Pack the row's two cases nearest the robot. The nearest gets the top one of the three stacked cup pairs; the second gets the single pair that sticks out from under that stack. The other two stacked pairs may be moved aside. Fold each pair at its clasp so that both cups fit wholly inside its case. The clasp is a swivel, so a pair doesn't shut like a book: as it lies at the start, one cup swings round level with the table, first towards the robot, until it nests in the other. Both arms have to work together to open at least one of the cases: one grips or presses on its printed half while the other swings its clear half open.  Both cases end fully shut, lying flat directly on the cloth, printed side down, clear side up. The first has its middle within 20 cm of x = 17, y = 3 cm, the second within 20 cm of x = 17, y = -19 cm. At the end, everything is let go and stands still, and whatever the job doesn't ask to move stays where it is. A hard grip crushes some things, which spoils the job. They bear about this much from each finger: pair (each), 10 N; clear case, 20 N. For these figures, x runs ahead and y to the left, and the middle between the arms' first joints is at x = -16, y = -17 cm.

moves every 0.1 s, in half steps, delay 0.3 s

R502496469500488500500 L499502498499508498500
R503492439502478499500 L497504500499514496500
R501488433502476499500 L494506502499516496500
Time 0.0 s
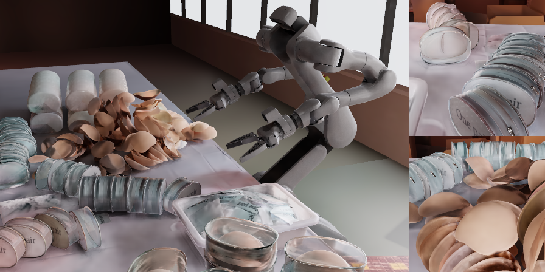C520 R482664764413540472469500595119e639608796 L524663642412539473469496595119e678605691

R501486433502476499500 L492502503500518497500
R502486427502474499500 L494504502500518497500
R503486432502474499500 L496506501499516496500
R503488432502474499500 L496508501499516496500
R502490427502474499500 L494508502501518494500
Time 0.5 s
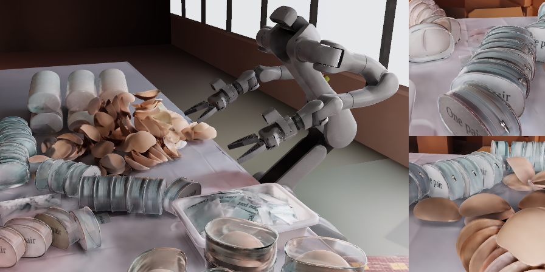C520 R483662750420542457453500588119e635615801 L524663642411541483481498598119e679607686

R499490434502476499500 L494506502502516496500e498508450
R501494433503474500500 L494504502500518497500e497504448
R500496428504472499500e409570534 L495508504499520496500
R500498436504476499500 L496506501499516496500
R499500437504476499500 L496504501499516496500
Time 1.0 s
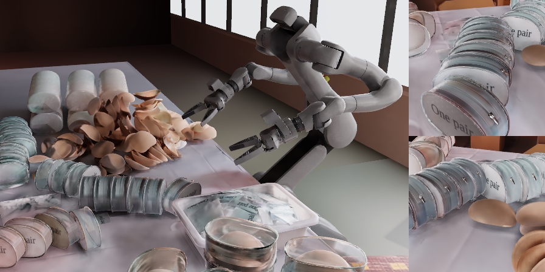C520 R484661733432544442435500576119e622629808 L523665641411545496495499600119e678609676

R503506426503472498500 L496506501499518496500
R500506436504476499500 L496506501499516496500
R497506438506476498500 L494506499499516496500
R501510430508472497500 L494506499499520496500
R497506441506478498500 L494504499499516496500
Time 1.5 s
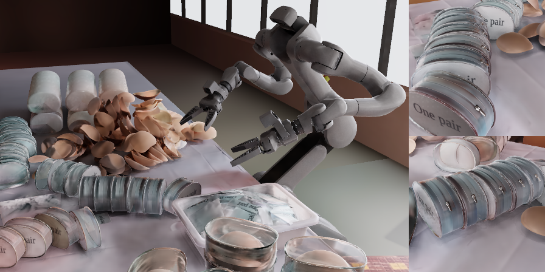C520 R485662716447548430420499560119e599643813 L523666641413548509510500599119e676611665

R497506441504478499500 L494504499499516496500
R500510438506476498500e393510498 L497504500499518496500
R496510446507478500500e396504499 L496504498499516496500
R489504474504488502500 L496502501499510498500
R494502477503490500500 L497502500500508500500
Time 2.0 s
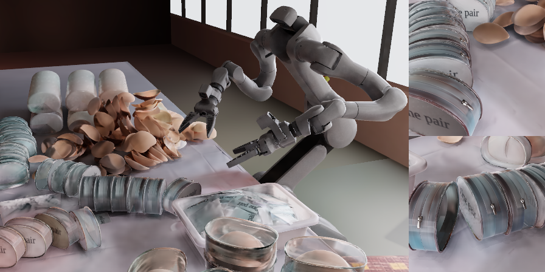C520 R487665700465553423409500541119e574651811 L522667641417552521525500597119e673612654

R503506470503488498500 L497500500502508499500
R502506472503488498500 L496498498499508498500
R499504478502490499500 L497500500499506498500
R500504483502492499500
R501502484502494499500e466492505 L499500498500504500500
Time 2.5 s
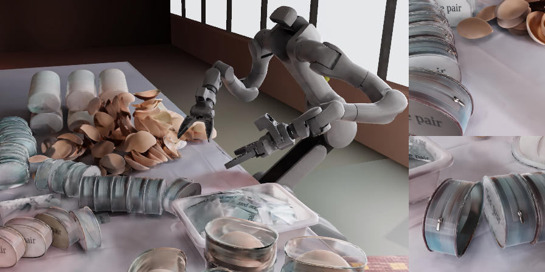C520 R487666691475555421405500530119e558652810 L522668641420554528533500594119e670611647

R502500486e470490507 Le494494485
R496502491501496502500 L498498497500504500500
R497502490
R500502490503494500500 L498500501500504497500
R502502489
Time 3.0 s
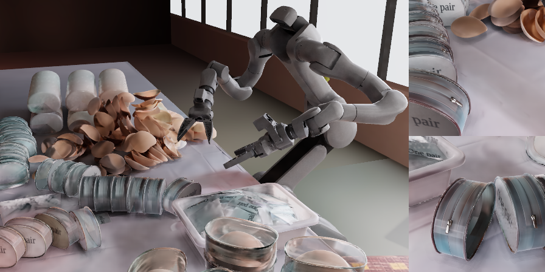C520 R487667687479557420403500525119e550651810 L521668641422554531536500593119e668611644

R501502494
hold
hold
hold
hold
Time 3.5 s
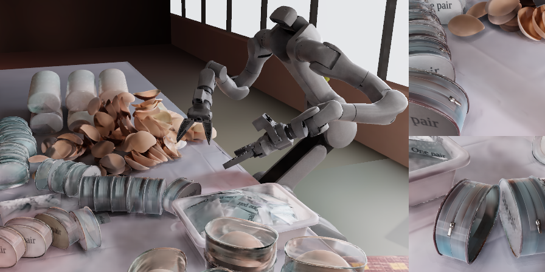C520 R487667685481557420403499522119e547650809 L521668641423555532538500593119e667610642

hold
hold
R507510473497512500460
R514520448496522501460
R523518439496524501478
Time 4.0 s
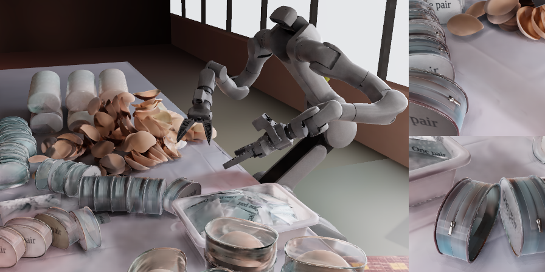C520 R487668685482558420402499522119e548651808 L521668641423555532538499592119e667610642

R521518440496524501500
R520518436494526499500
R517520441496526498500
R514524441497524500500
R507528438496524501500e551500448
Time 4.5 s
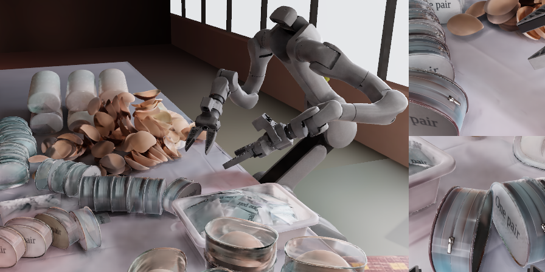C520 R490672674468556423407498538076e559656797 L521668641423555532538499592119e667610642

R506524439494522499500e545496453
R504516460496514498500
R492514471497506500500
R484518474
R480514475
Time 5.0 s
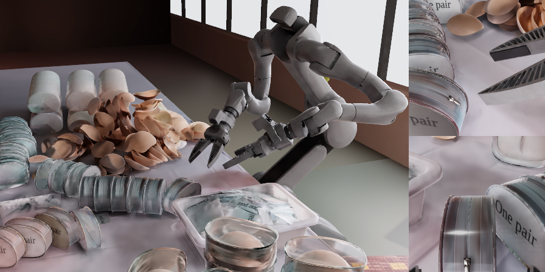C520 R493679658452554431418500557076e574657781 L521668641423555532538499592119e667610642

R482508478500502503500
R487504482
R488504487
R487502489498502501500
R490502490
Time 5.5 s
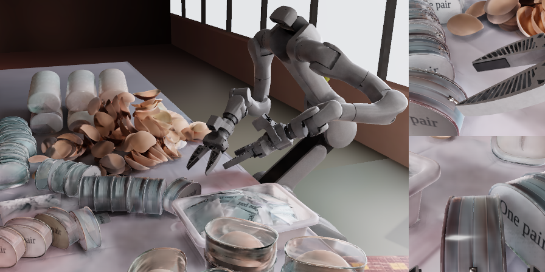C520 R491683652451553431419500558076e574657777 L521668641423555532538499592119e667610642

R491500491
R490500493
R490500493
R493500493500502500500
R494498495
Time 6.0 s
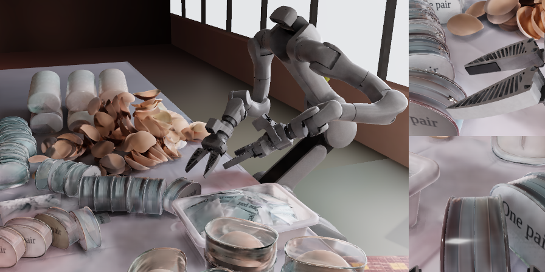C520 R489685650450553432419500559076e573657775 L521668641423555532538499592119e667610642

R494498499
R497500502
R497500502
R497500502
hold
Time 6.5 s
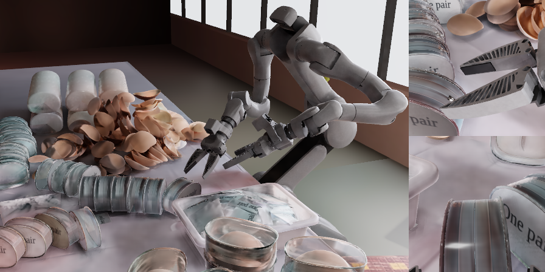C520 R488685648450553432420501559076e573657773 L521668641423555532538499592119e667610642

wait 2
R487508482505500496500
R475516466511500492500
R476506470508500494500
R477504475
R479512478
R482510478
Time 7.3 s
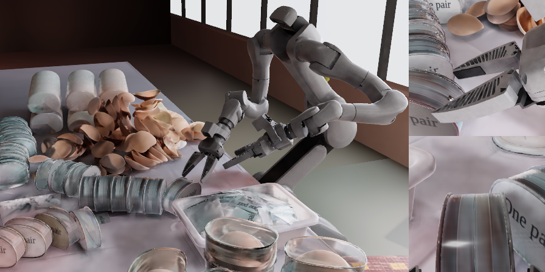C520 R486688645451558435420500559076e570656767 L521668641423555532538499592119e667610642

R489504485
R491504487
R492504486
R492502486
R493502487
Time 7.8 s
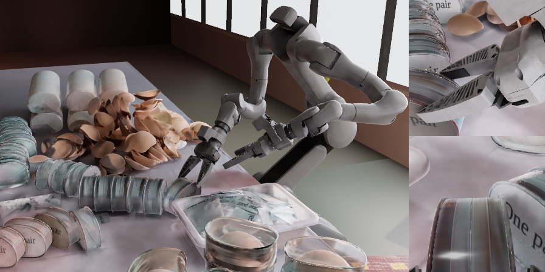C520 R482691641451559435420499560076e566655763 L521668641423555532538499592119e667610642

R493502487
R493502487
R495500489
R495500489
R497498492
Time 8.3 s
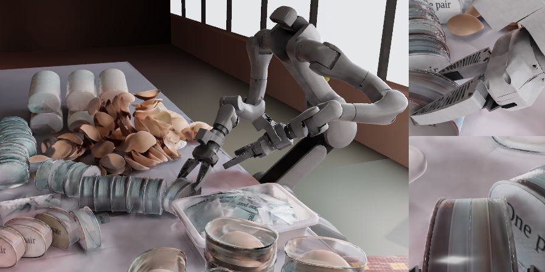C520 R481693639451559436420499560076e565655762 L521668641423555532538499592119e667610642

R498496494
R499494496
R499494496
R499496496
R499496496
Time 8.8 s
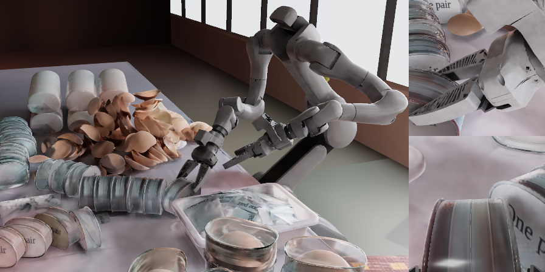C520 R480694638452559435420499560076e564654761 L521668641423555532538499592119e667610642

R500496497
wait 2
R500500500500500500495
R500500500500500500495
R500500500500500500494
R500500500500500500494
R500500500500500500495
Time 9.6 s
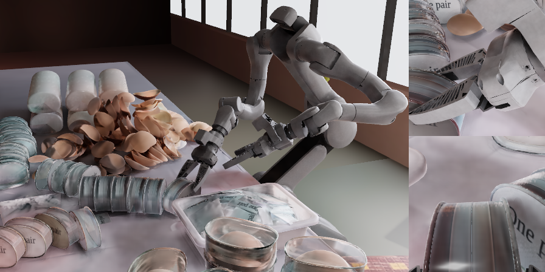C520 R480693638452559435420500560073e564654761 L521668641423555532538499592119e667610642

R500500500500500500494
R500500500500500500507
hold
hold
hold
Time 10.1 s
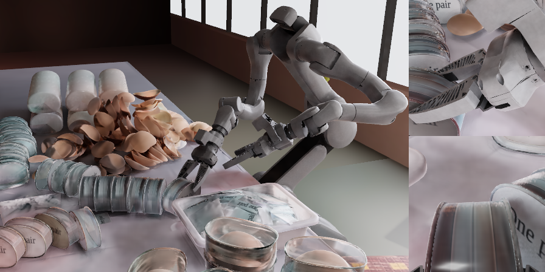C520 R480693638452559435420500560069e564654761 L521668641423555532538499592119e667610642

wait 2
R510484493
R519470486
R528462480
R528464480
R516478488
R504492499
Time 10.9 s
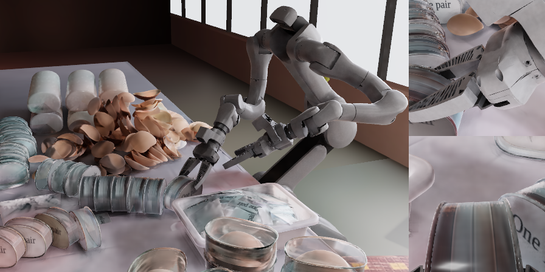C520 R481690636452558435420500560069e565654759 L521668641423555532538499592119e667610642

R498502504
R498502504
R498504504
R498504504
hold
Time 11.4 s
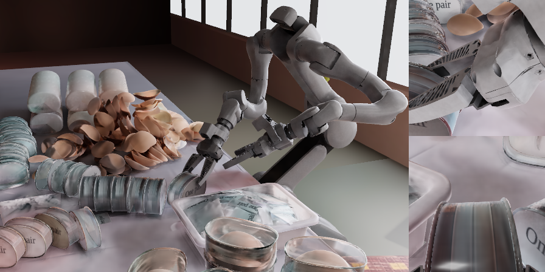C520 R485685633452558434420500559069e566653757 L521668641423555532538499592119e667610641

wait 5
R506500518501490512500 L497502507499504498500
R508500536500480524500 L494502516498508497500
R504500546499476530500 L492504520498510497500
R503500549501476532500 L494504522498510497500
R505500548499474533500 L494504519498510497500
R505500548499474533500 L492504520498510497500
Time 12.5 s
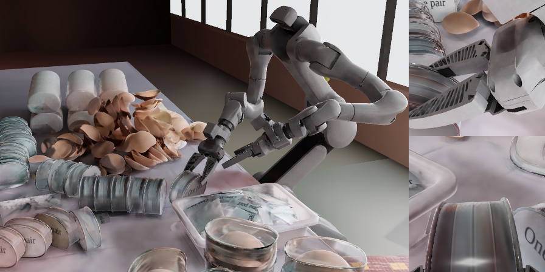C520 R487685636452555432416493554069e564655764 L521669642424556533540500592119e666609640

R503502549501474532500 L492504520496510495500
R507500547499474530500 L492504520496510495500
R508502546499474530500 L493504525498510497500
R511504546501474532500 L493502525498510497500
R509504547501474532500 L494502522498510497500
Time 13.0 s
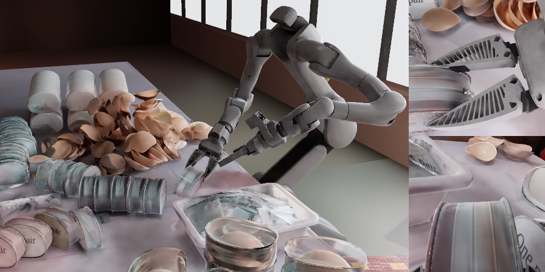C520 R489686649456540420411467533069e554655796 L519670647430560539548500588119e662608633

R509508547502474530500 L492502523498510497500
R511510546502472530500 L494502522498510497500
R511512546501472529500 L494502522498510497500
R511512549499474530500 L494502522499510496500
R512514548499474530500 L494502522498508494500
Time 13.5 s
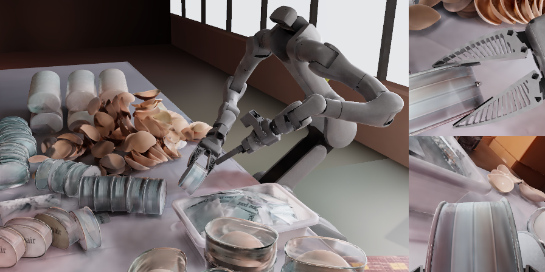C520 R492686660465529411419443513069e547647816 L517670652435563543555501583119e657607628

R511514546501474529500 L492504520496508495500
R508512546501474529500 L491502521498510497500
R508512546499474530500 L491500521498510497500
R508514546499474530500 L492502520498510497500
R510512545499474530500 L492502520498510497500
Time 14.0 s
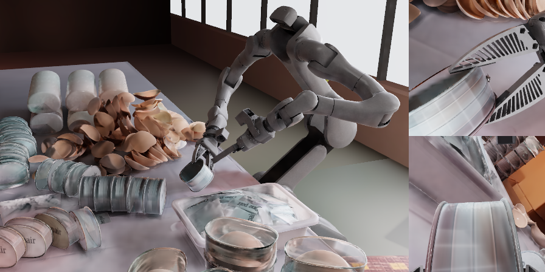C520 R495690671480522405436423496069e542639826 L515671657441566546562500579119e650606622

R510512545499474530500 L492502520498508497500
R508514539500478527500 L493502517498508497500
R506514533499482523500 L493500515498508497500
R506512525500486517500 L494500509498506497500
R503506515500492510500 L497500507
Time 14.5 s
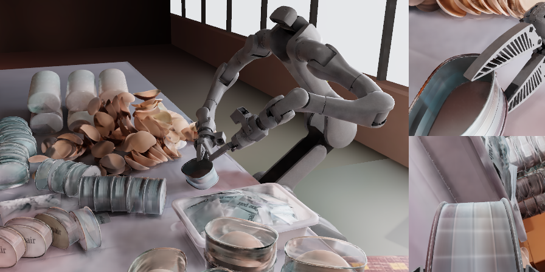C520 R498693682496519402462409484069e537635827 L514672662447569550568500573119e644604617

R502508506496496505500e506510491 L497500507
R504512505e509514489 L499502508500502500500
R506510501498498501500 L499502508499504498500
R506508501497498502500 L497500507
R502506499 L496498505
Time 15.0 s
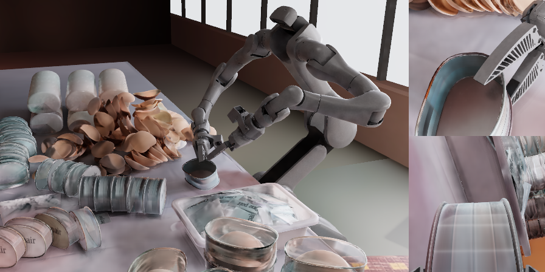C520 R499697687503518402475405482069e536636826 L513672664450570551570499571119e639602614

R504508499498500501500 L497500507500502500500
R507508500498500501500 L497502507
R506510501498500501500 L499500506
R503506500 L498498504
L498498504
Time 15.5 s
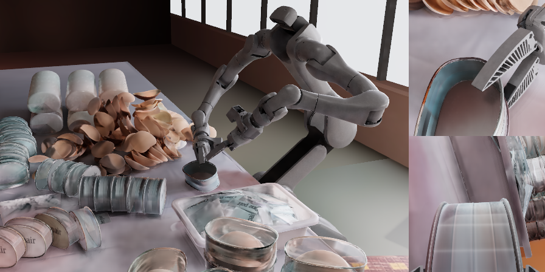C520 R499699687503516401477404484069e536637824 L512672666451571551572499569119e637601613

L498498504
R504500499 L498498504
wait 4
R500498500500500500514 L496510505
R501498502500500500510 L493520510
R500500517506500501500 L489522508
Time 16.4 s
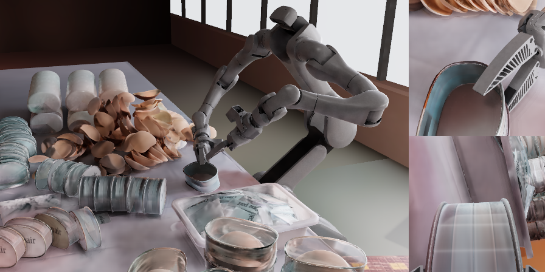C520 R500700687503516401477404484069e537638824 L512672666451571551572499569119e637601613

R496502532510500500500 L485522506
R490500551514502499500 L485522506
R491500563519504499500 L485522506
R494498553514512485500 L485522506
R495496538506520474500 L485522503
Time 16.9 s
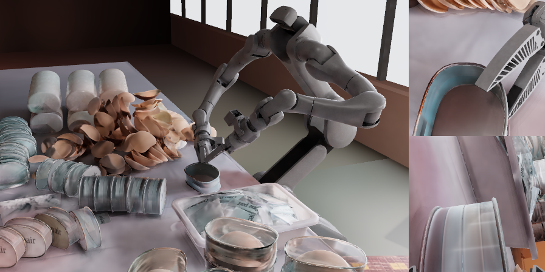C520 R501700691503520402477405480079e537635827 L510678670452571552572499569119e634602612

R501496529501522470500 L484522502
R502496523499522471500 L484522502
R504498522499522471500 L482522503
R505498524501522470500 L482522503
R506500523501520470500 L483518500
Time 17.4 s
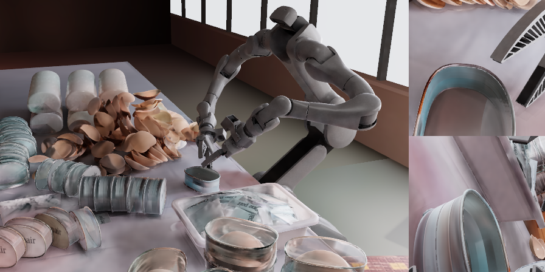C520 R500698700495525403457412480079e541626837 L508684673452570552572498569119e630604611

R510502520500516476500e526486519 L483516497
R507502517502512482500e525492514 L485514496
R508508511501508487500 L490506493
R507506510502506489500 L491506494
R499498508500508490500 L492508496
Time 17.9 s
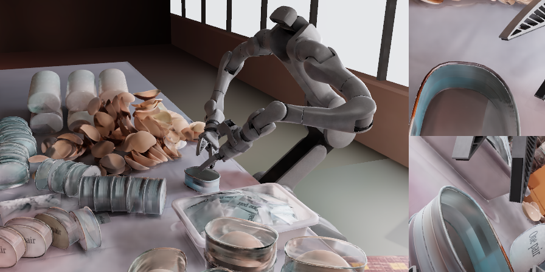C520 R500696705484526405435425491079e545621842 L505689676452571552572498569119e626606610

R499498508500508490500 L493510497
R499498508500508490500 L490510497
R499498508500508490500 L490510497
R499500508500508490500 L491506494
R499500506499504496500 L494502495
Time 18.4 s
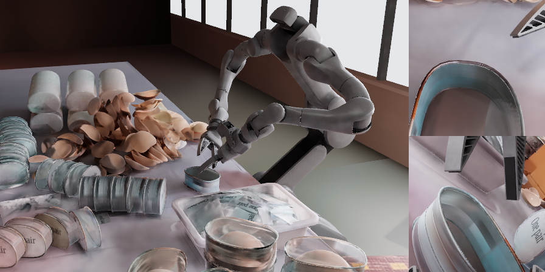C520 R501696706481527406427432495079e548620844 L504691676452571552572499569119e624608610

R500502503e508504501 L496502495
L498502494
R503502500 L498502494
L499502496
L499502496
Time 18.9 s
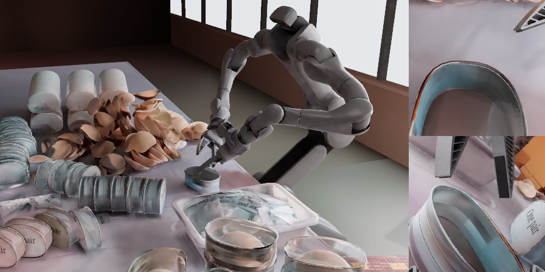C520 R501695707478528406424435499079e549618845 L503692677452570552572499569119e624608610

hold
hold
hold
hold
hold
hold
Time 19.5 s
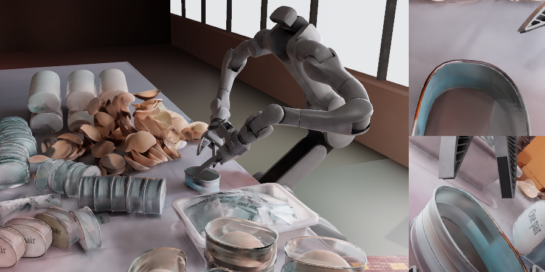C520 R501695707479528406424435498079e549619845 L503692676451571551572499569119e624609610

R506510495502508486460 L495508504499504498500
R513518491505516472460 L492516506
R521522488507518465460 L481512501498506501500
R525526490506518464466 L482514503500506503500
R525526490507518465476 L480508502
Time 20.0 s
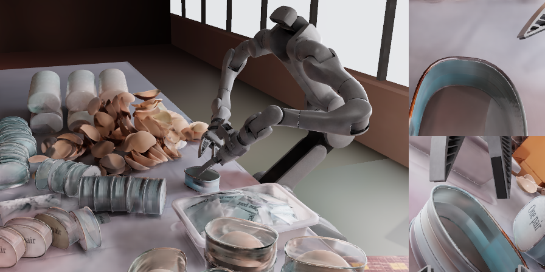C520 R501696707477530407420440501046e550618845 L503694677453571552573499568119e622609610

R525526490507518465500 L485510506501504502500
R525524487506518464500e525518497 L489508505
R525524487504518465500e528524495 L488502501
R536530489505518462500 L494506505
R529526486506518464500 L496510505
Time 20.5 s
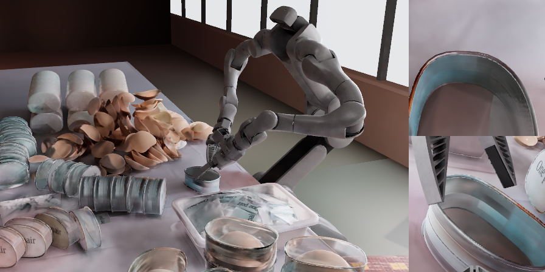C520 R504701704473542413407466513000e551618845 L501698678455571554576499565119e618612610

R515520479505516469500 L495512504
R502516476504512478500 L495510504
R495512476503510483500 L494506505
R496506484501506492500e514526485 L495502504
R491502487e515522487 L495502504
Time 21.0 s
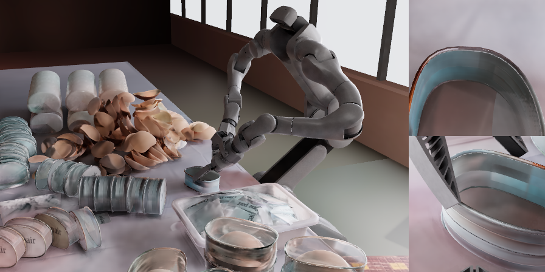C520 R511708700475554420404495526000e555624843 L500701678455571554576499565119e617613610

R502510489 L497504502
R499510491 L497502502
R496506491 L497502502
R496506491 L497502502
R499508491 L494502502
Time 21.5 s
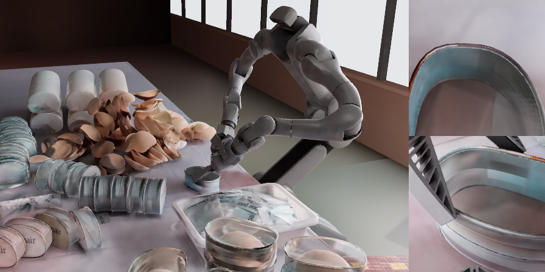C520 R509709697475556421405500530000e557630839 L499702678455571554576499565119e616614610

R497508492 L497502502
R498508494 L497500502
R500506497
R504504499
R504504499
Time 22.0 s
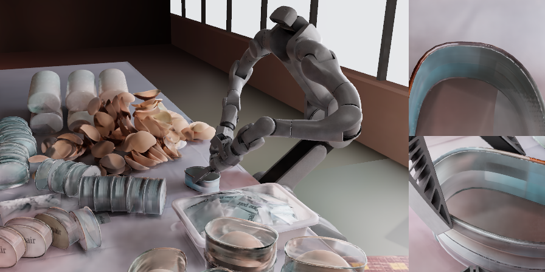C520 R508710695475556421405500530000e557632838 L499703678455571554576499565119e616615610

R504504499
hold
hold
hold
L500500500500500500495
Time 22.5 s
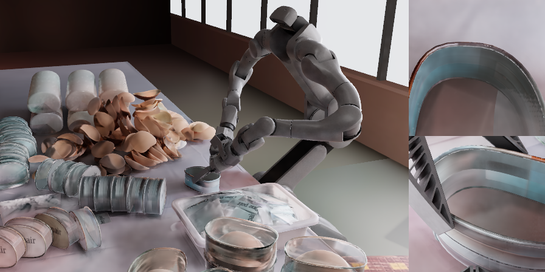C520 R508711694475556421405500530000e557633837 L499703679455571554576499565119e616615611

L500500500500500500495
L500500500500500500495
L500500500500500500495
L500500500500500500495
L500500500500500500495
L500500500500500500507
hold
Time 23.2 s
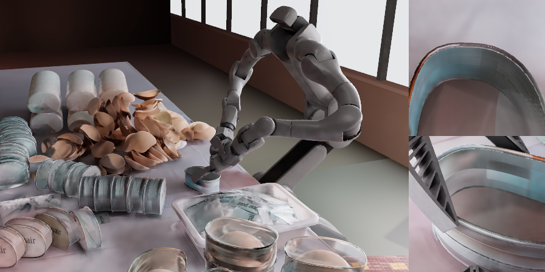C520 R508711694475556421405500530000e557633837 L499703679455571554576499565114e616615611

hold
hold
R496500495
R493500487
R493500490 L499496498507500493500
R496500495 L499492498514500485500
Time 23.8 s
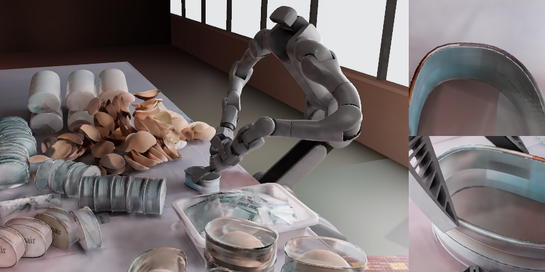C520 R508711694475556421405500530000e557633837 L499703679455571554576499565114e615615610

L497488500520500476500
L496484498523500471500
L495484496527498469500
L495486496526498471500
L496490498516500481500
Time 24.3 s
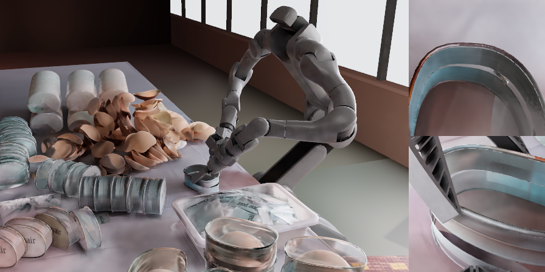C520 R507711693475556421405500530000e557634836 L498701678462570561575485564114e610616610

L496494498513500483500
L499494498514500482500
L498494497514498482500
L499496498511498485500
L499496498511500485500e462484495
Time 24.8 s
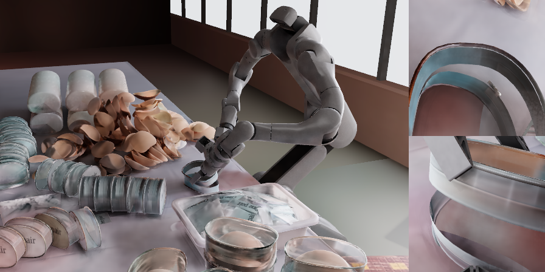C520 R507711693475556421405500530000e557634836 L496698677475565572570461559114e598617609

L499496498513500483500e455480493
L499496498509500489500
L502498499505500494500
hold
L504502502
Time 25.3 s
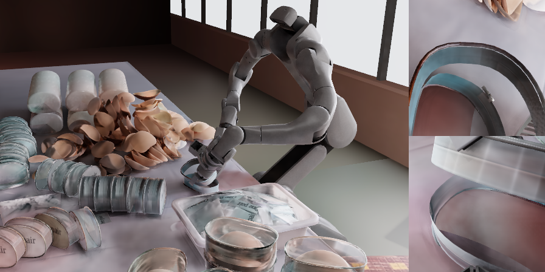C520 R507711693475556421405500530000e557634836 L495697676482560578565447555114e589615609

L504502502
L504502502
L504502502
L504502502
L504502502
L504502502
L504502502
L504502502
L504502502
L504502502
R502498506 L503500500500500500514
R505494514 L502498499500500500506
R504478519 L503494490
R502468523 L506490481e499472488
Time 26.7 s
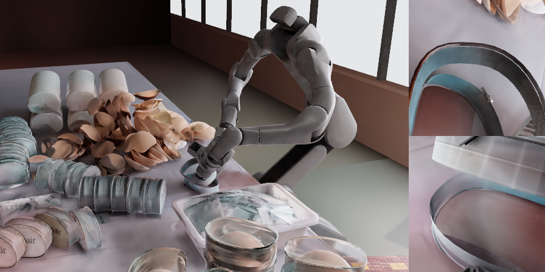C520 R507711693475556421405500530000e557634836 L495697676483559579564445554114e587614609

R501468522 L513480456e506458481
R501474519 L513468432
R501482514 L514472441
R494492505 L527484459494498512500
R485498493e505518489 L542490470489496523500
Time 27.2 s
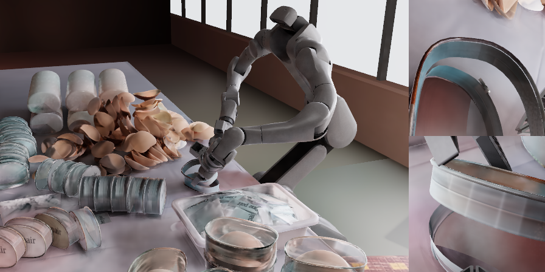C520 R507703696475555420405500530000e555629840 L498695671484559579564445554118e590610607

R477506482e507534475 L567512491483496527500e604432487
R485522479 L576528507480496527500e594414494
R481530477 L579532514480498527500
R480528475 L583536519481498526500
R480526475 L586534524481498526500
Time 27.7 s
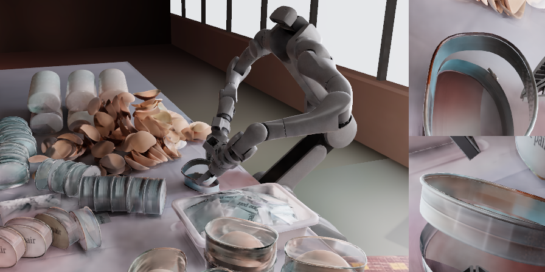C520 R504700694475555420405499530000e554629839 L503691662472561574569460560118e604600604

R481528477 L598544533479496530500e658546544
R482526478 L609544555483496527500e673560553
R483524480 L610536561488492521500e670552558
R487520485 L595526553494490512500e627528549
R493520493 L568514564503494500500
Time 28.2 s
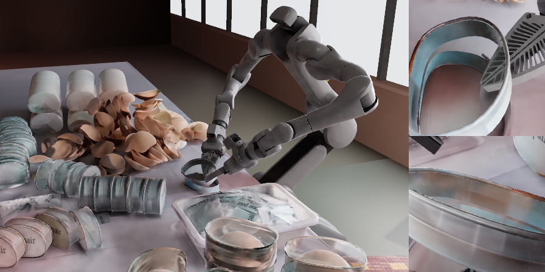C520 R498706687475555421405499530000e553638831 L513694666454563563576491564118e621589606

R498520497 L541502567
R500516497 L529500553
R500514497 L508508549
R502516499 L485514548
R503512500 L465510533e469530491
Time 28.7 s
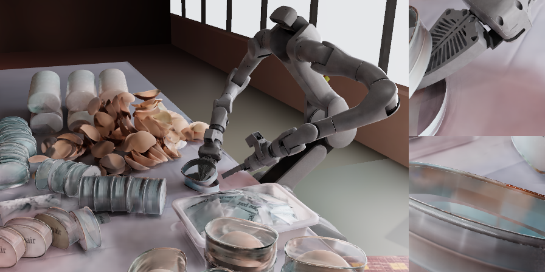C520 R495710684475556421405499530000e553641827 L528698679447562558574500568118e643595614

R504506502 L455504520e472536495
R504506502 L446494504
R504506502 L444486498
R504506502 L447464484
R503504500 L452448471e496500498
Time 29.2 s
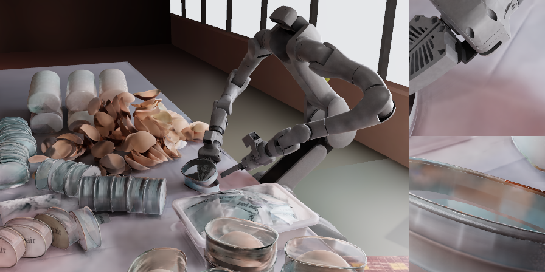C520 R495711684475555421405499530000e553642826 L526702690448562559574497567118e638601613

R501502502 L453452465e494504499
L448462466
L438468458
L443478462
L457484472e480514497
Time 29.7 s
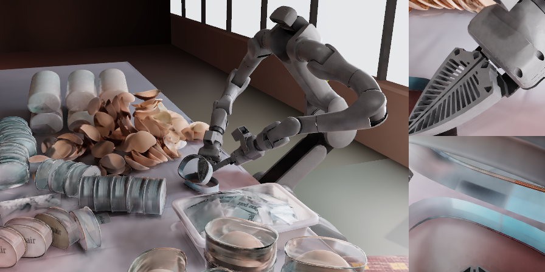C520 R495711684475556421405500530000e553642826 L514694685448562559574498567118e633603612

L465490476e486520501
L468496479
L466496477
L476494483
L479496485
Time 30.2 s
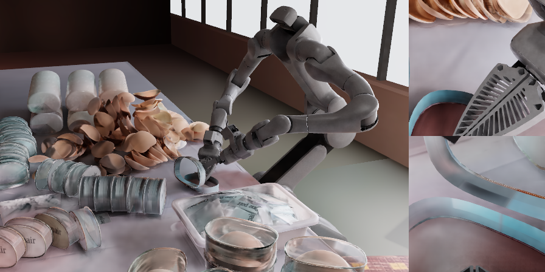C520 R495711684475556421405500530000e553642826 L505691679448562559574498567118e627605610

L485500489
L485500489e495514504
L486498491e497514502
L487500492
L489500491
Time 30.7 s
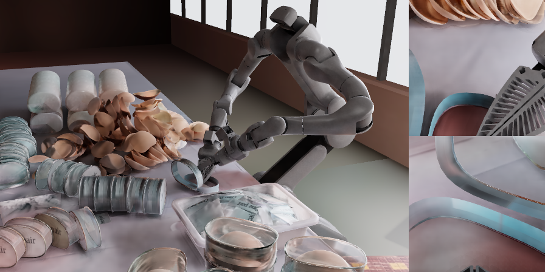C520 R495711684475556421405500530000e553642826 L500691676448562559574499567118e624607610

L489500491
L490500493
L494500495
L496500495
hold
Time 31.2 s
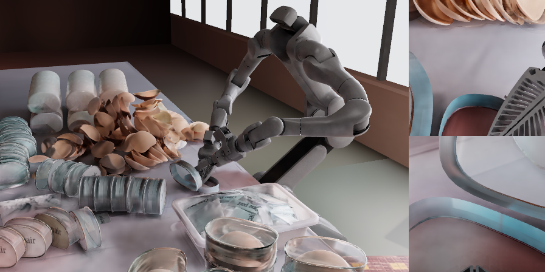C520 R495711684475556421405500530000e553642826 L497691675447562559574499567118e622609610

hold
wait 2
R500482500 L528476487
R500462500 L555450480
R501442509 L555442495500498497500
R512436521 L537440500503496493500
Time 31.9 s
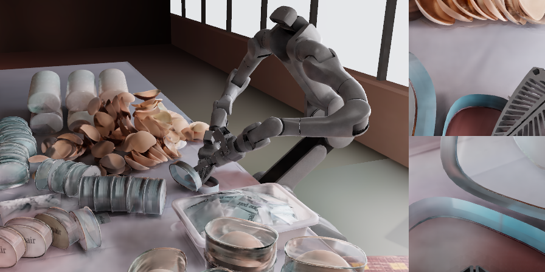C520 R496711684475556421404500530000e552642826 L497689673447562558573500568118e623608610

R515452541500498500500 L497444500503494493500
R509466557 L470452502502492496500e480504492
R506470563503498500500 L449444495498492501500e467508489
R508482536 L463458497
R502484540503498500500e507462530 L457466506498494501500
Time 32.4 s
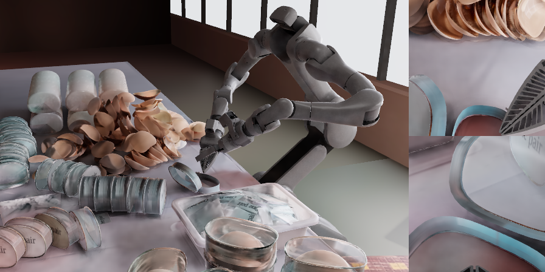C520 R497700690476557421404500529000e551635833 L501674669445563555570498571118e630600610

R493476555502498499500e506440540 L447470519500492500500
R509482567503498498500 L432458515497492502500
R512492543 L450464506e455516493
R513494545503496498500e503440525 L447466509498496504500e450528496
R499480557503498498500e517432527 L439478524501494502500
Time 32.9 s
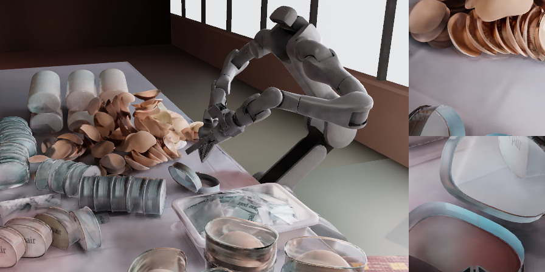C520 R496694704477559423404499528000e550621843 L490667671443564552565497576118e621602607

R518496573505496494500 L425466527500492503500
R533514553504498492500 L446466514498494504500
R530512559504498492500e584520511 L447470519500496503500
R508490566504498495500e596528507 L442480529501494502500
R495482572502502496500 L429472531500492503500
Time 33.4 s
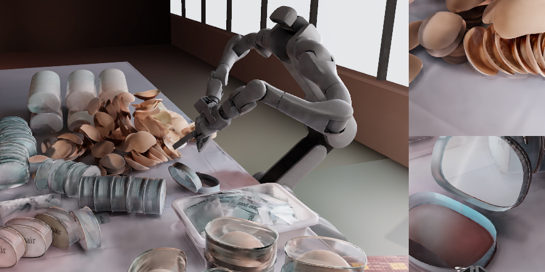C520 R494689716478561424403498526000e553606850 L477663675440564548561499579118e606609606

R499490547 L453476524e447498501
R504500519 L453474524501496502500e447488501
R498498504 L437476518500492503500
R496496501 L429474531501492502500
R496496501 L458480528
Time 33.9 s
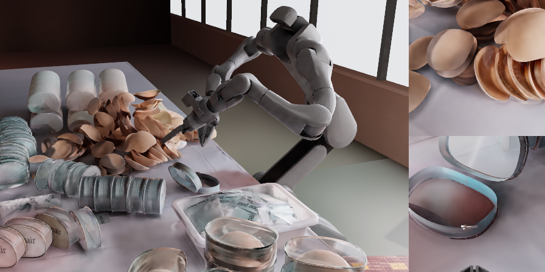C520 R497688729482564425403501524000e568608852 L465661681438565544557499582118e590614608

R497496500 L458490528501498502500e454482504
R498496497e505512496 L446504531500496500500e441476508
R499498498e506512495 L432490522500494503500
L452484519
L467502516
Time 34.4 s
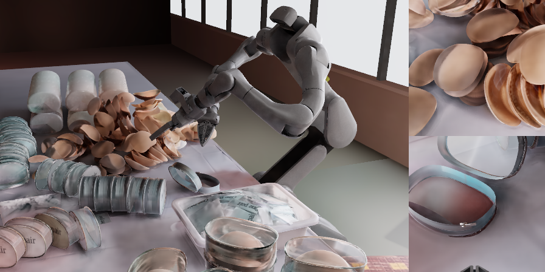C520 R496687730481564425403500524000e569608852 L453660687436566541553499585118e576614612

L472516513e480482500
L476516515e482480498
L474504501
L480506502501496502500
L486506508
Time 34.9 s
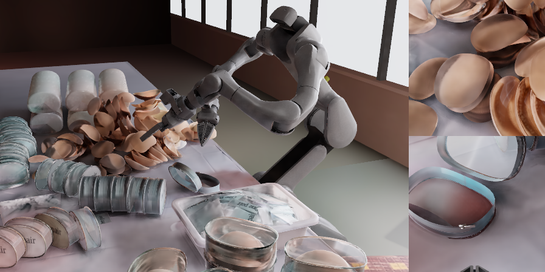C520 R496687730481564425403500524000e570609852 L444663692436566540552499585118e566612615

L489508508e492486499
L491508504e492482496
L488496497
L490500500
L491504504
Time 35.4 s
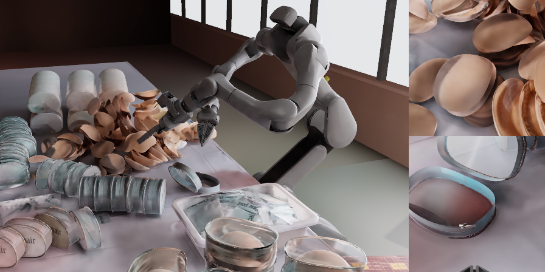C520 R496687730481564425403500524000e570610852 L440666694435565539551499586118e564611615

L491500504
L495498504
Re503508498 L496496501
Re503508498 L497496502
R497498500 L497496502
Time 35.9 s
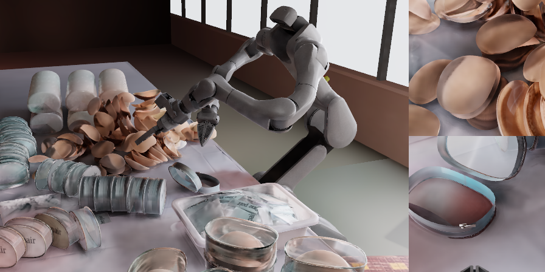C520 R496687730481564425403500524000e570610851 L439667694435565539551499586118e563610615

L498498501
L497498500
hold
hold
hold
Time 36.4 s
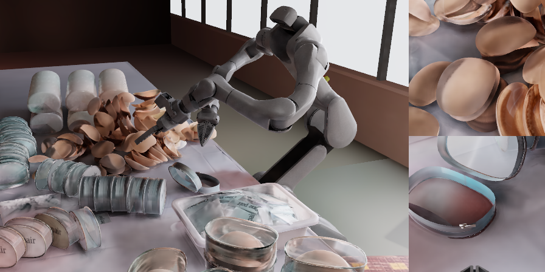C520 R496687730481564425403500524000e571610851 L438667694435565539551499586118e562610616

L477518506501502502500
L455538513502506503500
L457532516504506505500
L454526516504504505500
L450536519504504505500
L456530517505504504500
L454528518505506504500
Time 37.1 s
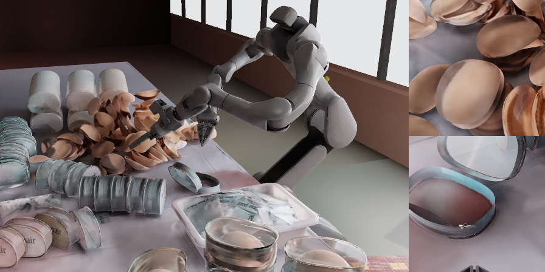C520 R496687730481564425403500524000e571610851 L432673696435563541553500585118e559610618

L453532517504506505500
L456528517504504505500
L475512513
L479510512502502503500
L478514511
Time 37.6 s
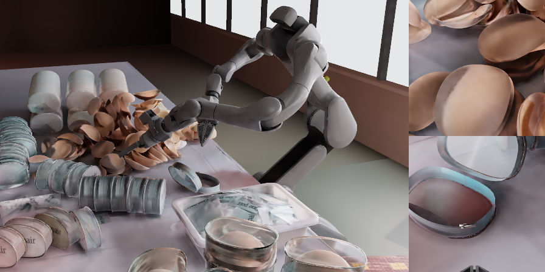C520 R496687730481564425403500524000e571610851 L420683699434560546557499582118e551612625

L479516512501502502500
L482510513502504503500
L485508511
L487506507
L490504507
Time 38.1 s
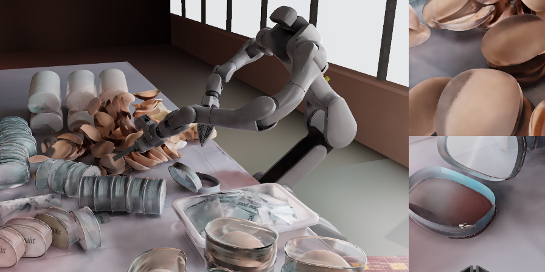C520 R496687730481564425403500524000e571610851 L414687701434558548558500581118e547612630

L492504506
L493504507
L493504507503502500500
L493504507
L495500504
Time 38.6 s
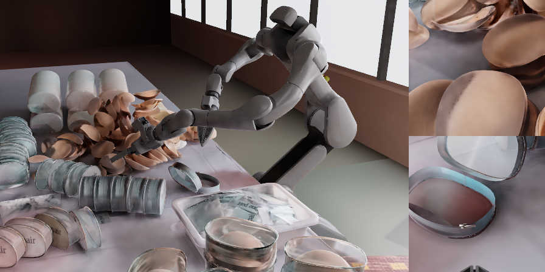C520 R496687730481564425403500524000e571610851 L412689702434557548559500581118e545612632

L499498506
L501498504
L501498504
L501498504
L501498504
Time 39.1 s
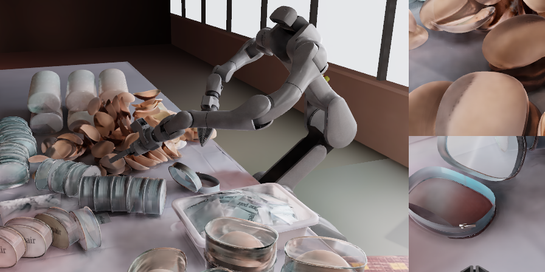C520 R496687730481564425403500524000e571610851 L411690702434556549559499581118e544612634

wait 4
L488518514500500500493
L477534526500500500493
L482524523
L484518522
L481524518
L484524522
L489512513
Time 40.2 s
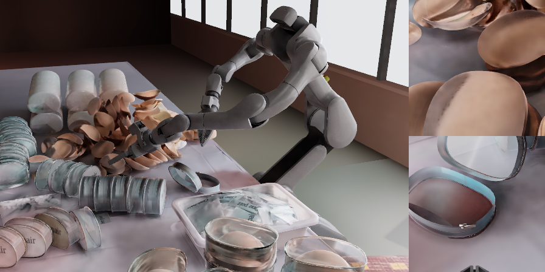C520 R496687730481564425403500524000e571610851 L408695706434556550560499580111e540613640

L491512509
L491516504
L492514506
L495508504
L496506501
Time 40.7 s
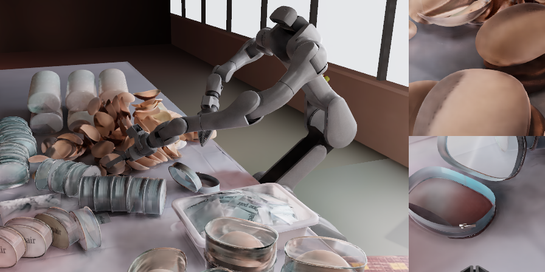C520 R496687730481564425403500524000e571610851 L405699709434556550560499580111e536612647

L496508501
L494510502
L495510504
L495510504
L496506501
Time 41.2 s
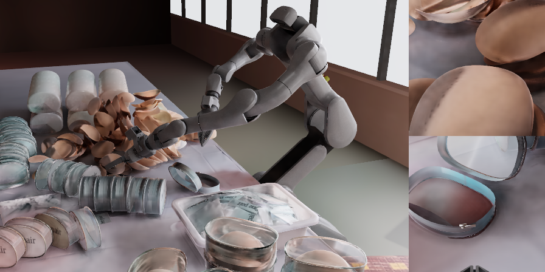C520 R496687730481564425403500524000e571610851 L404702710434556550560499580111e534612651

L496502501
hold
hold
hold
hold
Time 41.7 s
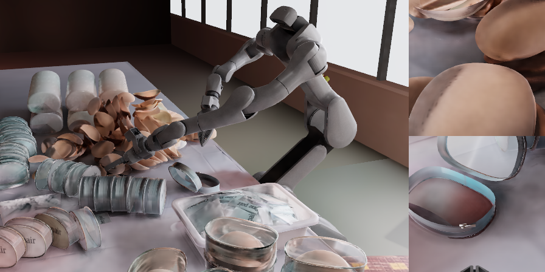C520 R496687730481564425403500524000e571610851 L403703711434556550560499580111e532610656

hold
L500502497498500501495
L502500499500500500495
L500502497500500500495
L502504499500500500495
L500500503500500500495
L500498503500500500495
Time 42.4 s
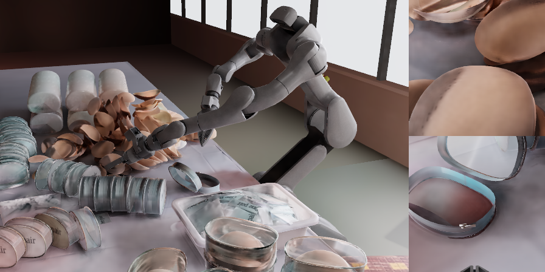C520 R496687730481564425403500524000e571610851 L402703711434556550560499580106e532610656

L500500500500500500495
L500502497500500500495
L502504496500500500495
L501500502500500500495
L501500502500500500495
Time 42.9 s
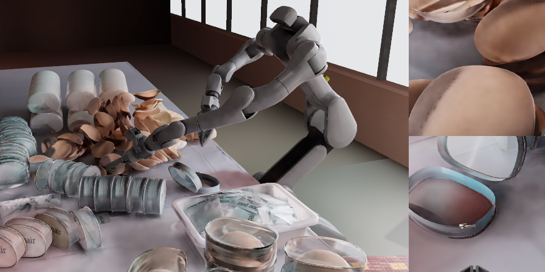C520 R496687730481564425403500524000e571610851 L402703711434556550560499580097e532610656

L500502497500500500495
L500502497500500500495
L500500500500500500495
L500498503500500500508
hold
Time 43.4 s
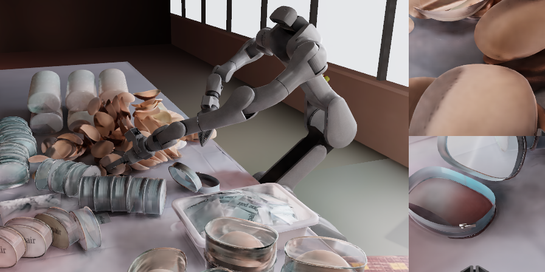C520 R496687730481564425403500524000e571610851 L403703711434556550560499580092e532611656

hold
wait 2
L500488497
L500476497
L506464488
L509458481
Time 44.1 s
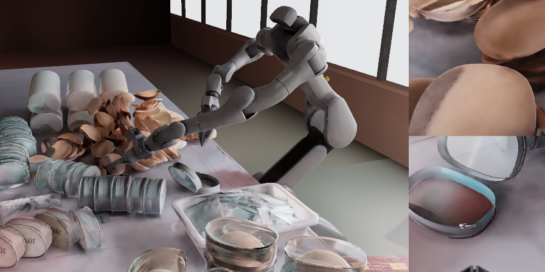C520 R496687730481564425403500524000e571610851 L403703711434556550560500580091e533611655

L513454473
L516452471
L510472480
L506492491
hold
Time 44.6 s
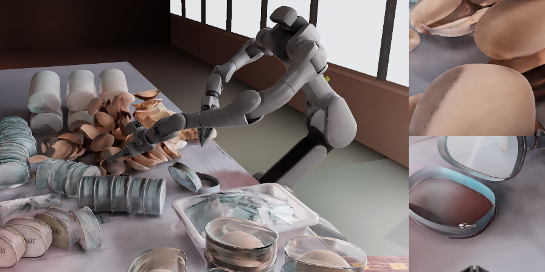C520 R496687730481564425403500524000e571610851 L405693708434556550560500580091e537611644

hold
hold
hold
hold
hold
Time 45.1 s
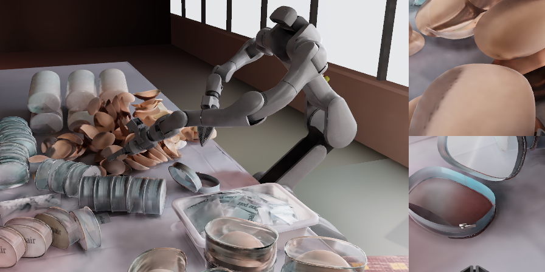C520 R496687730481564425403500524000e571610851 L406691706434556550560500580091e539611640

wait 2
L516484481
L534470461
L533474457
L538480458
L548476458
L545482460
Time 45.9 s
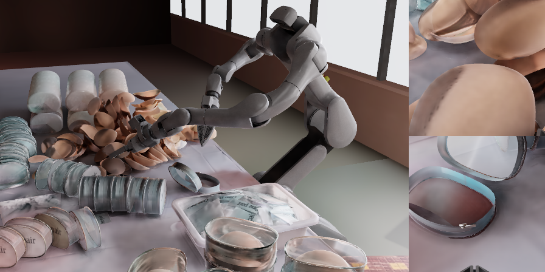C520 R496687730481564425403500524000e571610851 L409687703434556550560499580091e543611633

R500498500 L554496466
L565500470
L568506471496500498500
L570508474
R501500502 L574506479e567514469
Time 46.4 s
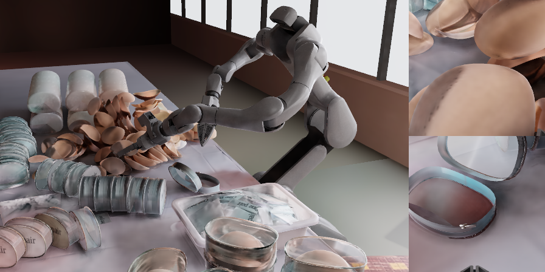C520 R496687730481564425403500524000e571611851 L421681695434555550560499580091e555611622

R501500502 L575510481e566514472
L579518487
L578512488498502497500
L575506488
R501498502 L575502488
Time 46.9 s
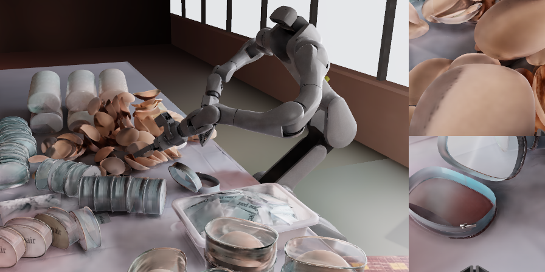C520 R496687730481564425403500524000e571610851 L438681690434556549560500580091e570612613

L577500491
L574498493497500500500
L574498493e563482484
L575496495e565478488
L582504500
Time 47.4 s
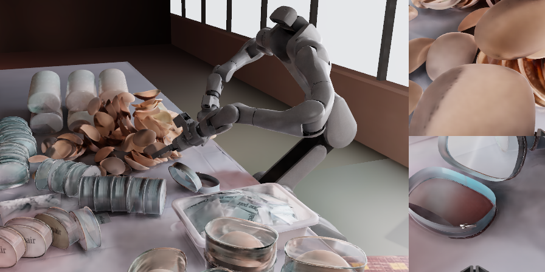C520 R496687730481564425403500524000e571610851 L456681687435558549560501580091e585608607

L579502500499502498500
L576498497
L575496495
L576506492497500500500e550446498
L576516489e544442503
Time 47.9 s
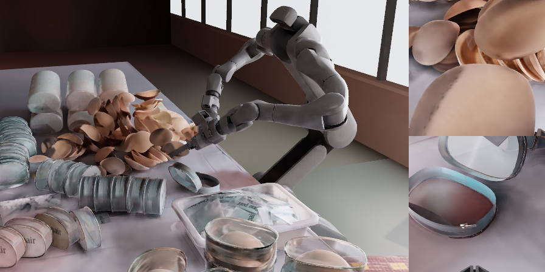C520 R496687730481564425403500524000e571610851 L474678686435558548561502579091e600600604

R501500502 L584532496
L566546489
L571580496501502492500
L563584492501502492500
L530542493
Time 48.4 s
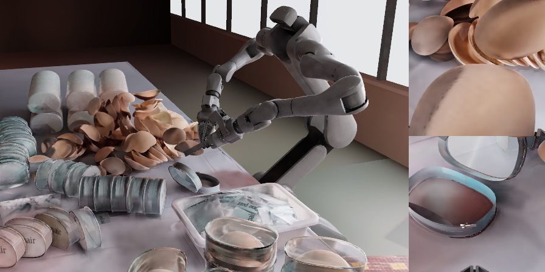C520 R497687730481564425403500524000e572610851 L488677683433557547560506580091e610587603

L521534495
L513530493e530542508
L510530493e538552512
L516536496
L512526496
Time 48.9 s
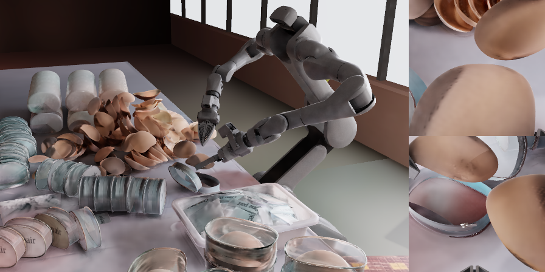C520 R497687730481564425403500524000e572610851 L498690680435560548561504579091e615589605

L508518497e528536512
L504512499e533542515
L509518499
L506514498
L502510496e522530514
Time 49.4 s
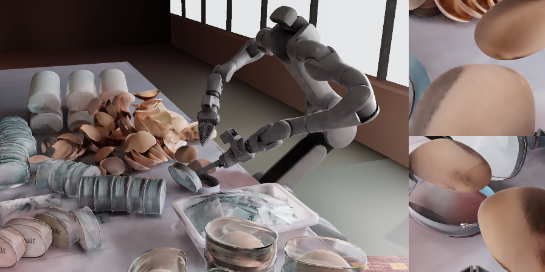C520 R497687730481564425403500524000e572610851 L500696679435559548562503579091e621598607

L503510498e527536517
L503512498
L504508499
L502504499
hold
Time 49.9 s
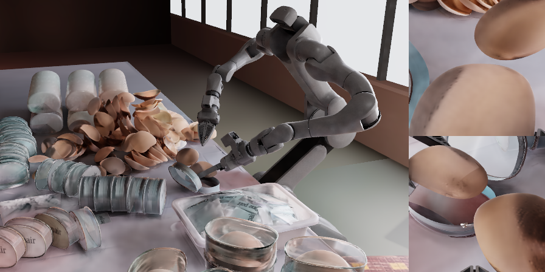C520 R497687730481564425403500524000e572610851 L501698678435559548561503579091e626604610

hold
hold
hold
hold
hold
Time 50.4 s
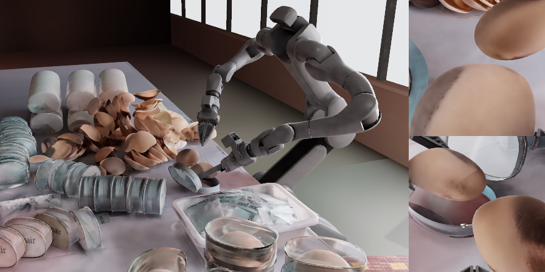C520 R497687730481564425403500524000e571610851 L501699678436560548561503579091e626605610

hold
R486500498504486509500 L500506500
R473500493508474519500 L502514499500498503500
R463500490511470522500 L500516497
R466500490511468522500 L502518499498496504500e518526514
R463500490509468523500e440504489 L500510497e517522513
R463500490509468523500e445508485 L503504500
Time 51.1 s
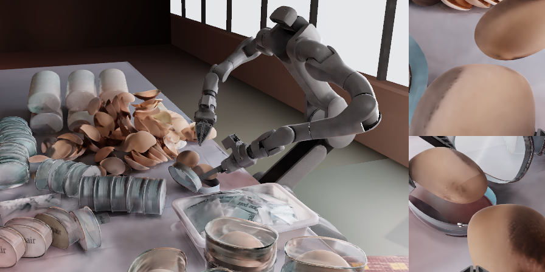C520 R494687730485565426401492513000e565609851 L501701678435559547561504579091e627606611

R451492486508470524500
R451492486509470526500
R451496491510468525500e422470484
R449496490510468525500e434498481
R427478484507468530500
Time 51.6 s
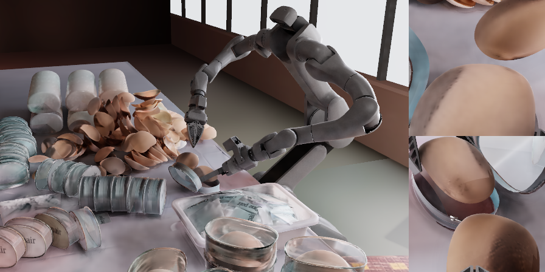C520 R486688727493569428405473484000e550608849 L501703678433558546560505580091e629610612

R416468476505468531500
R411466473505468531500e467594447
R419470467503472528500e467590437
R438486468502472523500
R443494472505470524500
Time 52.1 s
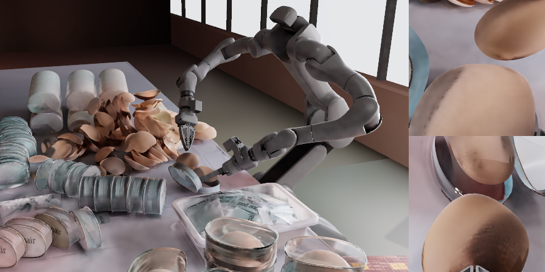C520 R478691726500576435421460454000e536612843 L502703678433559546560505580091e629609612

R452508481505470524500
R464522484505470524500
R484544492505472521500
R496554495506474518500
R510536500502492503500 Le505508504
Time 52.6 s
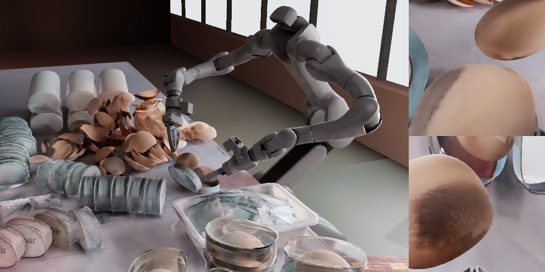C520 R465692722501579439446449433000e528626830 L502703678433559546560505580091e629610612

R518510504501510492500 Le505508504
R526504509499518488500
R530504511500518490500e523480535
R534506510500516490500e523480532
R535504507500516490500
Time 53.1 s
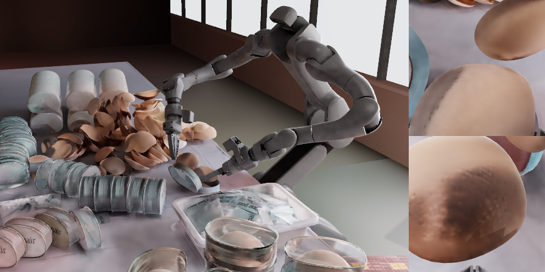C520 R466700722501581442455448427000e527629827 L502703678433559546560505580091e630610613

R537504508501522487500
R540504508501526484500
R543506508501528484500
R543506506500530483500e541502520
R546510502502532482500e544516510
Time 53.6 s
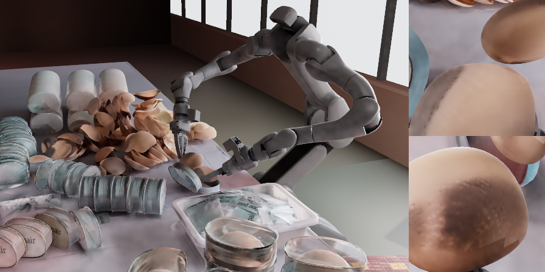C520 R474700723499581442440453436000e534625834 L502703678433559546560505580091e630610613

R555514495499534478500
R549508492498534477500
R541508495498534477500
R531506495499534481500
R527504493498528484500e529528489
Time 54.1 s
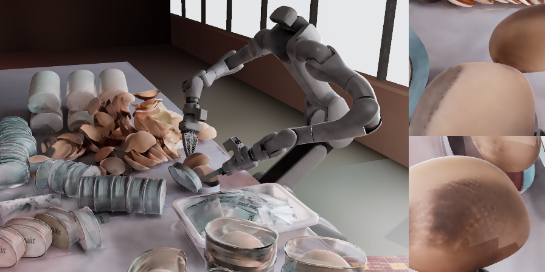C520 R483700723495582442419463455000e542626838 L502703678433559546560505580091e630610613

R523502494498522487500e525528487
R519502492499518488500
R513504493499514491500
R510502490499512491500
R511502492499512491500
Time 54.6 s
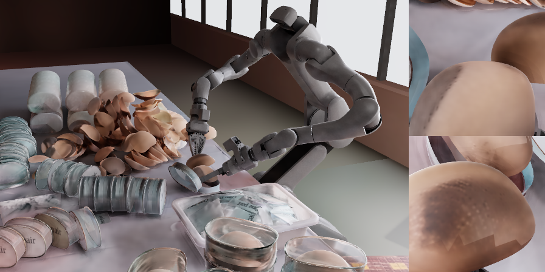C520 R490701721492582443406475477000e548631836 L502703678433559546560505580091e630610613

R510500490498512494500
R509500491498512494500
R511504495501508494500
R508504497
hold
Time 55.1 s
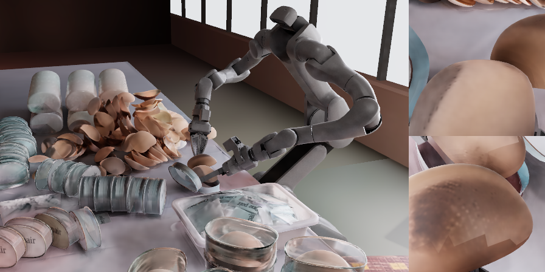C520 R491701720491582443403480487000e550634834 L502703678433559546560505580091e630610613

hold
hold
hold
hold
hold
R509494496498508494500 L500502500499502498500
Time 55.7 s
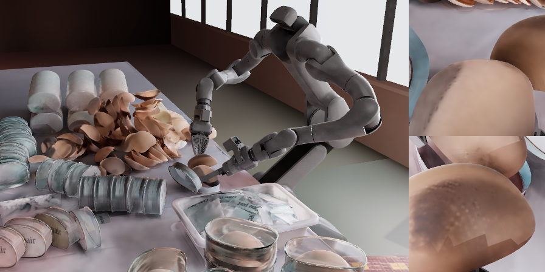C520 R492701719491582444402482489000e551635833 L502703678433559546560505580091e630610613

R517486493497516490500 L500502500498502497500
R511492487496518488500 L499502498496502495500
R506502484498518487500 L500502500496502495500
R510506483498518487500 L500502500496502495500
R512504486497518490500 L500502500496502495500
R513504491497510492500 L498502501
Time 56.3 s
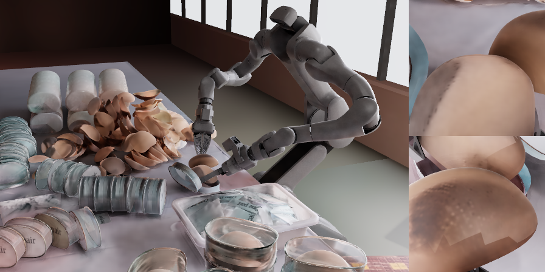C520 R495700718491582443401489499000e552638830 L502703677435561545561506579091e629610612

R517506493498508494500 L498502501498500497500
R515508494500510493500
R515508494500510493500 L500500500498502497500
R511504495498508494500
R508502497499504496500 Le502508503
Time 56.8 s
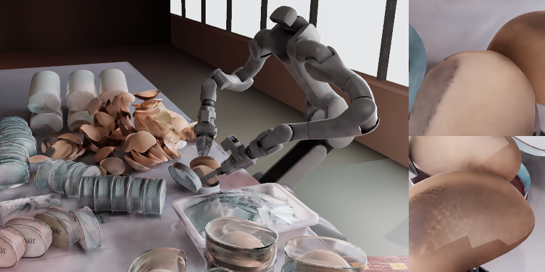C520 R497701715491582443401496511000e555643825 L502704677437564544561506579091e627610612

R504502499 Le504508505
hold
R498500501
R496500505
R493500507
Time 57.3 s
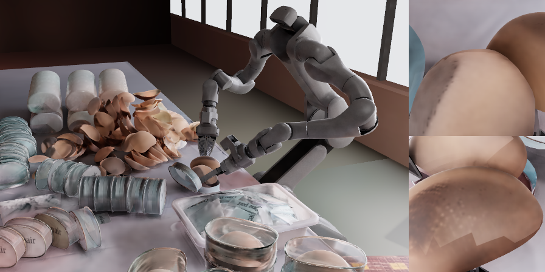C520 R499702714491582443401500516000e556645822 L501704678438565544562506578091e627610612

R492500506
R498502504
hold
hold
hold
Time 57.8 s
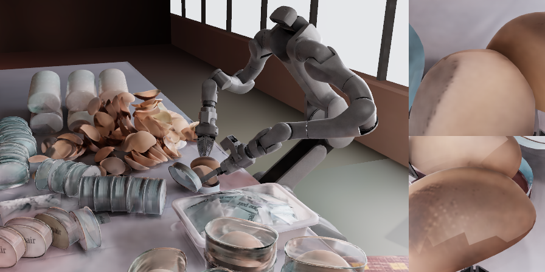C520 R498702715491582443401500516000e556645823 L502704677438565544562506578091e627610612

hold
R500500510500500500508 L499500498500500500518
R503500518 L500500500500500500518
R507502513 L502500499500500500511
R507502503
L510498490
L517494483
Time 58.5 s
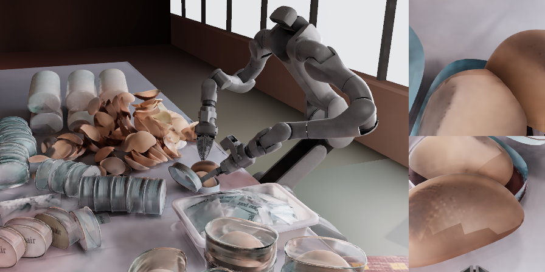C520 R498702717491582443401500516000e557644824 L502704677438565544562506578106e627610612

L538496470503504498500
L549498462506510495500
L555506463505510494500e531476505
L538508480504506495500e527498510
L524512482505506496500
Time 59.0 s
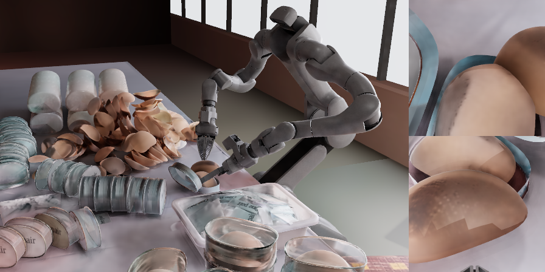C520 R498702717491582443401500516000e557644824 L503701672438564544563507577107e629606611

L514506475503508498500
L508504470502506499500
L504502475502506499500e500508503
L502502479e502512503
L497498482503502500500
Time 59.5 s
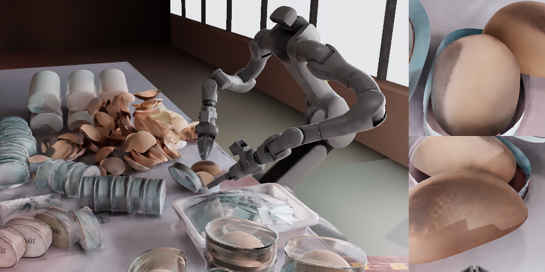C520 R498702717491582443401500516000e557644824 L512703666444565551569502573107e633602612

L501498487
L500498490501504502500
L501498492
L501500492500504500500
Re493494507 L503502490
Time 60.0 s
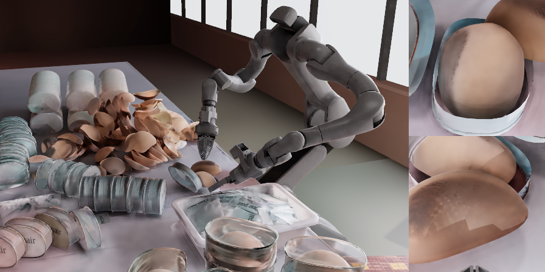C520 R498702717491582443401500516000e557644824 L513704661447565554572500570107e633604612

Re493492507 L500500493e502510503
R492500503 Le504512505
L496498498
hold
hold
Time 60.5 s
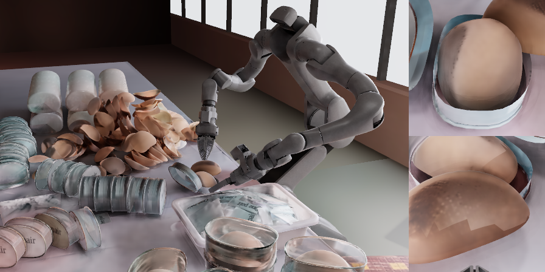C520 R498702717491582443401500515000e556643825 L514704659449565556573500568107e632604612

hold
hold
hold
R501502502500500500490 L489508485498498497460
L479516474494496492460
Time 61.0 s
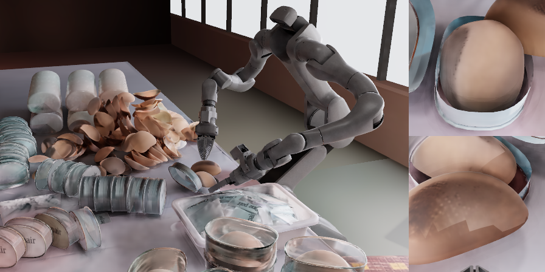C520 R498702717491582443401500515000e556643825 L514704659448565556573500568107e633605612

L466518470491496491460
L456516473491496494460
L447512489494498499460
L441510500497500502467
L445504510500498503484e469540505
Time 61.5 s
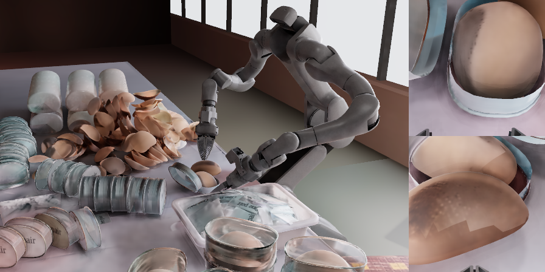C520 R498702717491582443401500515000e556643825 L511709655451570552572498570044e628606611

L454498516e477536506
R504498475 L470502527
R507498451500502500500 L475500530
R515492442 L483496517
R523486446 L491496504
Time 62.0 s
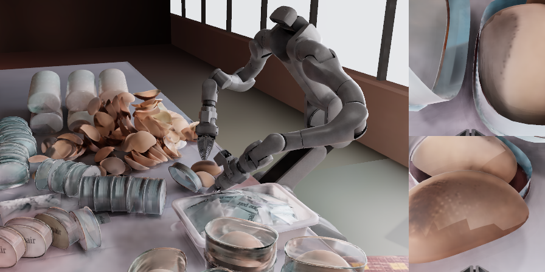C520 R499703716491582443401500515000e556644824 L501712658451571551571499570000e620613611

R533486447
R530486446
R530490442e418484492
R525494442e387474487
R506504447505502504500e397482470
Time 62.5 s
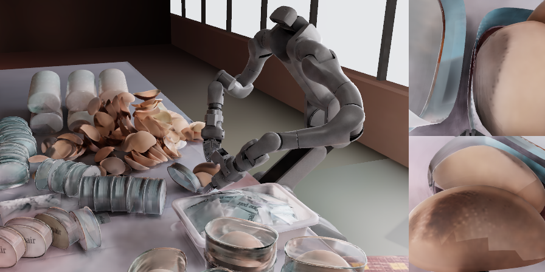C520 R505702704491582443401500516000e553649816 L498712660451571551571499570000e618615611

R497510441505502504500e420496454
R483508446e444502454
R481500452
R494500460
R502500462
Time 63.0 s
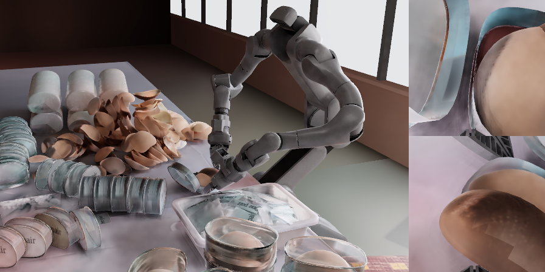C520 R511704692492582444401501516000e540648810 L498712660451571551571499570000e618615611

R503500463e476500470
R507498465e474496474
R495492476
R499494478
R506498478
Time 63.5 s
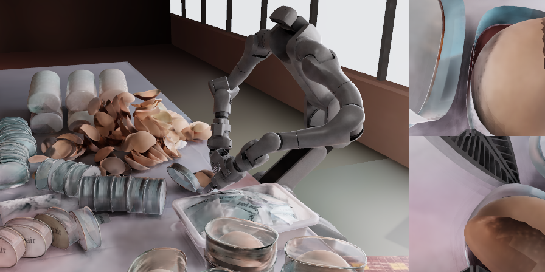C520 R511705683491582444401501517000e536649802 L498712660451571551571499570000e618615611

R510500480e476490490
R508500484e467484499
R485494489
R485496493
R493500493
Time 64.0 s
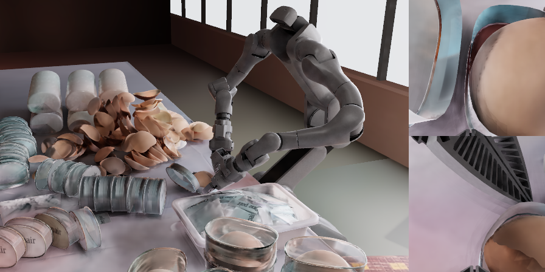C520 R513705678492582443401501516000e532648799 L498712660451571551571499570000e618615611

R496500491e463478507
R494498492e457472509
R478494496
R489496498
hold
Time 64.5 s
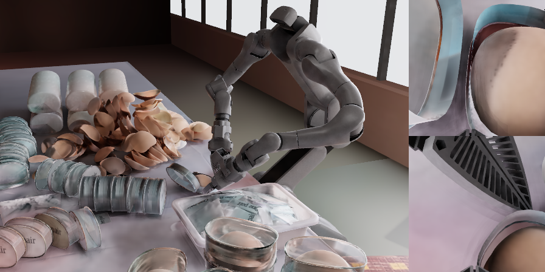C520 R512705676492582443401501516000e527646799 L498712660451571551571499570000e618615611

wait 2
R511480512 L519494479
R520460525 L538488458
R512460548494502502500 L542482460495510504500
R507470564491502501500e499450609 L536476472490520507500
R502488548e488450583 L520484483492514506500
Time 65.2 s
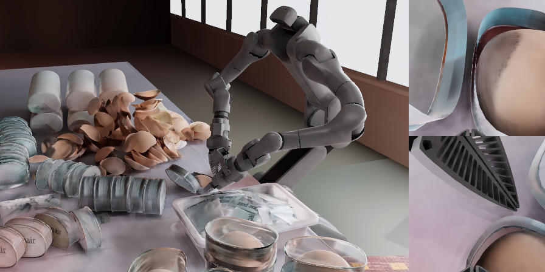C520 R510701677491582443401500517000e524643801 L499710657450570550571500570000e619613611

R487492551492502503500 L510484490492514506500
R482488560486504505500 L503474493490520510500
R487498561490504503500 L499474491490516510500e506500501
R491500563490504503500 L496472491491516511500e507506503
R486494569487504502500 L498468501491520511500
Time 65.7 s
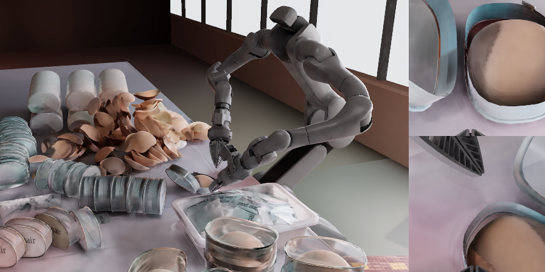C520 R510695688488577437402500518000e525633820 L504704653452570553579509560000e623606609

R494500563491502501500 L498472497491518511500
R491500563492504503500 L495470494491518511500
R492494560488504504500 L497472492490518510500e500504500
R495498558490502503500 L493472490490516510500e501508502
R522518551494500495500e581484530 L493482497496508508500
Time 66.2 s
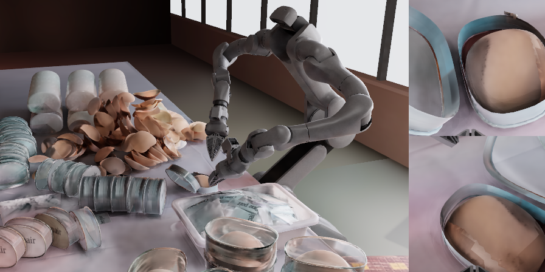C520 R506693703484569429402500522000e535613842 L503697652454570555586521546000e623604608

R529522558494500492500e585478530 L495484496495506506500
R529520561493500493500e604496528 L499488496495508506500
R526520560494502492500e614510524 L500488497496510505500
R523524560497504492500e612518518 L499490496495508504500
R525528551499504491500e591520511 L496490495495506504500
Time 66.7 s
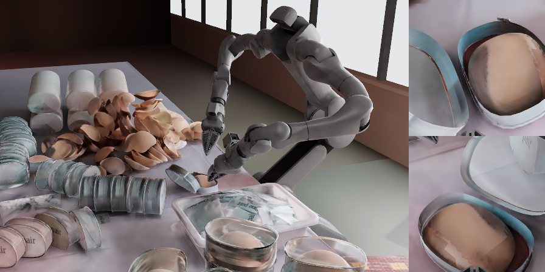C520 R501689708480562425403496523000e545606848 L502692651454570555589530536000e623605608

R514514529498502494500 L500492497497504502500
R502504516497502500500 L499494496497504502500
R501502512e539520496 L500496497
R501500512e541522495 L500496497498504501500
R495498511497502500500 L500496497497504502500
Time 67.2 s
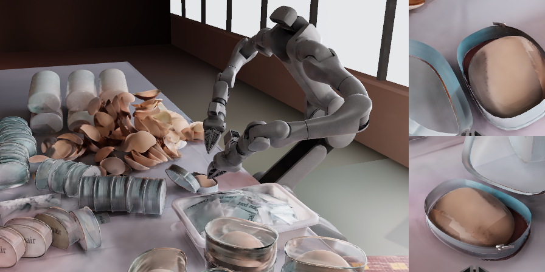C520 R503691717480560423403500525000e563610851 L502689651455569556589534530000e622604608

R495496506 L499496496
R499500506 L500498497
hold
hold
hold
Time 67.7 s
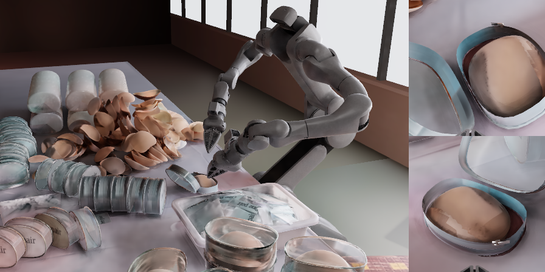C520 R503691720480559422403501526000e569612850 L502688650455570556590535527000e622603608

hold
hold
R508518480 L490496497495510504500
R516538457498502501500 L482494496490518507500
R507540445496504505500e489554474 L470486489487520512500
R490514463496502505500e504546478 L476486490491512509500
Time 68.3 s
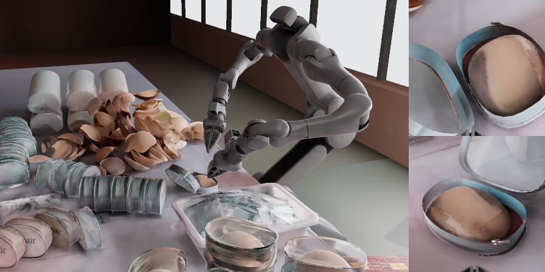C520 R504692719480559422403501525000e570613850 L502689650456570556590536526000e621603608

R488516462498504504500 L478486494493512507500
R509538454498502501500 L478492494489518508500
R505540445497504502500 L471486491488522511500
R492520464498504504500 L475484493493512507500
R486516463 L471484494490516510500e464488491
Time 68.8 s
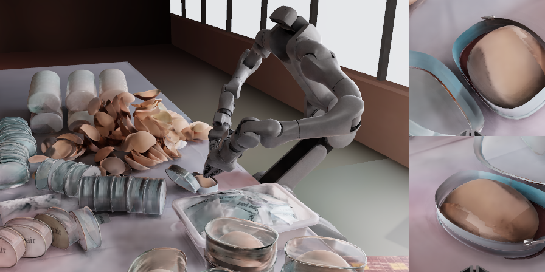C520 R509702709479558421404501527000e569623845 L498688649460573556590543509000e614604606

R489528454498502501500 L471490494482528513500e449488490
R478522452 L454476481478532518500
R472514458 L449472485481532518500
R482506476 L451474491481532518500
R493502490 L453476492481532518500e435480495
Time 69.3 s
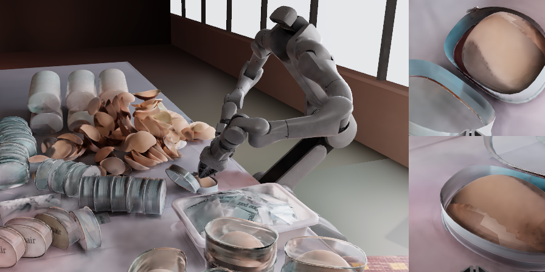C520 R509709698477556421404501529000e571634837 L493687648465576555586549486000e604604605

L455478496483532517500e434470493
R504504499 L450468482480530520500
R503502498 L449470487481532518500
R503502498 L457480494482534516500
L450484502482532516500e429470507
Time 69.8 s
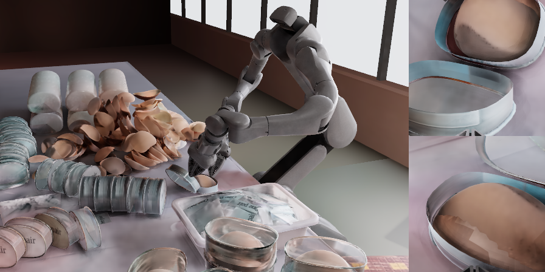C520 R506710694476555420404500529000e569639832 L484685646470581551570555454000e589603605

L445490510482532516500e428466510
L440494519488520514500
L442512542497508507500
L464520538
L472524540e471496511
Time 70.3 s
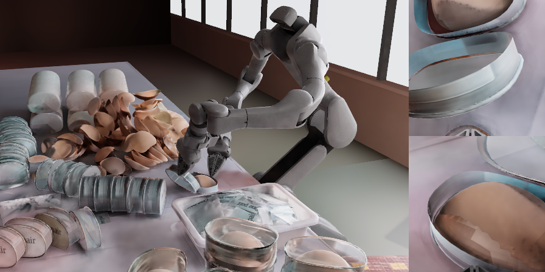C520 R506711694476556420404500529000e569639832 L474684645473585545547552429000e573600607

L469534542e472498513
L467526536
L478526541
L500518537
L515506534
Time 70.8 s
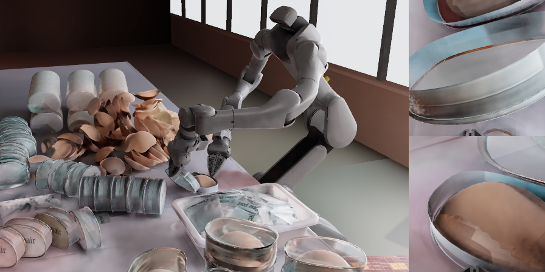C520 R506711694476556420404500529000e569639832 L466690654473585545545553428000e565601610

L531482529
L547466531
L537474518
L541480520
L550474528e547476476
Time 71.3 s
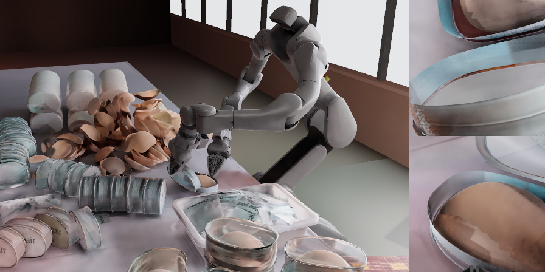C520 R506711694476556420404500529000e569639832 L468690663472585545544553427000e568604610

L541482522e536474482
L540484518502494499500
L549478531506490498500
L546490526505492496500
L544504523511482492500
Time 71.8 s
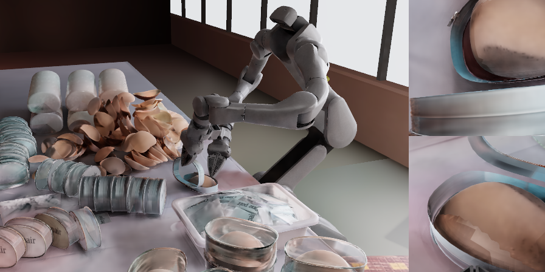C520 R506711694476556420404500529000e569639832 L478684669472585545544553428000e578600605

L545506529520472490500
L550518525523468488500
L550524521522466486500
L544528520522466486500
L542534521522466486500
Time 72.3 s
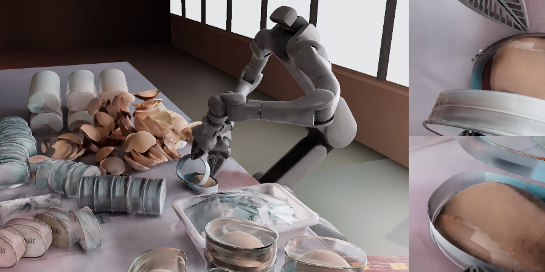C520 R506711694476556420404500529000e569639832 L487681676469581549554558439000e590598603

L538536519522466486500
L536538519522466486500e541498505
L532540517522466486500e536504506
L544552523526466484500
R511490522 L533548515522468486500
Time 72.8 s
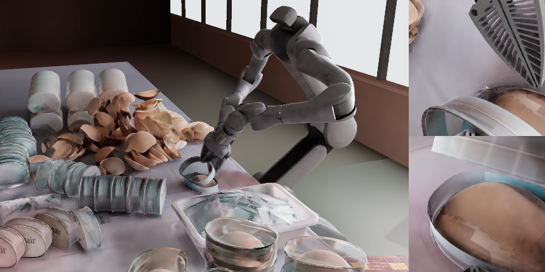C520 R506711694476556420404500529000e569638832 L496686682459573555574562473000e603592602

R519478543 L527546510521468488500
R508468559502498499500 L520538508518474487500
R496464560 L516532506513480491500e521526509
R497472547503496498500e496456535 L507520503508486494500e523528508
R500472544503496498500e497456530 L519526506507492493500
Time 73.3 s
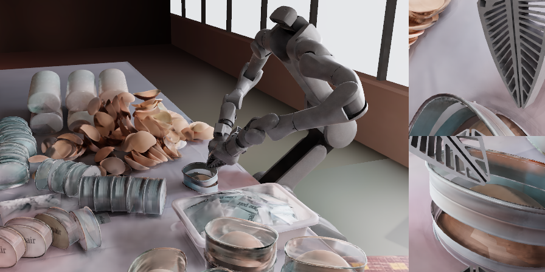C520 R507707699476555420404500529000e570634837 L502695687450566556582557506000e609593603

R490466551503496498500 L511514502504498495500
R497470544503496498500 L502504499
R502476540503496498500 Le515518507
R498474538 Le520522508
R500480534502496496500e519482509 L512512506
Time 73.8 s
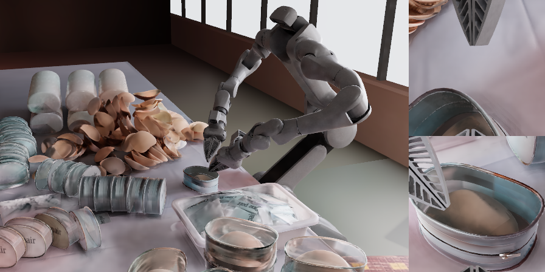C520 R502697711478557421404499527000e568622846 L504699687448565556583554515000e612597605

R504484526e521492505 L502504499
R497490520 L496498495
R501498512 L496488495e524520510
R501500504 L499484498e530522511
L513496508
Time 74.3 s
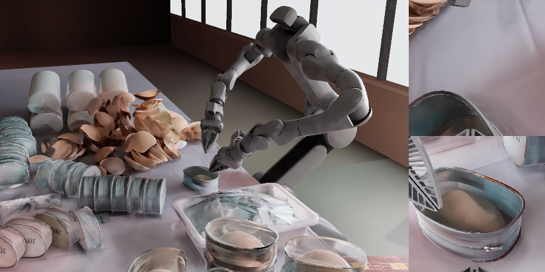C520 R500691719480558421403500524000e569616849 L504699687448565556583553516000e614599605

L507492503
L503490498e524518510
L500490497e529526513
L507498503
L503494500
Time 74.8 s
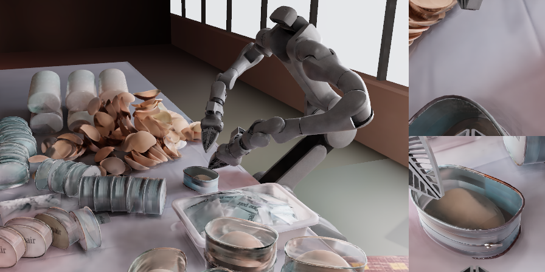C520 R500691720481559421403500524000e570615849 L503695687448564556583554515000e618601607

L502494496e520518510
L502498496e520520510
hold
L500502497
L501502494
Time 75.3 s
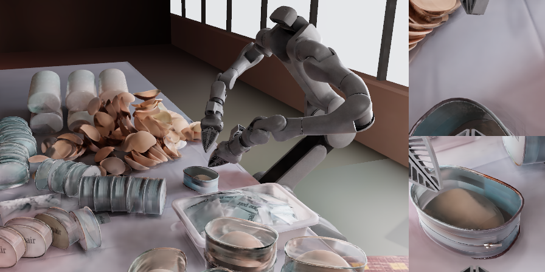C520 R500690720481559421403500524000e570615849 L503693687448565556583554515000e621605608

L501502494
L499502496
hold
hold
hold
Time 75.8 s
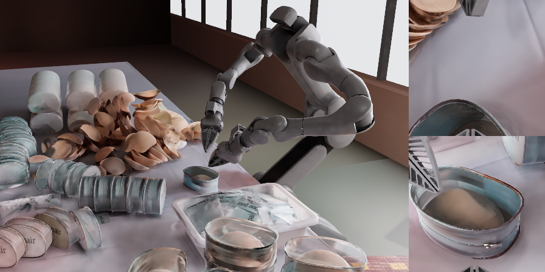C520 R500690720481559421403500524000e569615849 L504693687448564556583554515000e623606609

R488508487503488500540 L509474486500496500540
R476516473507478500540 L519448472502494499540
R458512469508474504540 L537452483505496494540e555478512
R443510462507470507535e406552455 L542472480515488489540e573512529
R432510453509466506525e405578430 L533472467523476491540
R421510441506468508510 L530480463525472490540
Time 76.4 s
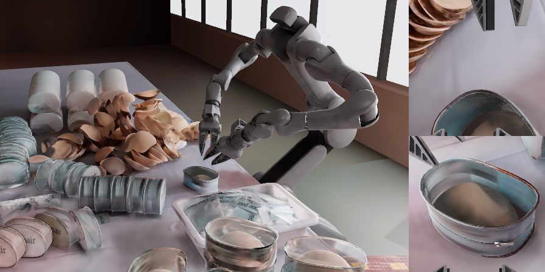C520 R500694717490561422401502514040e560617847 L504685682446564554582555517038e627601609

R420516440504468509500e407574405 L527484466523472488540
R434498454500482507500 L518492480516482491532
R463512465498494504500 L515490477515482494516
R492550476 L513478463519474492506
R502542469 L518478457522470489500
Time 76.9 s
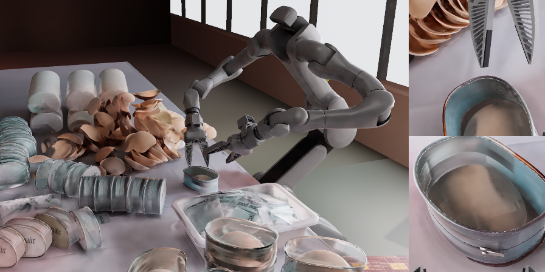C520 R491703707510567427401501487069e540632832 L509679671440561552580544541108e644603617

R502518462 L518480457523470491500
R522504455 L517480456523470491500
R543502454500498503500 L517478456523472491500
R562500453500496500500 L517478458523472491500
R567502457499494498500 L517480458521472492500
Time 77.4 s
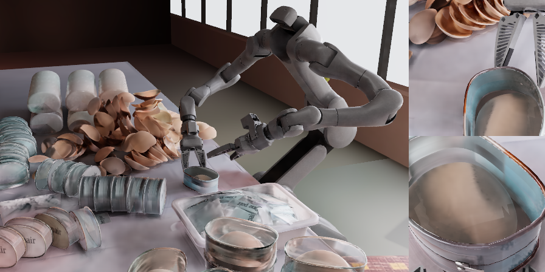C520 R489709700511567427401500486069e538638824 L513674660432557546570531564118e654605625

R545502470 L511486475514482495500
R547502469 L509486474515482494500
R558502464501498502500 L509478464519476492500
R551502471 L507486473513482493500
R548500471500496500500 L509486474514482495500
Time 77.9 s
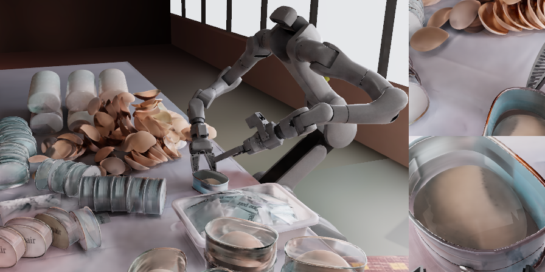C520 R501709691512567426401500483069e540641821 L516669650427555540556515582118e662605632

R558502464 L510478463518476494500
R545498470e518518480 L507486473512482496500
R544498468499496498500 L501494492504494499500
R556500462 L497494502
R548498468 L497494502
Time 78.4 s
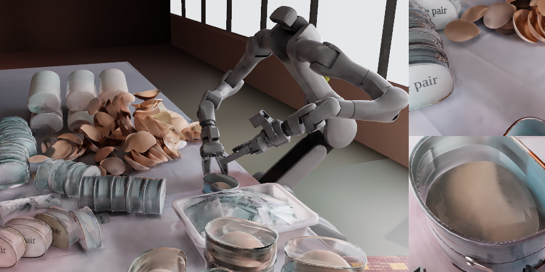C520 R513710683513567427402500482069e543644818 L519665640424555533540501592118e666605636

R539496469498496501500 L497494502
R545500470 L497494502
R542496470 L497496502
R522496479
R522498482500496500500
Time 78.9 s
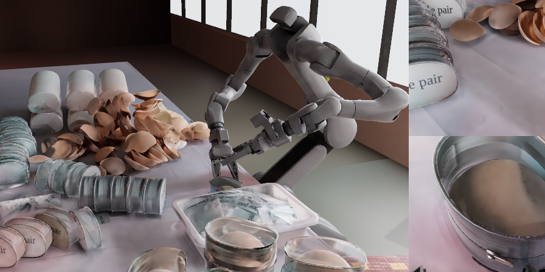C520 R523710677515567427402501480069e546648814 L519665640423555532539500592118e666606637

R523500484
R520498483
R517498486
R515496487
R512498489
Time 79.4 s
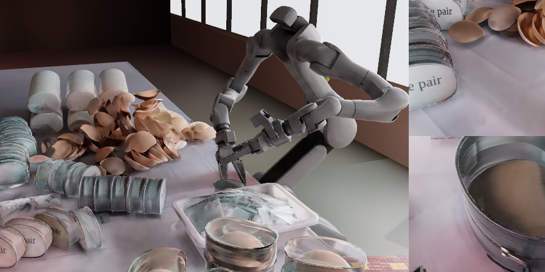C520 R530710672517567428402501478069e548650811 L519665640423555533539500592118e666606637

R510498490
R510498490
R510498490
R510498490
R507498493
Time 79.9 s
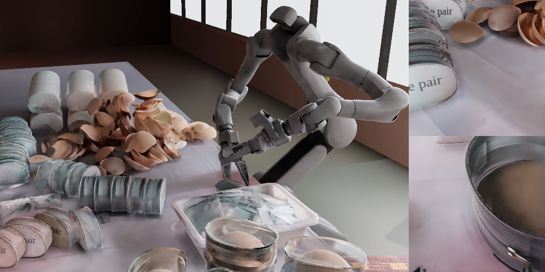C520 R533710670517567428402501478069e549651809 L519665640423555533539500592118e666606637

R504498495
R502500496
R502500496
hold
hold
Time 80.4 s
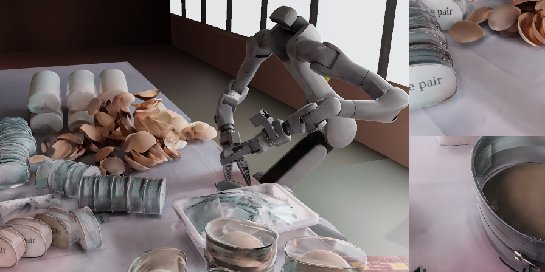C520 R535710669517567428402501478069e549651809 L519665640423555533539500592118e666606637

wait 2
R493470532500498500507
R484442563500498500507
R461438565500504500500
R446448551499508498500
R439464524499512498500
R441480503499512498500
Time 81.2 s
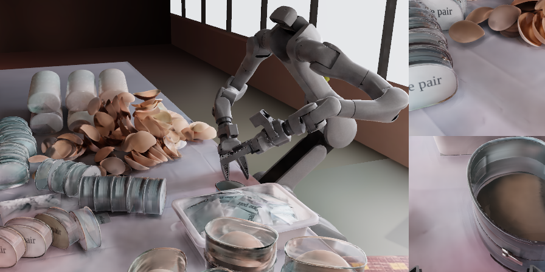C520 R532703673517566427403499477075e548649813 L519665640423555533539500592118e666606637

R440482492499512498500
R429478487497512500500
R426476487497512500500
R429478487497512500500
R431478486497512500500
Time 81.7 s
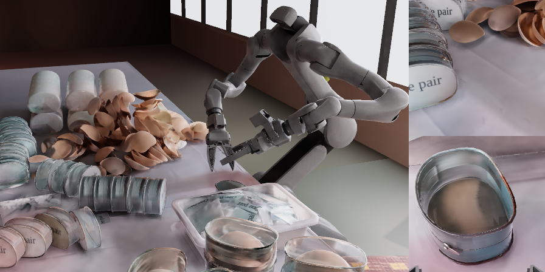C520 R515693678509565425401499487075e545647815 L519665640423555533539500592118e666606637

R428478485496514498500
R428476485496514498500
R429478487497512500500
R428476485497512500500
R426476487497514500500e484506464
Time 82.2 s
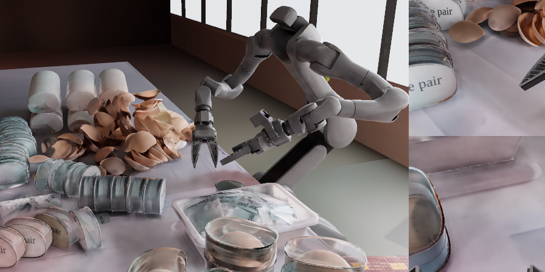C520 R497688675501563422400499498075e540648809 L519665640423555533539500592118e666606637

R429476487497514500500e486506463
R431476486496512498500
R429476487496512501500
R428476485496512501500
R428480485497512500500
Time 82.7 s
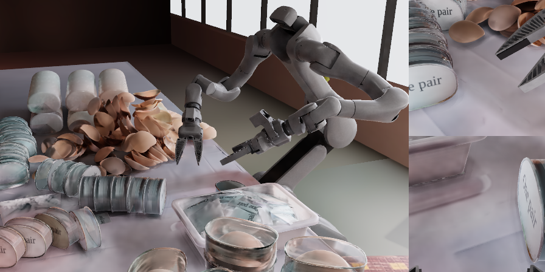C520 R480684671492562422400500509075e535649800 L519665640423555533539500592118e666606637

R432480487497512500500
R451484491497508500500
R468496486
R473506480498504501500
R482508476
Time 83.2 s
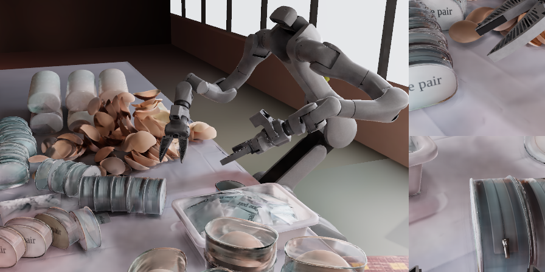C520 R464679668485560421402500518075e530649793 L519665640423555533539500592118e666606637

R488506479
R487502485500502500500
R489502488
R493504490
R493504493
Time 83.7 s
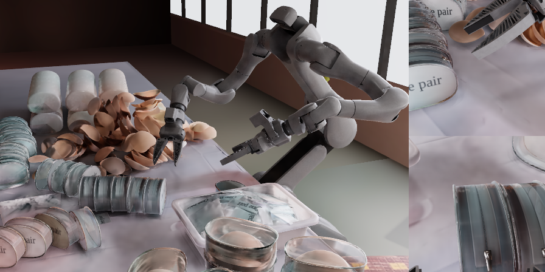C520 R459681664483559421402500521075e529648788 L519665640423555533539500592118e666606637

R491502491
R493502490498502501500
R494502492
R499502496
R502504499
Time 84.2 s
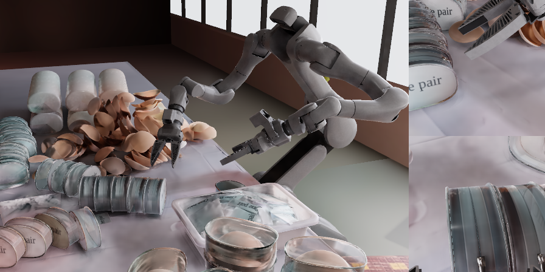C520 R457682662482559421402500522075e528648786 L519665640423555533539500592118e666606637

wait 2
R510530500499502498500
R520558500499506498500
R531576502500508497500
R526554501
R524554495500504497500
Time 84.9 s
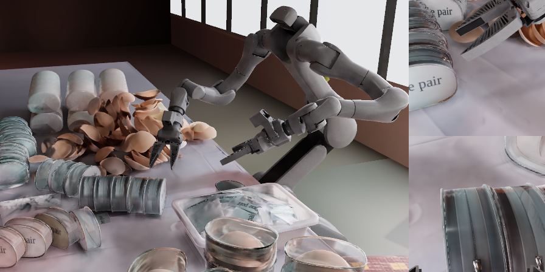C520 R457685661480558421403499524075e530649785 L519665640423555533539500592118e666606637

R521562488500506500500
R525558487
R517536476
R506520464
R511504465
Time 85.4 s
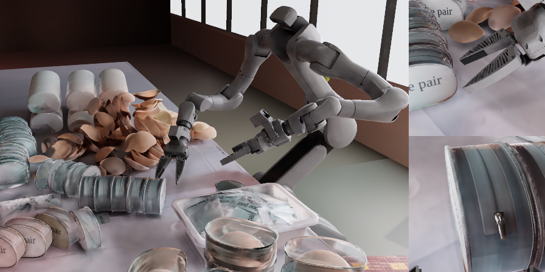C520 R462699659477559422404500529075e539653785 L519665640423555533539500592118e666606637

R519496474
R528498480
R533502481
R533502481
R533502481
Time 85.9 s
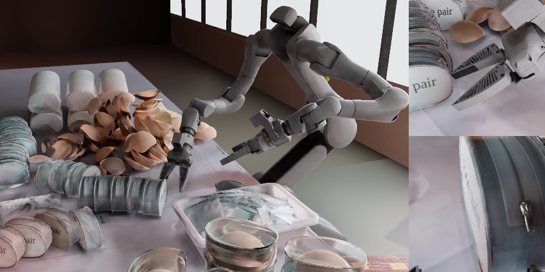C520 R465703653476558422404500529075e541654781 L519665640423555533539500592118e666606637

R530502493
R525502507
R506484518502502499500
R486466522503506498500
R471444514503508498500
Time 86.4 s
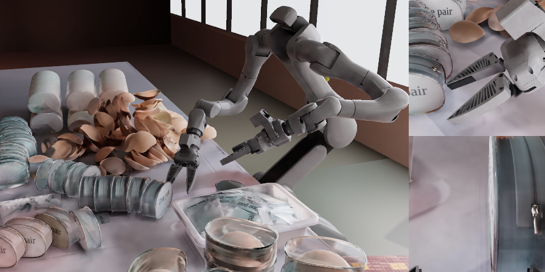C520 R472703649477558422404500529075e545655779 L519665640423555533539500592118e666606637

R468432501503508498500
R464424494502508499500
R465424493502506499500
R476452495
R488478497
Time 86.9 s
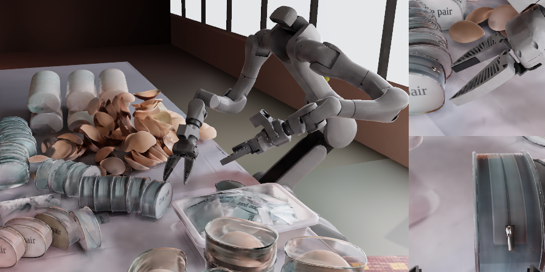C520 R469693652474561425406500534075e542654777 L519665640423555533539500592118e666606637

R498494501
hold
hold
hold
hold
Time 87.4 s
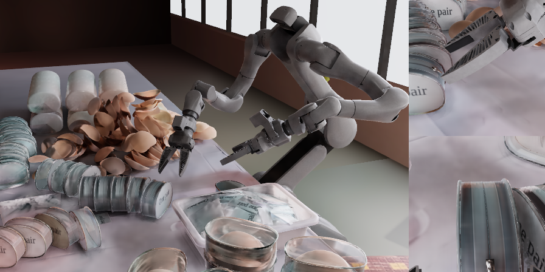C520 R465685651472562426406500535075e538652772 L519665640423555533539500592118e666606637

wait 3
R484504484504498499500
R469508468510494497500
R470510458510492497500
R471510459506494498500
R486506473
R494510477
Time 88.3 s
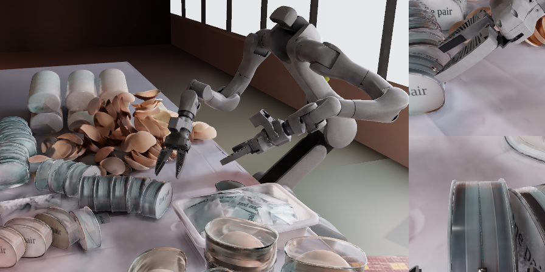C520 R461687647475565428406500534075e533650768 L519665640423555533539500592118e666606637

R500518476
R499518478
R498510487
R496510491
R496510491
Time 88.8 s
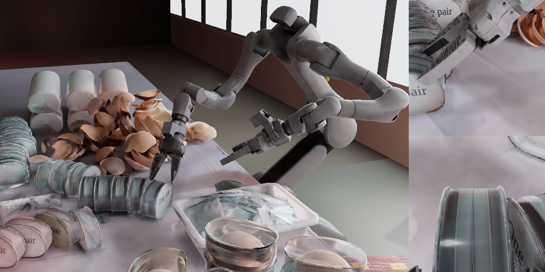C520 R458689641477567429405501532075e528646762 L519665640423555533539500592118e666606637

R496510491
R496510491
R496510491
R496510491
R496508491
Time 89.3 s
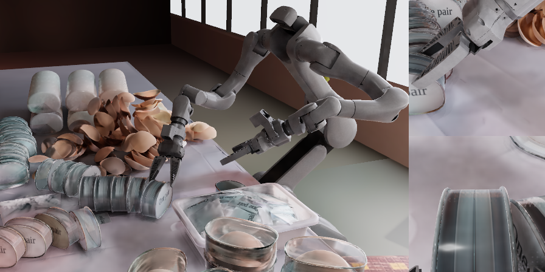C520 R457691639477566429405501532075e528645761 L519665640423555533539500592118e666606637

R498506494
R499504496
R499504498
hold
hold
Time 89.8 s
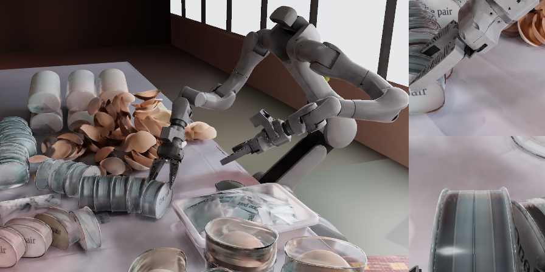C520 R457693637477566429405501532075e528645759 L519665640423555533539500592118e666606637

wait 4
R500500500501500502495
R500500500500500500495
R501500502500500500494
R501500502500500500494
R502500499500500500494
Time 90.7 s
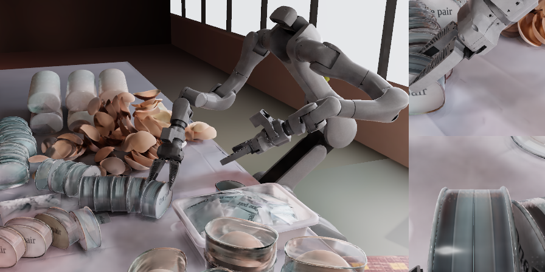C520 R456693637476567429405500532072e528645759 L519665640423555533539500592118e666606637

R501502502502500499494
R501502502502500499495
R501502502500500500495
R502502499500500500507
hold
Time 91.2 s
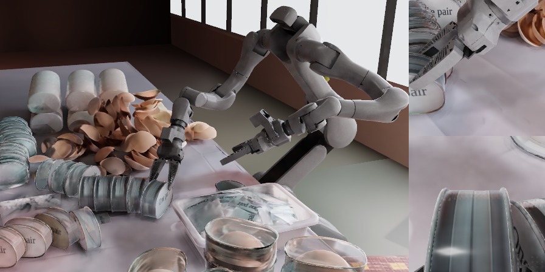C520 R456693637476567429405500532064e528645759 L519665640423555533539500592118e666606637

hold
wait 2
R512486496
R524470492
R532462489
R532462489
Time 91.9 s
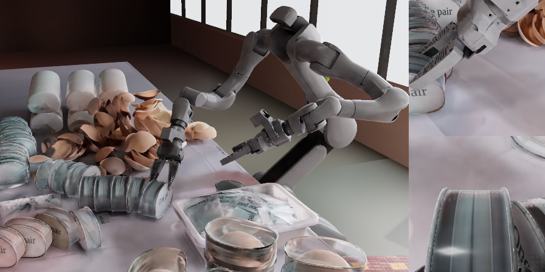C520 R457693637476567429405500532063e528645759 L519665640423555533539500592118e666606637

R518476494
R505490496
hold
hold
R497498502
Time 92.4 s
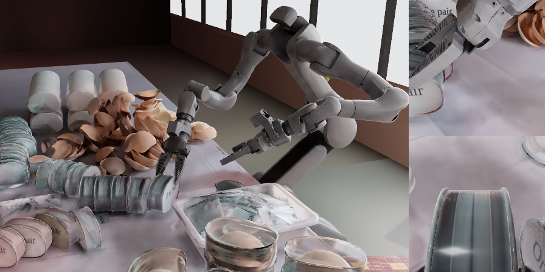C520 R463686635477567429405500531063e530645757 L519665640423555533539500592118e666606637

R497498502
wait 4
R508500521497492512500 L494504509499504498500
R515502541496484525500 L488506518498508497500
R523510552496478532500 L484508522496510495500
R521510554496478532500 L482508520496510495500
R523512555496478532500 L482508520498510497500
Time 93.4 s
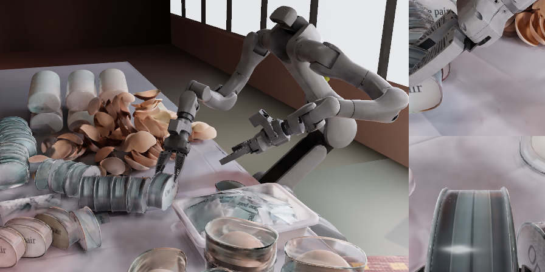C520 R463685637475564427404495529063e530646763 L518665642424555534541500591118e665606636

R524512554498478531500 L482508520498510497500
R527514555498478531500 L482506520496510495500
R527514555496478532500 L482506520496510495500
R529516553496478532500 L482506520498508497500
R529518553498478531500 L481506518498508497500
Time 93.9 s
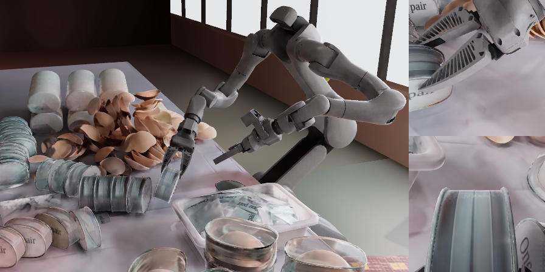C520 R467685648472554421405470514063e533651787 L515667647429559539548500588118e659605629

R529518553498478531500 L482506520498510497500
R529518553496478532500 L482506520496510495500
R527524555498478531500 L482506520496510495500
R530526555498476531500 L481506518498510497500
R527526555498476531500 L480504520498510497500
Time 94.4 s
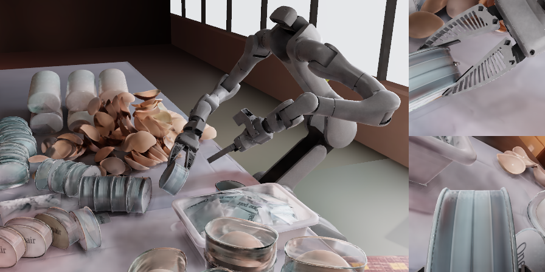C520 R472686662473541413419442498063e538646811 L510669653435562543556501583118e650604621

R528528556497478530500 L480504520498510497500
R527528555497478530500 L480504517496510495500
R529530553497478530500 L480504517495508496500
R527528552497478530500 L479502515496508498500
R527526552497478530500 L481504518498510497500
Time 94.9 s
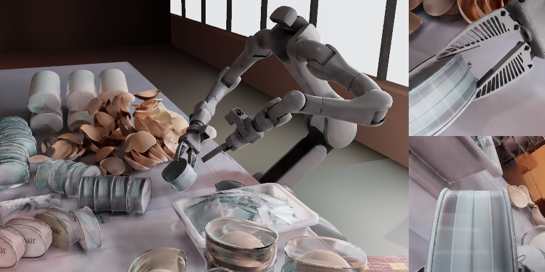C520 R477689673479531407438422489063e539640822 L506671658441565548563500578118e641602615

R516516533500486517500 L486498508497506500500
R511516526501490514500 L484494504497506500500
R514518527497490517500 L487500512499506498500
R514522527497490517500 L483496507e476508495
R511516519498490511500 L487494507498504501500e486518498
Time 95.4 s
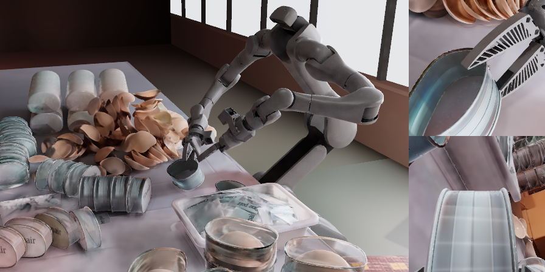C520 R482694685488523403463409483063e539638825 L503673663448569550569499573118e631598609

R509514509497494507500 L489496505
R507516503 L489498505497504500500
R508516501500498503500 L492500503
R508514501 L492498499e490514500
R507514500498498501500e507512490 L494502502500502500500e491522501
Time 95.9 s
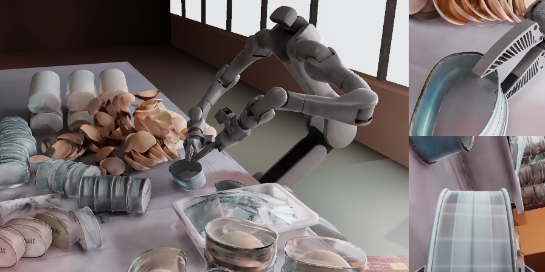C520 R484698690491519402475405483063e538638825 L501673666450570552572499570118e626598608

R507514500e508512487 L494498505
R507514500498500501500 L492498503500502500500
R508510501 L496502501
R501506502
R500504503 Le498510501
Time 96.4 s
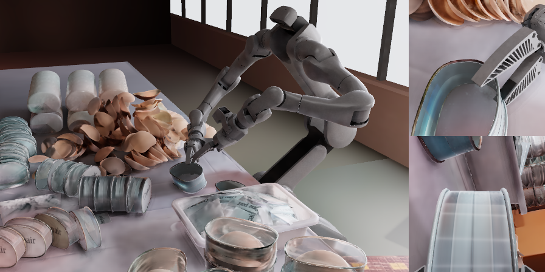C520 R485700690491518402477404484063e539640823 L500674667452570552573500568118e623600607

R501504502 Le498510501
hold
hold
hold
hold
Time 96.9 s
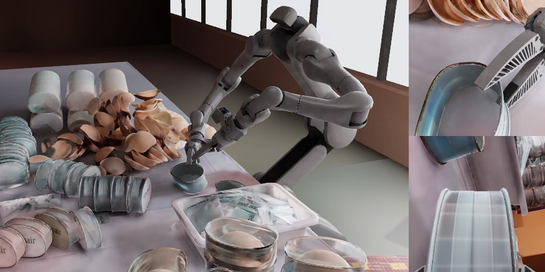C520 R485701690491518402477404485063e540641822 L499674667452571552573499568118e622601607

hold
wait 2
R501500502500500500515 L496510505
R501500502500500500515 L491518511
R502502516504498499510 L484518509
R502502530508498501500 L480518507
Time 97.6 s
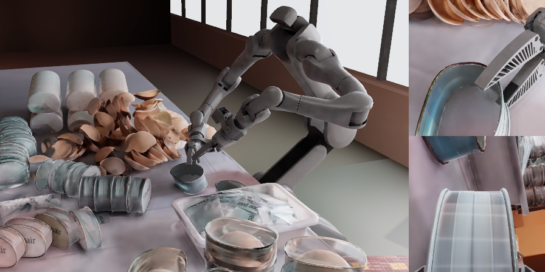C520 R485701690491518402477404484066e540640823 L499674667453571552573499568118e622601607

R502500548515500497500 L480518507
R503500559518504494500 L479516505e485526503
R505498551511510485500 L480516507e485528503
R507498537503516473500 L483516510
R508496524499520468500 L483518507
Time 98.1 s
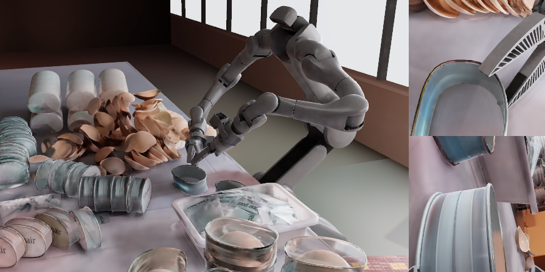C520 R486701697492525403476405478078e540636828 L497681670453571552574499568118e618604607

R506496518498520470500 L482520506
R507496517496520471500 L480520507
R506494518495520469500 L480518507
R507496517496518471500 L480514507
R505498514498516477500e524488517 L482512506
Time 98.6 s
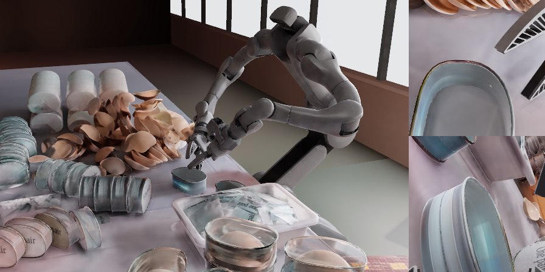C520 R487700704484528405451414483078e545629836 L495687674453571553574498568118e615609608

R505498511499512481500e524492512 L485508503
R513504508499506486500 L488502501
R508502504500506490500 L491504501
R499498506500508490500 L491506501
R502498506499508488500 L490506503
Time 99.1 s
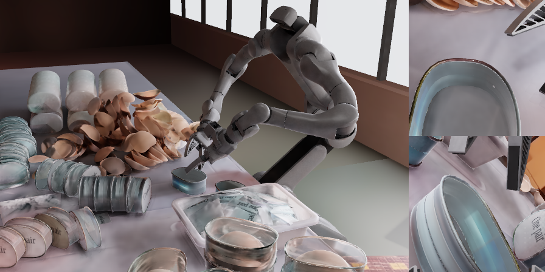C520 R487698707477529407433426494078e549626840 L492691676453571552574499568118e612613609

R500496507499506488500 L488504501
R502496506497506490500 L488504501
R501498504499506491500e518502504 L490504500
R500498503499504496500e517504500 L493500500
R508504501 L494498499
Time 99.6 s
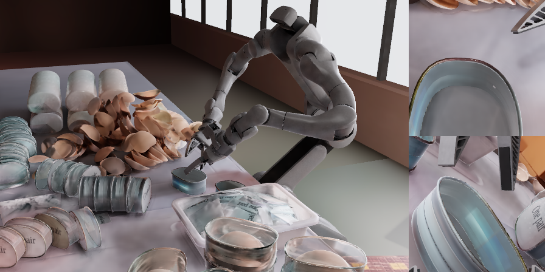C520 R488698708474530408426433499078e551624842 L491693677453571552574499568118e611614609

R504502499 L496498498
L496498498
L496498498
hold
hold
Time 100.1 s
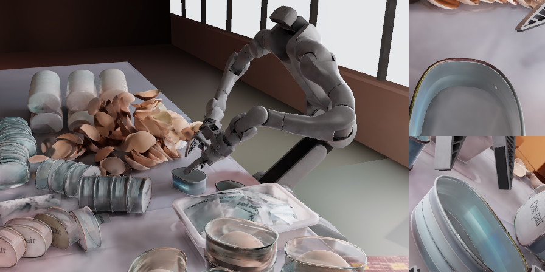C520 R488698709473531409424434501078e553624842 L491693677453571552573499568118e611615609

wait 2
R505506494501508484460 L496508501499502498500
R513512488501514470460 L490514503499504498500
R521518488503516466460 L484512504500506500500
R519520489504516468467 L482510506501508502500
R521520488504516468476e522508499 L484510504501506502500
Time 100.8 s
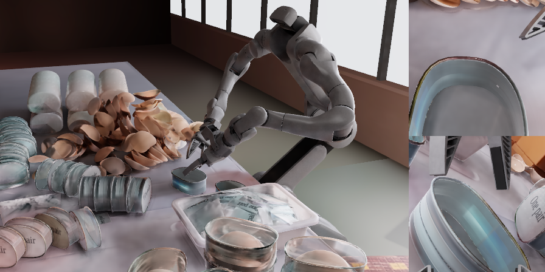C520 R488698708472532409422438503058e553624842 L490694677453571552574499568118e610615609

R521518488503516466500e524514495 L485510503
R528522487503516463500 L494510505
R525520487503516463500 L497508507
R519516486503516466500 L499510506
R518516484503516466500 L498512504
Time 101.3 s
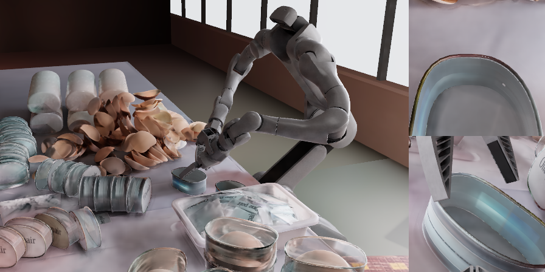C520 R493702704470544415407467516000e557626842 L487698677455571554576499565118e605617610

R509516479502514472500e512534476 L496514505
R500514476502512479500e512538472 L497512507
R501512477500510483500 L496508505
R497504485499506491500 L498504504
R492504489 L500504503
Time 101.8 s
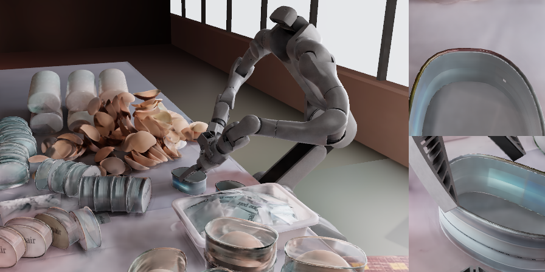C520 R497708700473554420404495528000e559630839 L486702678455571554576499564118e604619611

R491508491 L500504503
R493508490 L500506503
R494508492 L500506503
R494508492 L500504503
R494508492 L498504504
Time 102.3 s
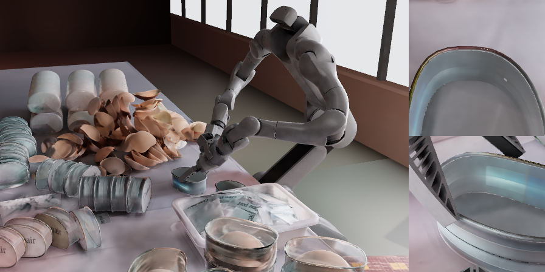C520 R496709697474555421405501532000e559635835 L486703678455571554576499564118e604619611

R494508492 L498504504
R496506495
R498504497
R500504500
R500504500
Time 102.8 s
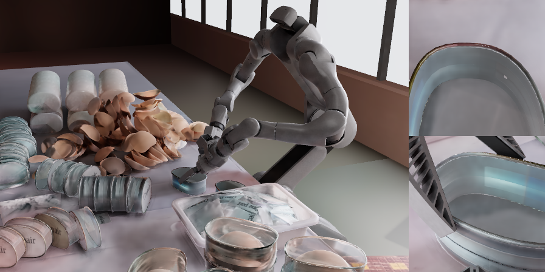C520 R495710695474555421405501532000e559637833 L486704679455571554576499564118e603620611

R501504502
R501504502
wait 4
L500500500500502500495
L500500500500502500495
L502500499500502500495
L503500500500500500507
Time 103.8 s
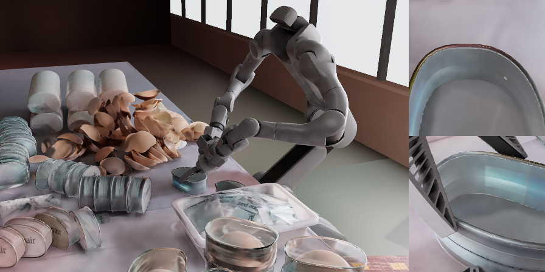C520 R495710695474555421405500532000e559638833 L486704679455571554577499564118e603620611

hold
hold
hold
hold
hold
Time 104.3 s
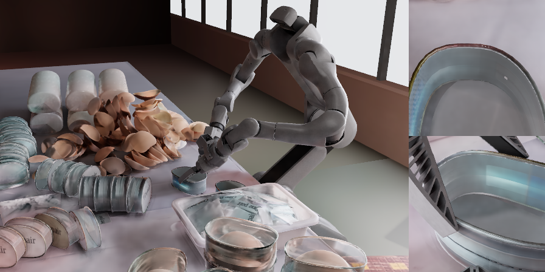C520 R495710695474555421405500532000e559638833 L486704679455571555577499564116e603620611

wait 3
R495502494
R492502489
R493500487 L497496500507500493500
R499498491 L497492500513500483500
R499498496 L494486499520502476500
R500498497 L493484500525502472500
R500498497 L490484497525500470500
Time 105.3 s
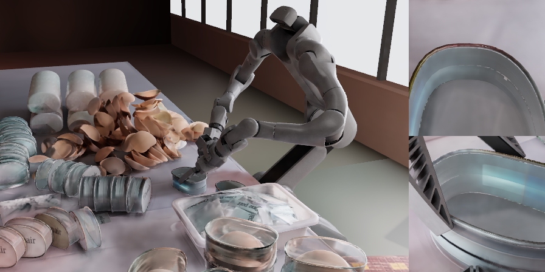C520 R494711694474556421405500532000e558639831 L486704678456571555577497564116e603620611

R499496496 L485478496523498474507
R500496497 L483480497516498484500
L484484499513500488500
R500500500 L500500500500500500507
L500500500500500500500
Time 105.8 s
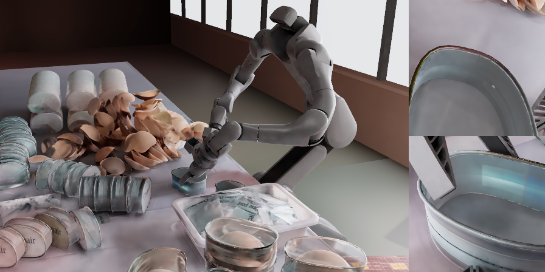C520 R494711693474556421405500532000e558639831 L485701677474567569572466560113e588619611

L511504505
L501500502503500498507
L498496504
L499498506
L501498504500500500507
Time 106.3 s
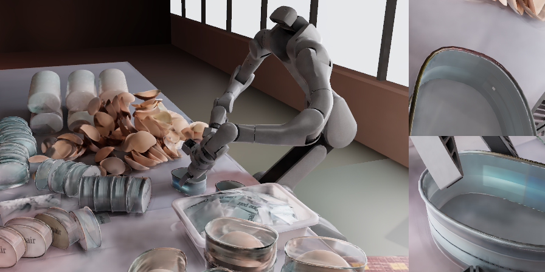C520 R494711693474556421405500532000e558639831 L485701677476566571571462559109e585619612

L500498503
hold
L501500502502502499507
R504494509 L501498502502502499514
R510490517 L500496503500500500515
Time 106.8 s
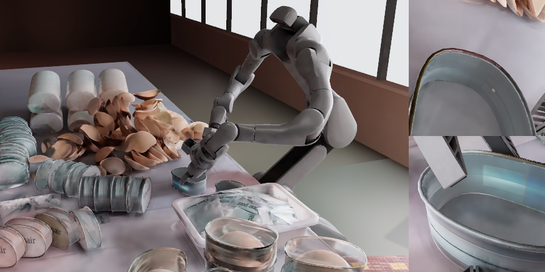C520 R494711693474555421405500532000e558639831 L485700677476566571571462559105e585619612

R514488522 L498478501498500501510
R514490522 L502464499
R511494515 L501474494
R511494515 L504484492489500513500e530478483
R511488519 L511484492482500523500e559476480
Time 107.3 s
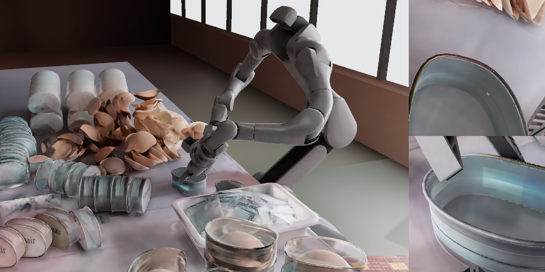C520 R495709696474555421405500532000e559636834 L485698678477566572571461559118e586618611

R511494515 L514492492487502517500
R512496513 L519504499489502513500
R508492514 L512502496484500516500
R508492514 L518502497486500515500
R507498510 L514504499493502507500
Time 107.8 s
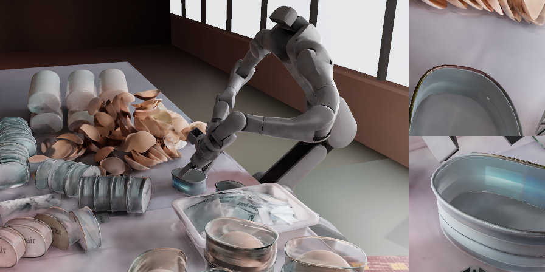C520 R498707700474555421405500532000e560632838 L486693676468568566575475562118e594614608

R507498507 L512506499495502506500
R505494506 L506502498493500510500
R504494509 L506502495491500511500
R504496509 L510504497490500510500
R507496510 L508504494490500510500
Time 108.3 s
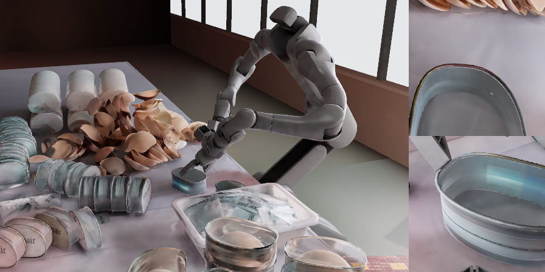C520 R499706702474555421405500532000e560629840 L487693676461570560577489563118e601612607

R505496506 L509504496493502507500
R505498504 L505504496
L499502496
L498500494
L498500494
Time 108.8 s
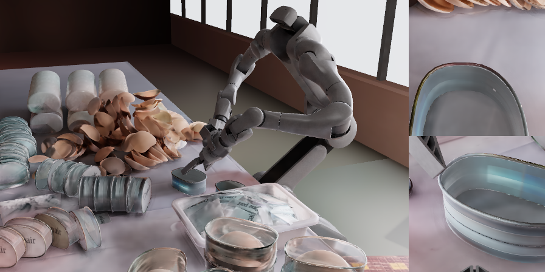C520 R500705704474555421405500531000e560627842 L489693676456570556577498564118e607611607

L496500495
L498500497
hold
hold
hold
R491512484 L492514503
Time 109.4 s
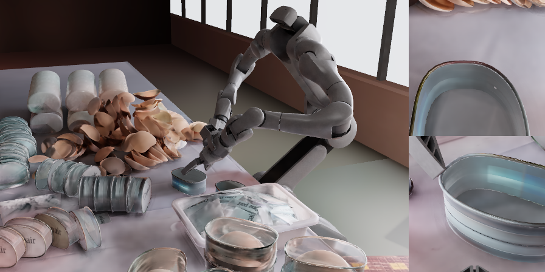C520 R500705704474555421405500532000e560627842 L489693675456570555577499563118e607611607

R486522471 L487524509
R487518475 L488516511
R486510478501500502500 L487512507
R490514480 L489518505
R494510485 L492512506
R493510487 L495512506
R496512488 L496516505
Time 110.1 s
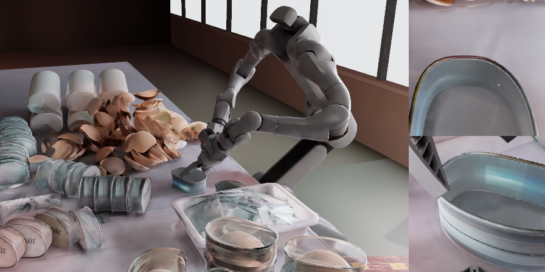C520 R498708699473555421405500532000e560633837 L487698677456571555577499563118e604614608

R496510488 L496514505
R499508491 L495510504
R500508493 L497510502
R501510494 L497510502
R500510493 L498510504
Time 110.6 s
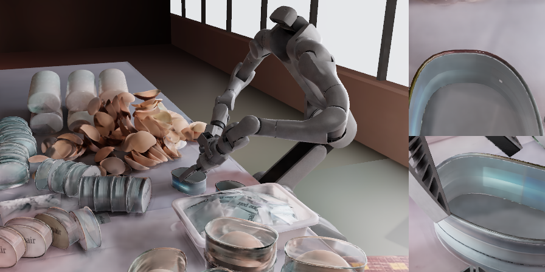C520 R496709696473555421405500532000e559636834 L486701678456571555577499563118e603616609

R500508493 L498510504
R501508494 L498508504
R503508498 L497504502
R504506499
R504504499
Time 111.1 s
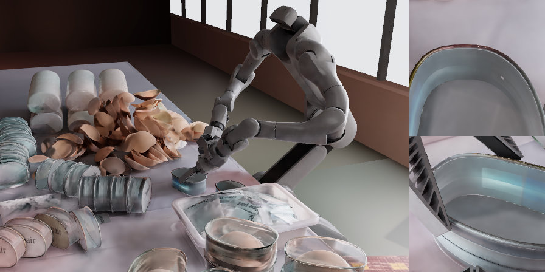C520 R495710694473555421405500533000e559638833 L486704678456571555577499563118e603617610

R504504499
R502504499
hold
hold
hold
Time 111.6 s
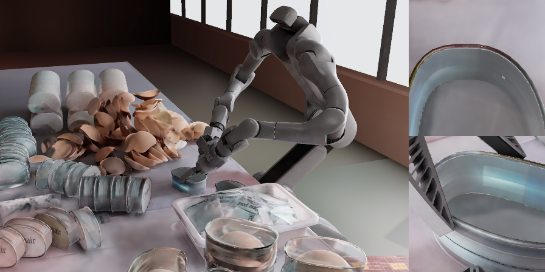C520 R495710694473556421405500532000e559638832 L486704678455571555577499563118e602618610

hold
L500500500500500500495
L500500500500500500495
L500500500500500500495
L500500500500500500495
L500500500500500500495
L500500500500500500507
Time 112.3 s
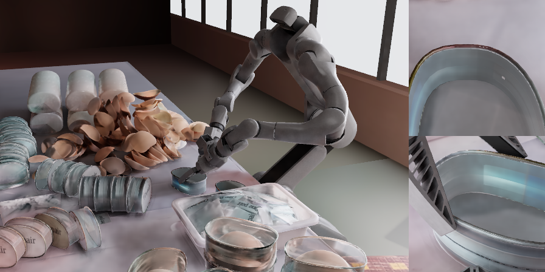C520 R495711694473556421405500532000e559638832 L486704678455570555577499563116e602618610

hold
hold
hold
R498500494
R493500487
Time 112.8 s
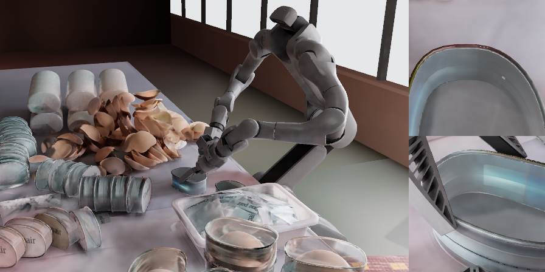C520 R495711694473556421405500532000e559638832 L486704678455570555577499563115e602618610

R493498490 L500496500507500493500
R495498494 L499492498513500483500
L496488498521500475500
R497498500 L495484496523500471500
R497496500 L492484496525500470500
R497496500 L494486495523498471500
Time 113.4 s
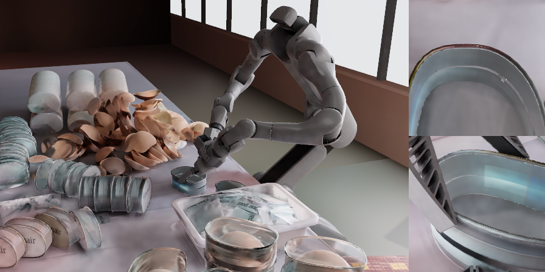C520 R495711693474556421405500532000e558639831 L485703678459570558577493563115e600618610

L495490496515498479500
L496494498513500483500
L496494498514500482500
L496494498514500482500
L497496500509500486500
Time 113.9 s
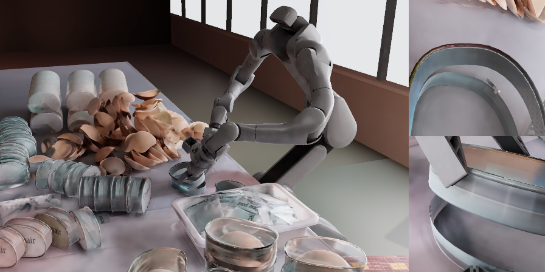C520 R495711693474556421405500532000e558639831 L484700676475565571573464559115e585617611

L497496500509500486500e458476500
L498496497513500483500e451470501
R500500500 L500500500500500500500
L500500500500500500507
L507510503503500493500
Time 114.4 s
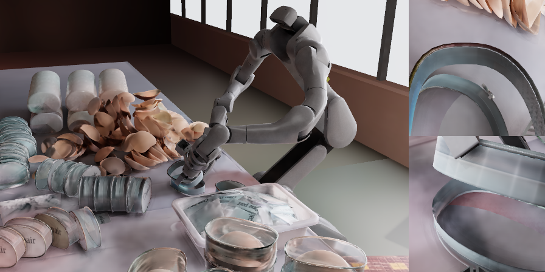C520 R494711693474556421405500532000e558639831 L482698675481562576569453555116e577616612

hold
hold
hold
hold
hold
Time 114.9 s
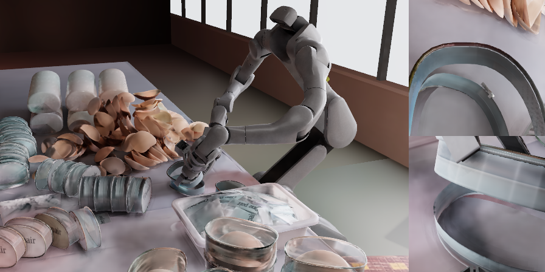C520 R494710692473556421405500532000e558639831 L481698675481562576569453555116e576616612

hold
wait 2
R495496506500492500500 L502498499500500500514
R491492514502484499500 L500496497
R484472522501490502500 L513482473497498507500
R485456523 L525472450494496512500e561462466
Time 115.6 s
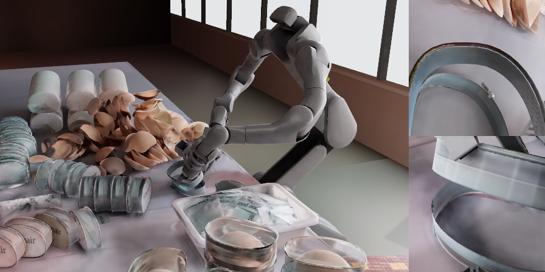C520 R495711693474556421405500531000e558639831 L482698675482562577568452555116e577615612

R501468514 L527484459494496509500e549462469
R498484504 L534488455491496514500
R490488493 L547484456488494521500
R486488491 L547496469491496514500
R484496482 L560522498491496514500
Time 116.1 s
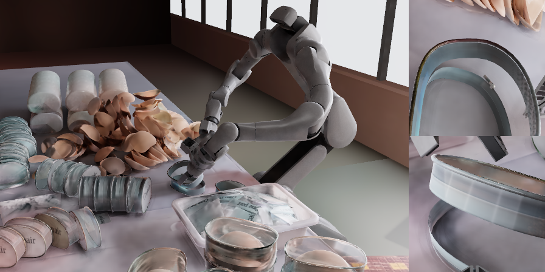C520 R492704696478556420403500526000e554634835 L485694668475563574570459558118e586610608

R484506474 L564524513488492524500
R486508478 L571532520490496517500
R484510477 L579538524491496514500
R483518473 L572530522486492522500e571448510
R484514477 L579534527491496514500e564472513
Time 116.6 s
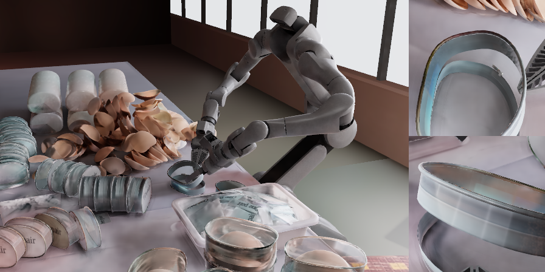C520 R488704693478556420404500526000e551637831 L494693663458564565572480566118e608601605

R484510477 L582542549495498506500e561496516
R485516476 L583540571498498504500
R485514476 L563526568501498504500
R488512479 L553516570e554536520
R490514483 L539506571e552546524
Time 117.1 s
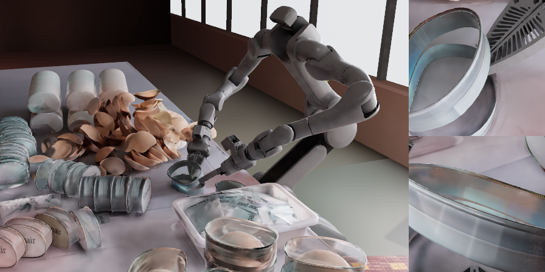C520 R484707688478556420404500526000e549642825 L506697667445563556571499571118e622594607

R492514486 L524500561
R496512491 L500506552
R500510493 L481514548e490550510
R502506496 L455502530e485558511
R503504498 L444492518
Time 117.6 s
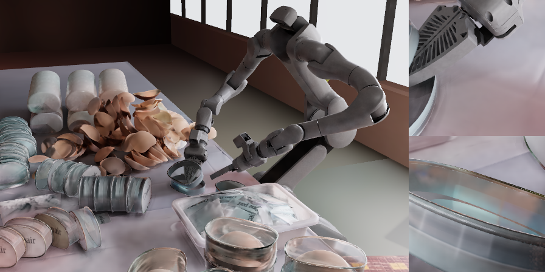C520 R481711684478556420404500526000e548645820 L517701684445562556571498571118e631600611

R504504499 L443484506
R504504499 L444480498
R504504499 L450462482
R504504499 L455444471
R506504501 L455448466
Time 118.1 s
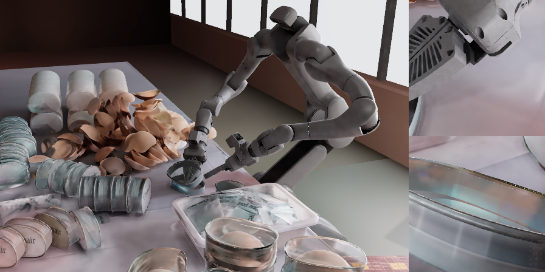C520 R480711683478556420404500526000e547645819 L509703690445562556571498571118e627610612

R504504502 L453458465
R503504500 L444468456
R503504500 L445476461
R503504500 L459482473e480514500
R501504502 L465488479e481516501
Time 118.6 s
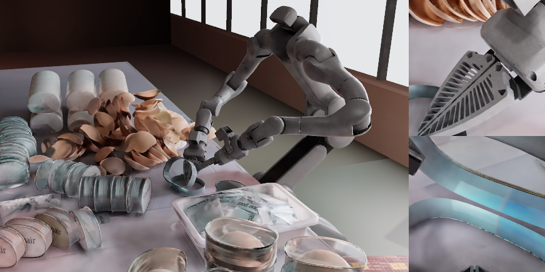C520 R481711683478556420403499526000e547645819 L498693683445562556571499571118e622610610

R502504503 L468494479
R502504503 L469496481
R501504502 L477494485
R501504502 L482496488
R502504503 L483500490
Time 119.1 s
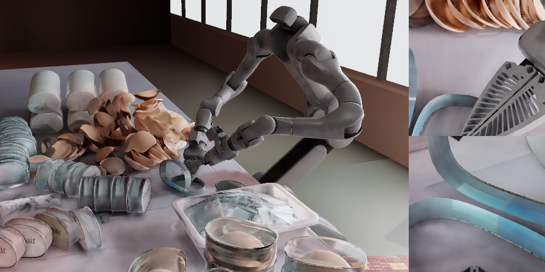C520 R481711683478556420403499526000e547645819 L489691677445562556571499571118e616612609

R502504503 L486502491
R501502502 L487500492
R501502502 L488500494
R502504503 L488498494
R502504503 L488498494
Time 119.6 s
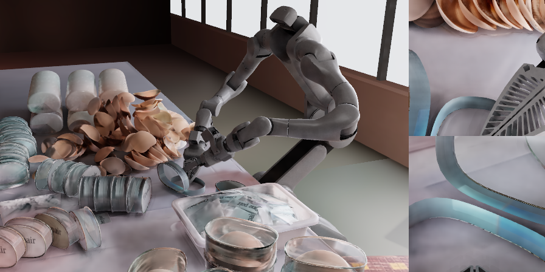C520 R481711683478556420403500526000e547645819 L485691674445562556570499571118e613613609

R501502502 L489498495
R501502502 L493498497
R502504503 L497496500
R502504503
R501504502
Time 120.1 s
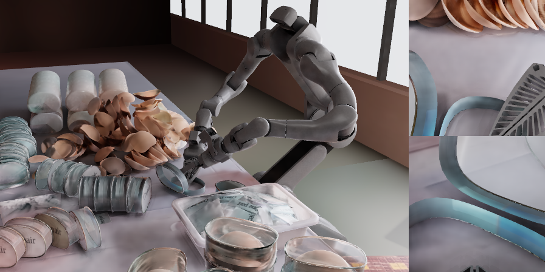C520 R481711683478556420403499526000e547645819 L483692673445562556570499571118e611614609

R501502502
R502504503
R502504503
R501504502
R501502502
R502504503
R502504503
R501502502
R501502502
R501504502 L522482496
R502504503 L547464493
R502504503 L556474496
R504502505 L542470497498498494500
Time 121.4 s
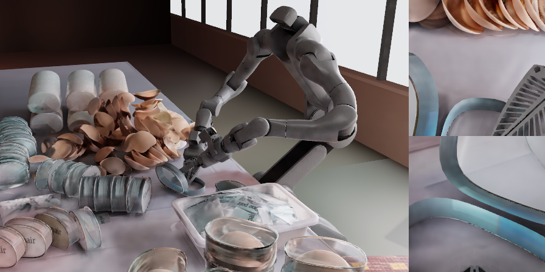C520 R481711683478556420403499526000e547645819 L483690672444561556570500571118e612613609

R504502509 L523452491498494494500
R505504511 L515464489498494494500e520492503
R501504512 L493474490498492494500e496510501
R502504513 L465464489499490496500
R501504514 L446448483498488497500
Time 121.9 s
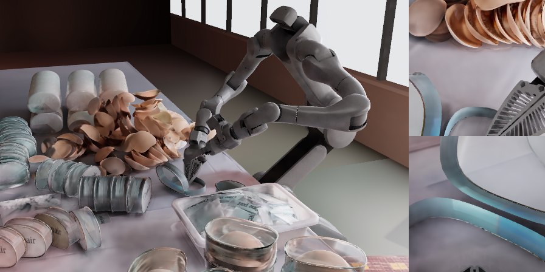C520 R481711683479556420403499525000e547645820 L490677670443562554569500573118e620604607

R501504512 L459460485499492498500
R500502510 L452464488497490500500
R501502512 L443470489496486495500
R501502514 L429454487495484496500
R500502510 L446460490497490500500
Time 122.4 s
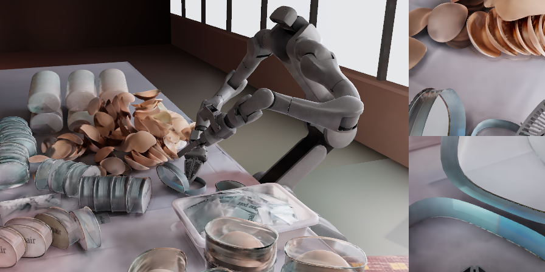C520 R482711685479556420403499525000e548644821 L483670667441565549563498578118e614605606

R498492504 L447468494497490500500
R497484500502504499500 L438478496496484495500
R494474495 L424468498496482495500
R493478493 L448472503499488498500e436496504
R497470502 L447484509499490498500e439488504
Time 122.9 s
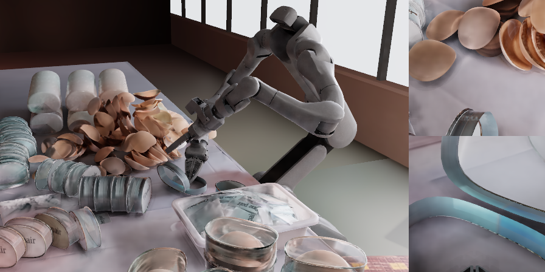C520 R483711686479556420403500525000e548644822 L470664665439569539553499585118e599610606

R501458509 L430494491496486498500
R509458516 L421492503498486497500
R507476513 L453492509500492497500e445476505
R502480530 L461510508e469474498
R497472551502502499500 L454536504498496501500
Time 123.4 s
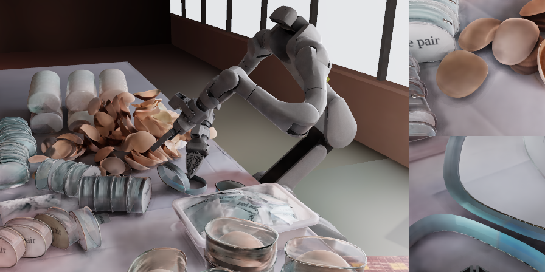C520 R483705686478557420404500526000e548642824 L456662664437572530543499590118e581613609

R502468560 L450550509
R505482541 L467528512e477482502
R504488544504498499500 L486504505e489470491
R495478558e505456538 L491488487
R494476571504496499500e510446545 L496494491
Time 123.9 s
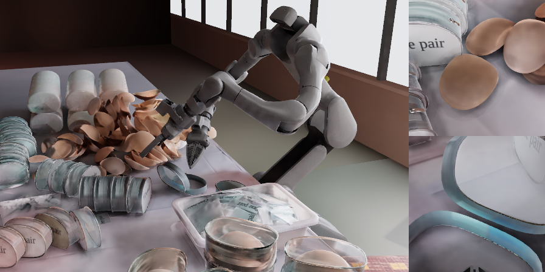C520 R484699696478558421404500527000e548634833 L445670668438573528539499592118e571611612

R509492547
R508492546503498498500 Le496472491
R501478556502498499500 Le495468489
R504484564504496499500e527462527 L491488487
R511498549505496496500e535494511
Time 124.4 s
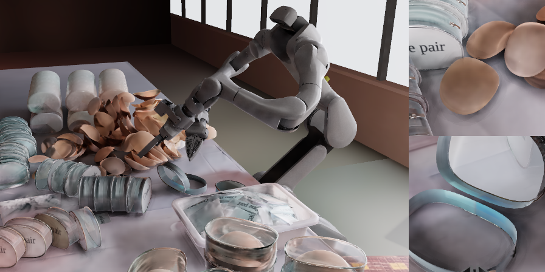C520 R482695709480561423403500526000e550625841 L444670668437573528539498592118e570607610

R512504541504500495500 L504506502
R502494538 L504506499e497474492
R503494535502500499500 Le497472492
R503496528e527510500 L493490493
R501494522502500499500e524516495
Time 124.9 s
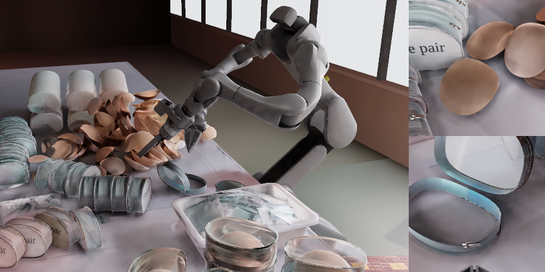C520 R482690721481563424403499523000e554618846 L443670668437573528539499592118e570604609

R497492517 L502504503
R498492511 L502504503
R498494511 Le496480495
R497492510 Le496480495
R496492508500498500500 L495492494
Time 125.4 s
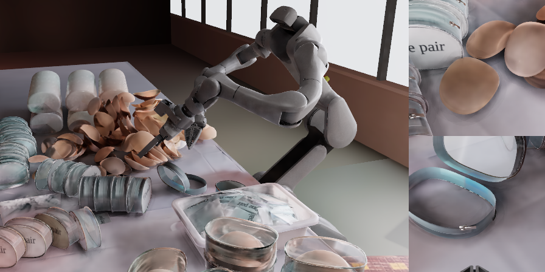C520 R482690728482564425403500523000e559618847 L443670667437573527539499592118e570601608

R496492508
R493490507e508508497 L502502503
R495492504e509510496 L502502503
R493492500
R493490497
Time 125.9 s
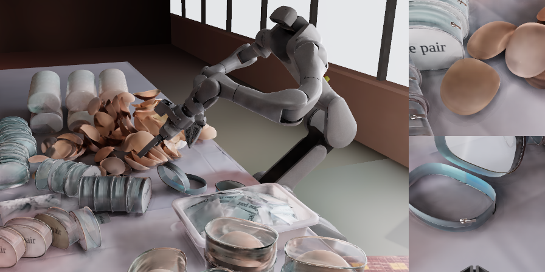C520 R482689730484565426403501522000e560618847 L443670667437572527539499592118e570599608

R493490497
R493490497
R496494498
R496496498
hold
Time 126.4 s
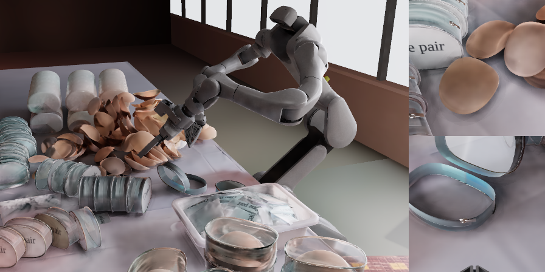C520 R482689731484565426403501522000e561619847 L443670668437573527539499592118e570599608

hold
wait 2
L476518505494508502500
L453536509491514504500
L445528513492514506500
L442524515491516509500
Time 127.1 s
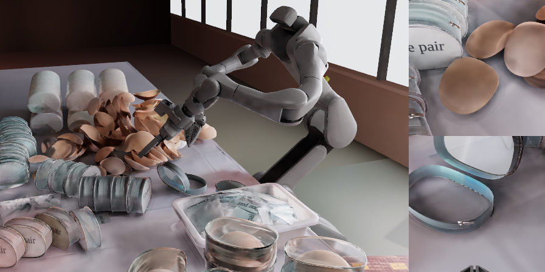C520 R481688731483564425403500522000e561619847 L443671668437573527540500592118e569599608

L439530514490518510500
L443526514491516509500
L442524512490516507500
L441528513490516507500
L446524514493514507500
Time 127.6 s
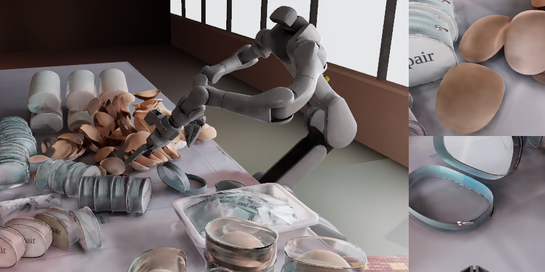C520 R481688731483564425403500522000e561619847 L432680670438572530551509586118e560599613

L465512510496510505500
L473510507495508504500
L472514505495508504500
L474514509495508504500
L477510506495506504500
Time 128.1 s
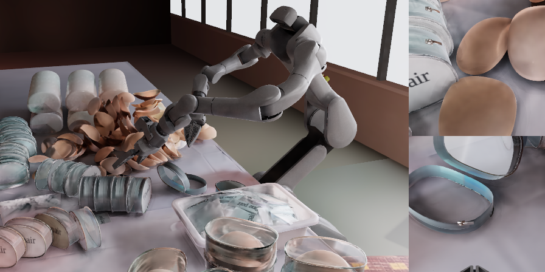C520 R481688730483564425403500522000e561619847 L419688673438571533561517578118e549599620

L482508506497506502500
L486508505
L488506504497504502500
L491506504
L490506503497504500500
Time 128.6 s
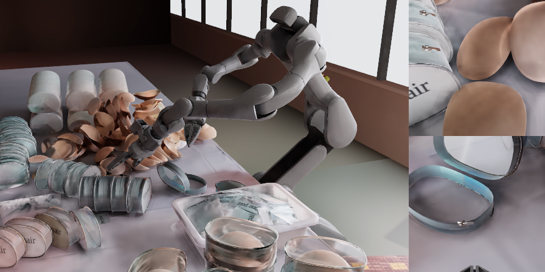C520 R481688730483564425403500522000e561619847 L414691674438571534564521574118e545599625

L490508503
L490504503497504502500e494508512
L495504504
L501506504
L501506502
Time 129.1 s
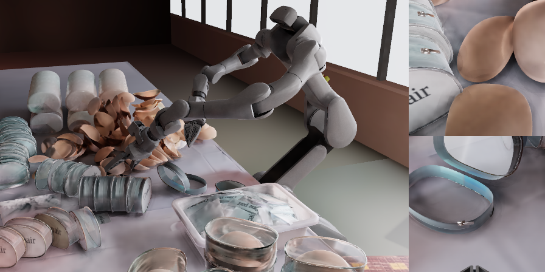C520 R481688730483564425403500522000e561619847 L412692674438571534566523572118e542599627

hold
hold
hold
hold
hold
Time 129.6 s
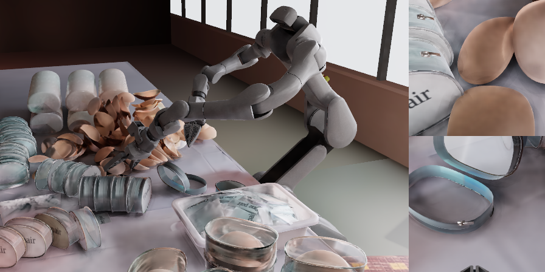C520 R481688730483564425403500522000e561619847 L411692675438571534566523571118e542599628

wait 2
L493516510503498500500
L484534522507496503500
L480546527508494501500
L481544526508494501500
L487526519504496502500
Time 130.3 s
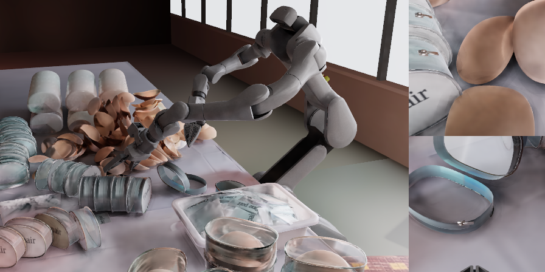C520 R481688730483564425403500522000e561619847 L410694676438570535566523572118e541601630

L489522515503498500500
L487524512
L491522514503498500500
L494520512
L495518506
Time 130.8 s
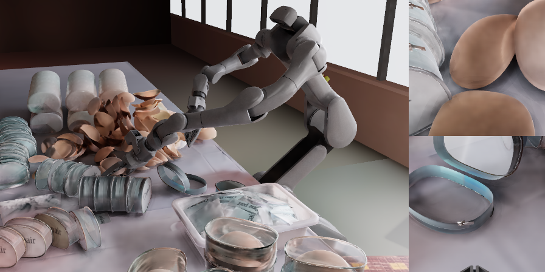C520 R481688730483564425403500522000e561619847 L406703680436568536563520575118e538605637

L495514506
L497508507
L498508504
L497508502
L495510504
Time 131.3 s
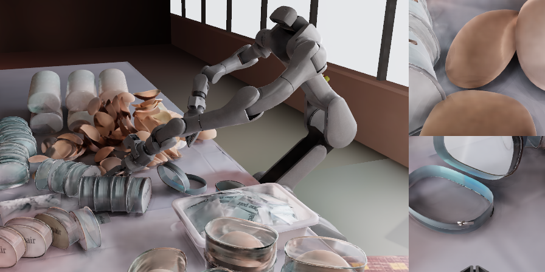C520 R481688730483564425403500522000e561619847 L405706682435567536562519576118e535606643

L495508504
L495506504
L495502504
L497498502
L498496501
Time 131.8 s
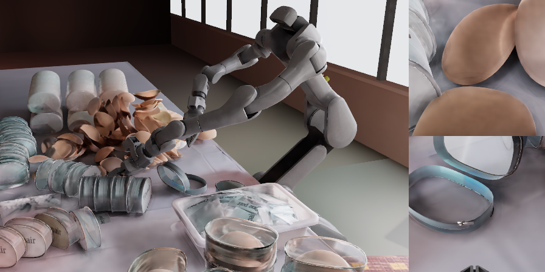C520 R481688730483564425403500522000e561619847 L404709682435567536562519576118e533607648

hold
L499498496
L500500493
L498500494
hold
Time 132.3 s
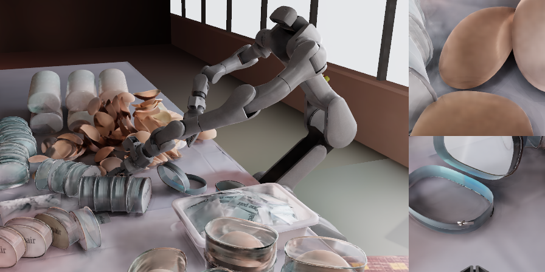C520 R481688730483564425403500522000e561619847 L404709683435567536562519576118e533606649

hold
hold
hold
hold
hold
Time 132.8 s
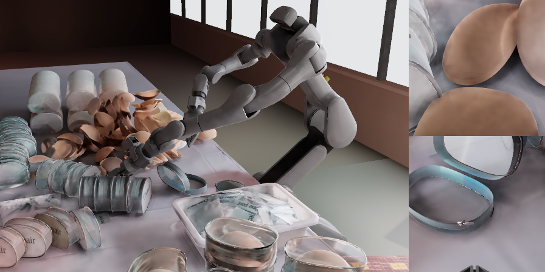C520 R481688730483564425403500522000e561619847 L403709682435567536562519576118e533606649

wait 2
L500500500500500500495
L501500502500500500495
L501500502500500500495
L500502497500500500495
L501504494500500500495
L501500502500500500495
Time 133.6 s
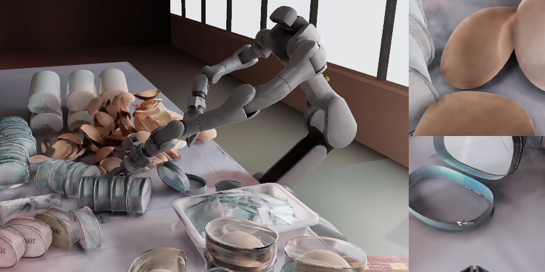C520 R481688730483564425403500522000e561619847 L403709683435567536562519576114e532606649

L501498504500500500495
L502504496500500500495
L502504496500500500495
L501500504500500500495
L501498504500500500495
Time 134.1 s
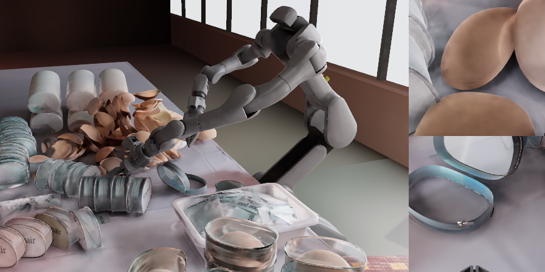C520 R481688730483564425403500522000e561619847 L403709683435567536562520576104e533606649

L501502494500500500495
L499502496500500500495
L500498503500500500495
L499496506500500500495
L499500496500500500495
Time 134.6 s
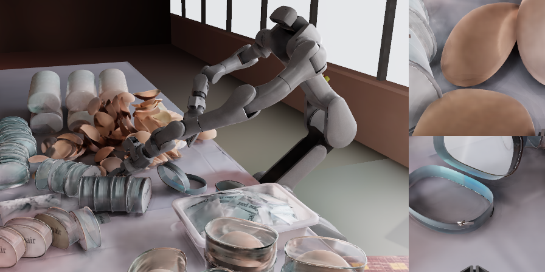C520 R481688730483564425403500522000e561619847 L404709682435567536562520576097e533606649

L499502496500500500508
L498496504
L498496504
hold
hold
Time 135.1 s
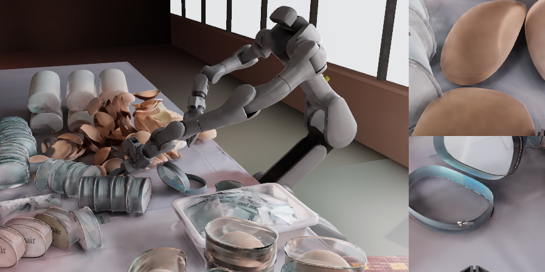C520 R481688730483564425403500522000e561619847 L404710682435567536562519576096e533606649

hold
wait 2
L507488500
L510476497
L521472488
L524468485
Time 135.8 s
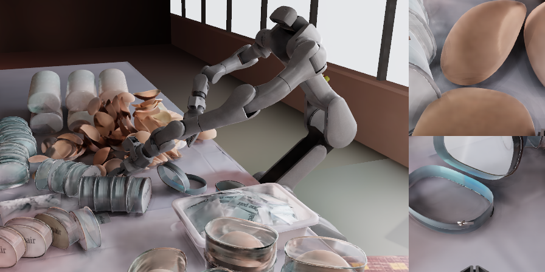C520 R481688730483564425403500522000e561619847 L403708683435567536563520575096e533606648

L534464483
L542462480
L546462479
L548462478
L531480485
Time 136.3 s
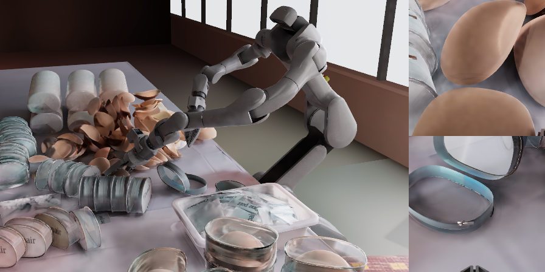C520 R481688730483564425403500522000e561619847 L409699682435567536563520575096e540606634

L513498491
L503504498
hold
hold
hold
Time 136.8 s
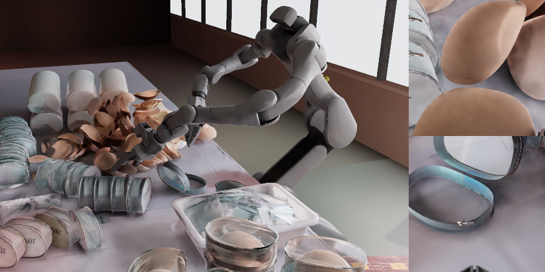C520 R481688730483564425403500522000e561619847 L416693679435567536563520575096e547605624

hold
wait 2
L523482508503500500500
R503500500 L546464516
L557462518504500499500
L561464516504500499500
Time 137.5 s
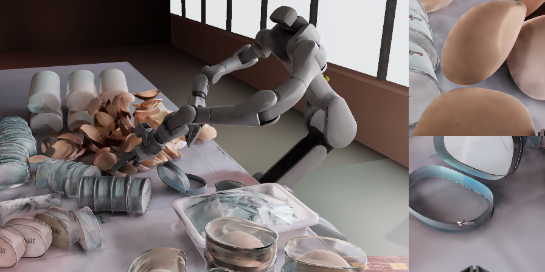C520 R481688730483564425403500522000e561619847 L416693679435567536562519576096e548605623

L562466514504500499500
L562466517504500499500
L564472513506500501500e556510472
R500500500 L569474510506500501500e562512473
R503500500 L576486509506500498500
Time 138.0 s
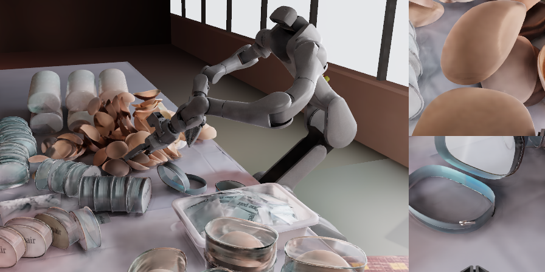C520 R482688730483564425403501522000e561619847 L430682684435565539562516577096e559604615

L575490505506500498500
L575488498507500500500
L572488497507500500500
R500500500501502502500 L572490497508498501500
L575492495508498501500
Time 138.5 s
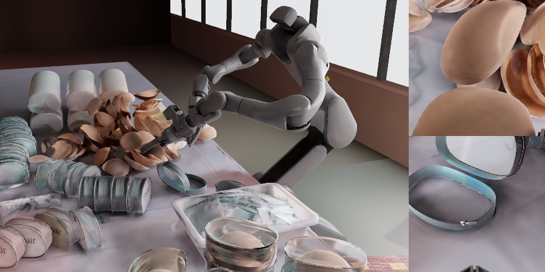C520 R482688730483564425403501522000e562619847 L446675686434562542561512578096e574604608

R503502500 L576498492507500500500
L575498491508500501500
R501500502 L575496491508500501500e576466492
L575500491507498500500e571462496
R503500500 L579534500509500496500
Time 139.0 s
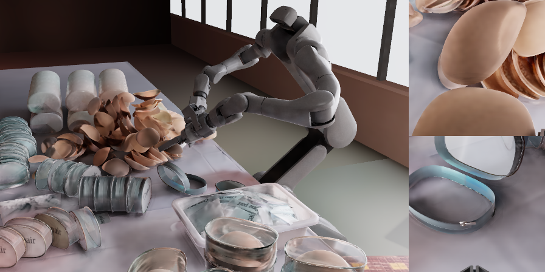C520 R482688730482564426403500523000e562619847 L464672684433559546560507580096e591598603

R502500499 L569550497509500499500
L556548496
L538558498
R502500499 L519566499
L510564503e510558510
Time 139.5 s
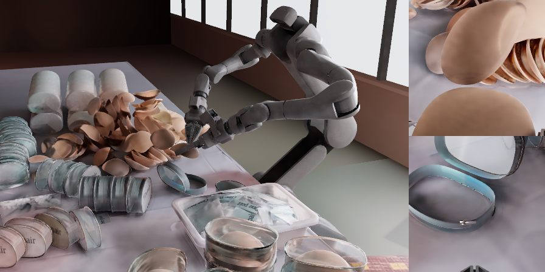C520 R482688730482565426403500523000e562619847 L480676682432555549559502581096e604591602

R503500500 L505538506e511548509
L517546513
L511542509
L505532506
L502522506
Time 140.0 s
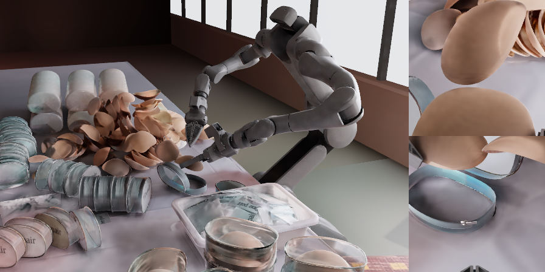C520 R483688730482565426403500523000e562619847 L483689681432555548559502581096e607598604

L502518506e510530510
L500514507e511528509
L510522510
L507516507
L504512505
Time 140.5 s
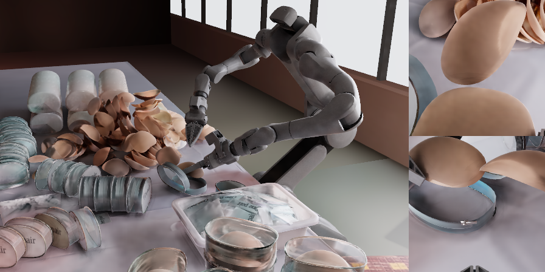C520 R483688730482565426403500523000e563619847 L483695680432555549559502581096e608603605

L502508506
L500508507e510520507
R502500499 L500506507e511522509
L506510508
L505506506
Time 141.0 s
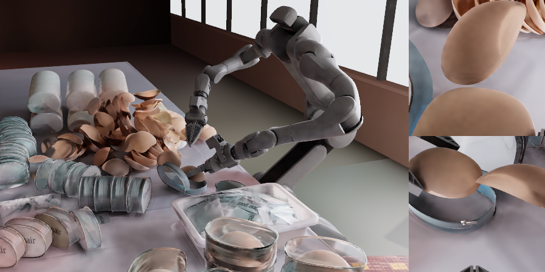C520 R483688730482565426403500523000e563619847 L484699680432555548559502581096e608606606

hold
hold
hold
hold
hold
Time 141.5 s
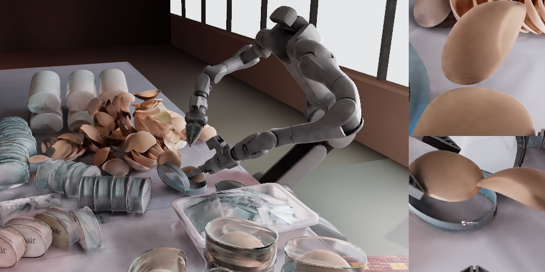C520 R483688730482565426403500523000e562619847 L484700681432555549559501581096e610609607

hold
R484498492503488508500 L502508499
R470494482506476518500 L502516499
R455486476506468525500 L503520500503498500500
R454484474507468527500 L501518502
R448480476507468527500e439514477 L502510503
R451480476507468527500e448532469 L501500504
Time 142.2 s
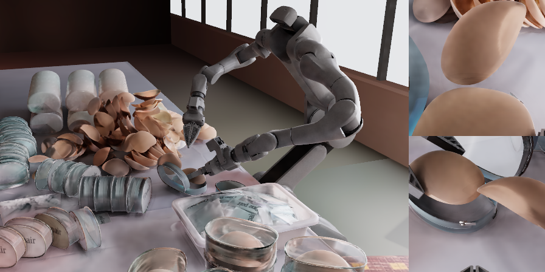C520 R480689728485566426401492513000e556618846 L485702681432555549559502581096e610610607

R441470469504470526500 L498496504e509510506
R445472468504468526500 L498496504e509510506
R439472470504468526500e446534455 L505504504
R441474469504470526500e450542447
R445476461503470525500 L498498497
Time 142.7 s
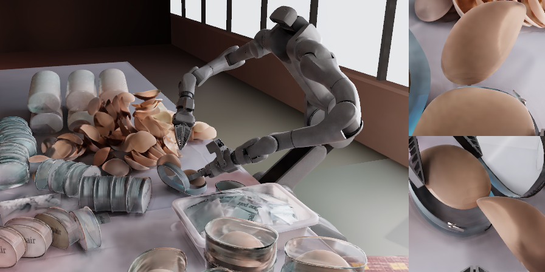C520 R472689723493569428405473483000e542621841 L484704681432554549559501581096e610612608

R449480460503468525500 L497498500
R445480458504468526500
R447484457506468525500
R448488451505468524500
R447490450505468524500
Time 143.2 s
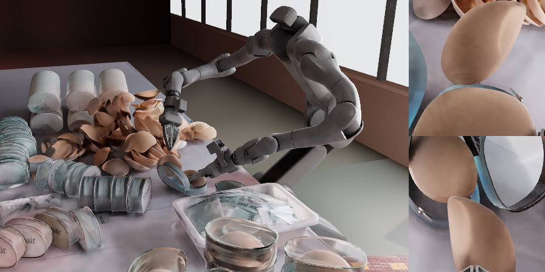C520 R461687716498573431421456457000e529628828 L485704681432554549559501581096e611613609

R447492447506468525500e433490430
R447492447506468525500e433480430
R444494454504468526500 Le508508504
R452504458503468525500 Le509510506
R475528471504468522500 L504504502
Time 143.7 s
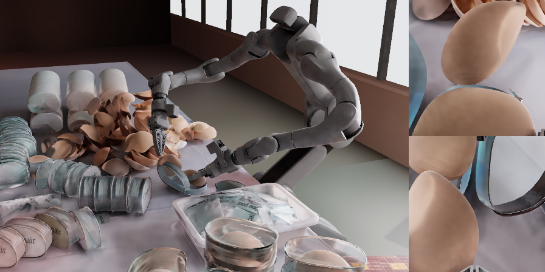C520 R450690706501577437447447434000e515630812 L485704681432554549559501581096e611613609

R488544484505470521500
R500554497507472520500
R505552504506474518500
R512528513503486508500
R517504520
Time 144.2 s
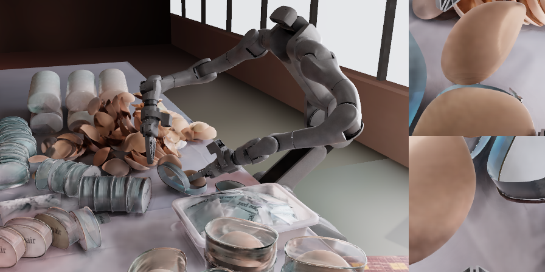C520 R442698700501581441478443421000e506628798 L485704681432554549559501581096e612614609

R520496528500504497500
R519496533501508494500
R524500537501512492500
R527498537502516489500
R536500536503522483500
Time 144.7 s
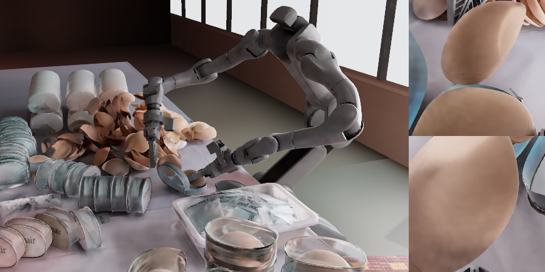C520 R445702703501582442486443419000e507629800 L485704681432554549559501581096e612614609

R542500534502528479500
R544502530501532477500
R547506528501532477500
R548506525502532476500e534488554
R546506526502532476500e530484552 L500496503
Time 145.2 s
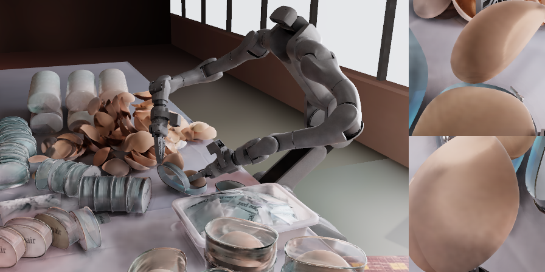C520 R451700710500582442467446423000e513630811 L485704681432554549559501581096e612614609

R539504524502534479500 L500498503
R538502519500534480500
R541506512500534480500
R541506510500534480500
R541506505500534480500
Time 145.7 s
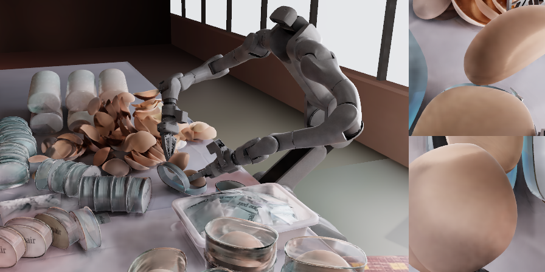C520 R461699715499582442434456440000e523628824 L485704681432554549559501581096e612614609

R540508504500532480500 Le506508505
R527506503501520487500 Le506508505
R521504502499518488500 L506506501
R520502498498522487500 L502504499
R522504496499520486500
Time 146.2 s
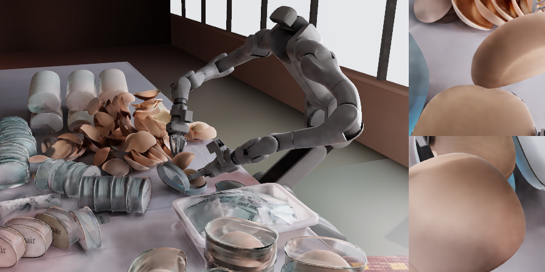C520 R469700716495582443413468462000e529627829 L484704681431554549559501581096e613615610

R516502496500510493500
R511500495498510494500
R514500495499512491500
R515500497499512491500
R514500495500512493500
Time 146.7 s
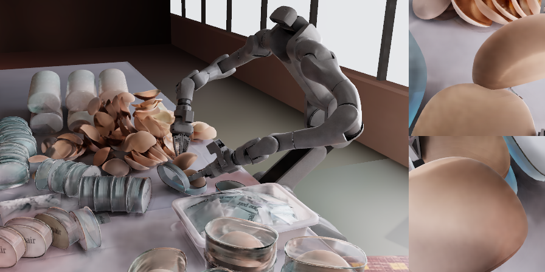C520 R472700715493582443406475475000e531629830 L485704681432554549559501581096e613615610

R515502497500512493500
R514500495498510494500
R509498496
R505500496
hold
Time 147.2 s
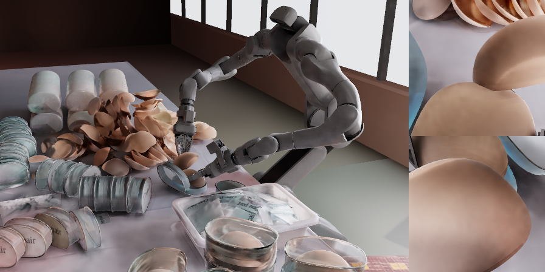C520 R475700715492582444403480486000e533631829 L485704681432554549559501581096e613615610

hold
hold
R498488494498506494500 L500500500498500497500
R493478490495512489500 L500502500495500494500
R503490490493514487500 L498498501494498492500
R520512493495516486500 L500500500494498492500
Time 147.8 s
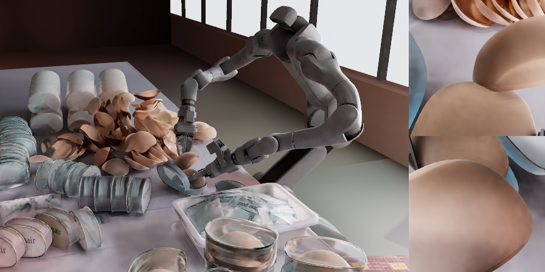C520 R475700715492582444402482488000e534632829 L485705681432555549559501581096e613615610

R521524492497516485500 L498500501494498492500
R515524487495516486500 L498502501496498491500
R516520488495516486500 L501500504497500492500
R524520492495514486500 L500500503495500494500
R519514496499510491500
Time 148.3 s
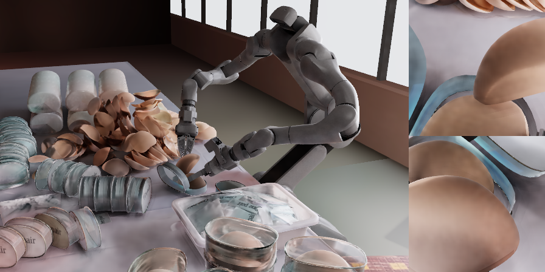C520 R477700712493580441400492501000e535636826 L485705681436562545558501581095e611615609

R512508499499504496500
R504502499
R497504500
R490508500
R492508499
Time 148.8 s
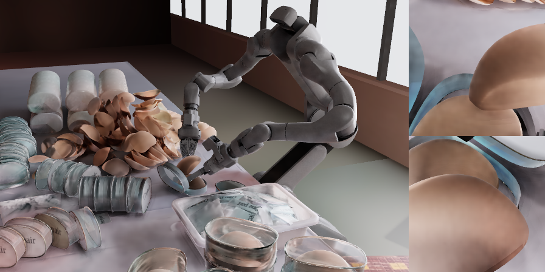C520 R480703711494579439400500510000e539639823 L485706681438565544558501581095e609615609

R492506496
R494508495
R494508495
R496508495
R496508495
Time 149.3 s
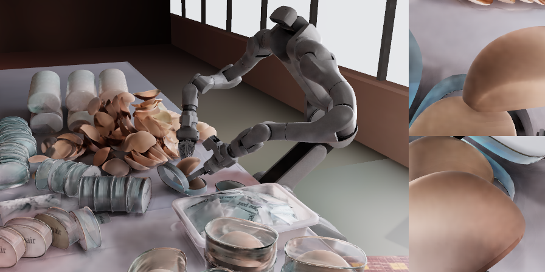C520 R478705710494579439401500510000e539640823 L485706681438565544558501581095e609615609

R498506497
hold
hold
hold
hold
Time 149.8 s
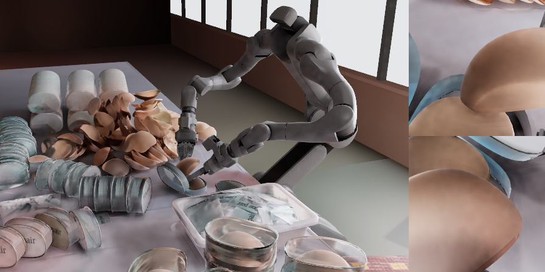C520 R477706710494579439401500510000e538640822 L485706681438565544558501581095e609615609

hold
hold
L514492482500500500514
L530484466500502500505
L544486451498512497500
L553490447497520492500
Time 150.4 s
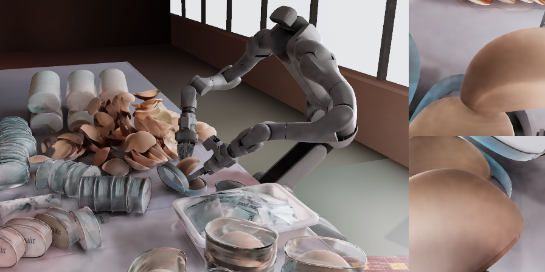C520 R477707710494579439400500510000e538640821 L486705681438565544558501582097e609614609

L546490440495520494500e519446492
L526496461496512498500e520484500
L526508471498508497500
L519500469500508497500
L512494462497508500500e514496502
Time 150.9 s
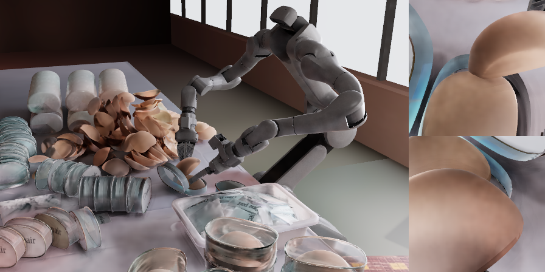C520 R477707710494579439400500510000e538640821 L493700670444567549566500575100e613601605

L509494469497506500500e518510504
L518506480499504496500
L514506482499504496500
L508502480e512516506
L502496482498504501500e516524508
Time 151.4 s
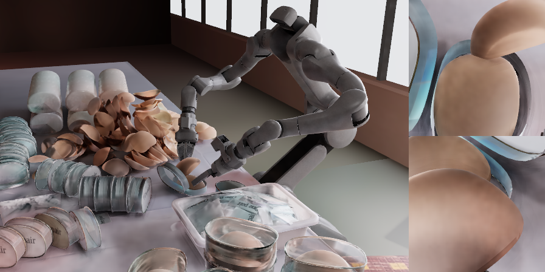C520 R477707710494579439400500510000e538640821 L498699663449568552571500570100e616600606

L509506491
L506504488499502498500
L504500485
L503498483e510518507
L502498489e510520507
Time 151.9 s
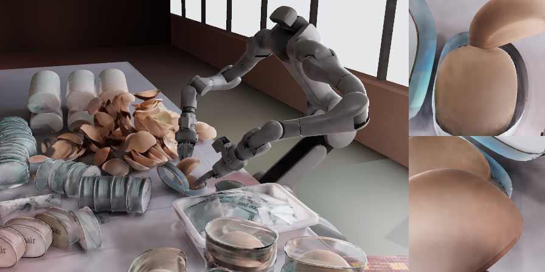C520 R477707710494579439400500510000e538640821 L499699660451569554573498568100e618602607

L506508498
L503506498
L502504496
L502504496
L502504496
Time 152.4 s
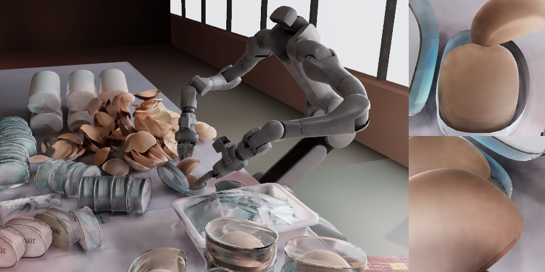C520 R477707710494579439400500510000e538640821 L499698659451569554573499568100e620604608

L502502496
hold
hold
hold
hold
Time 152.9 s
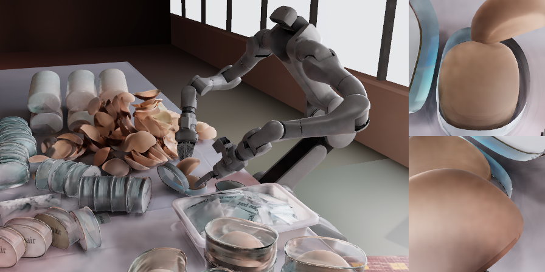C520 R477707710494579439400500510000e538640821 L500699658452569553573499568100e620604608

L492504496500504500460
L486508491501504502460
L472500485501504504460
L473500487501504504460
L471498487501502504460e484526504
L472500488501502502475e482526506
L473508493501504502491
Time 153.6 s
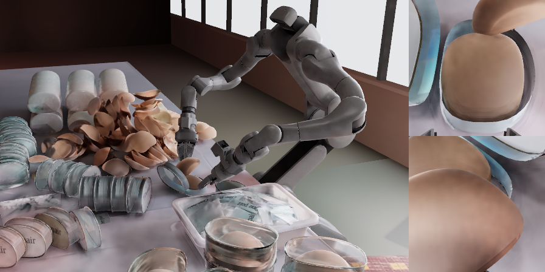C520 R477707710494579439400500510000e538640821 L498702656454570555575498566036e617607608

L466512490
L463518500
L461524508
R493498497 L464522516
R485498493 L464516518
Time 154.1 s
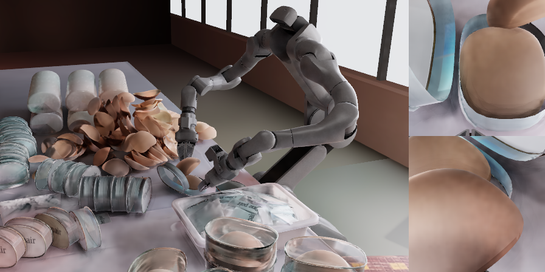C520 R477707710494579439400500510000e538640821 L493705653455570556577499564000e611612609

R486498491 L469512522
R492498489 L473510524
R506500491 L483506514
R515500494 L492500506
R524502492 L496500501
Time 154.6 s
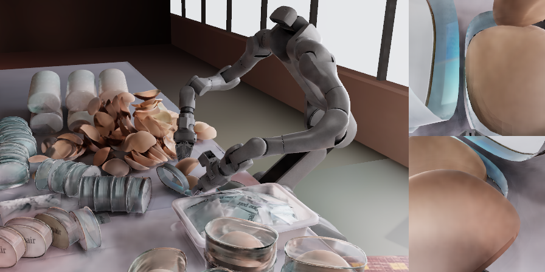C520 R475706708494579439400500509000e537641820 L487712657454569556577499564000e605619611

R527504493
R525504494
R524504495
R519504496
R512504499
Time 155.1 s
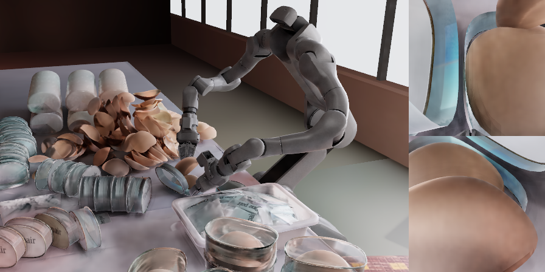C520 R479706706494579439400500509000e538642819 L485712659454569556577499564000e604620611

R510504500
R512504499
R513504498
R513504498
R512504499
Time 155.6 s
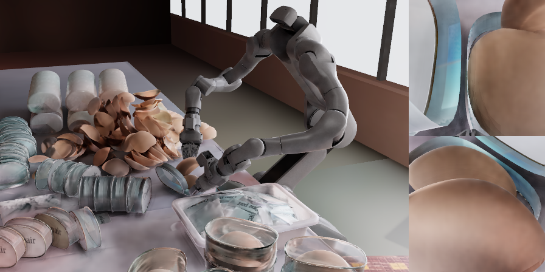C520 R482706704494579439400500509000e539642819 L485712659454569556577499564000e604620611

R509504499
R506504501
R502504503
R501504504
R500504503
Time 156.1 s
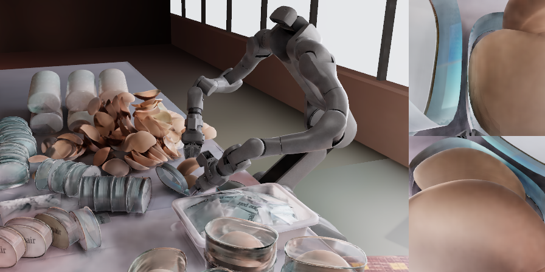C520 R484706703494579439400500509000e540643819 L485712659454569556577499564000e604620611

R500504503
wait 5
R492498503503486508500
R486496508508472514500
R468486511507466520500
R463484510507466520500
R470488507506466518500
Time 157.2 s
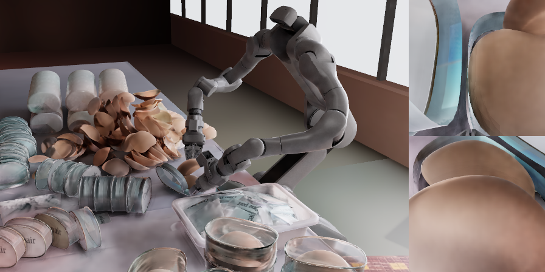C520 R486708704496580440400498503000e538642820 L485712659454569556577499564000e604620611

R475486503506466518500
R481488504507466520500
R484488502507466520500
R491488501506466518500
R496488501506466518500
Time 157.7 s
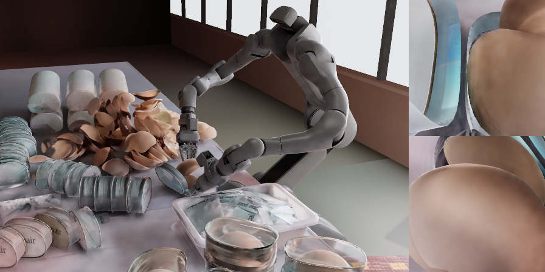C520 R482707706502584445405484472000e528634822 L485712659454569556577499564000e604620611

R501492502506464518500
R504492502506464518500
R510492497505476514500
R519494492503486508500
R528496485502492503500
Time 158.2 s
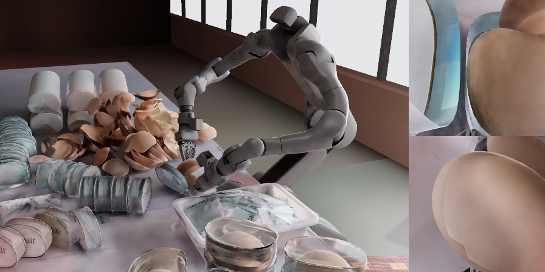C520 R482706706504587451420473447000e523631821 L485712659454569556577499564000e604620611

R529496482
R528496480e496498498
R529498482e496498498
R516492478
R514492478
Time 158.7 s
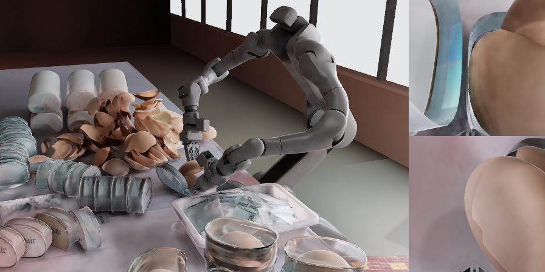C520 R488707704504589454429470436000e522631820 L485712659454569556577499564000e604620611

R510494480
R506496488
R506496491
R506496491e490492500
R507496490e490492500
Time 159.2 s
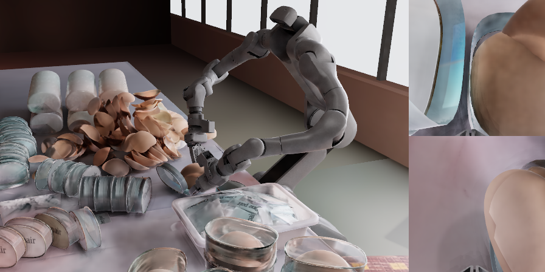C520 R493707700504589454429470436000e522632818 L485712659454569556577499564000e604620611

R497490490
R502492489
R506494488
R503496493
R500496497
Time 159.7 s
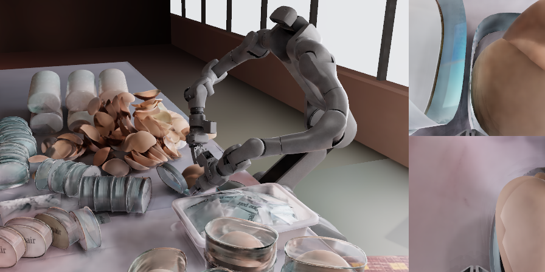C520 R495707698504589454429470436000e520632817 L485712659454569556577499564000e604620611

R499496498
R499496498
R499496498
hold
hold
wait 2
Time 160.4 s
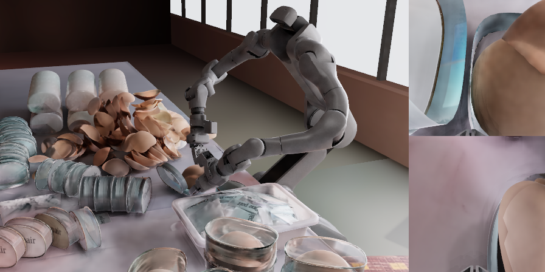C520 R495706697504589454429470436000e520632816 L485712659454569556577499564000e604620611

hold
R509500489
R518500477
R522498472
R521496470
R517496468
R513498466
R507498465
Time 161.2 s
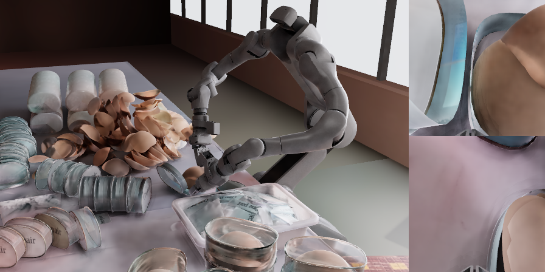C520 R498706693504589454429470436000e520634813 L485712659454569556577499564000e604620611

R505500467e483500473
R501500467e481496474
R494494467
R496496478
R497500482
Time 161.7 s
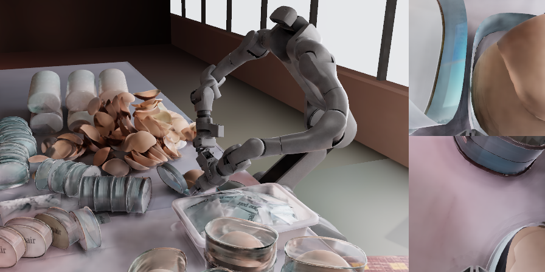C520 R502706686505589454429471436000e518636806 L485712659454569556577499564000e604620611

R494502485
R494500485
R496500491e488492497
R495502494e489490498
R490498493
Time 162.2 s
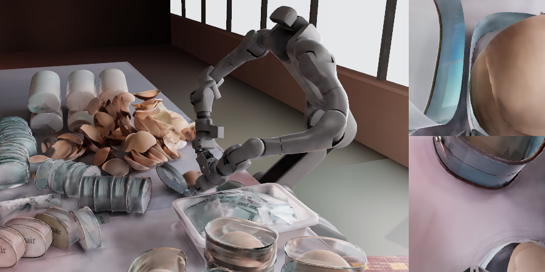C520 R501706680504589454429470436000e515636802 L485712659454569556577499564000e604620611

R493500490
R497502490
R497502492
R498502497
hold
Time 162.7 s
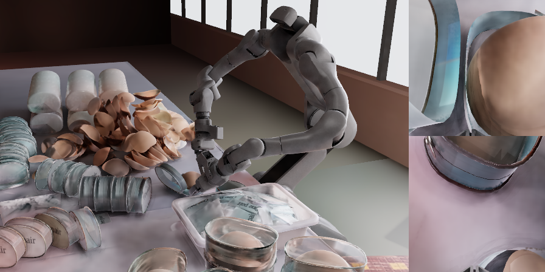C520 R500706678504589454429470436000e514636800 L485712659454569556577499564000e604620611

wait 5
R500500493
R500500490
R501498487
R499498488
R498500494
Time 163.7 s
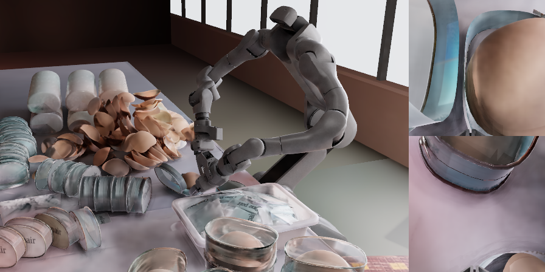C520 R500706677504589454429470436000e513636798 L485712659454569556577499564000e604620611

hold
R501500512
R505500521
R510502527
R508502529
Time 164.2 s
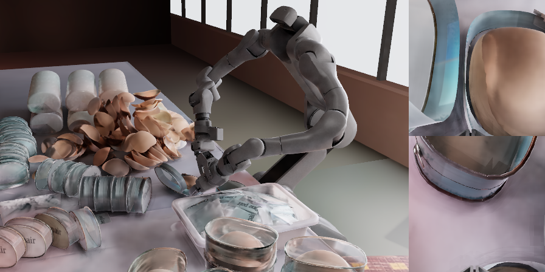C520 R500706675505588454429470436000e513636797 L485712659454569556577499564000e604620611

R505488534495510496500e511492546 L511488485
R502476538490518493500e520492559 L521478470
R500470544487524489500 L532460469501502502500
R502468548487530485500 L540448476501504502500
R497482554486532483500 L530452483491516509500
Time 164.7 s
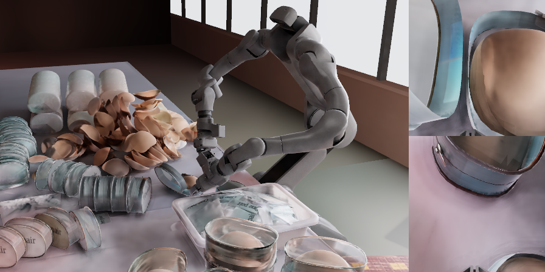C520 R503703681504587451426470440000e516635805 L486711656453569556577500564000e605619611

R493496559484532482500 L517462490483524514500
R494502561484532482500 L501464492481528518500
R494506561486530481500 L497468492482528520500
R494508561486530481500 L491466491482528520500
R492508560487530482500e574474562 L493466490482526520500
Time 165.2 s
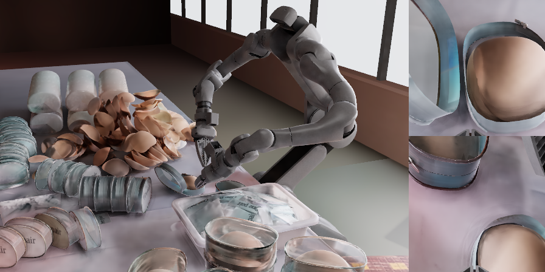C520 R498695691499578437410472467000e527633822 L491699651454569557583510555000e610610607

R496510562487530482500e575474557 L490466490482526520500
R502512560485532479500 L493468490482528520500
R511516539492518486500 L495478494489516513500
R510516535493514487500 L498492497495504504500
R492498533490518490500
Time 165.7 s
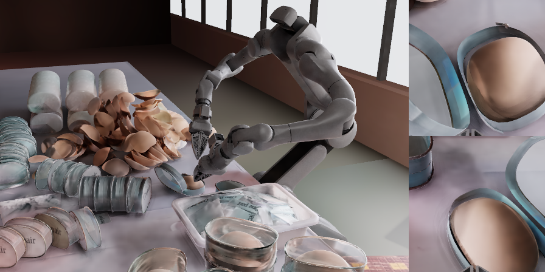C520 R492692702491569428402481494000e542628836 L489692650456569557589529534000e609607606

R497506537492518489500e561502513 L500502497
R506510523494510492500e547514503 L499500496
R507508517494510492500 L499500496
R497498517495510494500 L500500497
R497500517495510494500
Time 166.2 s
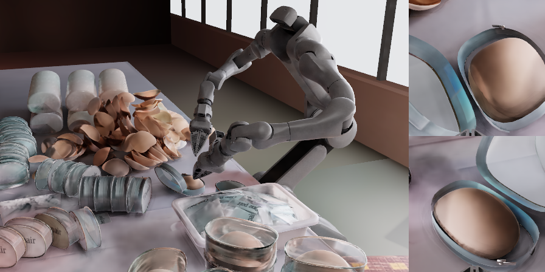C520 R489691711485563424401491512000e553623843 L488689650456569557590535527000e608606606

R498500514495508496500
R498498511495508496500
R497498510496506495500
R495498511498506497500
R495496511496506498500
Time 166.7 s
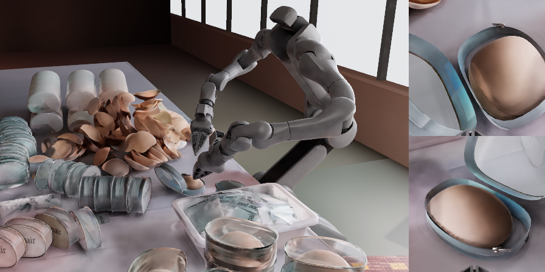C520 R489692715481561423402497521000e561624844 L488689649456570556590535527000e608606606

R499498506496506498500
R500500503
hold
R498496501
R498496501
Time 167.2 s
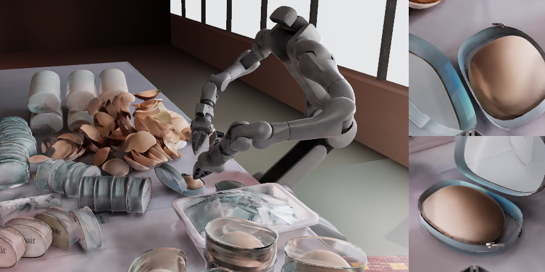C520 R488692717479559422403500526000e564625844 L488689649456570556590535527000e608606606

hold
hold
hold
hold
hold
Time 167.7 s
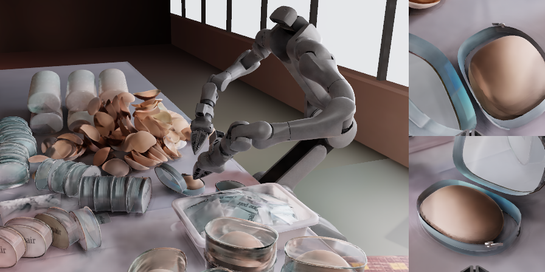C520 R488692718479559422403500526000e565625843 L488689649456570556590535527000e608606606

hold
R511518477 L492498499496510505500
R521536458498504501500 L484494499490518510500
R519540447497506502500 L474486501489522513500
R507520465 L482486503494514509500
R504522468500504503500 L480486502494514509500e475490496
R515540459500504503500 L481490501490518510500e467490495
R518544450498506501500 L470480492488520514500
R503524466 L480484497493514510500
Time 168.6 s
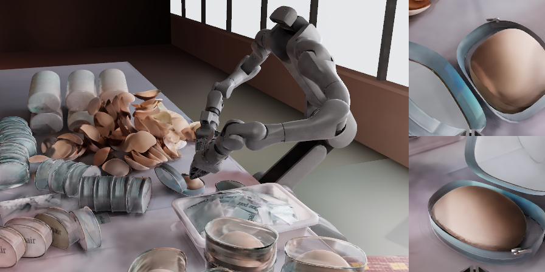C520 R493698709477557421404501529000e566630840 L486689648458571557590541514000e604608606

R494522465 L477486502491518511500
R491532457500502503500 L474488501485528513500e452490498
R480526455 L465482503483534517500e439486497
R474516460 L455470493481532521500
R481510477 L457472499482532520500
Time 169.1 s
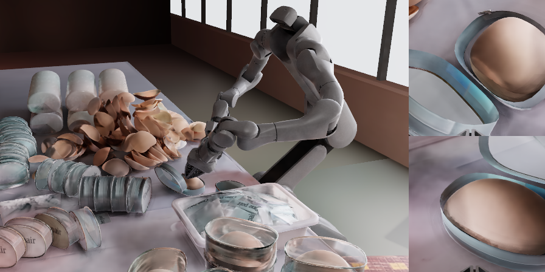C520 R497708698474557422405501532000e568639832 L482688648462574556587549494000e595607605

R491506491 L461478504482534520500
R500506500 L462478502482534520500e435474505
R503506500 L464478504484534519500e433466506
R504506502 L457470494482532520500
R503504500 L457472502482534520500
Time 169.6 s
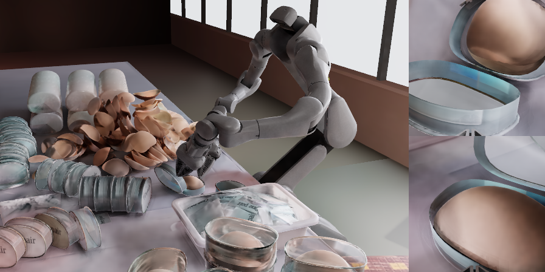C520 R493710692472555421406500533000e567644826 L474686647467577554572558462000e581605607

L456484514484534519500
L450490523484532519500
L450506541491520511500e440482526
L453518558498508504500e448488527
L464514536
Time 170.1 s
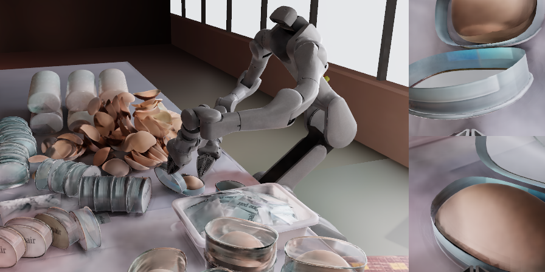C520 R494710692473556422405500533000e566644826 L464683646469581550549558435000e565600610

L470520534
L475534540
L482534547
L491532546e485508513
L506518540e504506499
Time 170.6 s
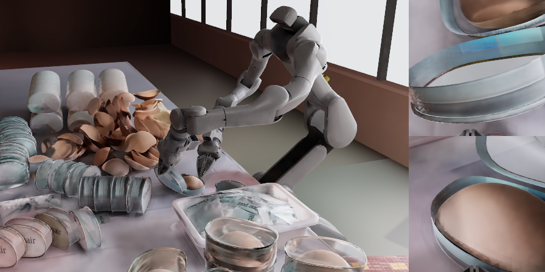C520 R494711692473556422405500532000e566644826 L455688656469581549543558431000e556599615

L513496528
L536482523
L555472525
L545480514
L548484515502498499500
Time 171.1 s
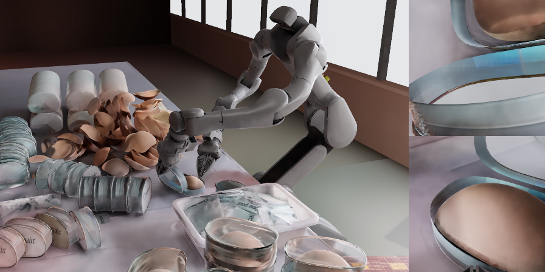C520 R494711692473556422405500532000e566644826 L455692665469581549543558431000e557602615

L555474525503498498500
L547484518
L550492518510486493500
L560492528517474490500
L550506518512484489500
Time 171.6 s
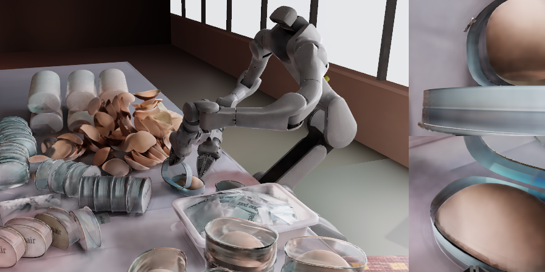C520 R494711692473556422405500532000e566644826 L467685671469581550543559432000e571603609

L543516516513482488500
L542514521518474487500
L551526523521470485500
L549532524523468484500
L545538524523468484500
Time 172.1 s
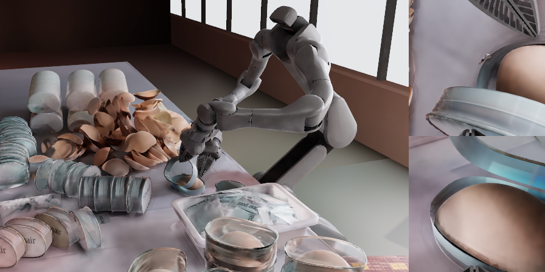C520 R494711692473556422405500532000e566644826 L476683676465577554557563448000e584603605

L542540524521468485500
L538542522521468485500
L537542520523470484500e545518507
R508490521 L532542517523470484500e540524511
R518480542 L534546523524470482500
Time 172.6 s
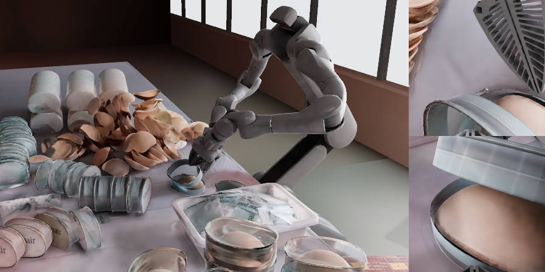C520 R494711692473556422405500532000e567644826 L485690681457570557575563479000e597604604

R511466553500498497500 L524538520518476487500
R499460557502496496500 L514530509513482491500
R497470544e503470532 L509518506510488493500
R497474544502496499500e505470528 L506508505505494496500
R492464550503496498500 L505504504e510516507
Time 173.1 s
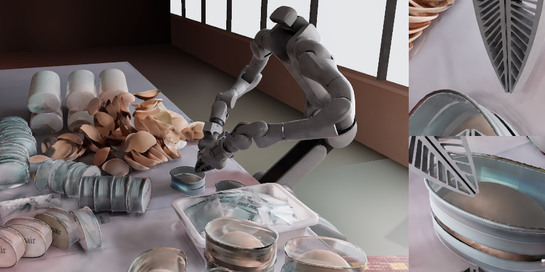C520 R494705700473556422405500532000e567639832 L490698684451566557583556508000e605607606

R493466542 L504504502e510516507
R498474538 L507508507
R495474538502496499500 L505504504
R498474531 L504504502
R500478524 L503504500
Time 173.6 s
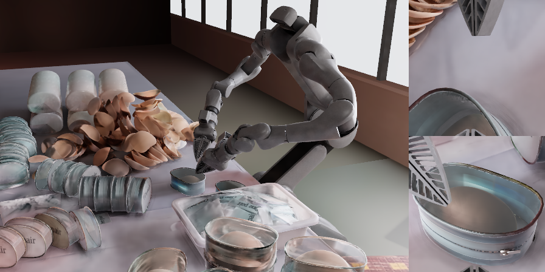C520 R490697711476558422404499530000e566630840 L490699685449565557583554513000e607609607

R503486515500498497500 L503504500
R504492505 L503494500
R501496502 L503486500
R500496500 L501482502e510504503
R500496500 L498482501e511508505
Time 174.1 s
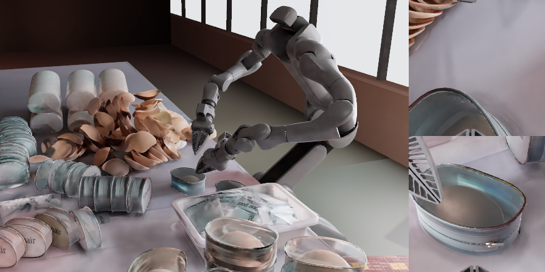C520 R489692718478559423404500528000e566625844 L491700685449565557583554513000e608610607

R500496500 L502490506
R502496499 L500488503
R502496499 L498486501
L498486501
L498488501
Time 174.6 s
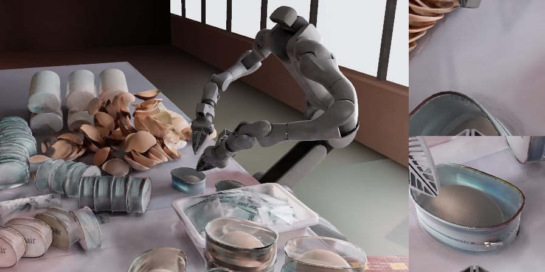C520 R489692718478559423404500527000e566625844 L491697685450565557584553513000e609610607

L498490501
L498494501e505508504
L498494501e506510505
hold
hold
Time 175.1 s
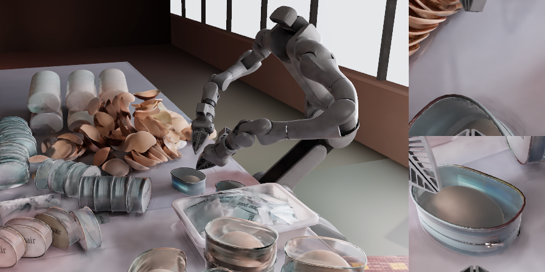C520 R489692718478559423404500527000e566625844 L491695685450565557584553513000e609609607

hold
R503488510500500500540 L508472487501500502540
R505476521500500500540 L519446474501500502540
R513484518500500500540 L526458484500502500540
R517486520500500497540 L529464486500504497540e530472501
R512480521499500498535 L527454486500502497537e537480503
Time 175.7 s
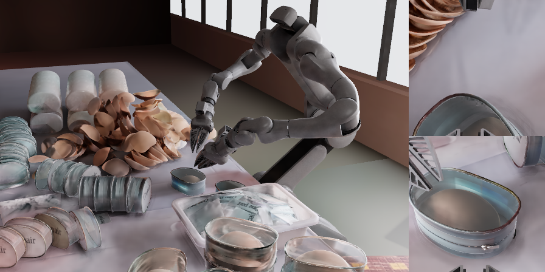C520 R488689719477559422404499528024e567624844 L491691683449564557583554514022e611607607

R512484521500500497518 L534464495502502496521
R511494512500500497505 L528490502502502496507
R509496509 L523490498e527518510
R505492511 L515478497e535532514
R505492511 L517482500
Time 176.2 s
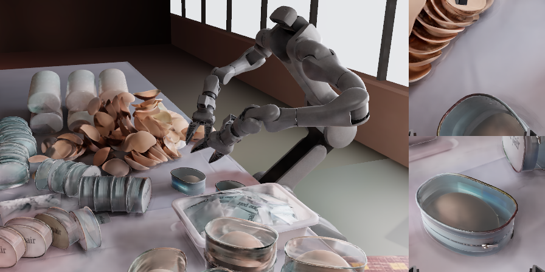C520 R490684724478559422404499527079e571620847 L495680678449565557583554513078e618598606

R505496511 L513486498
R504498509 L513488501e520522510
R504498505 L511488505e518530512
R504498505 L504488499
R502498506 L505490496
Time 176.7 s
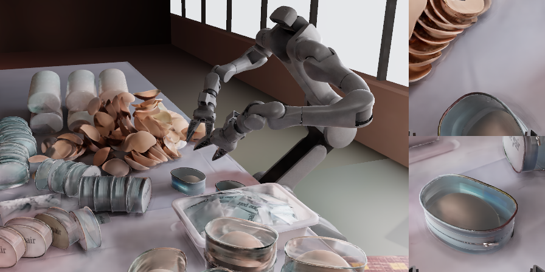C520 R491682726478559422404500527080e573619847 L498675675450565557583554512078e623600607

R502498506 L506492498
R502498506 L507492500
R502500503 L506492501e509514506
L505494504e506514505
L500494500
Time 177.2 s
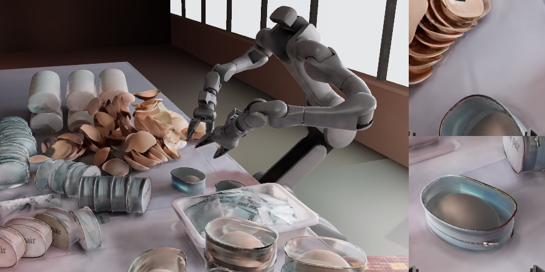C520 R491681727478559422404500527080e574619847 L499673675449565557583554512078e626603609

L499496498
hold
hold
hold
hold
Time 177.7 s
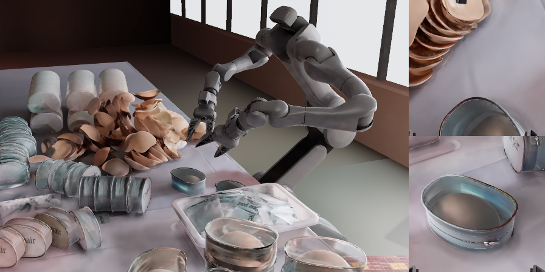C520 R491680727478559422404500527080e575619847 L500672675450565557583554513078e627604610

hold
hold
hold
hold
hold
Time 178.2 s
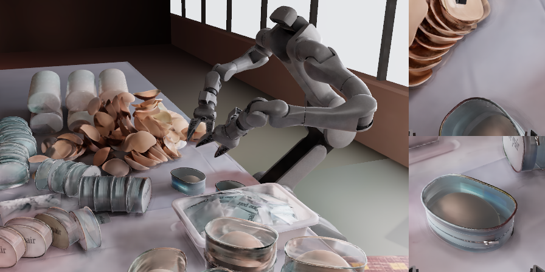C520 R491681727478559422404500527080e575619847 L500672675450565557583554513078e627604610

hold
hold
hold
hold
hold
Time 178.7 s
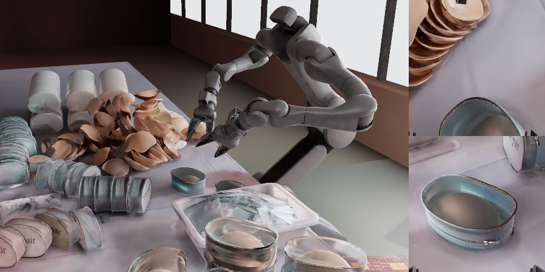C520 R491681727478559422404500527080e575619847 L500672675450565557583554513078e627604610

done
